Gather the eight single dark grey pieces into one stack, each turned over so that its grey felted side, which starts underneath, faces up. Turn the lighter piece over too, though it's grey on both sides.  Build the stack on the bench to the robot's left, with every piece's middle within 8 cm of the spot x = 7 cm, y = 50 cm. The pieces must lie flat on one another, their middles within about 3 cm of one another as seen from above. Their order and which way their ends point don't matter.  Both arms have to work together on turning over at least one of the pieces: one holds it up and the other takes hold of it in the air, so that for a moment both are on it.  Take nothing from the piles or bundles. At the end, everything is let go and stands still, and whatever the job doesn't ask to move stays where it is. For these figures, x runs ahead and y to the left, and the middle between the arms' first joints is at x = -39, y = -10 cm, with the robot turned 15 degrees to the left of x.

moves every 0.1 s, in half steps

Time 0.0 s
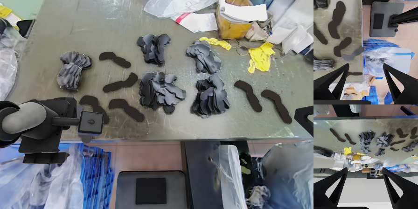C567 R561549267498583556400498499089e602544182 L450597268499600498504498400089e398508214

R508496511501502507460 L500492500500500500466
R515492519502506517460 L497482501500500500466
R523490528503508524465 L490466501504490497479
R525486534505508528486 L485454508507480495500
R533486540506510535500 L459456517512470495500e501452464
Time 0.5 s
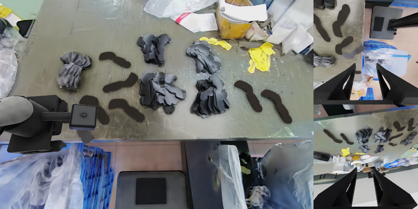C567 R565548273487581557402482504040e602546183 L449591269503600499512499401054e397505211

R535488544506510540500 L441466521512464495500e503448456
R536496547505510541500 L426480528513462493500
R531500548505510541500 L425494530514464491500
R526506548506508540500 L423510525513462493500
R523510546506508540500e493532517 L427522518510462494500
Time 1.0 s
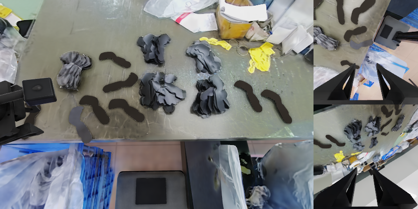C567 R572551285465572559414450510040e601550186 L433589275509599511543506410054e397498203

R514518546505506541500e492534519 L431524519511464492500
R507518549507504542500 L431526522511464492500
R494524549507502542500 L431532519511462492500
R486530547505500541500 L435534520511464492500
R472532544504496539500 L440534515508466493500
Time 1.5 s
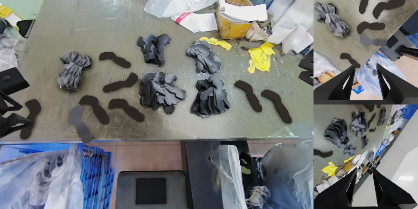C567 R571561296442555560436423510040e600556191 L418596281512596524570509429054e396499202

R467530544503496536500 L442532514508468493500
R471516532505496525500 L458522511507476495500
R469514529504496522500 L461522509506478497500
R454516530505494525500 L461524513508476498500
R448526529502492526500 L458528511508476498500
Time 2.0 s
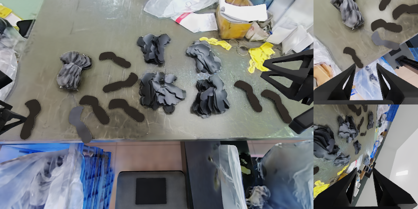C567 R560571302428541555455411507040e598561197 L407602284510594532584509447054e395502203

R449518527503492524500 L463530510507476495500
R443512526504490522500 L467530512507476495500
R435512524503488524500 L466532513507476495500
R461502518503494515500 L480520507504486497500
R459498512504494514500 L480522507504486497500
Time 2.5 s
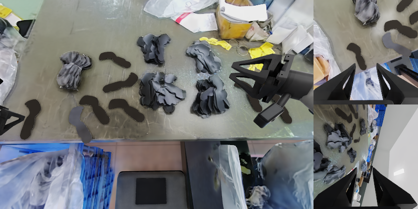C567 R548577306418530549469405505040e593566205 L399609287508592539593508463054e395506205

R443502513503490515500 L474526511507480495500
R425514509500484521500 L466536509507476495500
R454504509501490514500 L478526502504486497500
R456494510505492512500 L486524506504486497500
R440498506504488514500 L480530512506480497500
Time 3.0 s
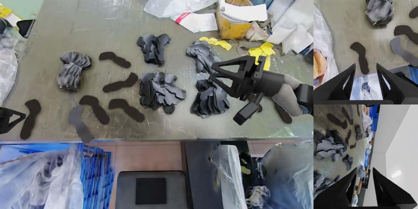C567 R535581307411521541478403503040e587570211 L393615289505589544598505479054e394511207

R420508500501484519500 L473540508507476495500
R452500504501492512500 L486530501502486496500
R453494502503490511500 L490530501504484497500
R439496499502486513500 L487534507506478497500
R418502492500482516500 L486546501506476494500
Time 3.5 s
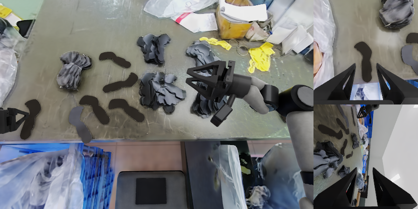C567 R520585306405513529487401502040e579575216 L389623291501587549600501496054e394517210

R422500490501482514500 L493534496502486496500
R426496490504482514500 L498512499
R426496490502484513500
R446494494501490510500e487498520 L496496503
R456492492502490508500e495492518 L496496503
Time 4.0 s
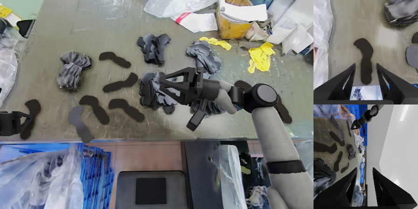C567 R504588301401505516496400502040e571579221 L389627290500587550600500500054e394520210

R466494495503490506500 L496496503
R467494494502490505500 L496498503
R462492491501492507500
R469492495502494505500
R480492499503496504500
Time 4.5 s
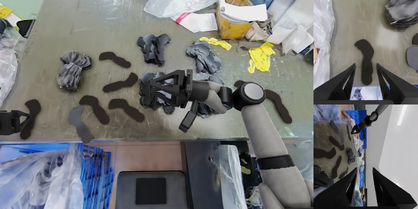C567 R498589299401503510497400501040e568579223 L388626291500587550600500500054e394520210

R483490502
R484488505
R482488504e500494509
R482490504e501494507
R486488506
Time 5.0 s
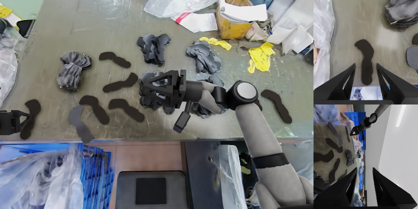C567 R494588299400502509498400501040e567579224 L388626291500587550600500500054e394520210

R489492508
R487490507 Le505492507
R488490505 Le505492507
R491490504 L504498502
R493490505 L507500504
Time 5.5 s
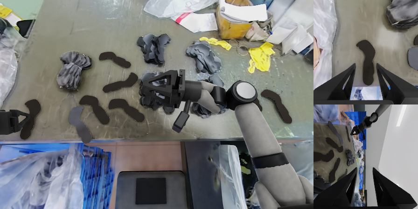C567 R494589299400502509498400501040e567579224 L387626291498586550600501501054e395519211

R493490505 L505502496
R493490505 L505504496
R493490505 L502502496
R495492504
R496496503
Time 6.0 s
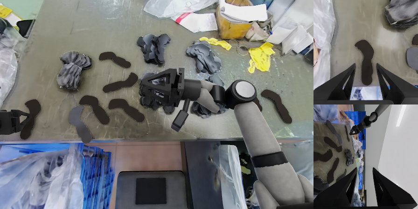C567 R493588300400502509498400500040e567579225 L388626291499586550600501500054e395519211

hold
hold
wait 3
L500504500
L501508503
L503512504
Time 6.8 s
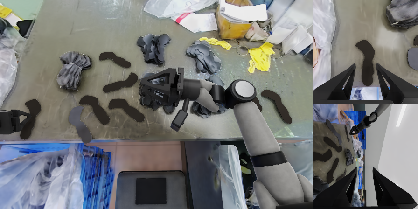C567 R493588300400502509498400500040e567579225 L388626291499586550600501501054e395520212

L504510505
L504510502
L504512502500502500500
L501512503
L503510504
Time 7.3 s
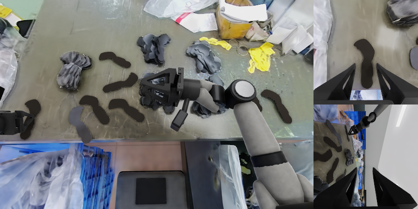C567 R493588300400502509498400500040e567579225 L388629291499587550600501501054e395521212

L502508505
L502510508500504500500
L502510505
L503508504
L502510501
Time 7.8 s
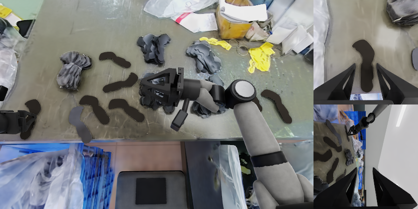C567 R493588300400502509498400500040e567579225 L389631292500587550600501499054e396523214

L502512501
L502512501
L504510502
L501506503
L501504503
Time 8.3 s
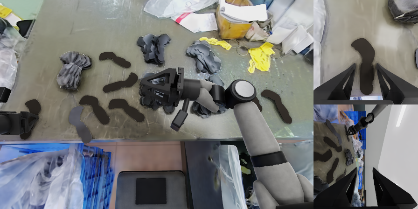C567 R493588300400502509498400500040e567579225 L389633292500587550600501499054e396525214

L501504503
L501504503
L501504503
L499504502
L501504503
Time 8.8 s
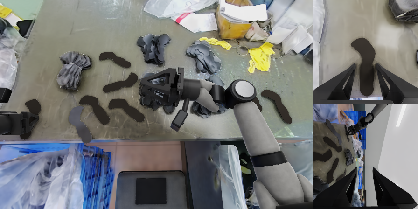C567 R493588300400502509498400500040e567579225 L389634292500587550600501499054e396526214

L500500500
hold
L501498498
hold
hold
L504502500500500500467
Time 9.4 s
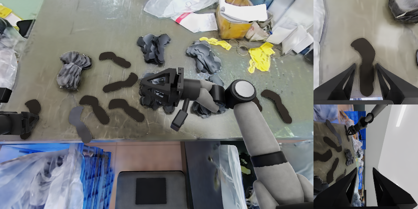C567 R493588300400502509498400500040e567579225 L389634292500587550600501499048e396526214

L504502502500500500467
L503502499500500500480
L501502498500500500489
L500502500500500500489
L500502500500500500489
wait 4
L498492499
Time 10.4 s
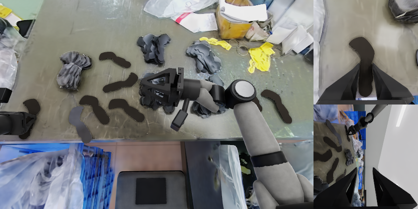C567 R493588300400502509498400500040e567579225 L389634292500587550600501499034e396525214

L500482500
L506462501498510499490
L499446502499520502490
L504432505501530503490
L516428504499534502490
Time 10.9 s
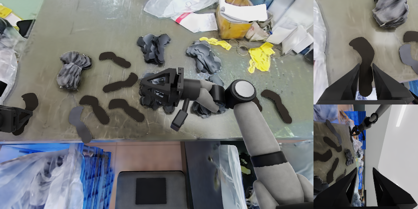C567 R493588300400502509498400500040e567579225 L393623294509586550598500483034e395518212

L511450501497522501490
L515452506499522502490
L529448504499532502490
L525458504500524500490
L522456510502522501490
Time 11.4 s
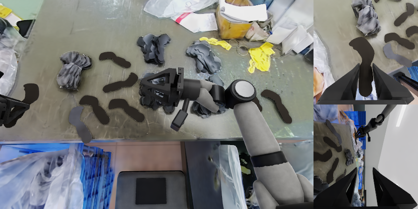C567 R493588300400502509498400500040e567579225 L399612296519586548593500462034e395511209

L536454506499530502490
L531464505497524501490
L531462510499522502490
L543462509499530502490
L538466509500524500490
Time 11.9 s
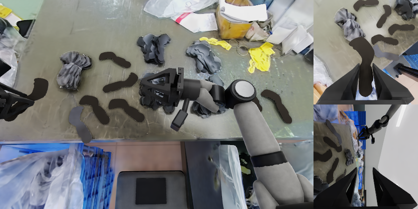C567 R493588300400502509498400500040e567579225 L410603297530587540580500439034e396506208

L537468511500522500490
L549468510499530502490
L541470513500524500490
L546472516501524498490
L553472511500530500490
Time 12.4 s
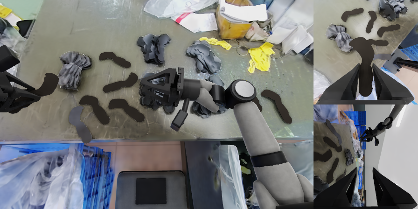C567 R493588300400502509498400500040e567579225 L420597298538587531564499424034e396505209

L546476511502524501490
L550474518502526501490
L556476514500532500490
L549476515501524498490
R494500499 L551476514503524499490
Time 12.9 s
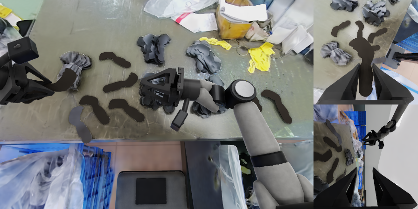C567 R493588300400502509498400500040e566579225 L432593300544587522545499411034e397506213

R487500500 L561478513502532501490
R487500500 L554480513503526499490
R477500501 L557480512501526498490
R466502504 L562482508500532500490
R470500502 L552482512503524499490
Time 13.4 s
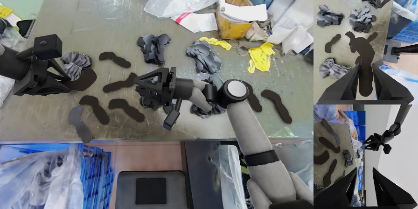C567 R487587300400501509499400500040e564579226 L447589301549587510522499402033e399508218

R469500504 L548484512503522499490
R464502503 L546490507500524500490
R459500501 L547488509500524500490
R477500501 L532488508503514499490
R482502504 L521492507503510499490
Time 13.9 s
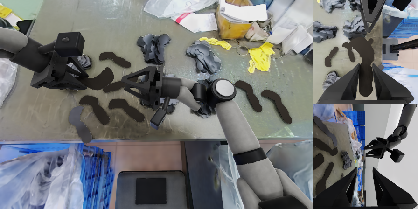C567 R480587301400501509499400500040e560580227 L457588302550586502505499400033e401510223

R480504503 L521494507502512501490
R478502502 L522494505500512500490
R483500502 L522492505502510501490
R487502502 L513494505502508501490
R488502501 L512494504500506500490
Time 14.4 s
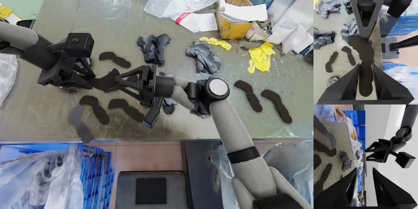C567 R476587301400501509499400500040e558580228 L462587302550586498496499400033e402511226

R490502501 L509496505500506500490
R491502500 L508496506
R491502500 L508496506502506501490
R491502500 L509494505502506501490
R493504501 L506494506
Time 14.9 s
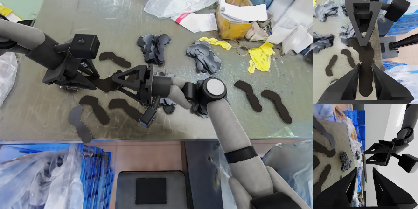C567 R475587301400501509499400500040e557581228 L464587301550586495492499400033e403512227

R496504500 L502494505
L499496506
L497496505
L497496505
L498496504
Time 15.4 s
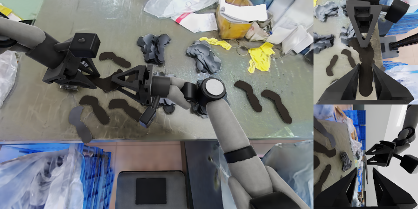C567 R474588302400501509499400500040e557581228 L464587302550586495492500400033e403512227

hold
hold
hold
hold
R500500500500500500460
R500500500500500500460
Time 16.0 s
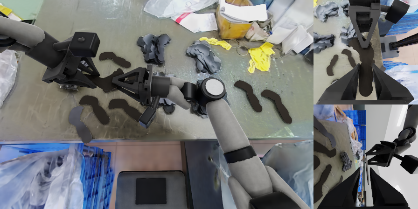C567 R474588302400502509498400500025e557581228 L464587302550587496492500400033e403512227

R500500500500500500475
hold
hold
hold
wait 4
L500500500500500500540
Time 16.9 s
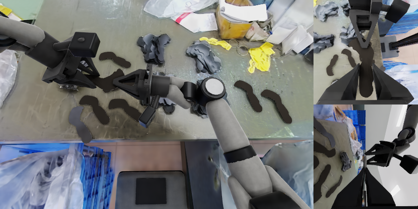C567 R474587302400501509499400500003e557581228 L464587302550587495491500400038e403512227

L500500500500500500540
L500500500500500500529
L500500500500500500509
hold
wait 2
R500498500461500504499 L500502500499500497500
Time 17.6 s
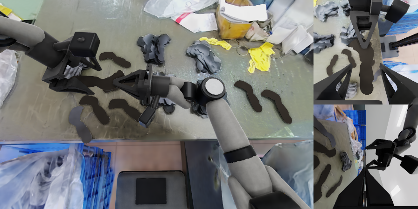C567 R473587301400500509500400505002e558580228 L464587302550587495491500400072e403512227

R500498500454500505499
R508508502433500502499 L499504502498500495500
R510508507407500504499 L501506498497500489500
R509510500394498507499 L503508499497498485500
R515510506396500503499 L502512496496500486500
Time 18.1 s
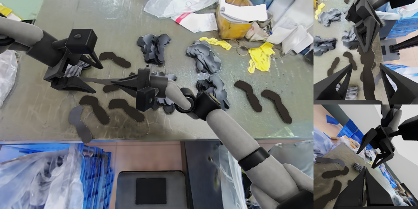C567 R473587302400499509507432573002e568574229 L465586303556582495491501400072e403513227

R511504501397498506499e542486482 L500514500496500486500
R504496500398498509499e530492482 L500512500496500486500
R503498499397500510499 L503512499497500485500
R505506496394498507499 L504510497498500492500
R503502495396498508499 L500506496
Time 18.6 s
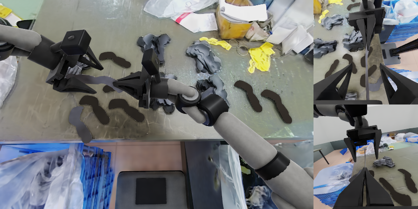C567 R474588302400500509508524597002e575570227 L465588304564577495492500400072e402517227

R504490502400500508499e503492511 L502502496
R503492504398500509499e491500513 L502504496
R502492508397502510499 L502504496
R495494504397500510499 L502502496
R500496509396502508499
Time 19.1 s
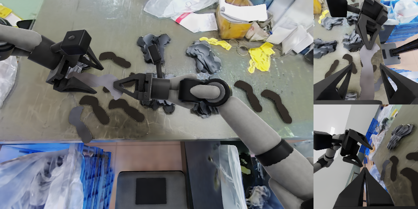C567 R474588302400500509503594534002e573569231 L465588304564577495491500400072e402517228

R501492510398502509499
R497494505443500505499
R497498505487498500499e486506504
Re491506500
R500500504
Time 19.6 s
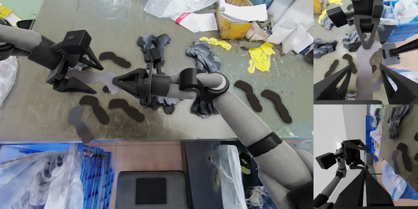C567 R474586303400499509499600500002e569569234 L465588304564577495492500400072e402517228

R502506501
R502506501
R504504502
R503504504
R503502504
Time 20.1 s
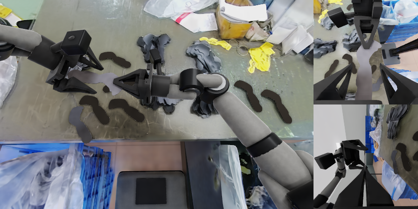C567 R474587303400500509500600500002e569569234 L465588304564577495492500400072e402517228

hold
hold
hold
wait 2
L501500503498500499460
L499500506498500499460
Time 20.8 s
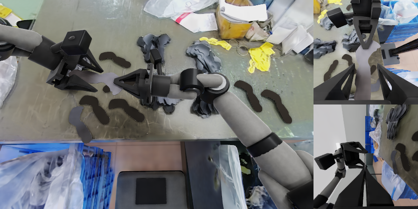C567 R474587303400500509500600500002e569569234 L465588304564577494491499400048e402517228

L499502506501500498463
L498502504501500498484
L497504501500500500488
L497502501500500500488
L497502501500500500488
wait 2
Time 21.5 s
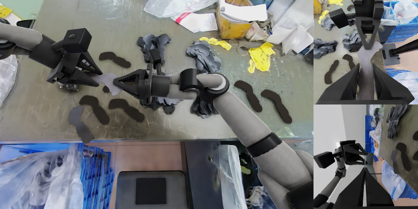C567 R474587303400500509500600500002e569569234 L465588304564576494491500400034e403517228

hold
hold
R500500500500500500539
R500500500500500500539
R500500496500500500529
R498500495500498500509
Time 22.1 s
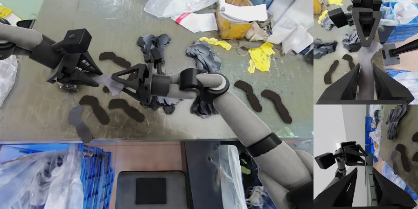C567 R474587304401500510500600500039e569569234 L465588304564576494491499400034e403517228

R498500495
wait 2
R506500497 L493500501
R514500496 L483500502
R530500498 L468500505
R543500496 L455502508
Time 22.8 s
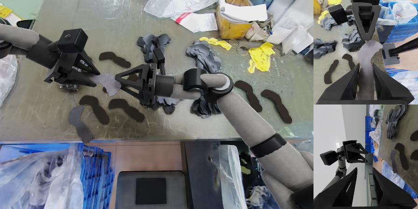C567 R478587303400500509500600500039e571569233 L462588305565576493490499400034e402517228

R554502493 L438502514502488501490
R559502491 L432504516500478500490
R564502491 L429506518499468502490
R564502491 L426506524501462503490
R538502493 L429508523499460502490
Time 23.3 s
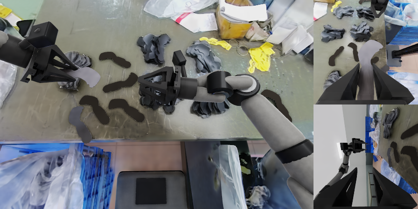C567 R492587302400500510500600500039e578566230 L446589309564576507512499401034e400515224

R514502496 L427512522499458502490
L428512525500458500490
R497498496 L428514525500460500490
L425516526499460502490
L428516525499458502490
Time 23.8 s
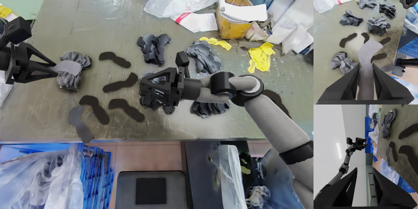C567 R493588302400501510501600500039e579566229 L431592315560576526541499409034e398515221

L429516526501458503490
L429518526501460503490
L432522525499460502490
L432524525499460502490
L437528525499460502490
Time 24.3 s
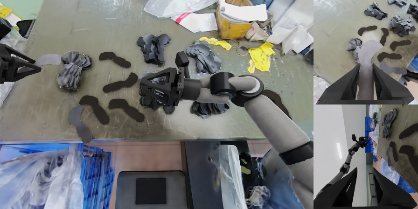C567 R493587302400500510500600500039e579566229 L411597322544577547573500432034e398517221

L441530525497462501490
L447534526498462499490
L447536526500462500490
L449544523500462500490
L453548520498462499490
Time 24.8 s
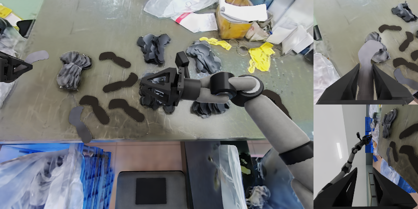C567 R493587301400500510500600500039e579566229 L396605328526577559592500460034e400524225

L457552518497460501490
L462554520497462501490
L470560518498462499490
L472566514498462499490
L485566508496466498490
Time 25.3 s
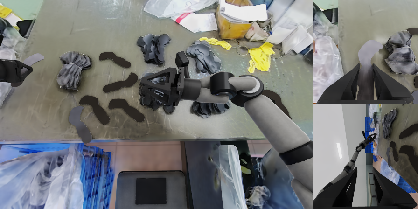C567 R493587301400500510500600500039e579566229 L385618333504577564600501493034e405535231

L493558505496470498490
L497546505498476499490e525542516
L501528503498486499490e514528508
L502528496
L497528496
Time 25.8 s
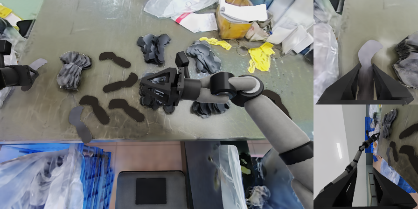C567 R493587301400500510500600500039e579566229 L383627334495578563600501507034e410542235

L501526498
L508520502
L507514504
L503512504
L503512504
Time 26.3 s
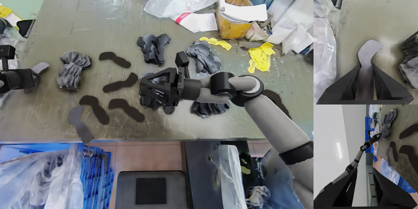C567 R493587301400500510500600500039e579566229 L382631334495578562600501508033e413545237

L505512503
L507510504
L504508502
L504506500
L504502502
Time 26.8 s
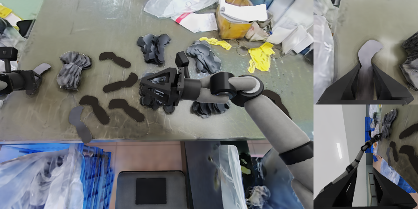C567 R493587301400500510500600500039e579566229 L382633334495578562600501507033e414546238

L504500502
L504500502
L505500503
hold
L502500501501500498523
L500500500500500500523
L500500500500500500517
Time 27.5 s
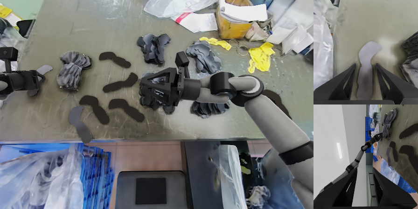C567 R493587301400500510500600500039e579566229 L382633334495578563600500507054e414546238

hold
hold
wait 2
L500488500
L501476498
L505454496
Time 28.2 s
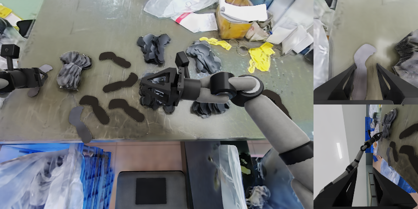C567 R493587301400500510500600500039e579566229 L386630335498577564600498506054e412544236

L495440488
L509420491500508504500
L524410493497518505500
L540418490495528504500
L549424493497532505500
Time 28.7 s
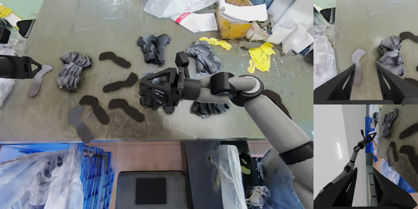C567 R493587301400500510500600500039e579566229 L395612334505578562600500492054e404533230

L558444493495532504500
L560458494495528504500
L548470494495522504500
L552476496496524503500
L559478495496526503500
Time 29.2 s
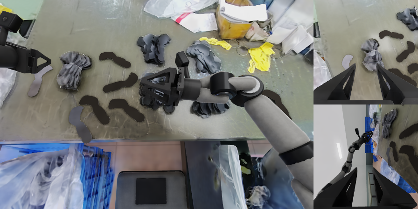C567 R493587301400500510500600500039e579566229 L410603333518580558595501468054e402526228

L556482494496524503500
L558486497495524504500
L564492496495526504500
L565494497496524503500
L572498498496524500500
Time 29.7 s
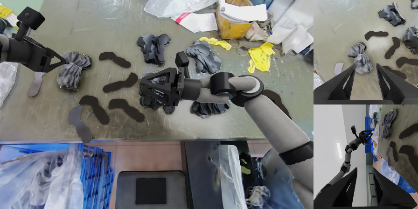C567 R493587301400500510500600500039e579566229 L425600332527582551586503449054e403524230

L570502497495526502500
L567504498496524503500
L572508498496526503500
L572514498495526502500
L564514498495524502500
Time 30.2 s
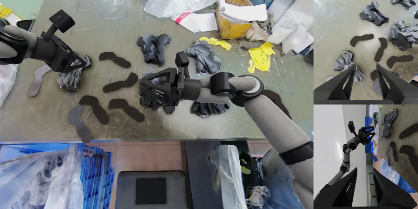C567 R493587301400500510500600500039e579566229 L442602332537583542573502431054e407525235

L560522498496524503500
L560528498495526504500
L558526497496524503500
L562528499497524501500
L558536502497526501500
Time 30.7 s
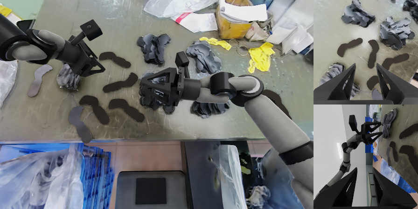C567 R493587301400500510500600500039e579566229 L456608332543585531557502418054e414529240

L551540498496524503500
L549546497496524503500
L543556496496524503500
L536558492495522502500e533540515
L525538491496514500500e519528508
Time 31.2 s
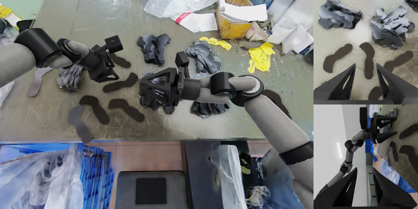C567 R493587301400500510500600500039e579566229 L466619332545587520540501408054e421535246

L515528497
L504528500
L504528500
L505528498
L504520502
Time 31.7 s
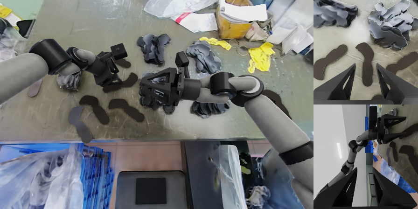C567 R493587301400500510500600500039e579566229 L468626331546587518538499407054e424540246

L504514502
L502512501
L500514500
L499512502
L502512501
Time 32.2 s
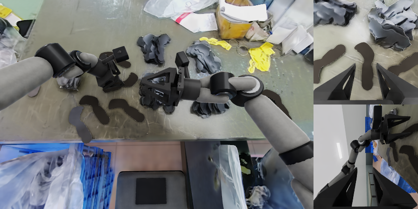C567 R493587301400500510500600500039e579566229 L469629331546587518538499407054e426541247

L502510501
L499508502
L496504503
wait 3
L498504499
L499508497
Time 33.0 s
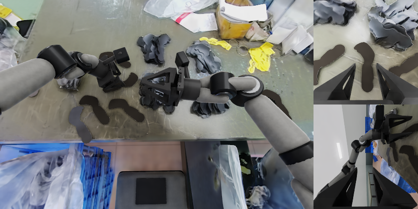C567 R493587301400500510500600500039e579566229 L469630331547587518538499407054e426542247

L497510496
L495512497
L495512497
L496510498500502500500
L499510497
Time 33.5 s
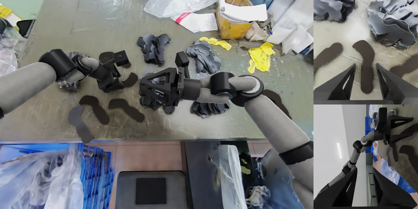C567 R493587301400500510500600500039e579566229 L468633330546587518537500407054e427544247

L500510500
L501512498
L502510496
L502508496
L501506498
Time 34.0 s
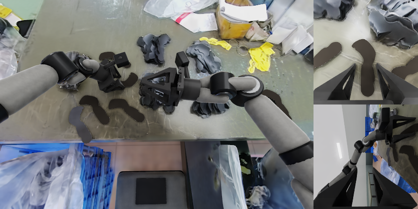C567 R493587301400500510500600500039e579566229 L468635330546587519537500407054e428545247

L501508498
L501508498
L502508496
L502506496
L502506496
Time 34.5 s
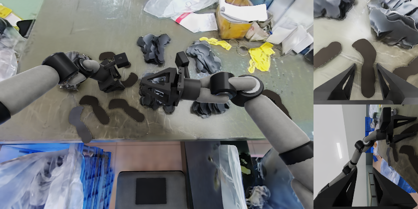C567 R493587301400500510500600500039e579566229 L468635331547587519537500407055e428545247

L500500500
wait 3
L500502500500500500466
L500502500500500500466
L501502498500500500480
L498502499500500500488
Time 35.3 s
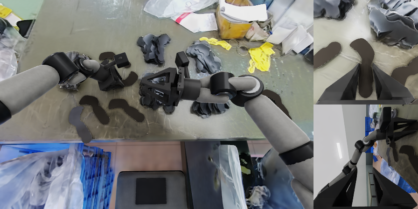C567 R493587301400500510500600500039e579566229 L469635331547586518537499407034e428545247

L501502498500500500488
L500502500500500500488
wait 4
L498488499
L499474497
L497446496500506500490
L483430498501510503490
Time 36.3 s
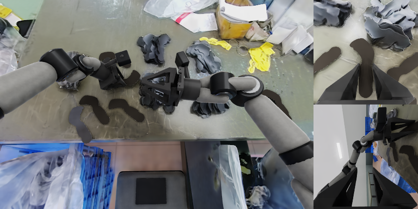C567 R493587301400500510500600500039e579566229 L471629330549586517534499406034e426542246

L480446503501506503490
L480448496501508503490
L481442481497512501490
L475430480499514502490
L468424483502514501490
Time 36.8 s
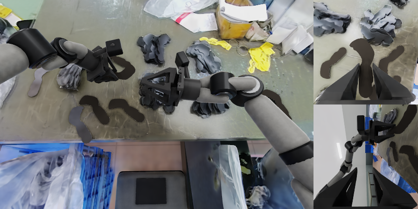C567 R493587301400500510500600500039e579566229 L467615327549586512524500403034e418533244

L469426474502514501490
L468436467499514502490
R493500501 L467438464499514502490
R485500503 L468436462500516500490
R478500502 L468438458500516500490
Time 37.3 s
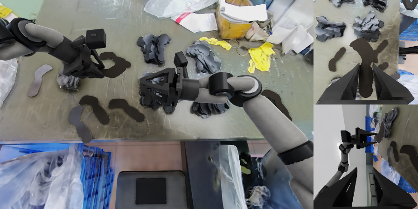C567 R492587301400500509500600500039e579566229 L461600318551586505510500401034e410521237

R466500504 L471444453500514500490
R461500509 L478448447499514502490
R460500508 L486454449499514502490
R473498508 L490466467500508500490
R473500508 L508478477500506500490
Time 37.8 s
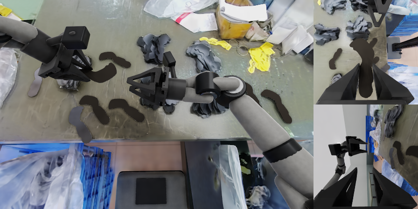C567 R484587301400499509499600500039e574568231 L457589309551586500500501400034e405512229

R470502509 L521488477498508499490
R469500506 L528488481498508499490
R476500507 L521490486500506500490
R482502508 L518490487
R485502508 L513494489499504502490
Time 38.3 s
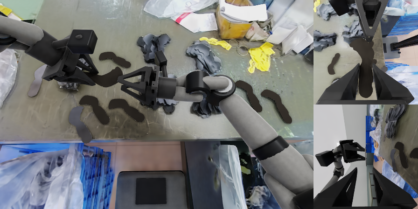C567 R478587302400499509499600500039e571569233 L463588305551586497494500400034e405511229

R486500506 L509494491
R488500505 L508494493
R488502505 L509494491499502502490
R490502506 L508496493
R490502506 L508494493500502500490e496504498
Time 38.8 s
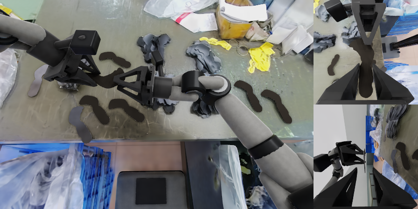C567 R475587302400499509499600500039e570570233 L465587303550586496492500400034e405510229

R493500505 L506496494
R495502504 L503498495
R497502505 L495500497
R497502505 L494500499
R498500504 L494500499
R498500504 L494500499
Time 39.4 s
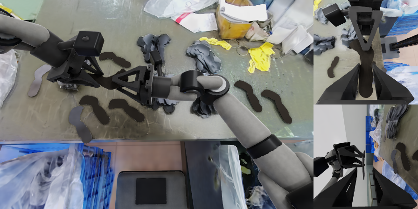C567 R475588303400499509499600500039e569570234 L466587303551586496491500400034e404511229

L496498500
hold
hold
hold
hold
R500500500500500500461
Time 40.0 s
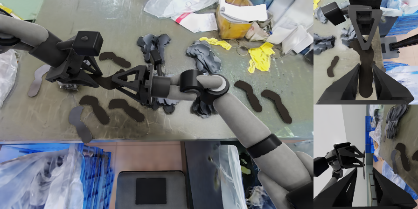C567 R475588303400500509500600500032e569570234 L466587303551586496491500400033e404511228

R500500500500500500461
R500500500500500500476
hold
hold
hold
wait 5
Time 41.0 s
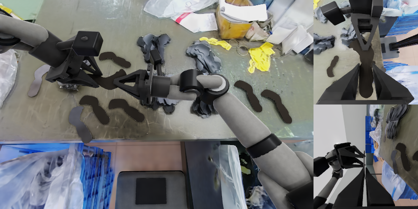C567 R474587303400500509500600500003e569570234 L466587303551586495491500400033e404511228

L501502498500500500540
L500500500500500500540
L500500500500500500529
L500502500500500500509
hold
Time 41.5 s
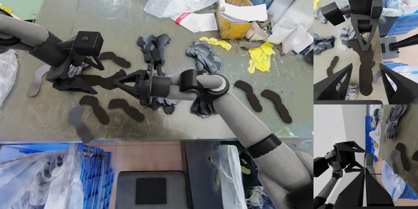C567 R474587303400500509500600500002e569570233 L466587302551586495491500400071e404511228

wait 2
R500500500545500497499 L500502500499500497500
R500500500588500493499 L500502500499500493500
R499490497606500493499 L499502502499500488500
R503498495604500492499 L496506503498500487500
R504502493605498491499 L495508502498500487500
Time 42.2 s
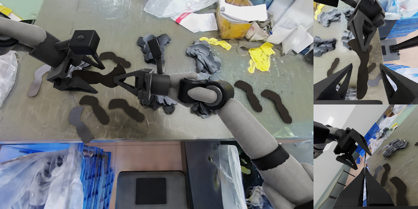C567 R474587305401501511508568573002e572573228 L466587303557582495491501400071e404512228

R499502488605496491499 L498508499499500486500
R499500488604496492499 L498508499499500486500
R499500488602498491499e484530471 L495508502498498487500
R499502490603498490499e472534476 L496506500498498492500
R498504495602498491499 L496504498
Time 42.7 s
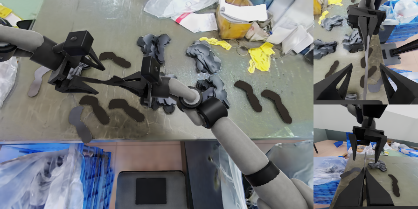C567 R475587302400502509508477597002e570577222 L466588303564577495491501400071e403515228

R496498498604498492499
R497498501604500492499
R496496503603500494499
R496494500603500494499e420526514
R495492502606500493499e394532511
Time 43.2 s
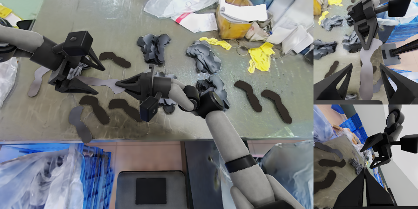C567 R475589301400504509500406535002e557582225 L466588303564576495491501400071e403516228

R492492502605500495499
R489492499556498501499
R489486499520498504499e455504503
R495486502507500504499
R501492503
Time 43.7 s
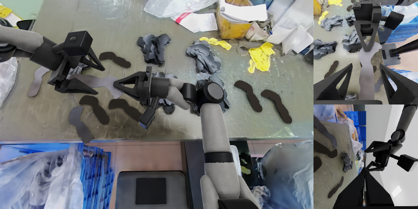C567 R474589301400502508498400501002e541586226 L466588303564576495491501400071e403516228

R501494503
R502494501
R502494501
R502496501
hold
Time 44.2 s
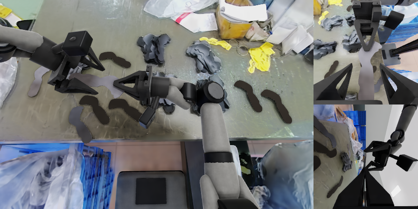C567 R474588301400502509498400500002e541586226 L466588303564576495491501400071e403516228

hold
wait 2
L499500497500500500460
L497502496500500500460
L497502496500502500464
L502502496500502500485
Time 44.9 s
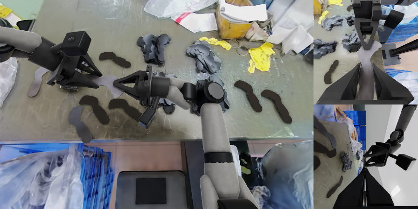C567 R474588301400501509499400500002e540586226 L465588303564576495491501400034e403515228

L502502496500502500489
L504502497500502500489
L502502496500500500489
L502502496
L501502498
hold
R499500502498500499539
R500500500500500500539
R500504500500500500529
R500502500498500499508
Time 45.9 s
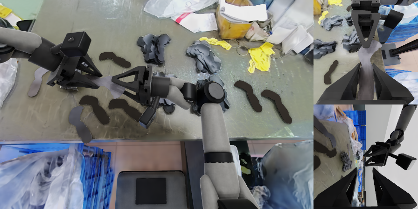C567 R474588301400501509499400500039e540586226 L465588303564576495491501400034e403516227

hold
hold
R498506499
R506504497 L492498502
R515500497 L483500502
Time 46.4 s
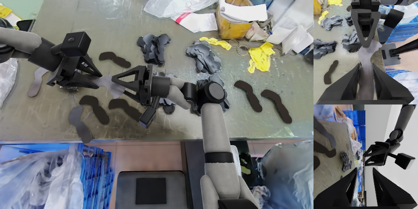C567 R475588301400501509499400501040e542586225 L465588303565576495491501400034e402515227

R529498497 L468502505
R540500497e561494496 L452504508
R556498498e574488497 L436504513500490500490
R564498496 L431506515500480500490
R565494497 L429510518499468502490
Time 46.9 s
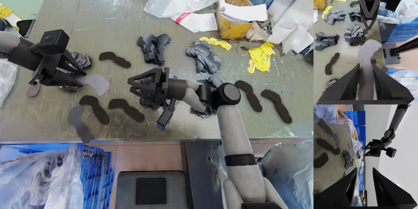C567 R486588300400501509499400502040e553584224 L453589305565576500499500400034e401515225

R566494495 L429510523500462500490
R540492497e555482500 L429510526500460500490
R513494500e546480502 L426516524499460502490
L428514525499460502490
R504496502 L429514527499460502490
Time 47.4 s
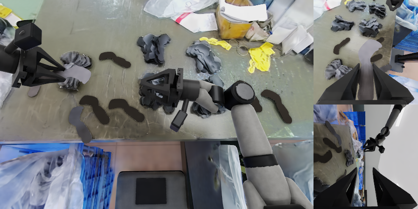C567 R493588299400501509499400502040e562581224 L437592311562576520531500405034e399513221

R502496501 L429516527499460502490
R502496501e525486504 L429518526500460500490
Re529484504 L429520526500460500490
L429522526499460502490
L431524527499460502490
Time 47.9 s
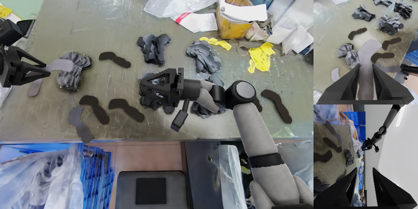C567 R493587300400501509499400501040e565580224 L420596318551576540561500421033e398515220

L436524527500460500490
L436528527500460500490
L443532526498462499490
L445534527498462499490
Re512490502 L446536525500462500490
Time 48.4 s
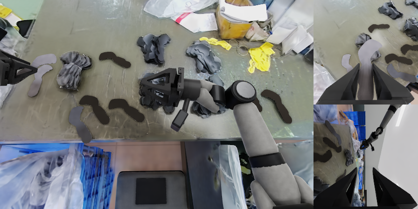C567 R493587300400501509499400501040e566579225 L403602324534576555585501447033e399520222

Re512492502 L448540524500462500490
L451544524498462499490
L454548523498462499490
L456550522498462499490
L463556519498462499490
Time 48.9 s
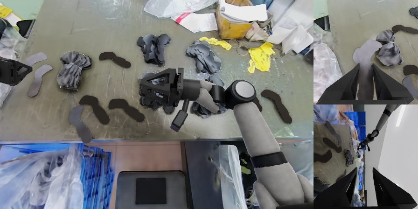C567 R493587299400501509499400501040e567579225 L390612330513576563597502478033e402528227

L468560517499462497490
L486542509499478497490
L494542503496480498490
L487540507498476499490
L491540509499476497490
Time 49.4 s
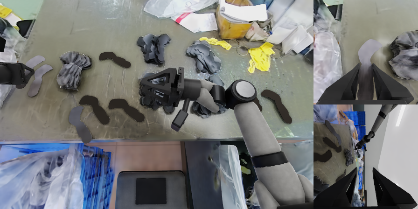C567 R493587300400501509499400501040e567578225 L384621333499576565600501500033e407537232

L500534500499486497490
L502528501
L496522503
L498522504
L505522503
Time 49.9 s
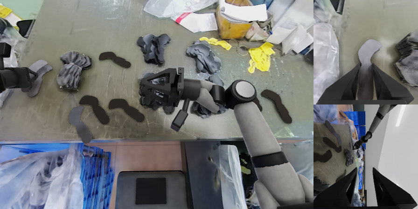C567 R493587300400501509499400501040e567578225 L382627333496576564600501505033e410541235

L506518501
L504514502
L501514503
L501514503
L506514501
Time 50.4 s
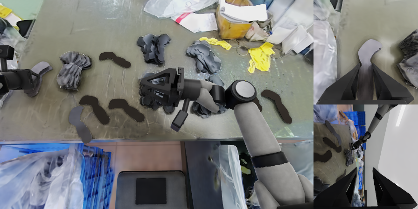C567 R493587300400501509499400501040e567578225 L382630333496576564600501505033e412543237

L506512501
L504508500
L504504502
L504502502
L504502502
hold
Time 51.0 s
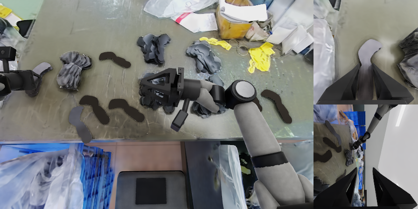C567 R493587300400501509499400501040e567578225 L383631333496576564600500505033e413544237

hold
hold
hold
L500500500500500500523
L500500500500500500523
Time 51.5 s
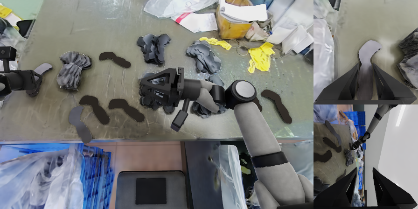C567 R493587300400501509499400501040e567578225 L383631334496576565600500505045e413544237

L500500500500500500517
hold
hold
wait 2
L501494498
L501488498
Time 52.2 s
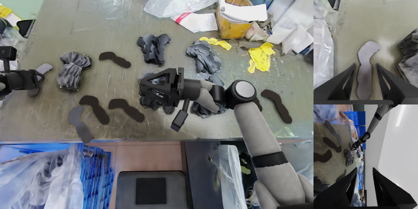C567 R493587300400501509499400501040e567578225 L384631334498576565600499505054e412543237

L504474497499510502500
L494466490496520507500
L497452489496530507500
L505442491498536508500
L511442488497538510500
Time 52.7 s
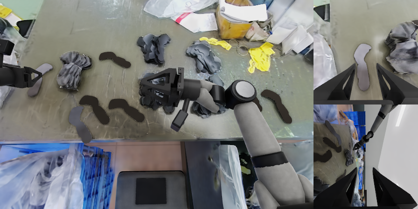C567 R493587300400501509499400501040e567578225 L387622332510577563598503481054e407536233

L513446484497538510500
L520448484498538508500
L526452482498538508500
L529458479498538508500
L534462480498538508500
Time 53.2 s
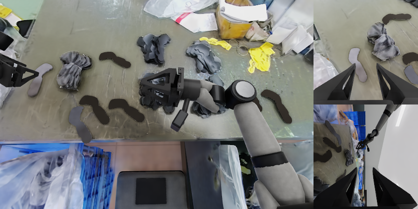C567 R493587300400501509499400501040e567578225 L395611328525580555586508449054e402526228

L536468479498538508500
L540470476498538508500
L543476475498538508500
L543480475498538508500
L545484476498538508500
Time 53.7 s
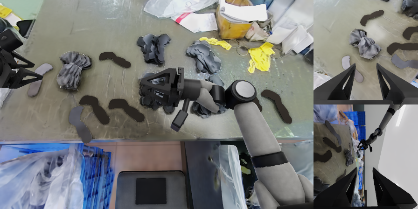C567 R493587300400501509499400501040e567578225 L407606322537583542562512423054e401520225

L545486474498538508500
L547490475498538508500
L545492474496538507500
L547498475496538507500
L549500476499538506500
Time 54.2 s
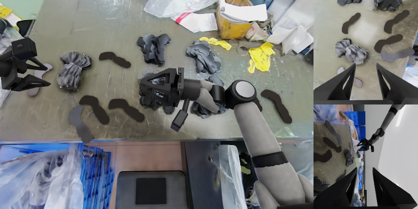C567 R493587300400501509499400501040e567578225 L418605316543586527532513406054e401518225

L552504476497540505500
L554508475496540507500
L557510478497540505500
L557512478497540505500
L553516478497538505500
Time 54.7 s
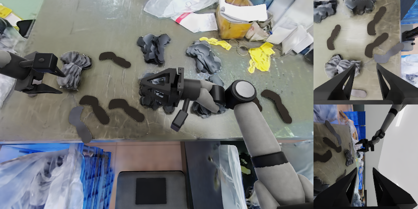C567 R493587300400501509499400501040e567578225 L430607310544589509497512401054e402519227

L551520477496538507500
L549526476496540507500
L547528480497540505500
L543534480497538505500
L540538481497538505500
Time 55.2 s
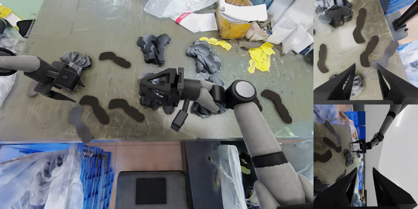C567 R493587300400501509499400501040e567578225 L441614305538592492462508408054e406524233

L537542481496538507500
L535542485497538505500
L526524494499522502500e513530514
L519528494497518501500
L513532493498522504500
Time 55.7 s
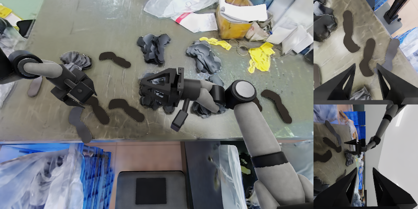C567 R493587300400501509499400501040e567578225 L446622303531593482440504420054e411531238

L512536491497524505500
L517520493497514501500
L512512499500510500500
L502514501499512502500
L501518498499512502500
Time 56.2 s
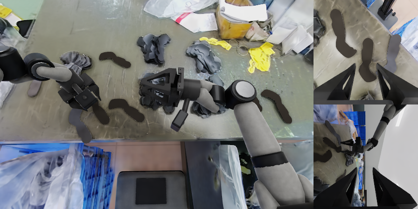C567 R493587300400501509499400501040e567578225 L448627302526594477430502429054e416536241

L506516497499508502500
L506514497500508500500
L504510500500508500500
L503512499497506501500
L504512497497508501500
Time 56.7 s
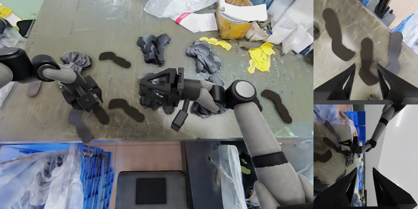C567 R493587300400501509499400501040e567578225 L448630301523594474425500434054e419538243

L505508498
L505504498
hold
hold
hold
L498504499
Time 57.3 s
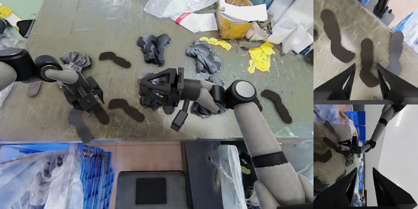C567 R493587300400501509499400501040e567578225 L449631301522594473424500436054e420539244

L498508499
L499512497
L502510496
L502508496
L500508500
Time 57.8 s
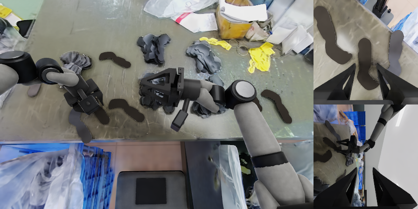C567 R493587300400501509499400501040e567578225 L448633300521594473423499436054e420540244

L500510500501502498500
L503508499
L506506501
L505506503
L504506502
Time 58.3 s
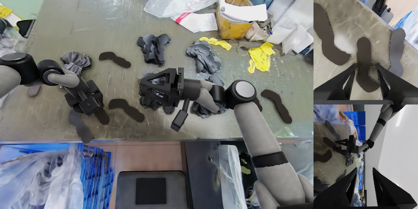C567 R493587300400501509499400501040e567578225 L447635300521594472423499437054e421542244

L504506500
L504506502
L504508502
L500500500500500500500
hold
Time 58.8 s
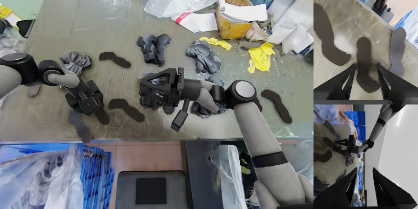C567 R493587300400501509499400501040e567578225 L447635300521594472422499437056e422542245

hold
hold
L501500503500500500466
L499502502500500500466
L500502500500500500480
L500502500500500500489
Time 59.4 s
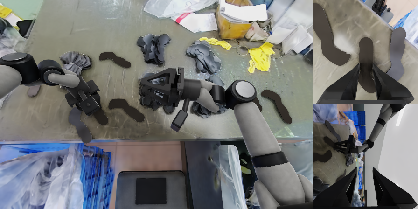C567 R493587300400501509499400501040e567578225 L447635300521594472422499437034e422542245

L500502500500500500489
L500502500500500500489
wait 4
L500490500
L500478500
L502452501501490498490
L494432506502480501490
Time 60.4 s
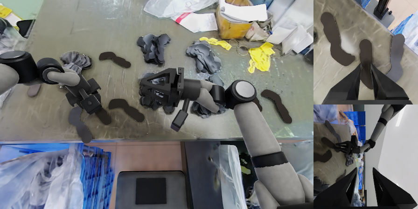C567 R493587300400501509499400501040e567578225 L450630300524593473425501434022e419539243

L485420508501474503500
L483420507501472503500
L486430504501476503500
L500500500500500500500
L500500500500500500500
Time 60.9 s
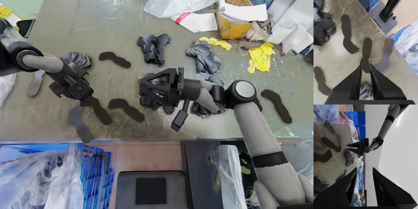C567 R493587300400501509499400501040e567578225 L447618302526594478436500423021e411528238

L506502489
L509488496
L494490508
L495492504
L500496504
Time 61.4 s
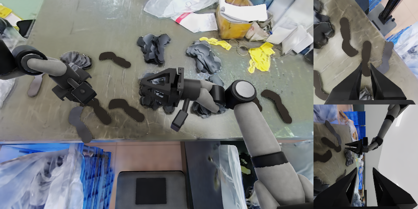C567 R493587300400501509499400501040e567578225 L449618300527593477436499423021e411528238

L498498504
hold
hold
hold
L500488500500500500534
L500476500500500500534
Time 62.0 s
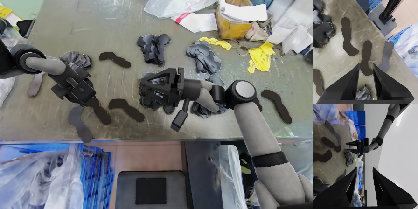C567 R493587300400501509499400501040e567578225 L449616301528593478437500422042e411527238

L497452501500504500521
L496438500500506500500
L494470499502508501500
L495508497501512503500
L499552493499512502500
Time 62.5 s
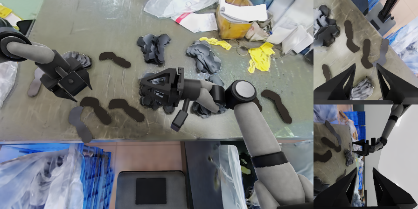C567 R493587300400501509499400501040e567578225 L447608302526594478434501425054e410523237

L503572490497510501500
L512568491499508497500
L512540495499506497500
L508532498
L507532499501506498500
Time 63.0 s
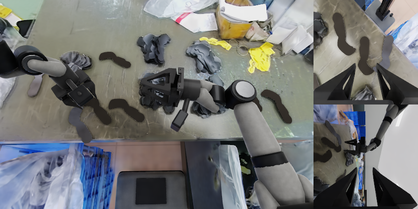C567 R493587300400501509499400501040e567578225 L446621301524594476430499428054e414531240

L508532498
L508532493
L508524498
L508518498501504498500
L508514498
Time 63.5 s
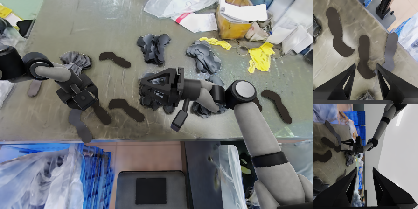C567 R493587300400501509499400501040e567578225 L446627301523594476429500430054e416535241

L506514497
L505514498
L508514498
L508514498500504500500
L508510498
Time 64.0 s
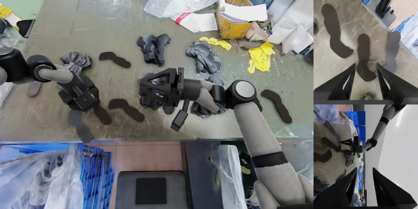C567 R493587300400501509499400501040e567578225 L446629301523594476428499431054e417537242

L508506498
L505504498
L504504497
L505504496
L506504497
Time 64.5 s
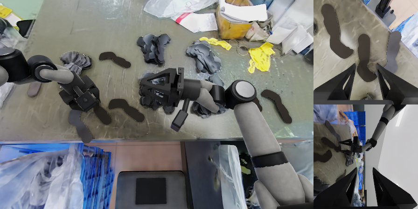C567 R493587300400501509499400501040e567578225 L446630301523594476428500431054e417537242

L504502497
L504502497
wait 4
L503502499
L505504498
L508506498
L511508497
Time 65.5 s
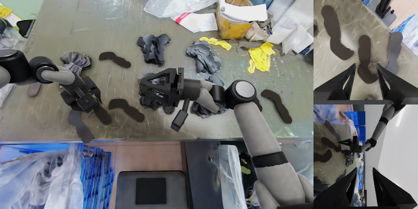C567 R493587300400501509499400501040e567578225 L447630301523594476427500431054e417538242

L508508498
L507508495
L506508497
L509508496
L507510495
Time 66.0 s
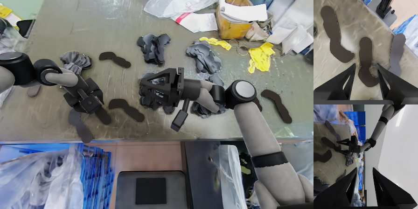C567 R493587300400501509499400501040e567578225 L449632300523594476427500431054e417538242

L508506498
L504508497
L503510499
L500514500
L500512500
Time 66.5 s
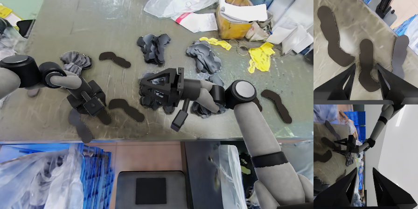C567 R493587300400501509499400501040e567578225 L450634299523594476427500432054e418539242

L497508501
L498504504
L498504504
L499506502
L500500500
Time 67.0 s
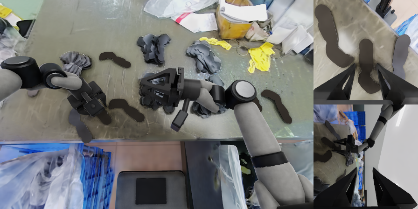C567 R493587300400501509499400501040e567578225 L450635299523594475427500432055e419540242

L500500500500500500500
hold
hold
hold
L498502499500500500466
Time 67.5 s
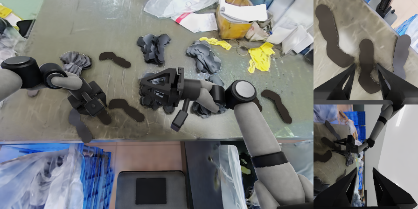C567 R493587300400501509499400501040e567578225 L450635299523594475427500432049e419540242

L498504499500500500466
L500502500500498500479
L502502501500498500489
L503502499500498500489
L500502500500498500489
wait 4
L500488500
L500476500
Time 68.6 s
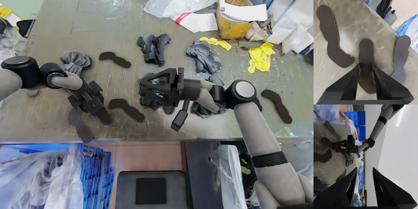C567 R493587300400501509499400501040e567578225 L452634299524594475427501432033e418539242

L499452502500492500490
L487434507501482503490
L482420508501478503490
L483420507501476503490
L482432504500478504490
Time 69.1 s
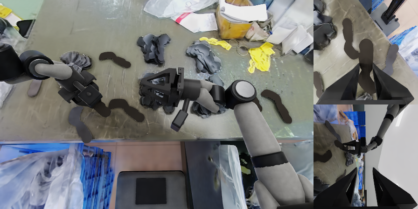C567 R493587300400501509499400501040e567578225 L452619300529594480439502420033e411529237

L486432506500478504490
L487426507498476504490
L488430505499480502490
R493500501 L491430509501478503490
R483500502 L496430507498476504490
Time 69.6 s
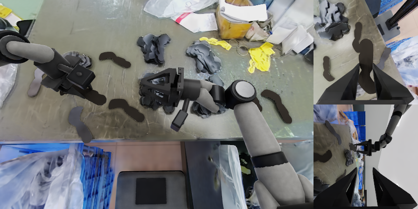C567 R493587300400501509499400501040e567579225 L451602302531594486457501410033e406518232

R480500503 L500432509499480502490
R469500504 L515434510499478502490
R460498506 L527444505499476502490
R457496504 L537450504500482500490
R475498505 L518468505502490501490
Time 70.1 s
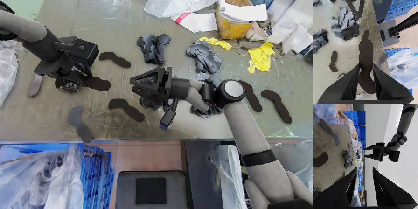C567 R485587300400501509499400501040e563579226 L457589304533594491474500403033e406510231

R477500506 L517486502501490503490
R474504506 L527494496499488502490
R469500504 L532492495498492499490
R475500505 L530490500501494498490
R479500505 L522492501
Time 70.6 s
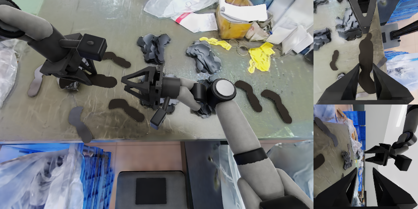C567 R480587301400501509499400501040e561580227 L461588304533594494483500401033e407509231

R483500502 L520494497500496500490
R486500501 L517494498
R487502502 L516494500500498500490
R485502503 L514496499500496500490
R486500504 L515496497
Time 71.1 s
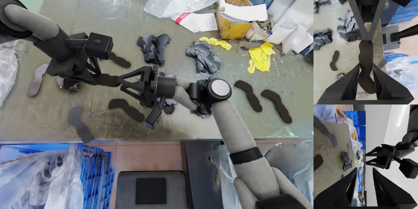C567 R477587301400501509499400501040e559580227 L464587304533594495487500401033e407509232

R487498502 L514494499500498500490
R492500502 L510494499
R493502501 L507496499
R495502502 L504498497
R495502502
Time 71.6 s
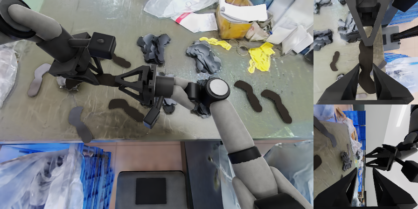C567 R477587301400501509499400501040e558580228 L466587304533594496488500401033e408509232

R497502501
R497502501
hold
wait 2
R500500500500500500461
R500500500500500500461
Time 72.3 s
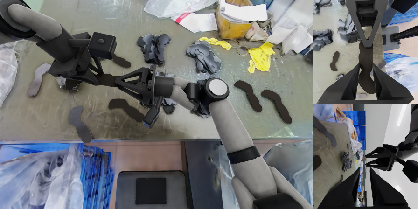C567 R476587301400501509499400501015e558580228 L466587304533594496488500401033e408508232

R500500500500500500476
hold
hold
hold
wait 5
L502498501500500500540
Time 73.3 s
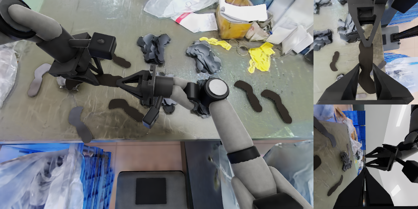C567 R476587301400501509499400501001e558580228 L466587304533594496488500401038e408508232

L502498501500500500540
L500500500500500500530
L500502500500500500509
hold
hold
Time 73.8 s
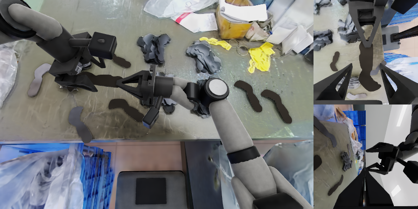C567 R476587301400502509498400501001e559580228 L466587304533594496488500401072e408508232

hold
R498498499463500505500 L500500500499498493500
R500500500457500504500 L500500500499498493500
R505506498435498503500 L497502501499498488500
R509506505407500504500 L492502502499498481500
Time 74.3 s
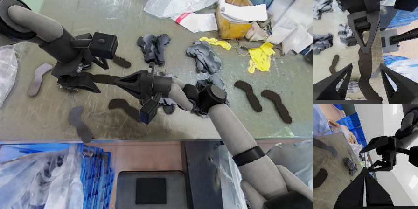C567 R475586301400499509505409541001e564577229 L469586303540591494486500401072e407510232

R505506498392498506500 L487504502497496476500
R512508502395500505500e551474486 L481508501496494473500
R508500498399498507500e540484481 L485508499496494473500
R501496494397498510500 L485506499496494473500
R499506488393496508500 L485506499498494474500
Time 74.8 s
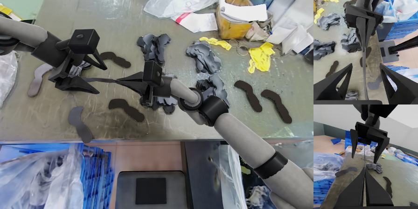C567 R476587303400500510510484598001e575570227 L468586303561579493488500401072e404514229

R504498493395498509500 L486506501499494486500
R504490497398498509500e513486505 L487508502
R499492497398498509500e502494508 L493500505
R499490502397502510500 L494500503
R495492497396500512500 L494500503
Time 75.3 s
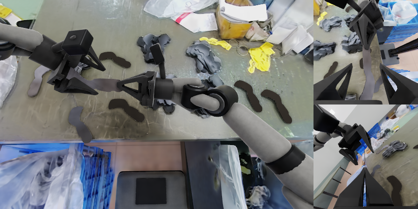C567 R476588301400501509506574567001e577566229 L467587303564576493490499401072e403515228

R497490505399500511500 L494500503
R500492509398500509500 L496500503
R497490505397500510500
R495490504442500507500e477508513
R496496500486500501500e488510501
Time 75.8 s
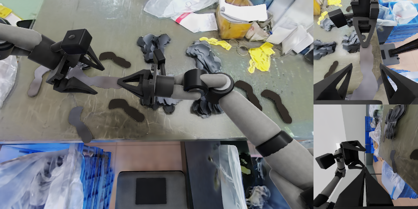C567 R477587303400500510500600500001e572566235 L466587303564576494491500400072e403515228

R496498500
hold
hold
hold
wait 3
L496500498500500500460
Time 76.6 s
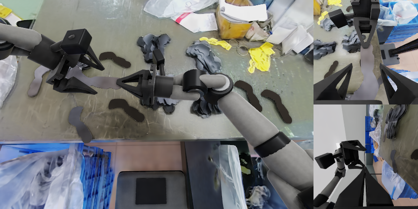C567 R476587303400500509500600500001e572567234 L466587303564576494491499400065e403515228

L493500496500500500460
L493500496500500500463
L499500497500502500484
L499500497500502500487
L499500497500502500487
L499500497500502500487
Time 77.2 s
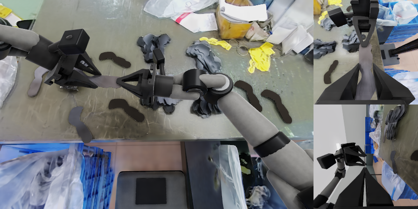C567 R476587303401500510500600500001e572567234 L465587303564576494491500400035e402515227

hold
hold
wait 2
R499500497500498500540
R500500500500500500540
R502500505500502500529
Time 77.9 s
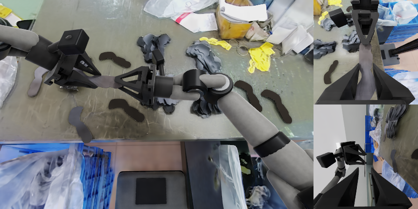C567 R476587302400500509500600500035e572567234 L465587303565576494491500400035e402515227

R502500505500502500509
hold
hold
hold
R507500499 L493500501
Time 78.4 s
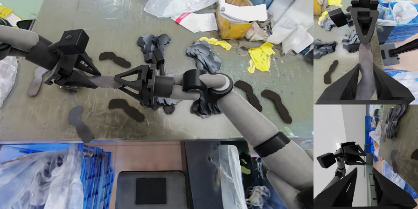C567 R476587303400500509500600500039e572567234 L465587303565576494491500400035e402515227

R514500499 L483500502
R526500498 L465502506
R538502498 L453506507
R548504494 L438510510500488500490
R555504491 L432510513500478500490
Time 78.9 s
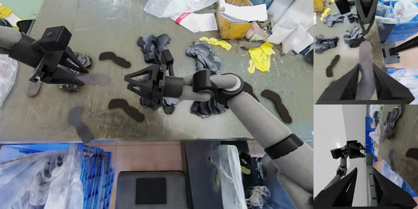C567 R484587303401500510500600500039e576565233 L454587305565576496495500400035e401515225

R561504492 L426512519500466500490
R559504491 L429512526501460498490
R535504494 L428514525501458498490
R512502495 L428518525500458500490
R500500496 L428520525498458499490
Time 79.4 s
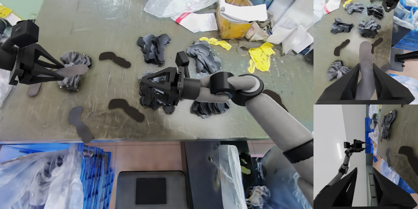C567 R493588302401500511500600500039e581563230 L437590311563575519528501404035e399513221

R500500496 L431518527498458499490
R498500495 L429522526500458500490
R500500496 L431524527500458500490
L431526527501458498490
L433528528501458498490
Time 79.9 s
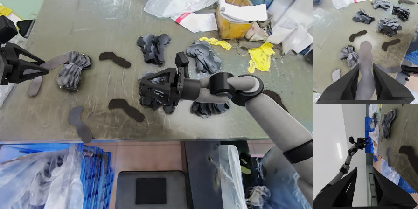C567 R493588302400500510500600500039e581563230 L420594319554574541560501420035e398515220

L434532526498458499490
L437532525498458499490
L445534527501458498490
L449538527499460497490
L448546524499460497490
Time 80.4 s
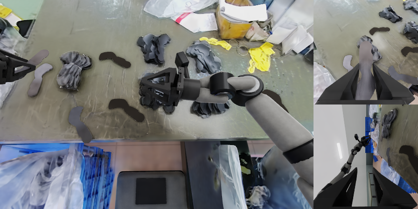C567 R493588302400500510500600500039e581563230 L402601326535573559585501448035e399520222

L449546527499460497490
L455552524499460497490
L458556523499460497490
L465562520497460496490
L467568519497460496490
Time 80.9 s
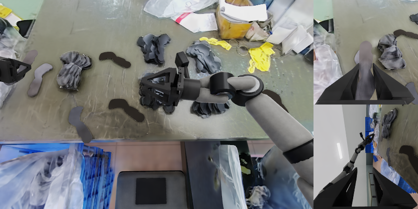C567 R493588302400500510500600500039e581563230 L388612333513572568598500481034e402530227

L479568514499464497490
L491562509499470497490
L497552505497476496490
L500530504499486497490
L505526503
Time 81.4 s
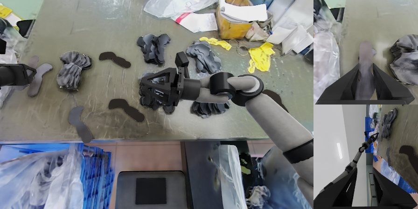C567 R493588302400500510500600500039e581563230 L384622335500572570600499502034e407539232

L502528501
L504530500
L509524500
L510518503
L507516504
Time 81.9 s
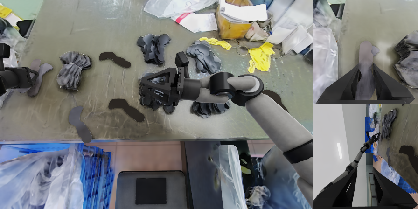C567 R493588302400500510500600500039e581563230 L382627335498572569600499503034e410542234

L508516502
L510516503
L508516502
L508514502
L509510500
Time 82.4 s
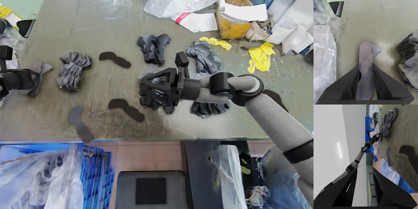C567 R493588302400500510500600500039e581563230 L382629335498572569600499503034e412544236

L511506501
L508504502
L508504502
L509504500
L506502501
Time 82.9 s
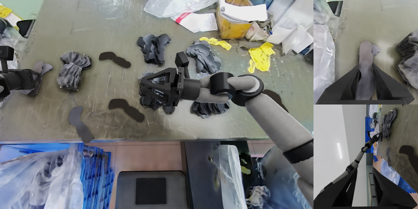C567 R493588302400500510500600500039e581563230 L383630335499572569600499503034e412544236

hold
hold
hold
L502500501500500500522
L500500500500500500522
L500500500500500500517
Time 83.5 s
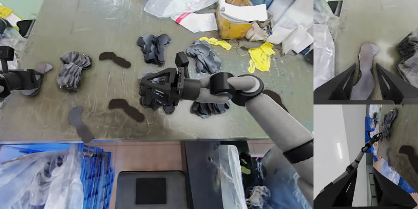C567 R493588302400500510500600500039e581563230 L383630335499572569600499503054e412544236

hold
hold
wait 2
L501490498
L501482498
L505466496498510504500
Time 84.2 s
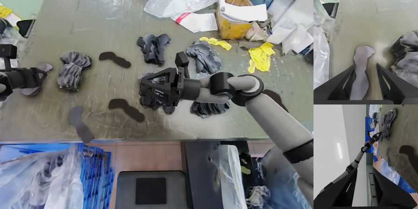C567 R493588302400500510500600500039e581563230 L387628336502572570600497500054e411543235

L494454486496518507500
L509436484497528505500
L520428484497534505500
L532436479497538505500
L538442475496538507500
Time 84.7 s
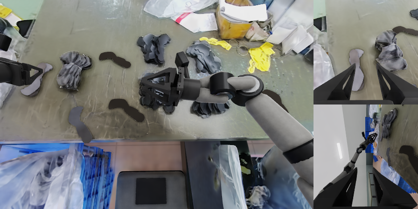C567 R493588302400500510500600500039e581563230 L394615332518573565596501472054e403532228

L545454474498536508500
L551458477499536506500
L531474485500524504500
L531478485500524504500
L548478478497532505500
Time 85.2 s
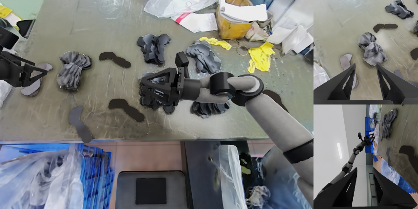C567 R493588302400500510500600500039e581563230 L407608327532575557585504447054e400524225

L538482484498522504500
L538480489500522504500
L548484478499532506500
L539488482498524504500
L541488488499522502500
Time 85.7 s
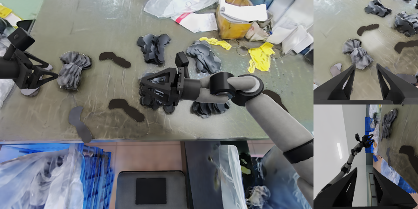C567 R493588302400500510500600500039e581563230 L419605323542577548571505429054e400520224

L550492479497530505500
L543494482498524504500
L544492485501524503500
L555494482500532504500
L545498483498526504500
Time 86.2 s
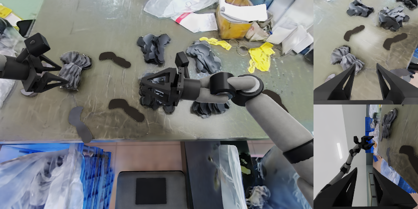C567 R493588302400500510500600500039e581563230 L430604318549579536552507415054e400519224

L544498485498524504500
L559500479498532504500
L551500485499526502500
L552502487499526502500
L556508480497532505500
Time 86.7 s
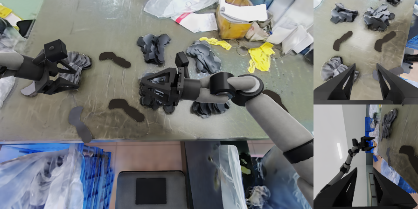C567 R493588302400500510500600500039e581563230 L442605314554581523531507405054e402519226

L547506484498524504500
L551506485499526502500e506516510
L558510481498532504500e509520514
L545508488499522502500
L551512485499524502500
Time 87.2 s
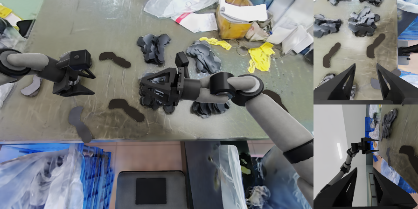C567 R493588302400500510500600500039e581563230 L454607310555583510509506401054e404523230

L556520480498532504500
L544514485497524501500
L545520483497526501500
L547530480497532505500
L534526484497522505500
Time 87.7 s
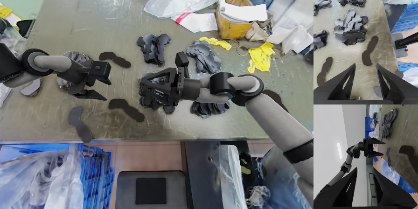C567 R493588302400500510500600500039e581563230 L466612307553584496484505401054e409527235

L546528482496524503500
L546538482497532505500
L534532487498522504500
L534530487497522501500
L526536489499524502500
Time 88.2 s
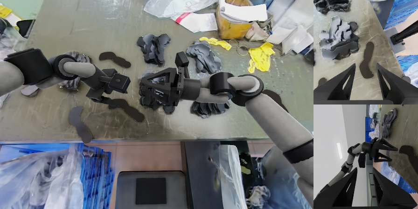C567 R493588302400500510500600500039e581563230 L475618303549585484464503407054e414533240

L522542489498522504500
L522522493497514501500
L512516499499510502500
L501520503499512502500
L503524499499512502500
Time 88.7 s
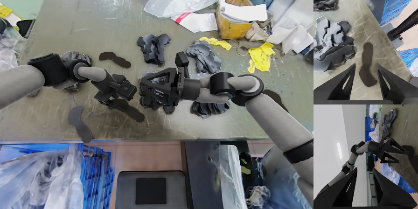C567 R493588302400500510500600500039e581563230 L478626302544586476450501413054e420538244

L505522496499508502500
L505516498499508502500
L502512501499506502500
L500510500500504500500
L501510498500506500500
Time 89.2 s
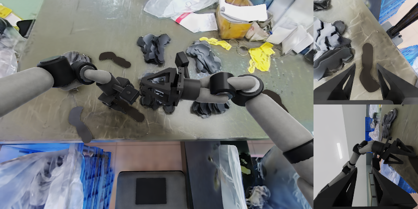C567 R493588302400500510500600500039e581563230 L480629301542586473445501417054e423541245

L497512501
L500510500499504502500
L500506500
hold
hold
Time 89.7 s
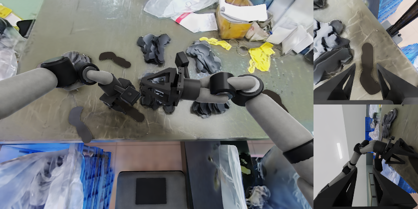C567 R493588302400500510500600500039e581563230 L480631301541587471443500418054e425542246

L496502500
L496502500
L496502500
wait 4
L496502500
L494506499
L492508498
L493508496500502500500
L496506498
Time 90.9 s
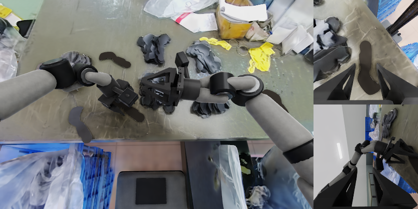C567 R493588302400500510500600500039e581563230 L478632300541587471442500418054e425543245

L497508501
L500510500
L504510500
L507506499
L506504501
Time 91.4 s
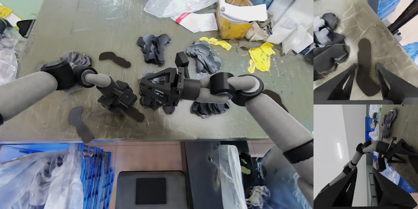C567 R493588302400500510500600500039e581563230 L477634300540587471442499418054e426544246

L506504501
L504506500
L506506501
L506506501
L500500500
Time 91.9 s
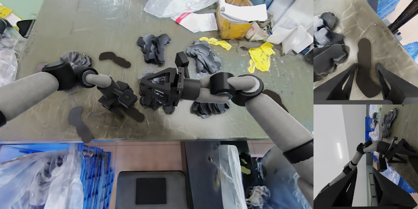C567 R493588302400500510500600500039e581563230 L477635300540587470442499419056e426545246

L500500500
hold
L504500500
L504502500500500500466
L504502500500500500466
L500500500500500500479
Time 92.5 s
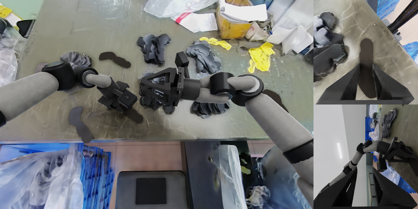C567 R493588302400500510500600500039e581563230 L477635300540587470442499419033e426545246

L501498498501500498489
L500500500500500500489
L504500500500500500489
L504500500
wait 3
L500486500
L500474500
L496452503500492500490
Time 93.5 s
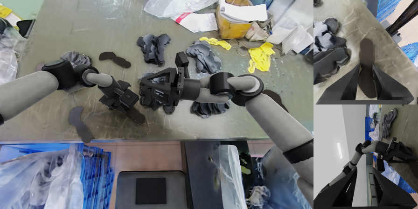C567 R493588302400500510500600500039e581563230 L479632300541586470442499419033e425543245

L486436506502486501490
L476428507502482501490
L469426511502480501490
L470438509501482503490
L467438510503482504490
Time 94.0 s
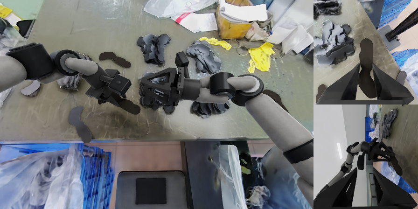C567 R493588302400500510500600500039e581563230 L475615301545586476454499411033e415531241

L466436509502480501490
L464440508502482501490
L458444511501482503490
L458442507501480503490
L460446508502482501490
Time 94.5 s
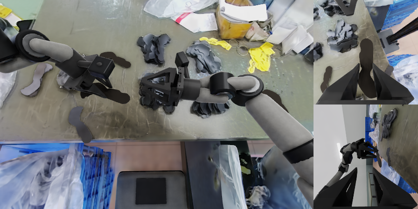C567 R493588302400500510500600500039e580563230 L466601302548586483469499405033e408520235

R491500500 L458444511502482501490
R484500500 L456442510500480500490
R483500502 L460442510502482501490
R467500503 L498454508501482503490
R459500505 L533466502502482501490
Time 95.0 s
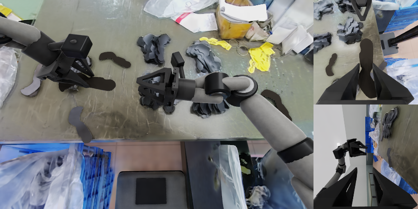C567 R489588301400500509500600500039e579565231 L460589304549587492485499401033e405512230

R457500504 L547470501503486499490
R478498507 L527486496500492500490
R480500507 L505494503
R477502506
R470500504
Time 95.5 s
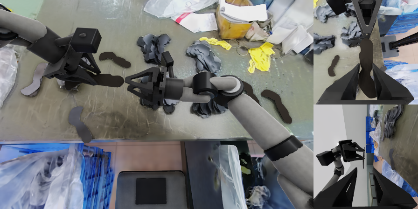C567 R483588302400499510499600500039e575566232 L465586304550587494490499401033e405510229

R477500506
R483502507
R486502504
R486504504
R486502504
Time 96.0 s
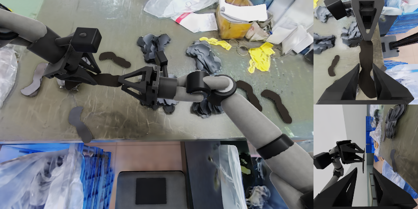C567 R478587302400499509499600500039e573567233 L465586304550587494490499400033e405510230

R486502504
R488502505
R491502504
R495502504
R498502504
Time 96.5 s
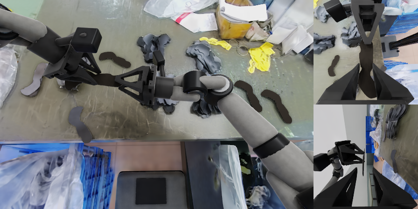C567 R477587303400499509499600500040e572567234 L465586304550587494490499400033e405510230

R498502504
R498502504
R498502504
hold
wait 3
R500500500500500500461
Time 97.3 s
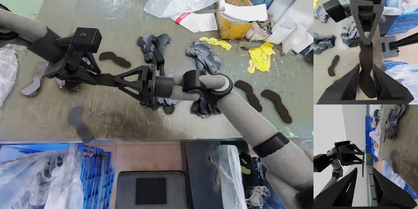C567 R476588303400500510499600500032e571567234 L465586304550587494490499400033e405510230

R500502500500500500461
R500502500500500500476
hold
hold
hold
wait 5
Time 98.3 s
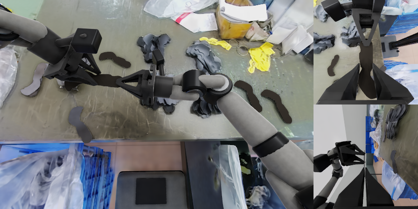C567 R476587303400499510499600500002e571567234 L465586304549587494491499400033e405510230

L500500500500500500540
L500500500500500500540
L500500500500500500530
R498492499 L500500500500500500509
R498492499
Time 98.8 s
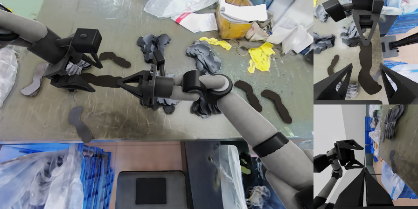C567 R476588303400500510500600500001e572567234 L465586304549587494491499400072e405510230

R498496499
R498496499
R498496499545500497500 L500500500500500496500
R498496499591500492500 L501502498499500493500
R503498499604500492500 L498506499499498490500
R507508495603500490500 L496512498499498486500
R506506494598500491500 L494514499499498486500
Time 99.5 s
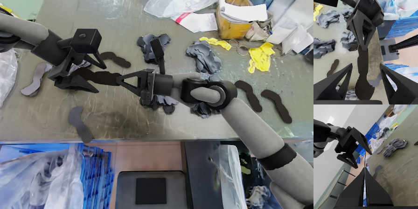C567 R476586304401500510507575566001e574570229 L467586303556583493488500401072e405512230

R501506489589498491500 L489516499499496488500
R500508491563498493500 L490510501500496491500
R499504493565498494500e492522477 L490510501500496491500
R500502496581498493500e483528477 L490510501500496491500
R498504495564498496500 L491510500500496491500
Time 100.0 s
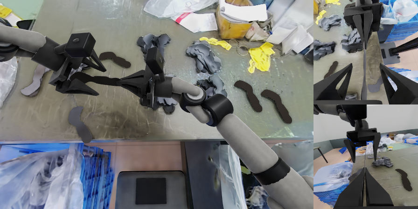C567 R476587302400501509509507599001e574574223 L467589303563577493489500401072e404515229

R497502496572498493500 L493508501
R502506501596500490500 L491504504
R500506500605500491500 L493502505
R498506499602500491500 L493500505
R497500501604500492500e432532509 L494502503
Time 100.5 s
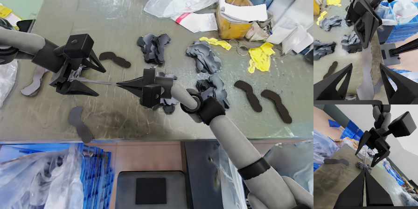C567 R476588301400503508504426568001e565579223 L466589303565576494490500401072e403515228

R496500503604500492500e415534511 L495502502
R493500501603500494500 L497502501
R491500500601498493500
R490496501557500499500
R488492498520500504500e450506500
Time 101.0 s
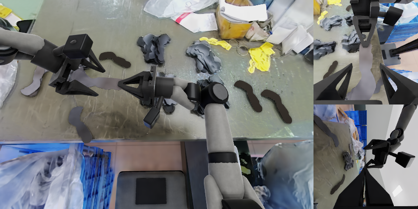C567 R476589301400502509498400501001e542586226 L466590303565576494491501400072e403515228

R492492498
hold
R502504501
hold
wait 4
L495494502500500500460
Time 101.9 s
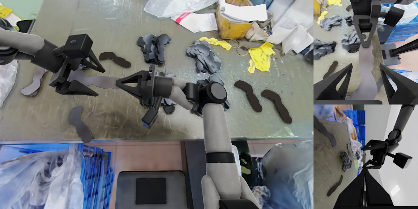C567 R476588301400501509499400500001e541586225 L466589303565576494491501400065e403515228

L489490503500500500460
L490492501499502502463
L493496501499502502484
L494498499499500502488
L496498500499500502488
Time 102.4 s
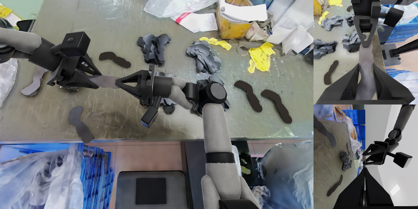C567 R475588302400501510499400500001e541586225 L465589303565576494491501400034e403515228

L496498500499500502488
L496498500
hold
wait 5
R500502500498500499540
R500502500498500499540
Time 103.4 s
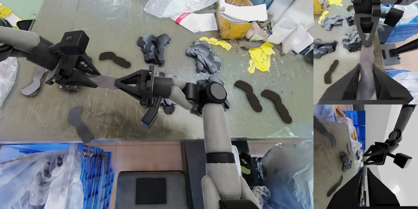C567 R476588301400501509499400500022e541586225 L464588304565576495491500400032e403515228

R501500503500500500529 L501502498500500500490
R499496502500500500508 L509504496499502497490
R499496502 L509502496499502497490
L508500498
L505502498
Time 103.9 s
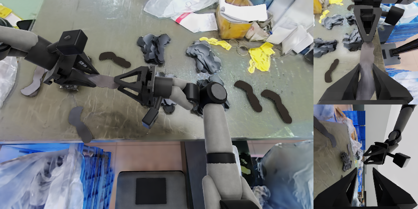C567 R476588301400501509499400500039e542586225 L463588304564576495492500400032e403515228

R506500501 L494502499
R513500500 L486500501
R528500499 L468500505
R538500498e556492498 L457502509
R551502498e570488497 L441506512500490500490
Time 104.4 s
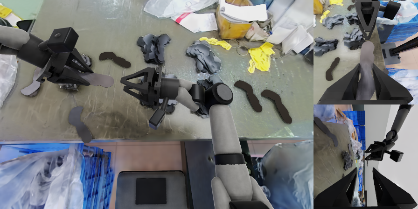C567 R481589300400501509499400502039e548585225 L458588305565576495492501400032e402515227

R559500495 L433508514500480500490
R559496495 L429510518500468500490
R558494497 L429508523502462501490
R536494497e550484500 L430510524502460501490
R514494499e546482504 L429512523500460500490
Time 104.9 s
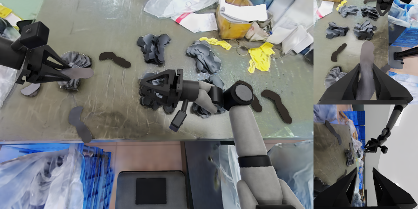C567 R492589300400501509499400502039e559583224 L443590310565575513518501402032e400513223

L429516523500460500490
R505496503 L429516526501460498490
R501496503 L431516527501460498490
R501496503e525486504 L431518527500460500490
Re528484503 L432520525500460500490
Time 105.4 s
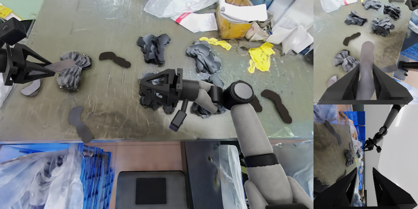C567 R492588300400501509499400501039e563581224 L427593317558574534550501413032e399514220

R504500500 L432520525500460500490
L432524525500460500490
L434524526500460500490
L438526526500462500490
L440528527500462500490
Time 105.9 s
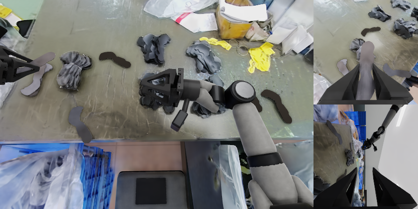C567 R493588300400502509498400501039e565580225 L409598323543574552576501435032e398517221

L447534526501462498490
Re512492502 L448536524501462498490
Re512492502 L448540524499462497490
L448542524498462499490
L454546523500462500490
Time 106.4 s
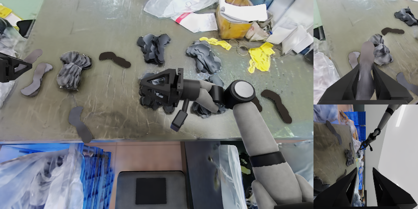C567 R493588300400501509499400501039e566579225 L394606330524573564593501464032e400525225

L459550521501462498490
L463556519499462497490
L466560516499462497490
L486542509499478497490
L495540504498480499490
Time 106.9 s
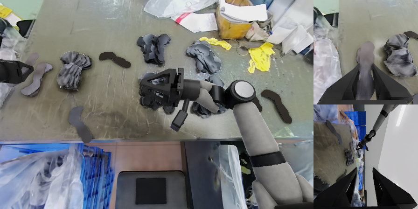C567 R493588300400501509499400501039e566579225 L386617334506572569600500491032e405534231

L487540507498476499490
L487542507499476497490
L499534502498486499490
L503526499
L499522502
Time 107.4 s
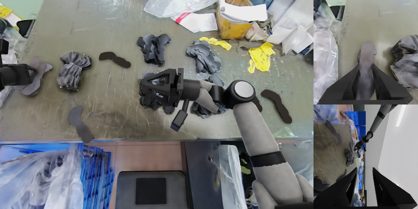C567 R493588300400501509499400501039e566579225 L384624335498572569600499504032e409540234

L496522500
L502522501
L507516504
L504512505
L504512502
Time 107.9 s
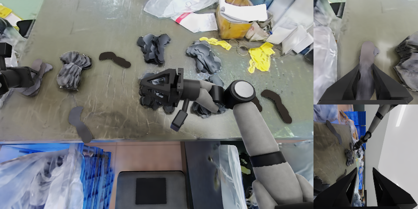C567 R493588300400501509499400501039e566579225 L383627335497573569600500505032e411542236

L502512501
L502514501
L502510501
L505506503
L504502502
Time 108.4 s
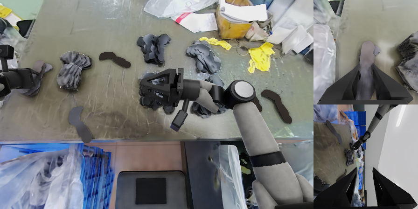C567 R493588300400501509499400501039e566579225 L383629335497573569600500505032e413544237

hold
hold
L502500501501502498526
L502502501501502498526
L500500500500500500519
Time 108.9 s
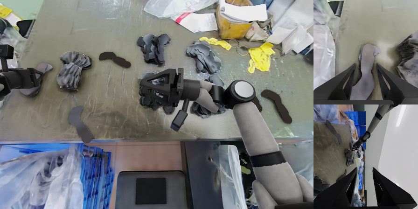C567 R493588300400501509499400501039e566579225 L383629336498572569600499504055e413544237

L500502500
hold
hold
hold
L498492499
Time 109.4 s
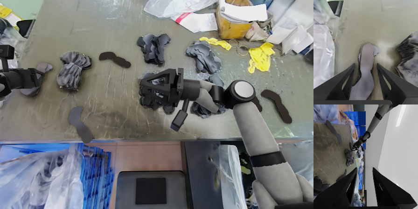C567 R493588300400501509499400501039e566579225 L383629336498572569600499504056e412543237

L498486499
L508474498500510500500
L498468487497518505500
L500454484499528506500
L508446481499536506500
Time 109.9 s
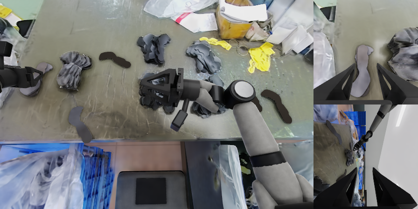C567 R493588300400501509499400501039e566579225 L387623334508573568599500489056e407538233

L513450475499538506500
L514452474499538506500
L521458470500538504500
L524462468500538504500
L529470463499538506500
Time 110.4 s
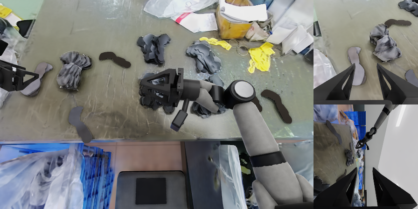C567 R493588300400501509499400501039e566579225 L393614327527574561590503456056e401529226

L529474463499538506500
L532476462500538504500
L532478462500538504500
L532484461499538506500
L535486460499538506500
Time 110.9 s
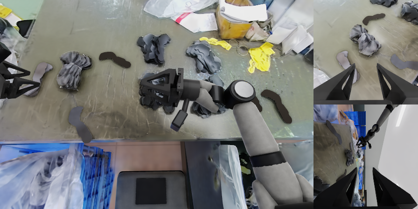C567 R493588300400501509499400501039e566579225 L403610317543576549570507429056e398522221

L537488461500538504500
L537490461500538504500
L536494458497538505500
L539496457497538505500
L540496460498538504500
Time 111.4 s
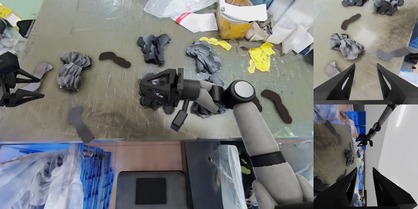C567 R493588300400501509499400501039e566579225 L412609309552578534545508411056e397519219

L538498459498538504500
L538500459500538504500
L538502459499540506500
L538504459497540505500
L540504460498538504500
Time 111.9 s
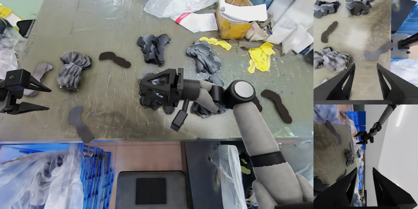C567 R493588300400501509499400501039e566579225 L421609298557581512509509401056e397519218

L541508461498538504500
L542510459498540504500
L543512462498540504500
L544514460498540504500
L543518462498540504500
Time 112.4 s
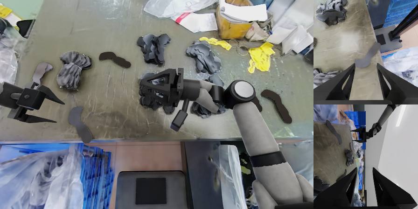C567 R493588300400501509499400501039e566579225 L430613288554584492476507403056e398520220

L543518462498540504500
L542522464498540504500
L540526463496540503500
L540530464496540503500
L534536466498538504500
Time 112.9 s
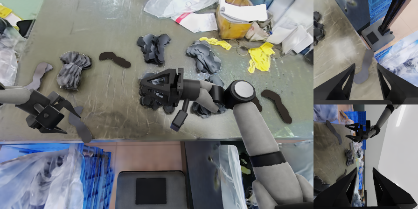C567 R493588300400501509499400501039e566579225 L439618280545586474444505418056e401525224

L519524478498522504500e505526507
L513522484497520501500
L515526485499524502500
L515528485498524504500
L516518488497514501500
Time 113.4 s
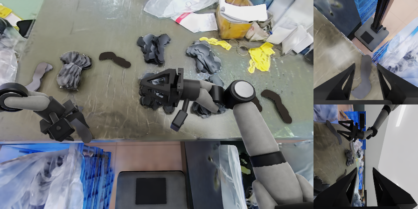C567 R493588300400501509499400501039e566579225 L443625275537586465429502430056e403531227

L505514496500510500500
L499516497499512502500
L503518495499512502500
L507514495500512500500
L504510497500510500500
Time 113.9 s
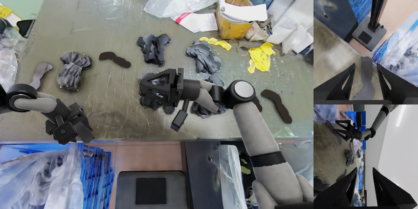C567 R493588300400501509499400501039e566579225 L444628274533586462423501436056e405534229

L500510500499508502500
L501512498499508502500
L502512496497508501500
L502508496498506499500
L501504498
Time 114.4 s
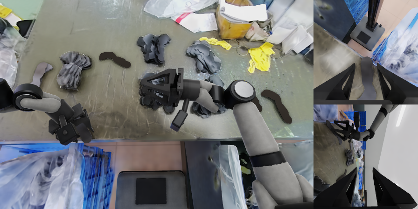C567 R493588300400501509499400501039e566579225 L444630274530586459420500441056e407537231

L501500498
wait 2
L498504499
L497508501
L499512502500498500500
L502508501
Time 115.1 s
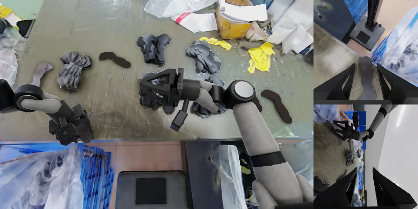C567 R493588300400501509499400501039e566579225 L443632274530586459419500441056e407538231

L500508500
L499508502
L500512500
L502508501
L504506502
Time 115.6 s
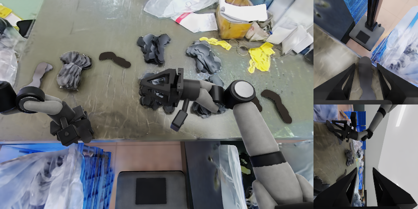C567 R493588300400501509499400501039e566579225 L442634274530586459420499441056e408539231

L504504502
L504506502
L502508501
L502508501
L500500500
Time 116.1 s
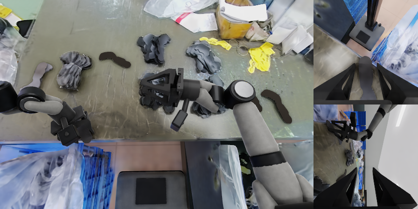C567 R493588300400501509499400501039e566579225 L443634274530586459419500441056e408540232

hold
hold
hold
L502502501500500500467
L501502503500500500467
L500502500500500500480
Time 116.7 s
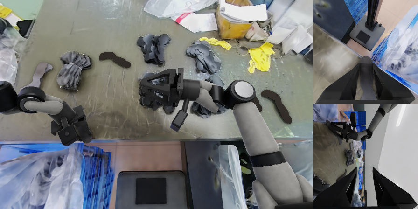C567 R493588300400501509499400501039e566579225 L443634274530586459419500441035e408539231

L499502497500500500489
L498502499500500500489
L500502500500500500489
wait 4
L500490500
L500476500
L503450504500492500490
L498432508501484503490
L494424515501478503490
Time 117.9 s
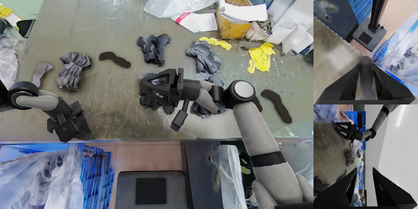C567 R493588300400501509499400501039e566579225 L445625276534586462424501435035e405533229

L499424520501478503490
L499432518501480503490
L507434522500480500490
L509434525500478500490
L511438526499480502490
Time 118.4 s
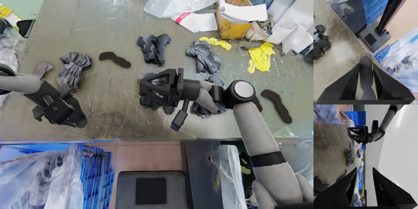C567 R493588300400501509499400501039e566579225 L448608282541586470439502421035e401521226

L517440532499480502490
L522444535499478502490
L524448531499480502490
R493500501 L531452535500480500490
R486500501 L538454539500478500490
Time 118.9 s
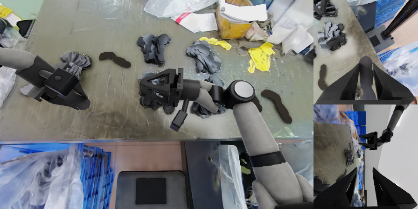C567 R493588300400501509499400501039e566579225 L453597290545586477455500411035e401515225

R481500501 L542458536500480500490
R473500504 L556462535501482498490
R463498505 L562468533501482498490
R461496504 L560472528501482498490
R476498503 L542482516501490498490
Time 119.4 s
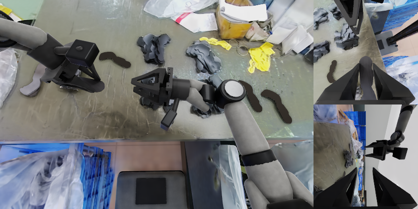C567 R486588300400501509499400500039e563580226 L464588300549586487474500403035e404513229

R478500504 L536490506500492500490
R473502504 L535496503500490500490
R470500502 L540494501501494498490
R478500504 L533492502501494498490
R482502504 L527496501
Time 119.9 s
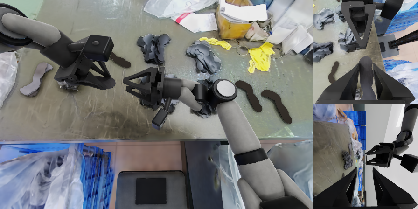C567 R481588301400502509498400500039e561580227 L471587301549587491482501402035e406512231

R485502503 L523496499500496500490
R485500503 L522496498
R486500504 L517496498498498499490
R487500502 L516496500
R488500501 L516496500501498498490
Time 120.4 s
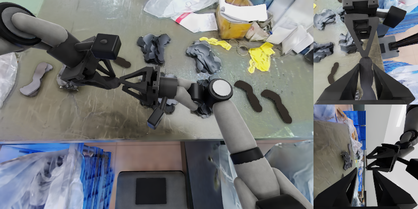C567 R479588301400501509499400500039e559580227 L474587302550587493485500401035e406513232

R487502502 L518496501
R490502501 L514496499500498500490
R495500502 L508498498
L506498497
L505498498
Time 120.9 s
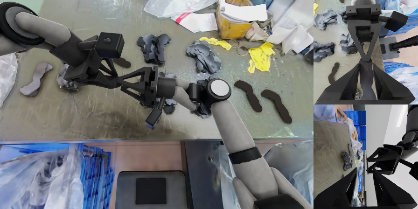C567 R478588301400502509498400500039e559580228 L476586302550587494487500401035e407513232

R496500503 L505498498
L505498498
L504500497
hold
hold
R498500499500500500461
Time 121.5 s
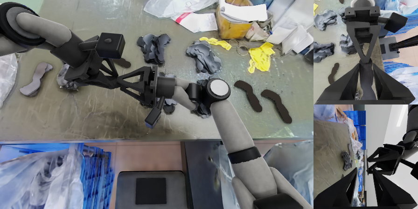C567 R477588301400502509498400501039e558580228 L476586302550587493486500401035e407512232

R500500500500500500461
R500500500500500500476
R501508498 L503496499
R503508499 L503496499
R500506500 L503498499
R500504500 L504498497
R500506500 L504498497
R503506499
R503506499
R500506500
hold
R500504500
R502504501
R502504501
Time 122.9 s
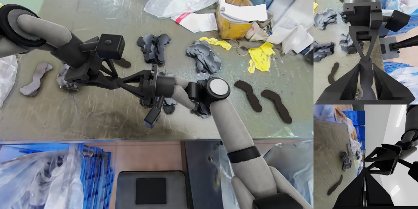C567 R477587301400501509499400500001e558580228 L476587302549587494487500401035e407513232

R500504500 L503498499501502498538
R500506500 L503498499501502498538
L496502503500500500528
L487506507501496503507
L489504508
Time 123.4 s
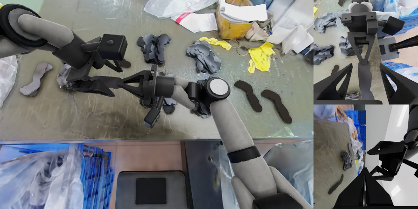C567 R477588302400502509498400500001e558580228 L478586301551586493485500401071e407513232

L490504506
L494504503
R501498498463500505500 L491504504499498497500
R501498498456500506500 L492502502
R506510501433500502500 L490502501498498495500
R509504509407502504500 L485504499499498490500
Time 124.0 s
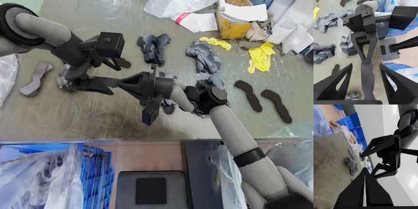C567 R476586301400498509506409541001e564577228 L477586302553585493486501401071e406513232

R508506502393498504500 L472506501498496487500
R513508505405498503500 L465510502498496487500
R509500500423498504500e533484488 L466510500497496489500
R503496499439498504500e521494486 L471508498498498492500
R502496496464498503500 L483504498
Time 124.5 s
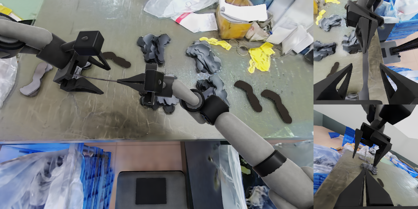C567 R477587303400500510509459591001e574570228 L470587303560580494489501401071e404515229

R503504495470498500500 L488504498498500495500
R499502493467498503500 L489502499498500495500
R500498496469498504500 L485504499498498495500
R501496498474498502500 L488504498
R499494497475498500500 L488504498497500496500
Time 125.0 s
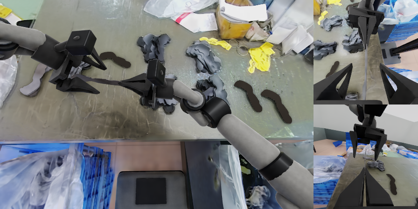C567 R477588302401500510510486598001e577569227 L467588303563578494490501401071e403516228

R499494497476498503500 L488504498497500496500
R501494498476498503500 L489502499498500495500
R499496497484498500500 L493502496
R499494497450498505500 L495502497
R499494497409498508500e509490505
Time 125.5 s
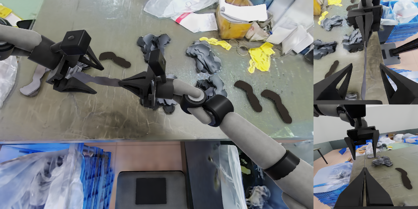C567 R477589302400500510510523597001e578567228 L465588304564576494490501400071e403516228

R500492496395496509500e504492509
R502488501399500511500
R499492502397500510500
R499490506397500510500
R498488508398500509500
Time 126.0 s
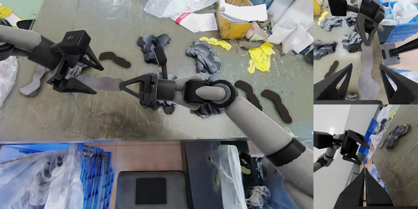C567 R478589302400501509504594534001e577565232 L465588303565576494490500401071e403516228

R496488507397500510500
R496488507442500507500e476506515
R495492502487498502500e487508502
R496492500
R496496498
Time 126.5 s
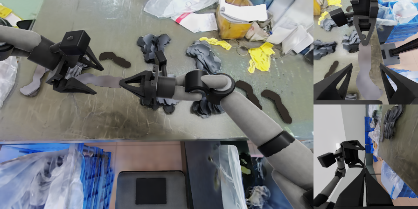C567 R478589303400501510501600499001e573565235 L465588303565576494490500401071e403516228

R498494499
R498494499
R498494499
hold
hold
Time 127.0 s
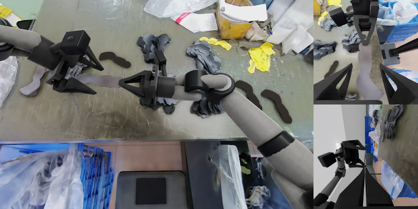C567 R478588303400500510500600500001e573565235 L465588303565576494490500401071e403516228

hold
hold
L502504501500498500460
L502508501500498500460
L504510502500500500464
L504508502500500500485
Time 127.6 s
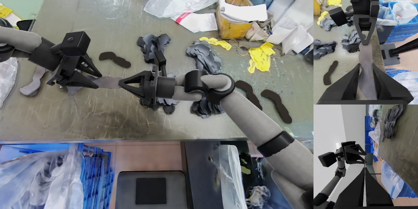C567 R478588303400501509501600500001e573565235 L465589303565576493490500401033e403517228

L501506503500498500489
L496504503499498502490
L497506501501500503490
L498504504
L498504504
L497504501
L497504501
L499504502
L498502504
L496502503
hold
R500500500500500500540
R500500500500500500540
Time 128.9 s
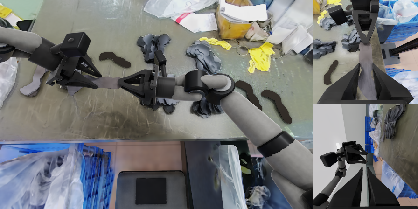C567 R478588303400500510500600500021e573566235 L464589304564577494490500400033e403517228

R500502500500500500529
R500504500501500498508 L505498498
R502504501 L505498498
R502504501 L505498498
R500504500 L505498498
R507504499 L494498499
R514502499 L483498502
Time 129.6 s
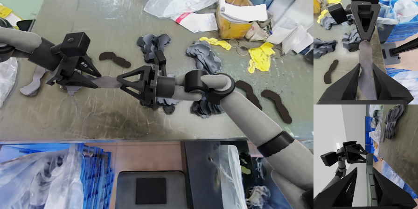C567 R478588303400500510500600500039e573565235 L464589304564577494490501400033e403517228

R526500498 L467502503
R536500497 L453502507
R548500496 L434504512498490499490
R554500493 L426504515497480501490
R557502492 L423506517497470501490
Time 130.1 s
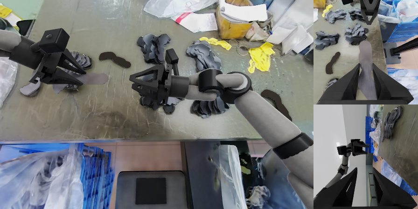C567 R487586303400500509500600501039e578563233 L452590307565576499499500400033e401517226

R557502492 L425506521497464501490
R535502494 L423510525499460502490
R515502497 L423510525499462502490
R502502496 L425512526497462501490
L425512526497462501490
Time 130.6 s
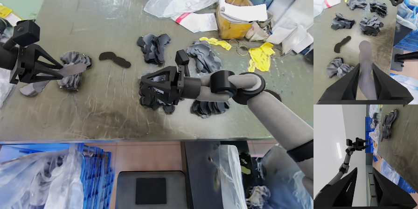C567 R493586302400500510500600501039e581561231 L435592313561577519531498405033e399515222

L426514524499462502490
L427516526498462504490
L427516526496462503490
L430518528497462501490
L433520528500462500490
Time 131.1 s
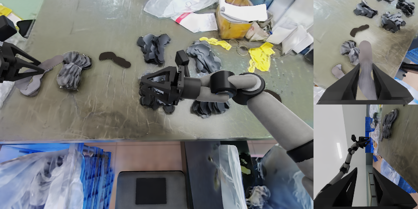C567 R493587302400500510500600501039e581562231 L415596320550579537561498421033e399517222

L437526528500462500490
L440530527497464501490
L442530528497464501490
L444532529498462499490
L447536526498462499490
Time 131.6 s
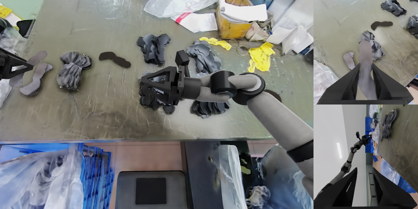C567 R493587302400500510500600501039e582562231 L399603327534580550584499446033e401522226

L448544524498464499490
L453546525498464499490
L458552523498464499490
L465556522498464499490
L484538512498480499490
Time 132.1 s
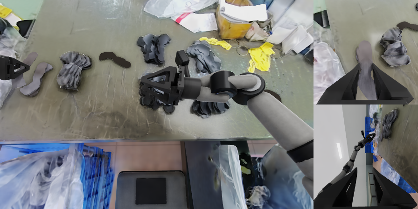C567 R493587302400500510500600501039e582562231 L386613333517580558596499473033e405531232

L494538508498482499490
L485540510498478499490
L485542510498478499490
L499532502498488499490
L505524503
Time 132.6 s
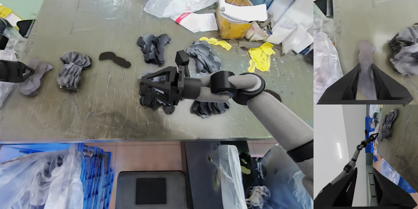C567 R493587302400500510500600501039e582562231 L383622334507581558599499489033e411537238

L498522504
L499524502
L506522501
L507516504
L504512505
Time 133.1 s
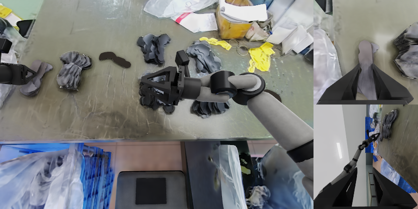C567 R493587302400500510500600501039e582562231 L381626335506581558599500490032e414540241

L505512503
L507512504
L505514503
L505512503
L508508502
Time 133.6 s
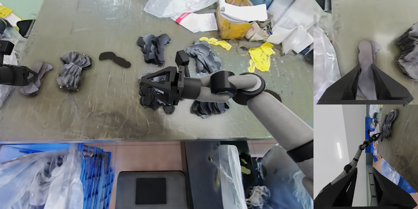C567 R493587302400500510500600501039e582562231 L381629335506581558599500490032e417542242

L508504502
L504500500
L504500502
hold
hold
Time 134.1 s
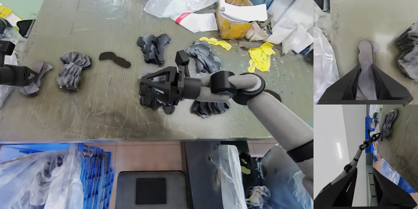C567 R493587302400500510500600501039e582562231 L382629335507581558599499489032e417542243

hold
hold
L503502499500502500540
L503500499500500500540
L500500500500500500540
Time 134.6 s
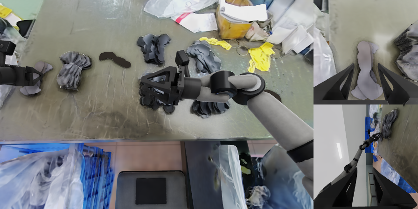C567 R493587302400500510500600501039e582562231 L383629335508581559599498489068e417542243

L496500498499500502526
L496498500500500500513
hold
hold
hold
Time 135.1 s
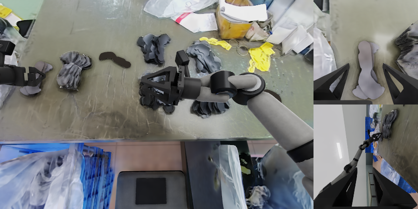C567 R493587302400500510500600501039e582562231 L382629335508581559599499489087e416541242

hold
L503488499
L505474498
L518452505502502501500
L515428510506500501500
L531434514509502500500
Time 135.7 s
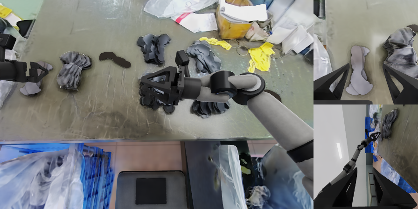C567 R493587302400500510500600501039e582562231 L390621336512579560599496486087e411537238

L543452514506504501500
L548466512504504500500
L558474515505504498500
L559476518507504499500
L559480518507504499500
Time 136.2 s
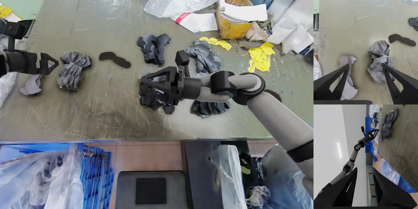C567 R493587302400500510500600501039e582562231 L404614340516576563598495482087e409534235

L562486520505504498500
L565486523508504498500
L567486523508504498500
L580492525507508495500
L578496524506506497500
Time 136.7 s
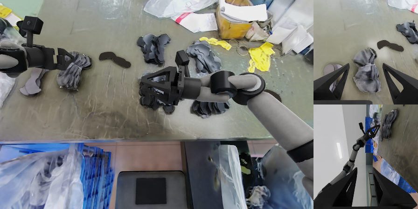C567 R493587302400500510500600501039e582562231 L417612344519572566598494479087e410535237

L572496523508504498500
L576500523508506498500
L576502523508506498500
L573506521506506497500
L573510521506506497500
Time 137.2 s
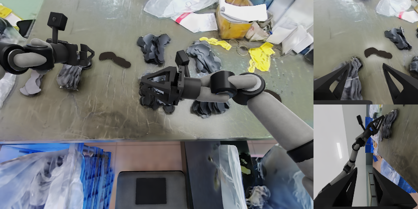C567 R493587302400500510500600501039e582562231 L437611350525567570596492473087e416539241

L572512523506504497500e530532516
L568512521506504497500e531532514
L570514522506504497500
L567516523506504497500
L567514523506504497500
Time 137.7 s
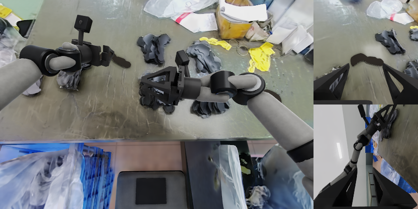C567 R493587302400500510500600501039e582562231 L453616355530563571595491469087e425546245

L567518523509504496500
L566522522509504496500
L564526516505504496500
L546516511502504496500
L533514511505504496500
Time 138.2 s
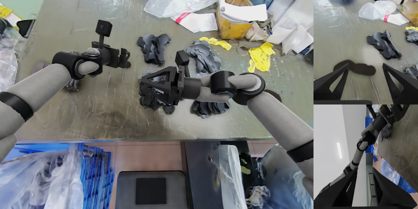C567 R493587302400500510500600501039e582562231 L466621359533559573593491465087e436550249

L521518511506502497500
L520526506
L524522502
L522512505504502497500
L515508506
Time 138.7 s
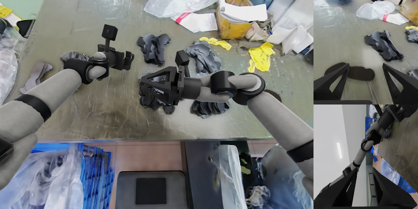C567 R493587302400500510500600501039e582562231 L470626361534557575593491464087e442552251

L510510503
L511508501501502498500
L512506504
L510506503
L511508501501502498500
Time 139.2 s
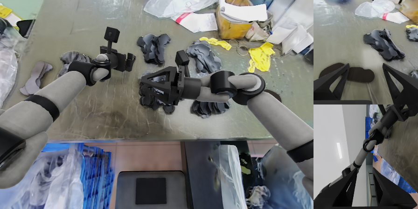C567 R493587302400500510500600501039e582562231 L471628361535557574593491463087e446552253

L510504503
L506500501
L506498501
hold
hold
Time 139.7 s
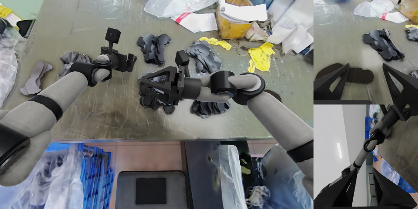C567 R493587302400500510500600501039e582562231 L472629361536557574592490463087e447552253

L504498502
hold
hold
hold
hold
L497504501
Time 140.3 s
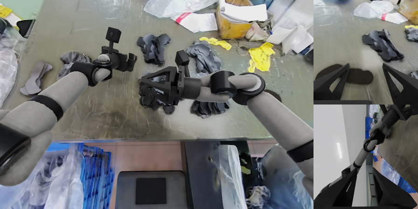C567 R493587302400500510500600501039e582562231 L472628362536556575592491462087e448552253

L498506504
L500508504
L504510505
L505512503
L507514499
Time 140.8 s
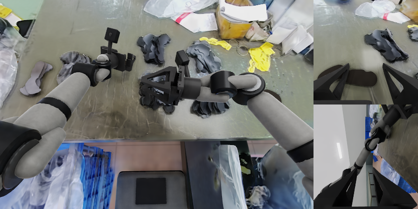C567 R493587302400500510500600501039e582562231 L470630363536556575592491463087e451554253

L510512499
L509510500
L505508498
L506508497
L504506497
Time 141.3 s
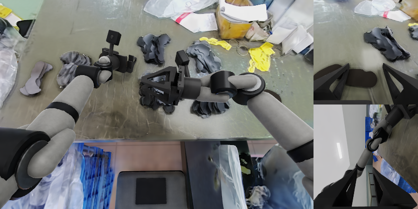C567 R493587302400500510500600501039e582562231 L471632363536556575592491462087e453557252

L504506500
L502506501
L505508498
L508508498
L506510497
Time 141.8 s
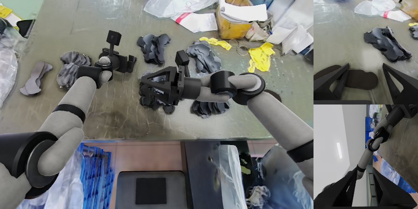C567 R493587302400500510500600501039e582562231 L471633364536555575592491462087e456560251

L505512496
L506510494
L500500500500500500500
L500500500
hold
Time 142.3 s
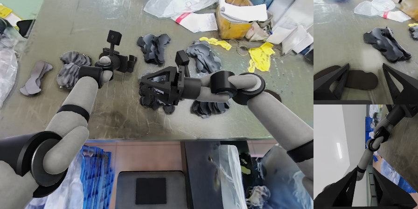C567 R493587302400500510500600501039e582562231 L472633364536555575592491462087e457561251

hold
hold
L499508493
L498512487
L487512470
L470510454
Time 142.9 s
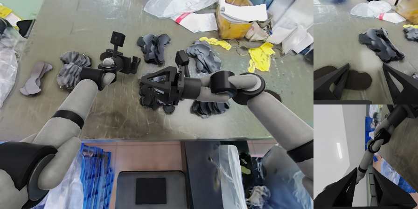C567 R493587302400500510500600501039e582562231 L476632361539553575591489460087e452565247

L465516443
L460520444495496504500
L477512447e462544439
L485506449e470540441
L485508447
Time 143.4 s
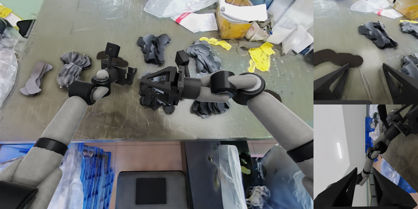C567 R493587302400500510500600501039e582562231 L472633350538554575591490461087e441576233

L479512446
L487508448
L489506449
L487508448
L488510446
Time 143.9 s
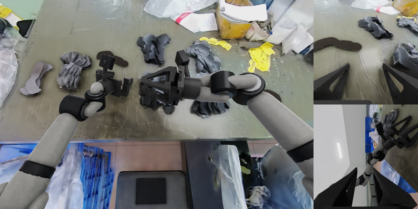C567 R493587302400500510500600501039e582562231 L469633337537554575592490462087e433581220

L490508447
L489508449
L491508466
L493508476
L493504480
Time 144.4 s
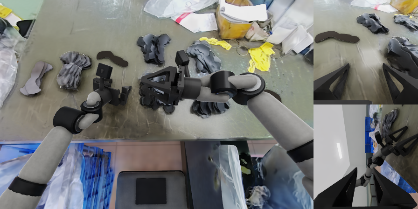C567 R493587302400500510500600501039e582562231 L468633328537554575592490462087e429583212

L492506485
L493508492
L493506496
L493506496
L493498501
L494490503
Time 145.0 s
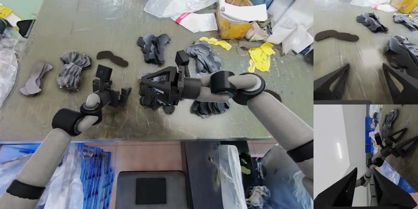C567 R493587302400500510500600501039e582562231 L468633327537555575592490462087e429583211

L494474506
L496460507
L497466510
L494482511
L492494507
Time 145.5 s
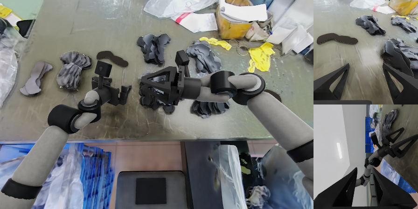C567 R493587302400500510500600501039e582562231 L469629327538556574592489461087e428582211

L493494505
L493494505
L493496505
L493496505
L496496503
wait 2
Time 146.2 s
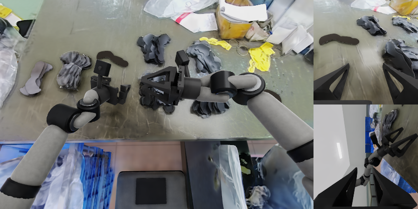C567 R493587302400500510500600501039e582562231 L468629328537556574592490462087e427582211

hold
L500492509501498503460
L500484516501498503460
L506478540500496504460
L510482558500496504478
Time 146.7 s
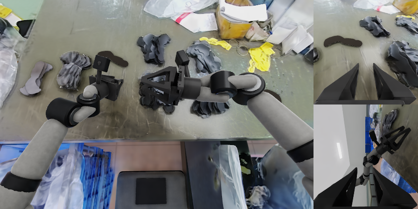C567 R493587302400500510500600501039e582562231 L466627332533558575593493465034e429581216

L515482574502496505494
L518486576500498504500
L521490561
L521492563502498501500
L521498563501498503500
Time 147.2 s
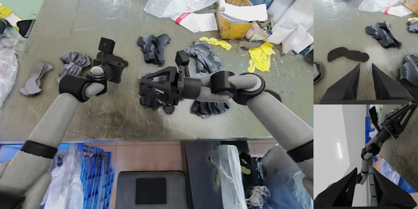C567 R493587302400500510500600501039e582562231 L467627348526560575595497469030e437576230

L523496558
L520486543
L514494533504500500500
L513508527
L515510524
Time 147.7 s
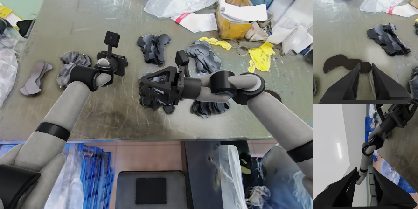C567 R493587302400500510500600501039e582562231 L468629357524561576596499470030e444571240

L515502524501502498500
L515498522
L516498517503502499500
L513498514
L512500511
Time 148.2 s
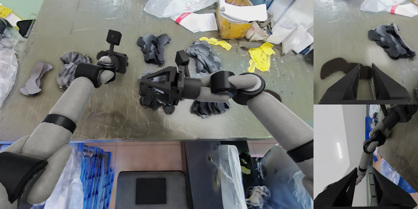C567 R493587302400500510500600501039e582562231 L468631360523561576596500471030e448567244

L511498513501502498500
L514498512
L516496513503502499500
L516494509
L514494503
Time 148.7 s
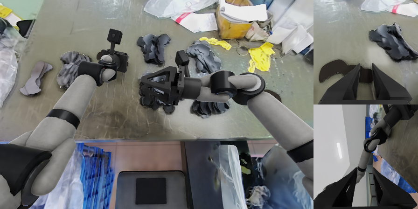C567 R493587302400500510500600501039e582562231 L468631362522561576596500472030e450564247

L512496502
L511496501
L511498501
L508498502
L508498502
L504500500
hold
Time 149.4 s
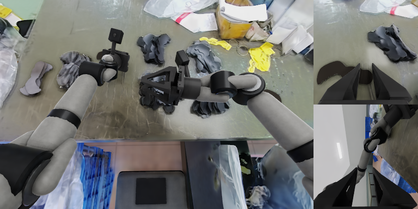C567 R493587302400500510500600501039e582562231 L470631362523560576596500471030e451564247

hold
L500504500500500500476
L499508502500500500476
L499508502500500500489
L498506504500500500506
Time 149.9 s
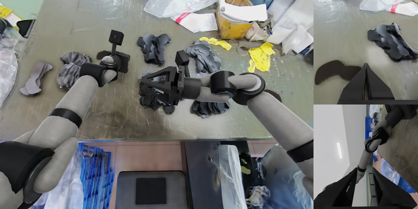C567 R493587302400500510500600501039e582562231 L470632362524561576595500470001e452563248

L500506504500500500505
L501506503
L504504502
L503502504501498498505
L499504502501498498505
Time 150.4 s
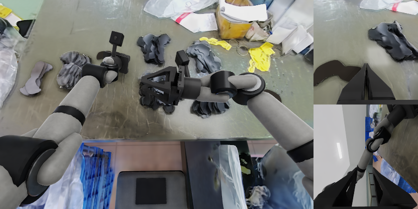C567 R493587302400500510500600501039e582562231 L469634363523561576596500471002e454561250

L502504501
L502504501
L502504501
L501506498
L501508498
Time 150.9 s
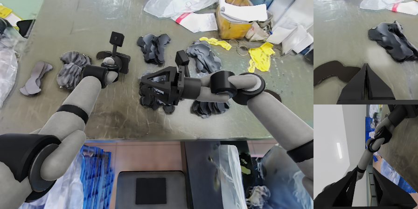C567 R493587302400500510500600501039e582562231 L469635363523560577596500471002e456560251

L501508498
L504506497
L504504497
L499504497
L497504496
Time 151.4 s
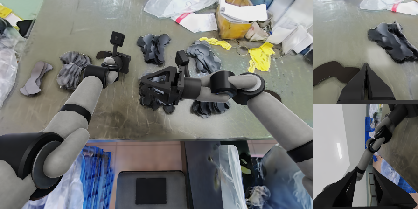C567 R493587302400500510500600501039e582562231 L470635363524560577596500471002e458560251

L499504497
hold
L496502498
hold
hold
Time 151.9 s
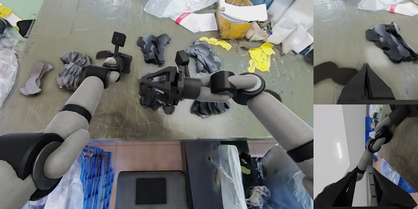C567 R493587302400500510500600501039e582562231 L472635363525560576595499470002e458560251

L491500500
L496500500
hold
hold
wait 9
L500502500
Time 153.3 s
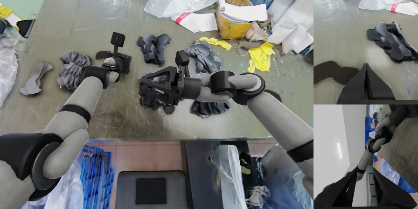C567 R493587302400500510500600501039e582562231 L471635363524560577596500470002e457560251

L500502500
hold
L504502502
L504502502
L505506498
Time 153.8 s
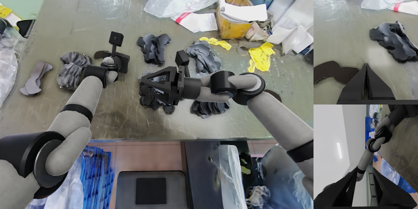C567 R493587302400500510500600501039e582562231 L469635364522560577596501472002e459560251

L506508497
L506508497
L500500500500500500500
hold
hold
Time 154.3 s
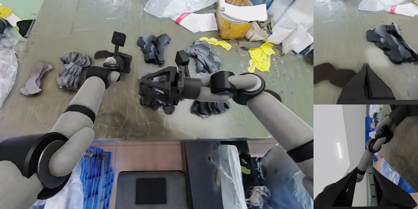C567 R493587302400500510500600501039e582562231 L472635364525559577595499470002e460560251

L490500501
L488500501
L492500502
L490500501
L496504498
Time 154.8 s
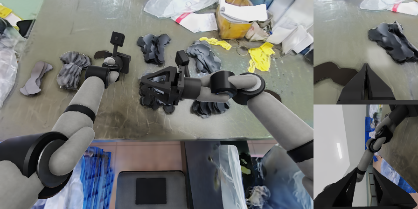C567 R493587302400500510500600501039e582562231 L470635364523559577596500471002e459561251

L498510495
L494510486
L494508477
L477512472
L461510475e467548455
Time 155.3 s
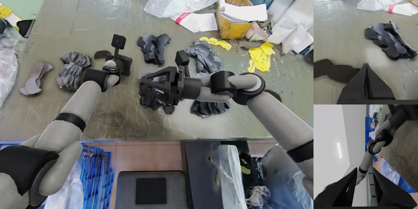C567 R493587302400500510500600501039e582562231 L471635360525559577595499470002e452566246

L474510477e481542460
L487510477
L488510480
L487512486
L488510489
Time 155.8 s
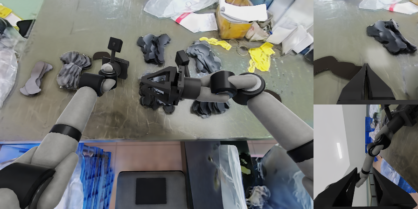C567 R493587302400500510500600501039e582562231 L469635357524558577595500470002e449572240

L489508487
L486510483
L487510486
L488510489
L489510492
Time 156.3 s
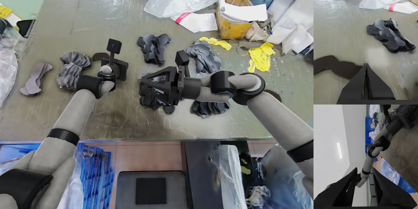C567 R493587302400500510500600501039e582562231 L469635355524558578595500470002e448574238

L490510493
L491510495
L489510494
L491510495
L491508495
L494508494
L496508495
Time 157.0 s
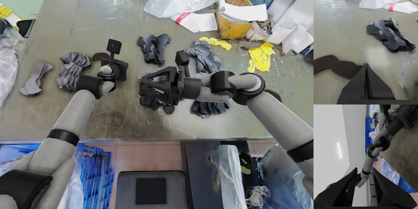C567 R493587302400500510500600501039e582562231 L468635355524558577596500470002e448574238

L496508495
L497500505
L500492513
L482490520497504501500
L467486523499508502500
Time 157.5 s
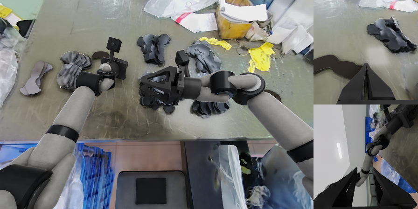C567 R493587302400500510500600501039e582562231 L468635356524560576595500470002e448572239

L469492520
L480498512
L496502507
L498506504
L499508502
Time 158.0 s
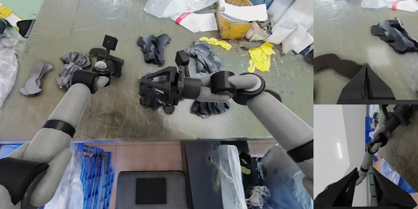C567 R493587302400500510500600501039e582562231 L464634359525559576595502468002e447570242

L500508500
L498508487
L495508475496504498500
L494510469496508500500
L495510472495512502500
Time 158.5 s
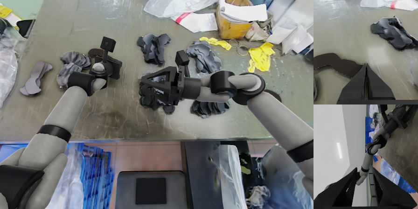C567 R493587302400500510500600501039e582562231 L463634356527560575594502465002e444572239

L496510473495512502500
L496508473496512500500
L498508474496512500500
L497510476496510500500
L500510479496508500500
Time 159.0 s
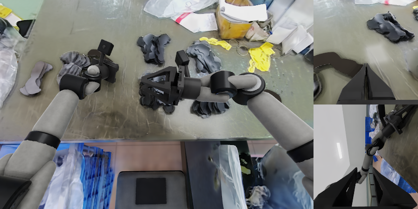C567 R493587302400500510500600501039e582562231 L461634352532561572591502458002e439573235

L501510485496506500500
L501510485496506500500
L502510483496508500500
L501510480496508500500
L501510480496508500500
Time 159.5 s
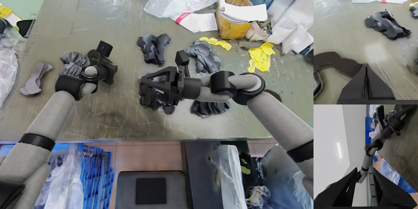C567 R493587302400500510500600501039e582562231 L461634350535562570589502454002e437573234

L501510485496506500500
L504510488
L505510491
L505510491
L505510491
L505510491
L505510491
L505510491
L505510491
L507502495
L509494500
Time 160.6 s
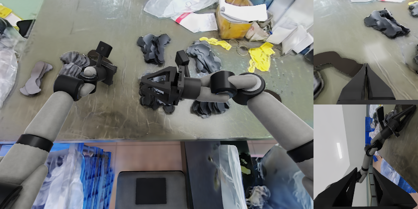C567 R493587302400500510500600501039e582562231 L460634349535563569588502453002e436573233

L509472500
L507452499
L507456504
L508470511505502498500
L509482509
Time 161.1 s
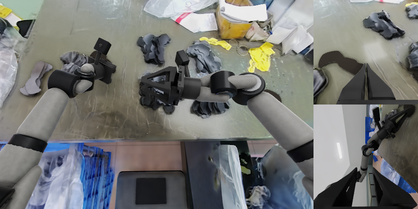C567 R493587302400500510500600501039e582562231 L460630347536565567588500452002e433573232

L509482509
L508484511
L506484510
L509484509
L507488508
L505488507
L502492505
L501496503
hold
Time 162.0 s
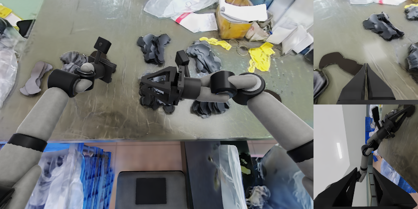C567 R493587302400500510500600501039e582562231 L461629348536564567588501452002e433573232

hold
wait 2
L498496499498490499540
L497492501497480501540
L496488500496472500540
L494488499492466498524
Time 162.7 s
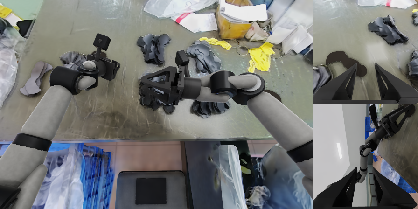C567 R493587302400500510500600501039e582562231 L460626349525566571594501465052e436574232

L490482501492464498512
L491474504494464499500
L488476505492464498500
L485480503492464498500
L485500503493464496500
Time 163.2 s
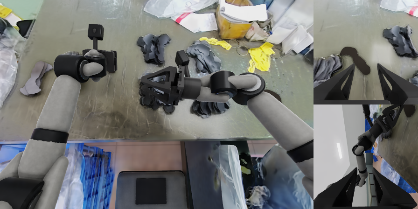C567 R493587302400500510500600501039e582562231 L455620351502569572600500497059e447576235

L489520503493466496500
L494538499492468498500e581502514
L498530499494472499500e580500511
L513526498496478495500
L513520498496490498500
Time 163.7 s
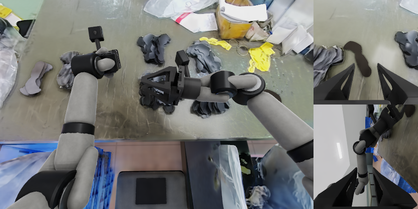C567 R493587302400500510500600501039e582562231 L455625352487572568598499520059e461575238

L500516496496490500500
L491514495497486501500e544492508
L496516495497486501500e550490509
L518514501498492495500
L513520498496492495500
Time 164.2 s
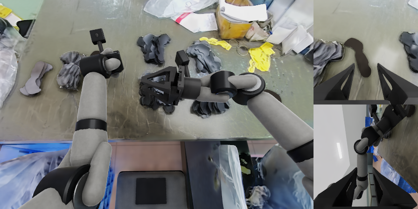C567 R493587302400500510500600501039e582562231 L454628352481573565596499530059e469573240

L498518495496488500500
L496506500499490502500e535482510
L504502502e531488505
L512502499
L510502499
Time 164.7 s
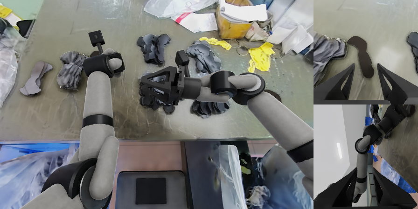C567 R493587302400500510500600501039e582562231 L452629351475573563593501536059e473571242

L508504498
L508506498
L504506497
L503504499
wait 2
L501506498
L501510498
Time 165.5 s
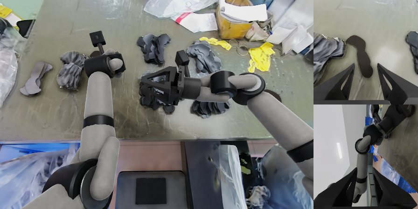C567 R493587302400500510500600501039e582562231 L453630351476574563594500535059e473571242

L500510500
L497508501e513490505
L496508500e517490507
L499506502
L502506501
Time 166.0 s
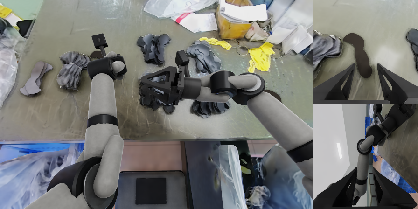C567 R493587302400500510500600501039e582562231 L454633351477574563594500534059e475570242

L495512497
L493508501
L494508499
L492504502
L491502504e507488508
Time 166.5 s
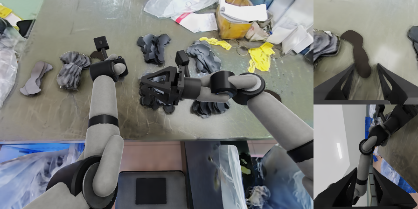C567 R493587302400500510500600501039e582562231 L454635351477574563594499534059e475569243

L490504501e508488506
L494506499
L500506500
L500500500
L500500500
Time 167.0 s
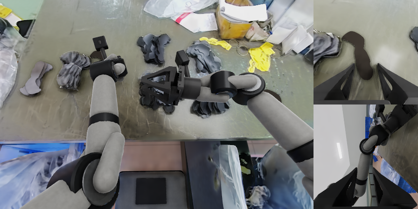C567 R493587302400500510500600501039e582562231 L454635351477573564594500534059e476568244

hold
hold
hold
hold
L496504498500500500464
L498506499500500500464
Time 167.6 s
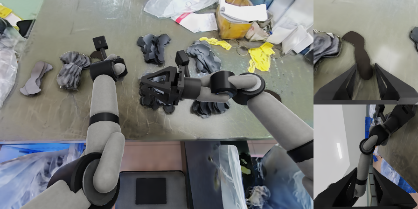C567 R493587302400500510500600501039e582562231 L453635351476573564594500535041e476568244

L500504500500500500477
L500504500500500500489
L498502499500500500489
L498502499500500500489
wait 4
L500496500
L498490499
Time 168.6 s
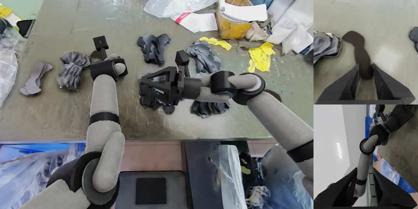C567 R493587302400500510500600501039e582562231 L453635351476573564594500535036e476568244

L499480497500510500490
L501470498500520500490
L498462495499530502490
L488462489498536504490
L482464483500536504490
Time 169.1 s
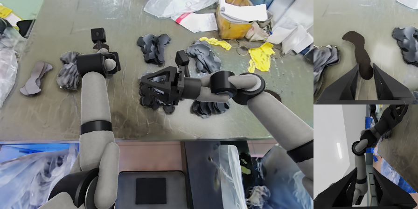C567 R493587302400500510500600501039e582562231 L455625351494573568599498511036e472575238

L481464481500536504490
L484462480498538504490
L482460479500538504490
L482460479500538504490
L485460478501538503490
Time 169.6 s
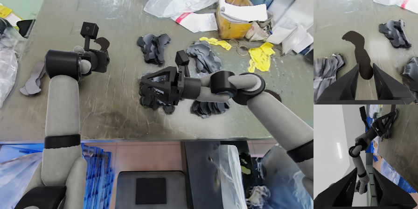C567 R493587302400500510500600501039e582562231 L453617346517573566597498477036e454581231

L483460477501538503490
L484458475500538504490
L485460474500540504490
L486460472501540503490
L484462471503538504490
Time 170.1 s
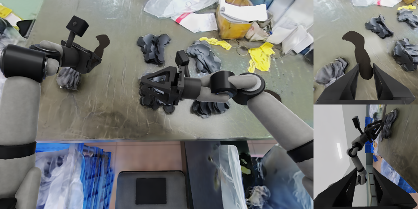C567 R493587302400500510500600501039e582562231 L450608339538573556584498446036e434578227

L487462470503538504490
L487464470503540504490
L485464469503540504490e433464485
L481464467503538504490
L482466465503538504490
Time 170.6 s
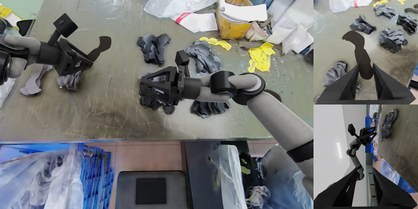C567 R493587302400500510500600501039e582562231 L448600330555573540560499420036e419571222

L485468465501538503490
L488470464501540503490
L488470464501540503490
L486474463501538503490
L490476460501538503490
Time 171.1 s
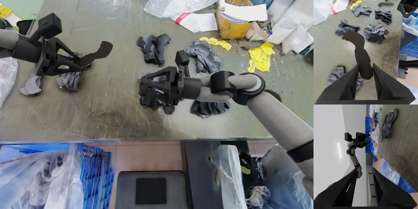C567 R493587302400500510500600501039e581562231 L446594320566573519529499404036e411564220

L492476460502538501490e457446495
R491500500 L495478459500538500490e454438496
R484500500 L492480460500538504490
R470500502 L502482458500538504490
R457498504 L514484457499538502490e479454505
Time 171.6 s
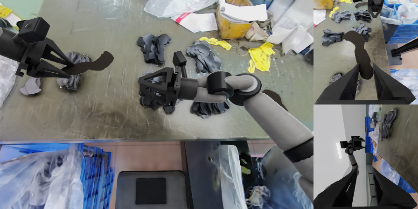C567 R491587302400501510501600500039e581562231 L445588311568573500499501400036e404555219

R446496503 L520488463500536500490e480448512
R451496507 L513488475501530503490
R458494507 L513488484501524503490
R476496507 L511494492502514501490e493466512
R479498505 L515500492500512500490e493462512
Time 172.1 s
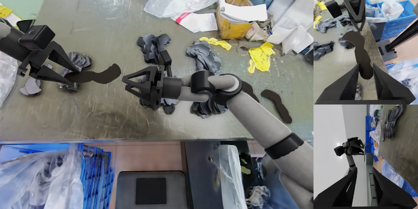C567 R481587302400500509500600500039e575565234 L451587303566573481473499404036e402547223

R478500507 L511498497501510503490
R476498503 L507490504504510502490
R479498505 L512494499502510501490
R484500505 L511502497500510500490e499466515
R485500503 L511502497500510500490e498456517
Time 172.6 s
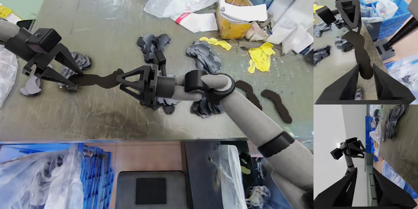C567 R477587303400499509499600500039e573566235 L453588302564573475465498407036e402542226

R485498503 L507492504502506501490
R485498503 L500486509505504503490
R485498503 L506494501504506500490
R491500504 L505498498e501478507
R495500502 Le499478506
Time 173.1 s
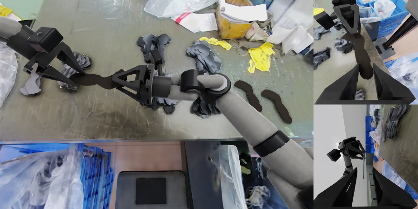C567 R475587303400500509500600500039e572566235 L454587302563573473461500408036e402538227

hold
R496498503 L497496505
L497496505
R497498501
hold
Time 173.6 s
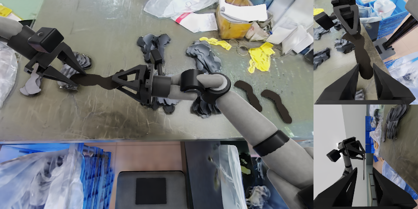C567 R475587303400500509500600500039e572566235 L454586302563573474461500408036e402537228

hold
R497500501500500500461
R497500501500500500461
R500500500500500500476
hold
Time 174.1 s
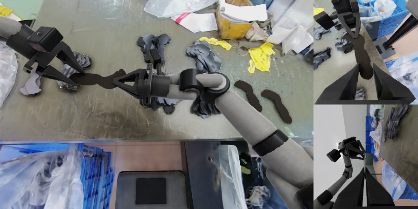C567 R474587303400499509499600500003e571566236 L454586303563574474462501408036e402536228

hold
hold
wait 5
L503500499498500499538
L503500499498500499538
L500502500499500502528
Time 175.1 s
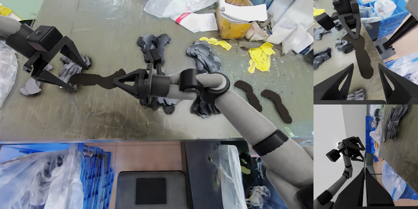C567 R474587303400499509499600500002e571566235 L454585303563573474462501408068e402536228

L498504499499500502507
hold
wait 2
R500500500545500497498 L504502500499494502500
R500500500589500491498 L509504500499488502500
R501494498606500493498 L518502501501482503500
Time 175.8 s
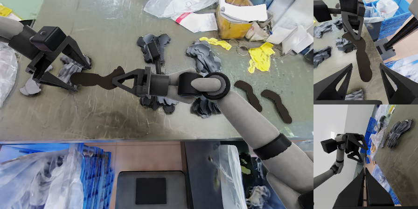C567 R474586304400501509505591541002e572568233 L456586303563574478467500406072e401535227

R504500497604500492498 L522504501503478504500e487468486
R505502496595498492498 L526506498501478503500e491468488
R501502489578496494498 L522502501501482503500
R499502490564498496498e499520477 L519492508505486503500
R499502493535498498498e496518482 L512492502504492502500
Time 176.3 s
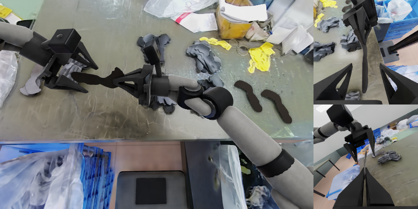C567 R474587303400501509509542590002e575570227 L461587304564576488482500402072e400531225

R500500496528500499498 L513500498500494500500
R500494500532500499498 L511500501500492500500
R499494497532498499498 L513500500500492500500
R497496496530498498498 L514500499502494501500
R497498496530500498498 L512500499502494501500
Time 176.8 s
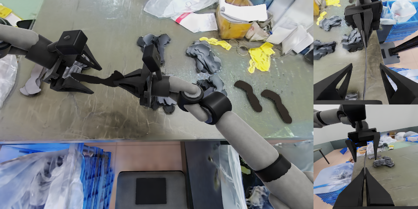C567 R474586303400502509509513599002e575572225 L464588304564576492488500401072e399530224

R499500497530500500498 L512498499502494501500
R499504497523498499498 L509498500500494500500
R498504499555498495498 L507496499
R500500500592500493498
R498502499604500492498 L502496501
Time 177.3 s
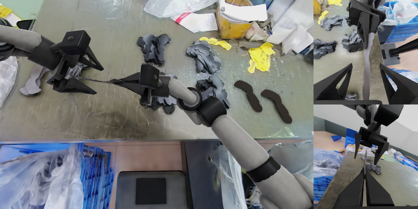C567 R474587302400502508507458591002e570576224 L465588304564576494491500400072e399530224

R497502501602500491498e444536499
R496496503604500492498e432536504
R495496502603500494498
R492498498602498496499
R495494502602498496498
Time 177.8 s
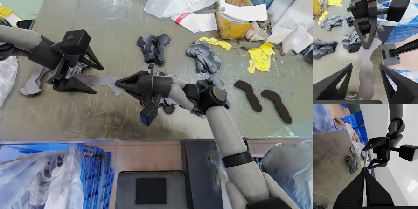C567 R475589302400504509498402517002e554583226 L465588304565576494491500400072e399530224

R491492500556500501498
R490488497520500504498e457510495
R496490500
R502496501
hold
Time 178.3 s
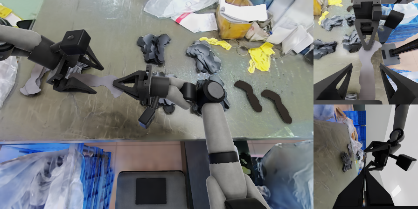C567 R474588301400502509498400501002e544585226 L465588304565576494491500400072e399530224

R502496501
R502496501
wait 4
L502502496500500500460
L504502493500500500460
L503502495500500500464
L500504496499500502484
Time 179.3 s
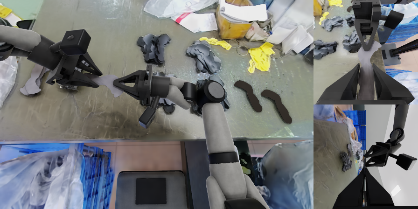C567 R474588301400501509499400501002e544585226 L466587303565576495491501400034e399530224

L499504497499500502488
L499504497499500502488
L500504496500500500488
L502504496
L499504497
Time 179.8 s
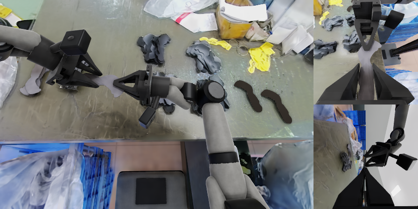C567 R474588301400501509499400501002e544585226 L466587303564576495491501400034e399529224

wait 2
R499500502500500500540
R499500502500500500540
R500500500500500500540
R500502500500500500529
R500502500500500500516
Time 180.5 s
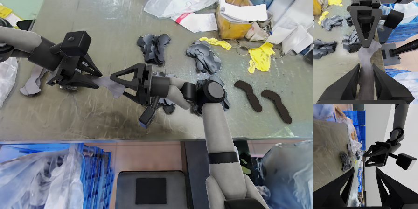C567 R474587301400501509499400500057e544585226 L466588303564577495491501400034e399529223

R500500500500500500506
hold
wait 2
R509500500 L493500501
R516500500 L485500503
R533500497e548492499 L468502505
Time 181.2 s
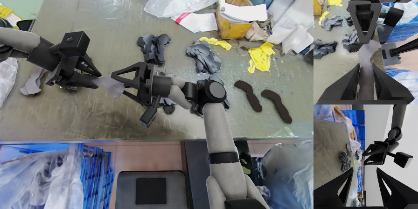C567 R476587301400499509501400501060e546585225 L464588303564576495490501400034e398529223

R543502496e564488498 L453502507
R560504498 L441502512497490501490
R564502498 L435504515497480501490
R568504500494506499500 L431506518500470500490
R568506500485514499500e579484472 L430508521500462500490
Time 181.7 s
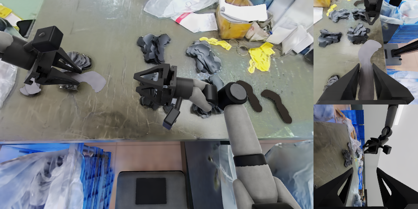C567 R490586302401499513502400504060e559583223 L450589306565576504505501400034e396526219

R567512502477522497500e586486453 L430510521499460502490
R566524495471522496500 L430510524499460502490
R567526493470524497500 L429510526499460502490
R566524495470524497500 L428512525499460502490
R567522498470526497500 L430512524499460502490
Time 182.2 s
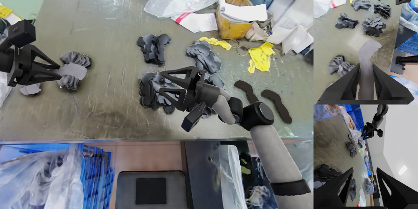C567 R507588303406504534505404526060e575580210 L434591312560576525538500407034e394523216

R567522498469526499500 L431514527499460502490
R565524497470524500500 L431516527500460500490
R565526497469524499500 L432518525500460500490
R563524497469526499500e520494442 L433520523499462502490
R561522496469526499500e514496444 L434520526499462502490
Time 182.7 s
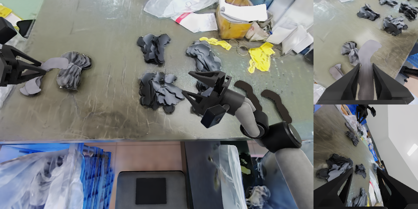C567 R524590305417514554516413547060e583577197 L417595318547577543567501425034e394524215

R559526495470524502500 L437522528500462500490
R561526496470524500500 L443524526500462500490
R560526498469524499500 L448530524498462499490
R556524496470524502500 L447530526498462499490
R558524497470524502500 L449532527501462498490
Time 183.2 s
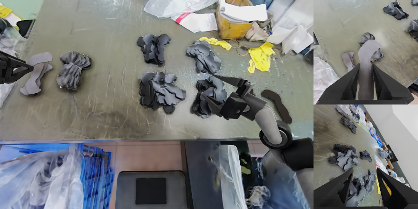C567 R541595306431528567531428562060e586576187 L400601325529577557588502452034e395529217

R558526497470524502500 L452536526501462498490
R557524499470524502500 L454544523499462497490
R556524498470524502500 L459546521499462497490
R557524499470524500500 L465550520499462497490
R557524499470524502500 L469556520499462497490
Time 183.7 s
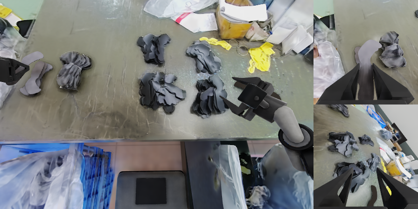C567 R557600307447545572548446569060e586575182 L387611331509576564599502484034e400539222

R556524501470524502500 L475562516499462497490
R555522503471524503500 L483566514497464496490
R555520503472524501500 L495570509497480496490
R558516506472524501500 L502570505498494499490
R557516508474524502500 L505538507
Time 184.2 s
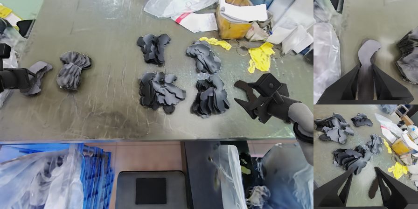C567 R572606308462563568565465568060e587574184 L382628332495577563600503504034e408550229

R557516508474524502500 L510510507
R562524506470526500500 L509494509
R560524507470524500500 L509494509
R556524510471524503500 L507494508
R557526508471526503500 L505496507
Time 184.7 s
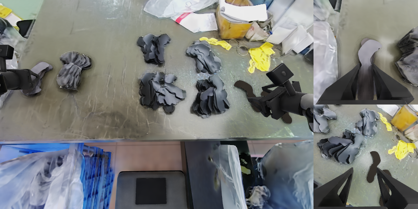C567 R588613309476578557581483557060e590571193 L383629333496577564600502504033e409550230

R555528507472524501500 L501498503
R554528509472524501500
R533514506484514500500
R530512507487512500500
R532522504482516499500
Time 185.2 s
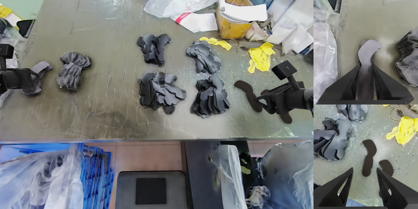C567 R598620310484588545589494545060e592567203 L383628333497577564600501504033e409550230

R534524505482518499500
R519506508491508500500
R511508506494506499500
R509518500491508500500
R507522499490510501500
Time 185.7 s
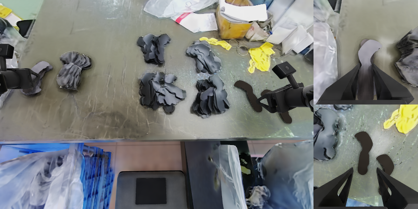C567 R602625310487592537593498537060e592565210 L383628333497577564600501504033e409550230

R508514502493508501500
R507508504494506499500
R508508502494506499500
R506510501496504500500
R506510501496504498500
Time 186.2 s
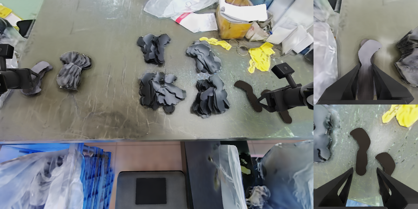C567 R604627311488593534594500533060e591565213 L383628333497577564600501504033e409550230

R504510500494504499500
R502506501
hold
hold
hold
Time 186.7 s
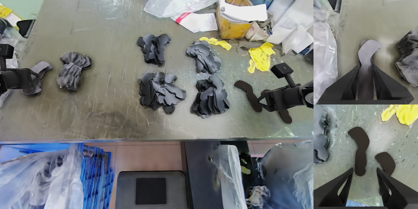C567 R604628311489594532595500531060e591564215 L383628333497577564600501504033e409550230

R501504498
hold
hold
hold
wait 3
R496502498 L500500500500500500534
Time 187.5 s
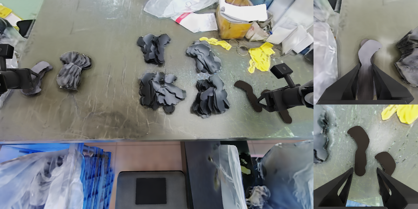C567 R604628311489594532595500531060e591564215 L383628333497577564600501504037e409550230

R495504497500502500500 L500500500500500500534
R493508496 L500500500500500500525
R492506498 L500500500500500500506
R492506498
R493508496
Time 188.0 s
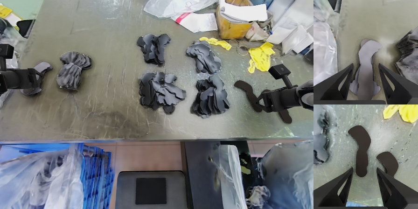C567 R603629310489594532595501530060e590565215 L383628333497577564600501504066e409550230

R491508495501502498500
R491508495
R490508497
R495506497
R493508496
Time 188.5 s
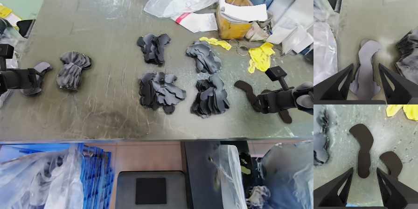C567 R601631310490594532596500529060e589567215 L383628333497577564600501504066e409550230

R493506496500502500500
R495508497
R496508500
R500508500
R501508498
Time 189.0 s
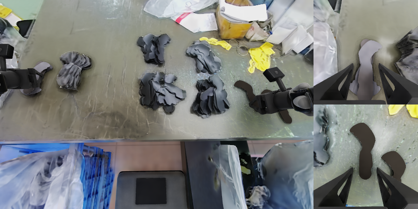C567 R600632310490594532596500528060e588568215 L383628333497577564600501504066e409550230

R501508498
R499508497
R498510499
R499510497
R499510497
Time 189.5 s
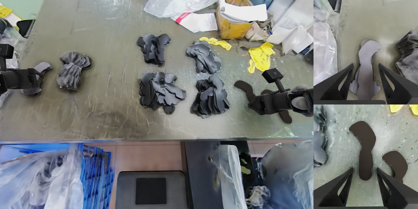C567 R600633310490594532596500528060e588568215 L383628333497577564600501504066e409550230

R500508500
R501510498
R501508498
R500506500
R500508500
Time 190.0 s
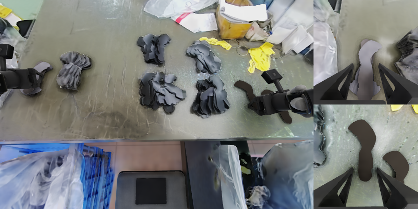C567 R601635309490594532596500528060e588568215 L383628333497577564600501504066e409550230

R500508500
R500508500
R500500500
hold
hold
hold
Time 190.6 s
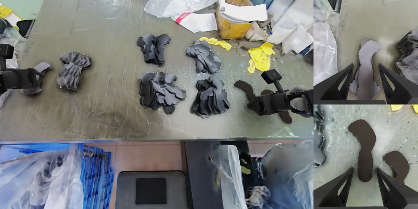C567 R601635310490594532596500528060e587569215 L383628333497577564600501504066e409550230

R500502500500500500463
R501504498500500500463
R500502500500500500477
R500502500500500500488
R500502500500500500488
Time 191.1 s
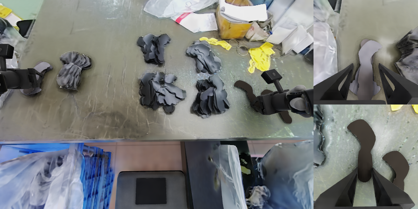C567 R601635310491594532596500528036e588568215 L383628333497577564600501504066e408550230

R500502500500500500488
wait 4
R498488499 L501492498
R498474499 L500482496
R487448500500498509490 L507466495502502492500
R483428502499498518490 L503460486503502486500
R465412502499498527490 L511456476503502477500
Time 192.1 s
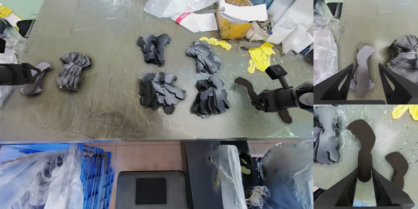C567 R596627309481593530595510529036e590566214 L386620333504574567600492502066e405547226

R445408500501496532490 L519450474504504471500
R426410506503494533490 L525446475505504469500
R421420503500496534490 L530450473505504469500
R420436500499496531490 L532462474505504473500
R430446503502496526490 L531472476502504479500
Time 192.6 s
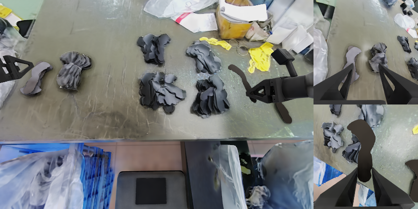C567 R579609309455585529588536531036e591564215 L393607329525565571594466498066e397542216

R433454502503496524490 L529474479503504481500
R431458502502498526490 L532470483504504480500
R431458502502498526490 L531470485505504478500
R428458502500496525490e487508511 L531474485504504480500
R428460502500496525490e484510512 L534476484504504480500
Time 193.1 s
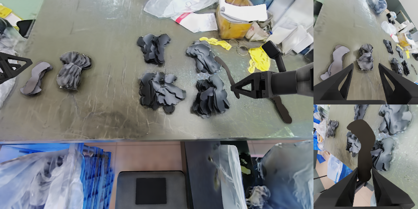C567 R561601308437572527577555533036e587568217 L400599325539556573586449493066e394538211

R432462504501498523490 L536474483504504480500
R430468499501498523490 L536476483506504480500
R428468500503496524490 L538478484506502480500
R432468500501498523490 L538480484505502478500
R432470500501498523490 L540480485502504479500
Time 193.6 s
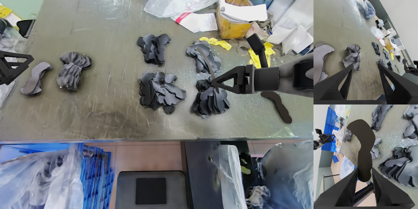C567 R543594308422557526563569535036e581572220 L410592322550543575574434488066e392534207

R432474500498498524490 L537478486504504480500
R430478499498498524490 L542476486505504478500
R427478497498496524490 L542480486504504480500
R428478495500496525490 L542484486504504480500
R428480495500496525490 L544484485505504478500
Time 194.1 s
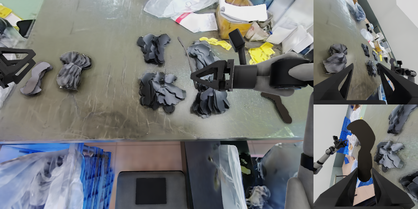C567 R526588309412540525547581536036e572578222 L419584321559527576560422482066e391530206

R428482495498496524490 L544486485505504478500
R426482494497496526490 L547490484502504479500
R428482495497496526490e470516497 L546490486502504479500
R429486493497496526490e481512492 L546486486503504477500
R432486495498498524490 L546488486503504477500
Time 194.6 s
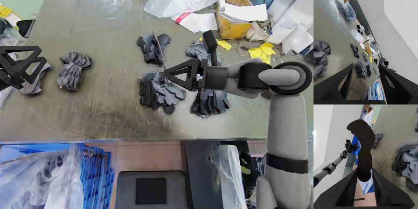C567 R507584308404520521527589536036e563582222 L429579318565511576544413476066e391530205

R434490496499500522490 L548490487503504477500
R428486495500498525490e490508493 L548490487503504477500
R429486496500498525490e501502494 L551490489503504477500
R437492495499496522490 L553492490504504475500
R440490497499498522490 L550492491504502475500
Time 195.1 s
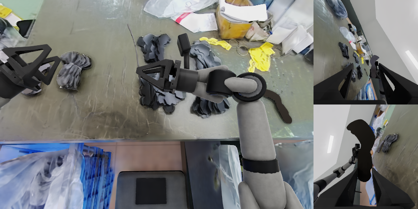C567 R489582307402500519507593536036e557585221 L440576317567496574527408471066e391534204

R433490494498496524490 L549492493504502475500e507526504
R429486496499496527490 L553492494504504475500e509532505
R431488497500498525490 L552486496506504476500
R432488495500500513490 L549482501505502487500
R438490494 L546490500
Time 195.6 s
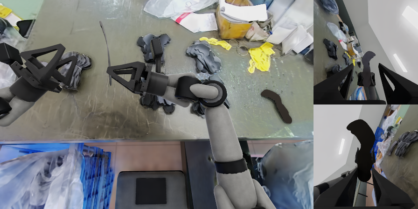C567 R471579306403484517490593535036e549587222 L451574316567482572511406467066e393542205

R448490495e479500505 L542496498
R461496497e486500504 L535498498
R478498499 L526500498
R494496503 L526500498
L527502501
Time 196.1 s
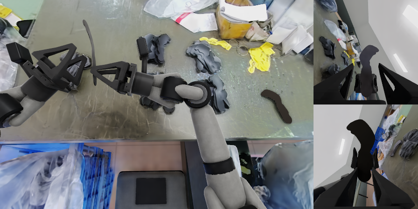C567 R464579305403483517490593535036e545587222 L456574316567482572511406467066e394545205

L530500500
L525500500
L521500500
L521500500e508522498
L519500499e508522498
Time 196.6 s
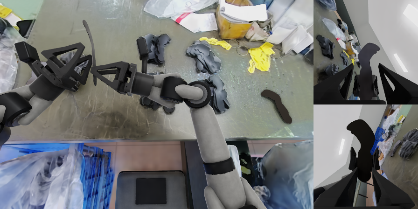C567 R464579305403483517490593535036e545587222 L461573317566482573511406467066e396548205

L520500497
L519504494
L516504495
L511502497
L508502498
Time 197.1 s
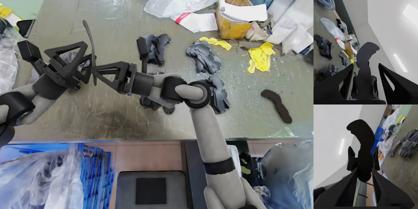C567 R464579305403483517490593535036e545587222 L462573317566481572511406466066e397550205

L508504498
L508504498
L506504497
L506502497
L506502497
L504502497
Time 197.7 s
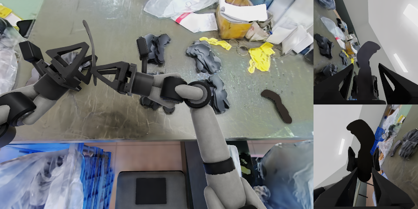C567 R464579305403483517490593535036e545587222 L463573317567482572511406467066e397550205

hold
hold
hold
L504502497501500498460
L506504497501500498460
L506506494500500500469
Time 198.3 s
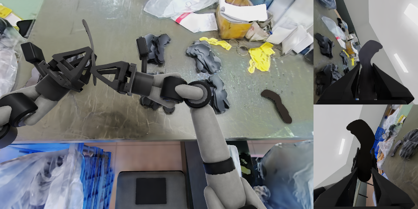C567 R464578305403483517490593535035e545587222 L463574316567483573511406468034e397551205

L506502494503500499489
L506504494501502498489
L506502494501502498489
L506502494
L506502494
L506502494
L505502496
L506502494
L506502494
L505502496
L505502496
L505502496
L505502496
R500502500500500500532 L505502496
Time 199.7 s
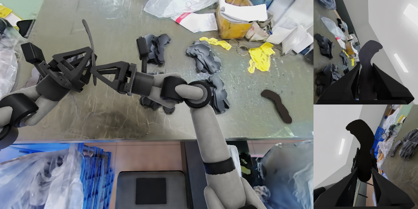C567 R464578305403483517490593536039e545587222 L464574316567482573511406467034e397551205

R502502501500500500532 L506502494
R502502501500500500523
L496496503
L496498503
L496498503
L496498503
R513498498 L488500501
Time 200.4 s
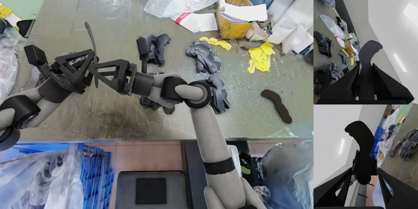C567 R464579305403483517490593535065e546587222 L465575315567482572510406467034e397551205

R527498496 L480500499
R553500494 L464502499
R568500491 L451506499
R548504492 L462508498
R546506491 L464510499495498509490
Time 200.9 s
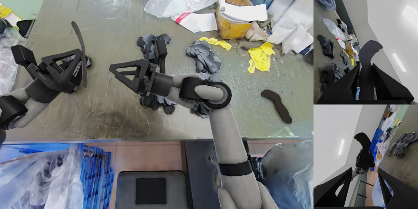C567 R476579305403483518491593536065e552586220 L457575315567482572510406467034e395547204

R558504490 L456512501494498515490
R576508498 L448508504495498518490
R573512496501498494500 L447512506493498521490
R571510495504496488500 L449514507492498523490
R573508499504496484500 L447512510493496526490
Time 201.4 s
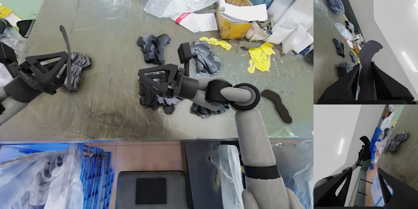C567 R493582305402487517494593536065e562584219 L446578315568495573525407471033e392538204

R573508503506498480500 L446512512492496528490
R572510502508496477500 L446514512492496528490
R571514499507496474500e571456507 L445512514492496528490
R573512503507496474500e571450507 L448516513492496528490
R574512506506496476500 L448514513492496528490
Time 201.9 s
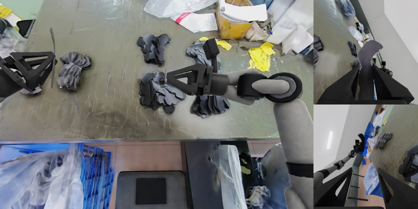C567 R511585305401505514510591541065e577575220 L434581318565515575544413478033e391531205

R573514508507498474500 L448514513493496526490
R575518508507500474500 L447516515493496526490
R575516508506498476500 L446516516492496528490
R575516508506498476500 L450516516493496526490
R575516508507498474500 L455514517494496524490
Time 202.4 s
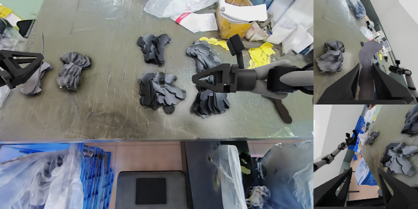C567 R529589308404525514528584547065e588564220 L422586320558534574563424485033e391530207

R573518508504498475500 L453518516493496526490
R572520509504498475500 L452516517493496526490
R572520509506498476500 L453514520494496524490
R573518508506496476500 L455518521494496524490
R573520508504498475500 L456518519494494524490
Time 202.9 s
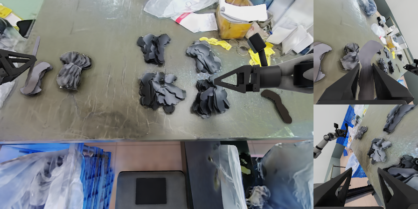C567 R547595310411544514544574551065e595554221 L411592324547550573578439491033e392533209

R572518509504498475500 L457520518494494524490
R570520508506498476500 L457522516493496526490
R570520508506498476500 L457526516491496525490
R570520508506498476500 L462528516492496523490
R569520510506498476500 L462528516492496523490
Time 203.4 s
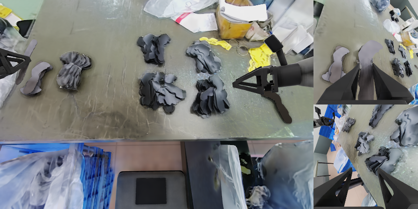C567 R565601312422561515557560556065e598547222 L400598328533563571590457497033e395537214

R569520510505498478500 L465530515492496523490
R569522510503498477500 L465532515492496523490
R569524510504498475500 L467532514493496526490
R567520511505496478500 L467534514493496526490
R567522511505496478500 L470536513492496523490
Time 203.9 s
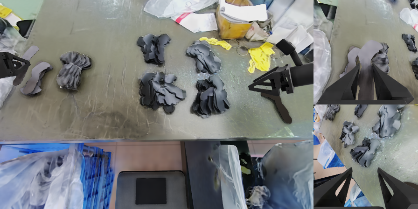C567 R583607314436575516567544559065e598543224 L392607331516572567597477502033e399541221

R568524514507498479500 L471538512492496523490
R563524513507498479500 L474538511492496523490
R558530511505498478500 L478540511492496523490
R555532511505498478500 L481544510491496525490
R556530514507498479500 L485544510494496524490
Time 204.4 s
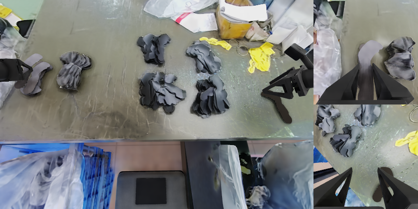C567 R601615317453586519574526562065e597543226 L385618333498579562600498505033e404545228

R557534517507498479500 L491544509497498514490
R555536516507498479500 L494544508
R546534516506498480500 L494542506
R526522511504498488500 L501526507
R516520513505498491500 L503506506
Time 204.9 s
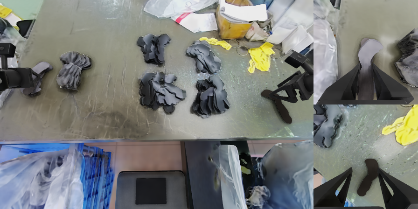C567 R613623318467592521575512565065e593546231 L383628333494580560600503506033e410549232

R516522513506498489500 L501494507
R515524510504500488500e486520509 L500496504
R509520509504500493500 L500496504
R505518507503500495500 L500496504
R506520501 L500496504
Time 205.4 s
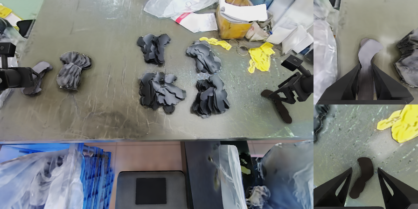C567 R617629319474594523576505565065e590548233 L384628333494580560600503506033e410549232

R502512505502500496500 L498496504
R501504510505500496500 L498496504
R504502509505500496500
R503506506
R502508505502500496500
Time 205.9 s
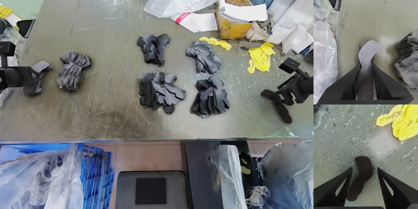C567 R619631320477594524576502565065e589549234 L384628333494579561600502506033e410549232

R500506504
R499502506
R497500505
R496498507
R499496506
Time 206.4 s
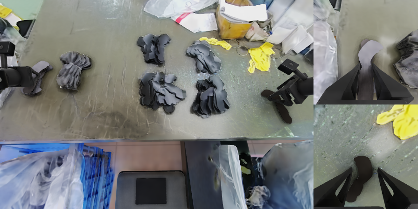C567 R619632320478594524575501566065e588549235 L383628333494579561600502506033e410549232

R499496506
R500498504
R498498504
hold
hold
hold
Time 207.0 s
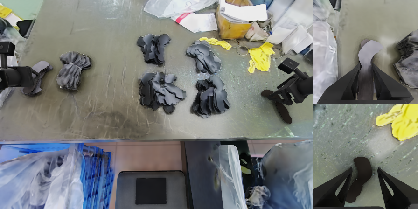C567 R619631320478594525576501565065e588549235 L383628333494579561600503506033e410549232

R498504499 L500500500500500500534
R497508501 L500500500500500500534
R496508500 L500502500500500500525
R495508502500502500500 L501502498500500500506
R496508503
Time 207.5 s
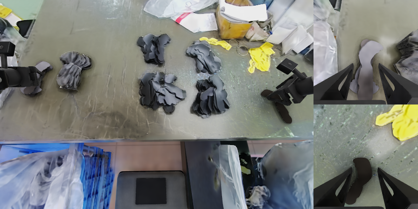C567 R619633321478594525576500565065e587550235 L383628333494579561600503506065e410549232

R493508501
R496506500
R500506500
R500508500
R498508499
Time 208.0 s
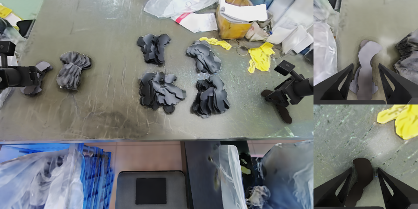C567 R618635320478594525576501565065e586550236 L384627334495579561600502506066e410549232

R496504503
R498504504
R499506502
R500500500
hold
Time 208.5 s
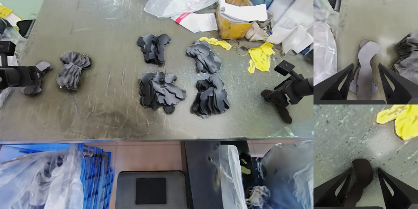C567 R618635321478594525576501565066e585550237 L384627334495579561600502506066e410549232

hold
hold
hold
hold
hold
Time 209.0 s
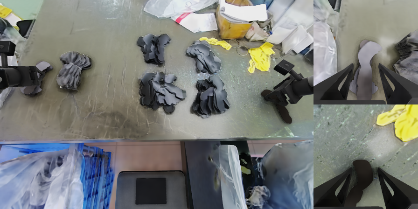C567 R618635321478594525576500565066e585550237 L384627334495579561600502506066e410549232

hold
R502502501500500500462
R502506501500500500462
R501504498500502500476
R500500500500500500500
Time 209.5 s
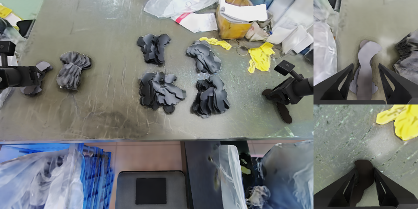C567 R618635321478594526576500565046e585550237 L384627334495579561600502506066e410549232

R500500500
hold
R502502496500500500514
hold
R497502501500500500481
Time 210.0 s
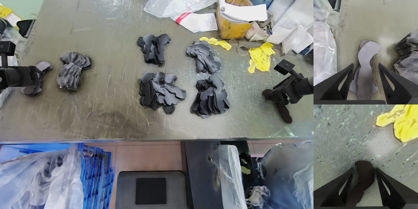C567 R618634321478594526576500565052e585550237 L384627334495579561600502506066e410549232

R502502496498502499471
R501502498500502500482
R501502498500500500483
R501502498500500500483
R500502500500500500483
hold
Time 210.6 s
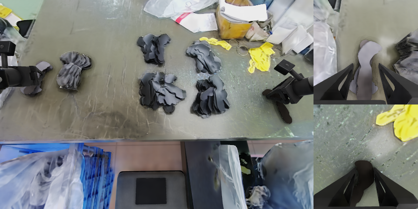C567 R618634321478594526576500565046e585550237 L384627334495579561600502506066e410549232

hold
R504500497
R504500497
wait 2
R498486499 L501492498
R496472500 L499484497
R484448500500498509490 L498470492501500494500
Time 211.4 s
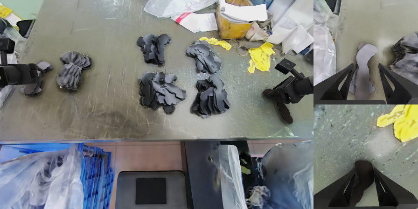C567 R617632321477594525576502564046e588549235 L386624335497578563600500505066e409548231

R474428502500498516490 L498464483502500488500
R461430502500496521490 L502462483504502484500
R452442501500494521490 L504466480502502483500
R444452499499494522490 L507468479503502481500
R461468497500496513490 L502478488502502488500
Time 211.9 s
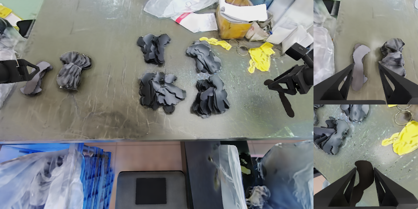C567 R607617322461588526574513566045e594545229 L389615332509575566599485503066e402544224

R459468501500496513490 L501480489501502489500
R445464500499496520490 L514474487504502484500
R430454503501496523490e507506488 L517464484505502482500
R455466503501496514490e503508490 L506478489503500490500
R455474499499496515490 L507480490504500488500
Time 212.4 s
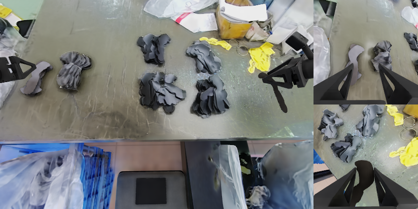C567 R596609323449582525570523568045e596546227 L392610329519571568596473502066e398541219

R439472499499496520490 L517474489505502482500
R423460504501494523490 L521468486506504480500
R452468504501496514490 L506476492503502490500
R452472501500496516490 L512482491503502490500
R436470500500496521490 L522476489504502484500
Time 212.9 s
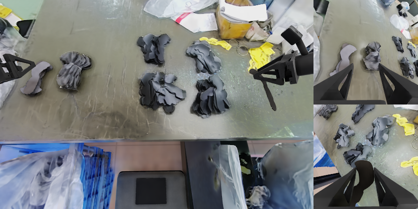C567 R583603323437574524565533569045e596547226 L398604327530565570591459498066e396539215

R421462503501494523490 L525470488506502480500
R448474504500496516490 L511480492506500489500
R444476502500496516490 L514482491506502489500
R431470502500496521490 L522478489504502484500
R416462505503494524490 L527472487505502482500
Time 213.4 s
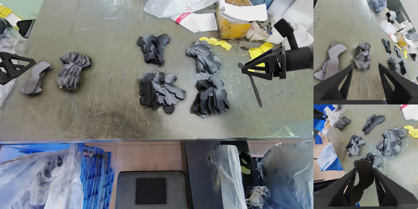C567 R569596324426563522557542570045e595549226 L404598325540557572584447495066e394536211

R444476504502496517490 L514480494504502488500
R446478503500496516490 L515484492504502488500
R435472503500496521490 L524480490506502485500
R416464505503494524490e477532508 L530476487507502483500
R442474503503496515490e483524507 L515484492504502488500
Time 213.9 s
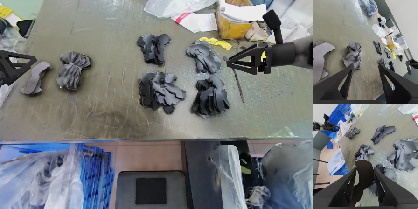C567 R556591325417552521549550571045e592553227 L410594323547548574577437492066e392532209

R443480501500496516490 L515484492504502488500
R434476501499496520490 L525478491506502485500
R417468503501494523490 L533476490506504480500
R441474500502496517490 L520486493504502488500
R443476501502496517490 L518490492504500488500
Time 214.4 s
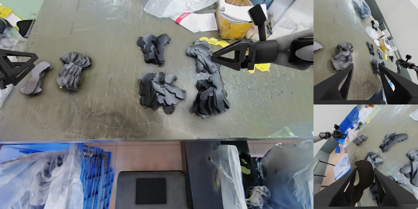C567 R542587325410539519540556572045e587558229 L416588321554537575568427487066e391530207

R432476500500496521490 L528484490504502484500
R418468501503494524490 L535482489505504482500
R442476498502496517490 L523492492504502488500
R444478499500496516490 L523492492502502488500
R432476500500494521490 L528488490504502484500
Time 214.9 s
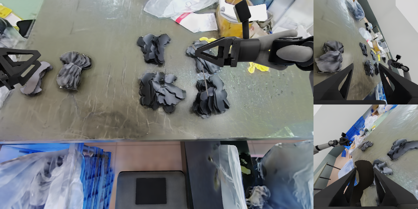C567 R528582326405526518530561573045e581563231 L423584320560526576557420483066e391528206

R416470500500494525490 L538484489506504480500
R442478498500496516490 L524492490502502488500
R446480498500496516490 L523494492502502488500
R433478498500496521490 L529488493506502485500
R415472497502494526490 L540486490506502480500
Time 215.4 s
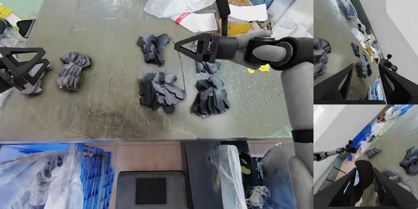C567 R513578327402510515518565574045e573568234 L431580318564514575545414478066e391528205

R443482497500496516490 L527496492502502488500
R448482499500496516490 L524494493502502488500
R436476502502496522490 L531488494505502482500e503504504
R419472499502496526490 L540488492507504479500
R443478497502496517490 L529490497505502487500
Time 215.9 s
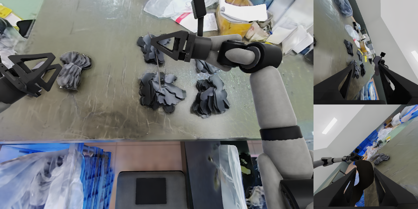C567 R498574327401495513506566575045e564572236 L438581315567505574533409476066e391530205

R448480499500496516490 L528478503507502488500
R437478503500496521490 L534482500507502483500
R420470500503496524490 L542482498509504480500
R443474497502496517490 L528490499506502485500
R449478498502498517490 L528494499505502487500
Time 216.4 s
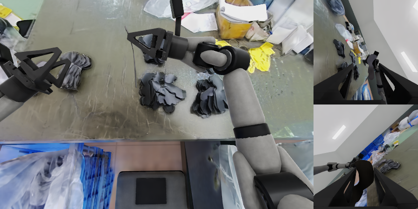C567 R484571327402482510496566575045e555575237 L445576315568492573521407470066e392535205

R437480498500498521490 L535490498507502483500e507524504
R422478497500496525490 L543490496507502479500e509530505
R444480495502496517490 L530492498503502486500
R450480496502498508490 L528486503506500494500
R446482496 L530490503
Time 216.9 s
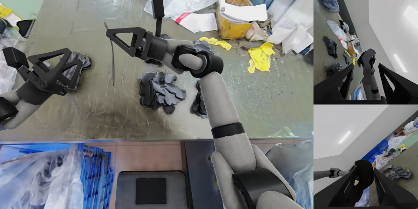C567 R471569327405471510487566574045e546576239 L453575315567482572510406467066e393540206

R439484495 L536490501
R450482496 L529498502
R469488499 L520498501
R483490498 L520498501
R494492499 L523498503
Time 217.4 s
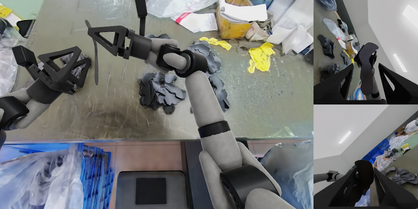C567 R462568327405470509487566574045e541575240 L459575315567482572510406467066e395543206

R496492500 L523498503
R496492500 L519496503
R496490498 L515498501
R496490498 L515500501
R498492499 L514500503
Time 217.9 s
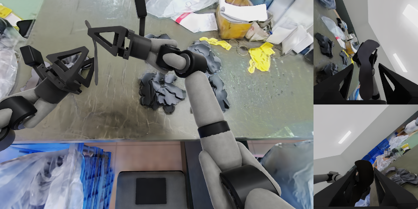C567 R462568327405470509487566574045e541575240 L463575315567482572510406467066e396546207

R498494499 L514498503
R498494499 L512498502
L509498500
L506498501e502512496
Le502512496
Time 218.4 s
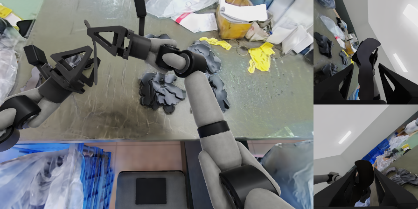C567 R462568327405470509487566574045e541575240 L464575315567482572510406467066e396547207

hold
L504504497
hold
hold
hold
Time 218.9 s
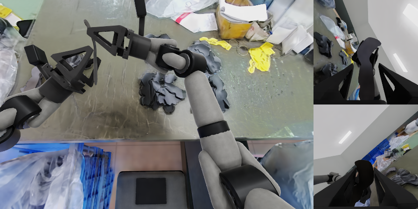C567 R462568327405470509486565574045e541575240 L465575315567482572510406467066e396548207

hold
hold
L498498504500500500460
L498498504500500500460
L498498504500500500469
L498498504500500500488
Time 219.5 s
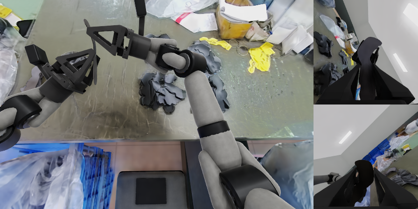C567 R462567327405470509486565574045e541575240 L465575316567482572510406467035e397548207

L499498502500500500488
L499498502500500500488
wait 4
R500502500500500500518
R500502500500500500518
R500502500500500500515
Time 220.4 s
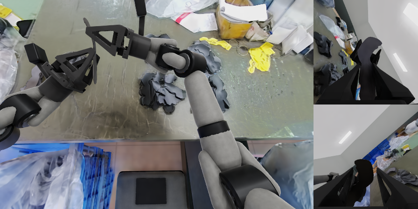C567 R462567327405470509486565575061e541575240 L465574316567482572510406467035e396548207

hold
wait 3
R507500499 L489502499
R512500499 L481502497
R523500499 L463500496
R531498496 L451504494
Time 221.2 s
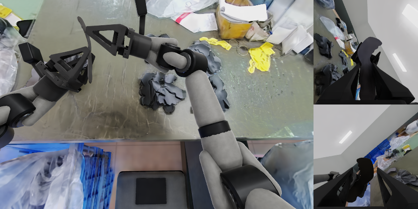C567 R463566326405469508486564575061e542576239 L461574316567481572510406466035e395545206

R547502498 L436512497496500512490
R550506495 L430514499492500519490
R552508496 L425512505491498529490
R550506495 L426512508491498534490
R550504495 L426512510491498538490
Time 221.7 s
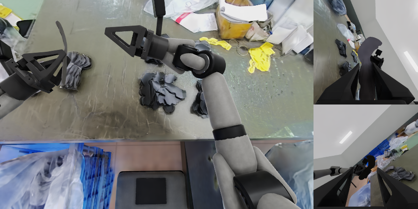C567 R474566325405469509486564575061e548577237 L444578317568500574529408473034e392534206

R553504494 L424518511491496538490
R553504494 L427520513491498538490
R550504495 L429522514489498537490
R531504496 L428522516489498537490
R515504497 L430522517491498538490
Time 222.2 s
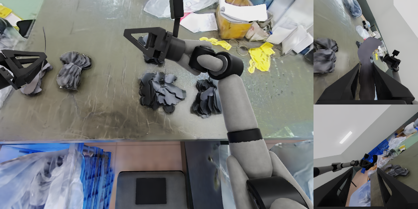C567 R483567325405470509487565575061e553577235 L425584320561529574558421483034e391528207

R506502497 L431522519492496536490
R505500498 L439524520491498534490
R505500498 L439528521490498535490
R504500497 L438528523490496535490
R504500497 L442528523491498534490
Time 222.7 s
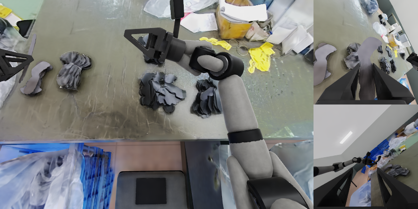C567 R483567325405469509486565575061e553577235 L408593324546554571581443491034e393531211

R503502499 L443532522491498534490
L445534523493498535490
L449536523493498535490
L452542522491496534490
L456550519489498533490
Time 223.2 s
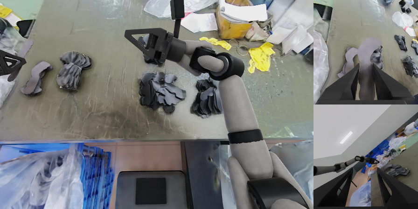C567 R484567324405469509486565575061e553577235 L392603329523570567596471497034e397537219

L461556518488498535490
L465556518489498533490
L488532514494500520490
L494532508495500518490
L486536509493498521490
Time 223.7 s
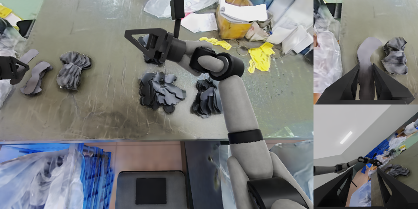C567 R484567324405469509486565575061e553577235 L385614332504579562600494501034e402541226

L486542506493498521490
L500526504497500510490
L502518505
L494518506
L498522504
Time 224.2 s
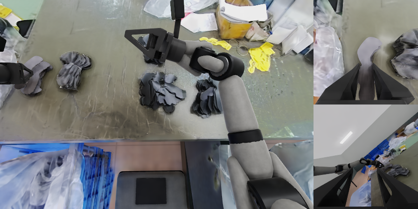C567 R484567324405469509486565575061e553577235 L382622332497581559600502502034e406545230

L504518505
L503512506
L502508505
L502504505
L502504505
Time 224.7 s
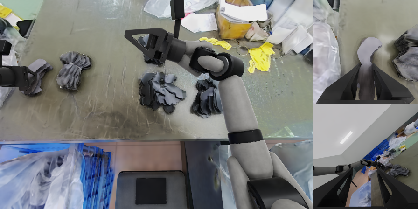C567 R484567324405469509486565575061e553577235 L383625332498581559600502502034e408546231

L499506506
L500506504
L503500506
L503496506
L500494504
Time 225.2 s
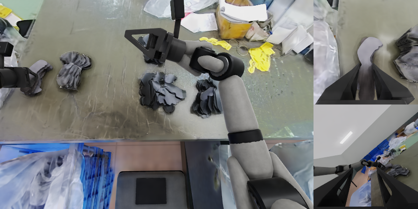C567 R484567324405469509486565575061e553577235 L383627332498581559600502502034e409547232

L500494504
L500494504
L498496504
L499496502
hold
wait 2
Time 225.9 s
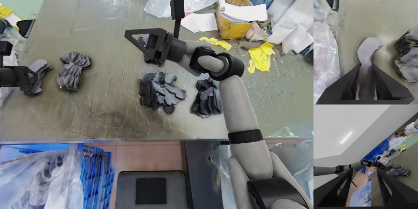C567 R484567324405469509486565575061e553577235 L383626332498580559600501501034e409547232

L500502500500500500527
L500502500499500502527
L502500501500500500520
hold
hold
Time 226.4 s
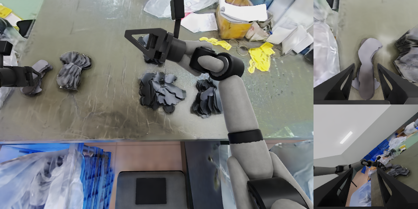C567 R484567324405469509486565575061e553577235 L383626332498580559600501501060e408546232

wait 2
L501488498
L501478498
L499460490
L490452476
L489436465
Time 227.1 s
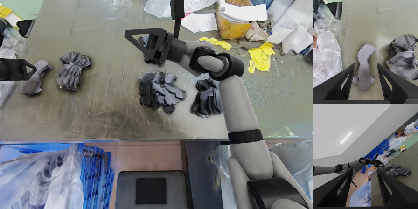C567 R484567324405469509486565575061e553577235 L385615333500579562600500500060e404542227

L488436450
L487440439495500504500
L485442435495500504500
L487444432
L487442432
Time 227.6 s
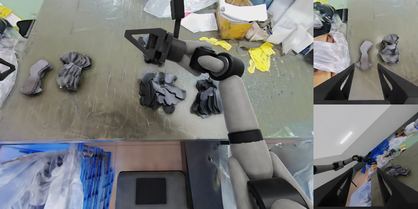C567 R484567324405469509486565575061e553577235 L385598320500579561600500500060e394528215

L488468455
L486494479
L495510493
L498508495
L498508495
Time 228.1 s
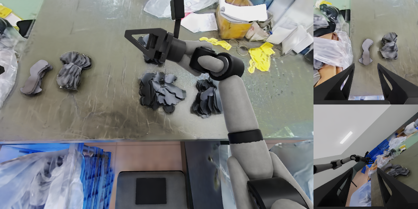C567 R484567324405469509486565575061e553577235 L383594316499580561600501500060e392521211

L497506496
L499506497
L499504497
hold
hold
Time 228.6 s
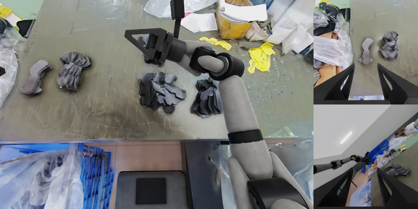C567 R484567324405469509486565575061e553577235 L383595316499580560600501500060e392521211

hold
hold
hold
hold
hold
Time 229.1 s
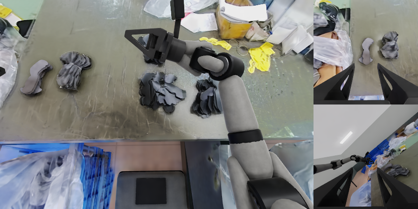C567 R484567324405469509486565575061e553577235 L383595316499580560600501500060e392521211

hold
hold
hold
hold
hold
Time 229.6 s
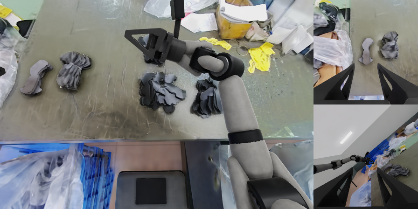C567 R484567324405469509486565575061e553577235 L383595316499580560600501500060e392521211

hold
hold
hold
hold
hold
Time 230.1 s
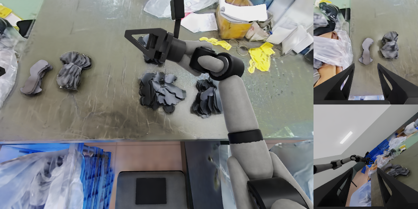C567 R484567324405469509486565575061e553577235 L383595316499580560600501500060e392521211

done
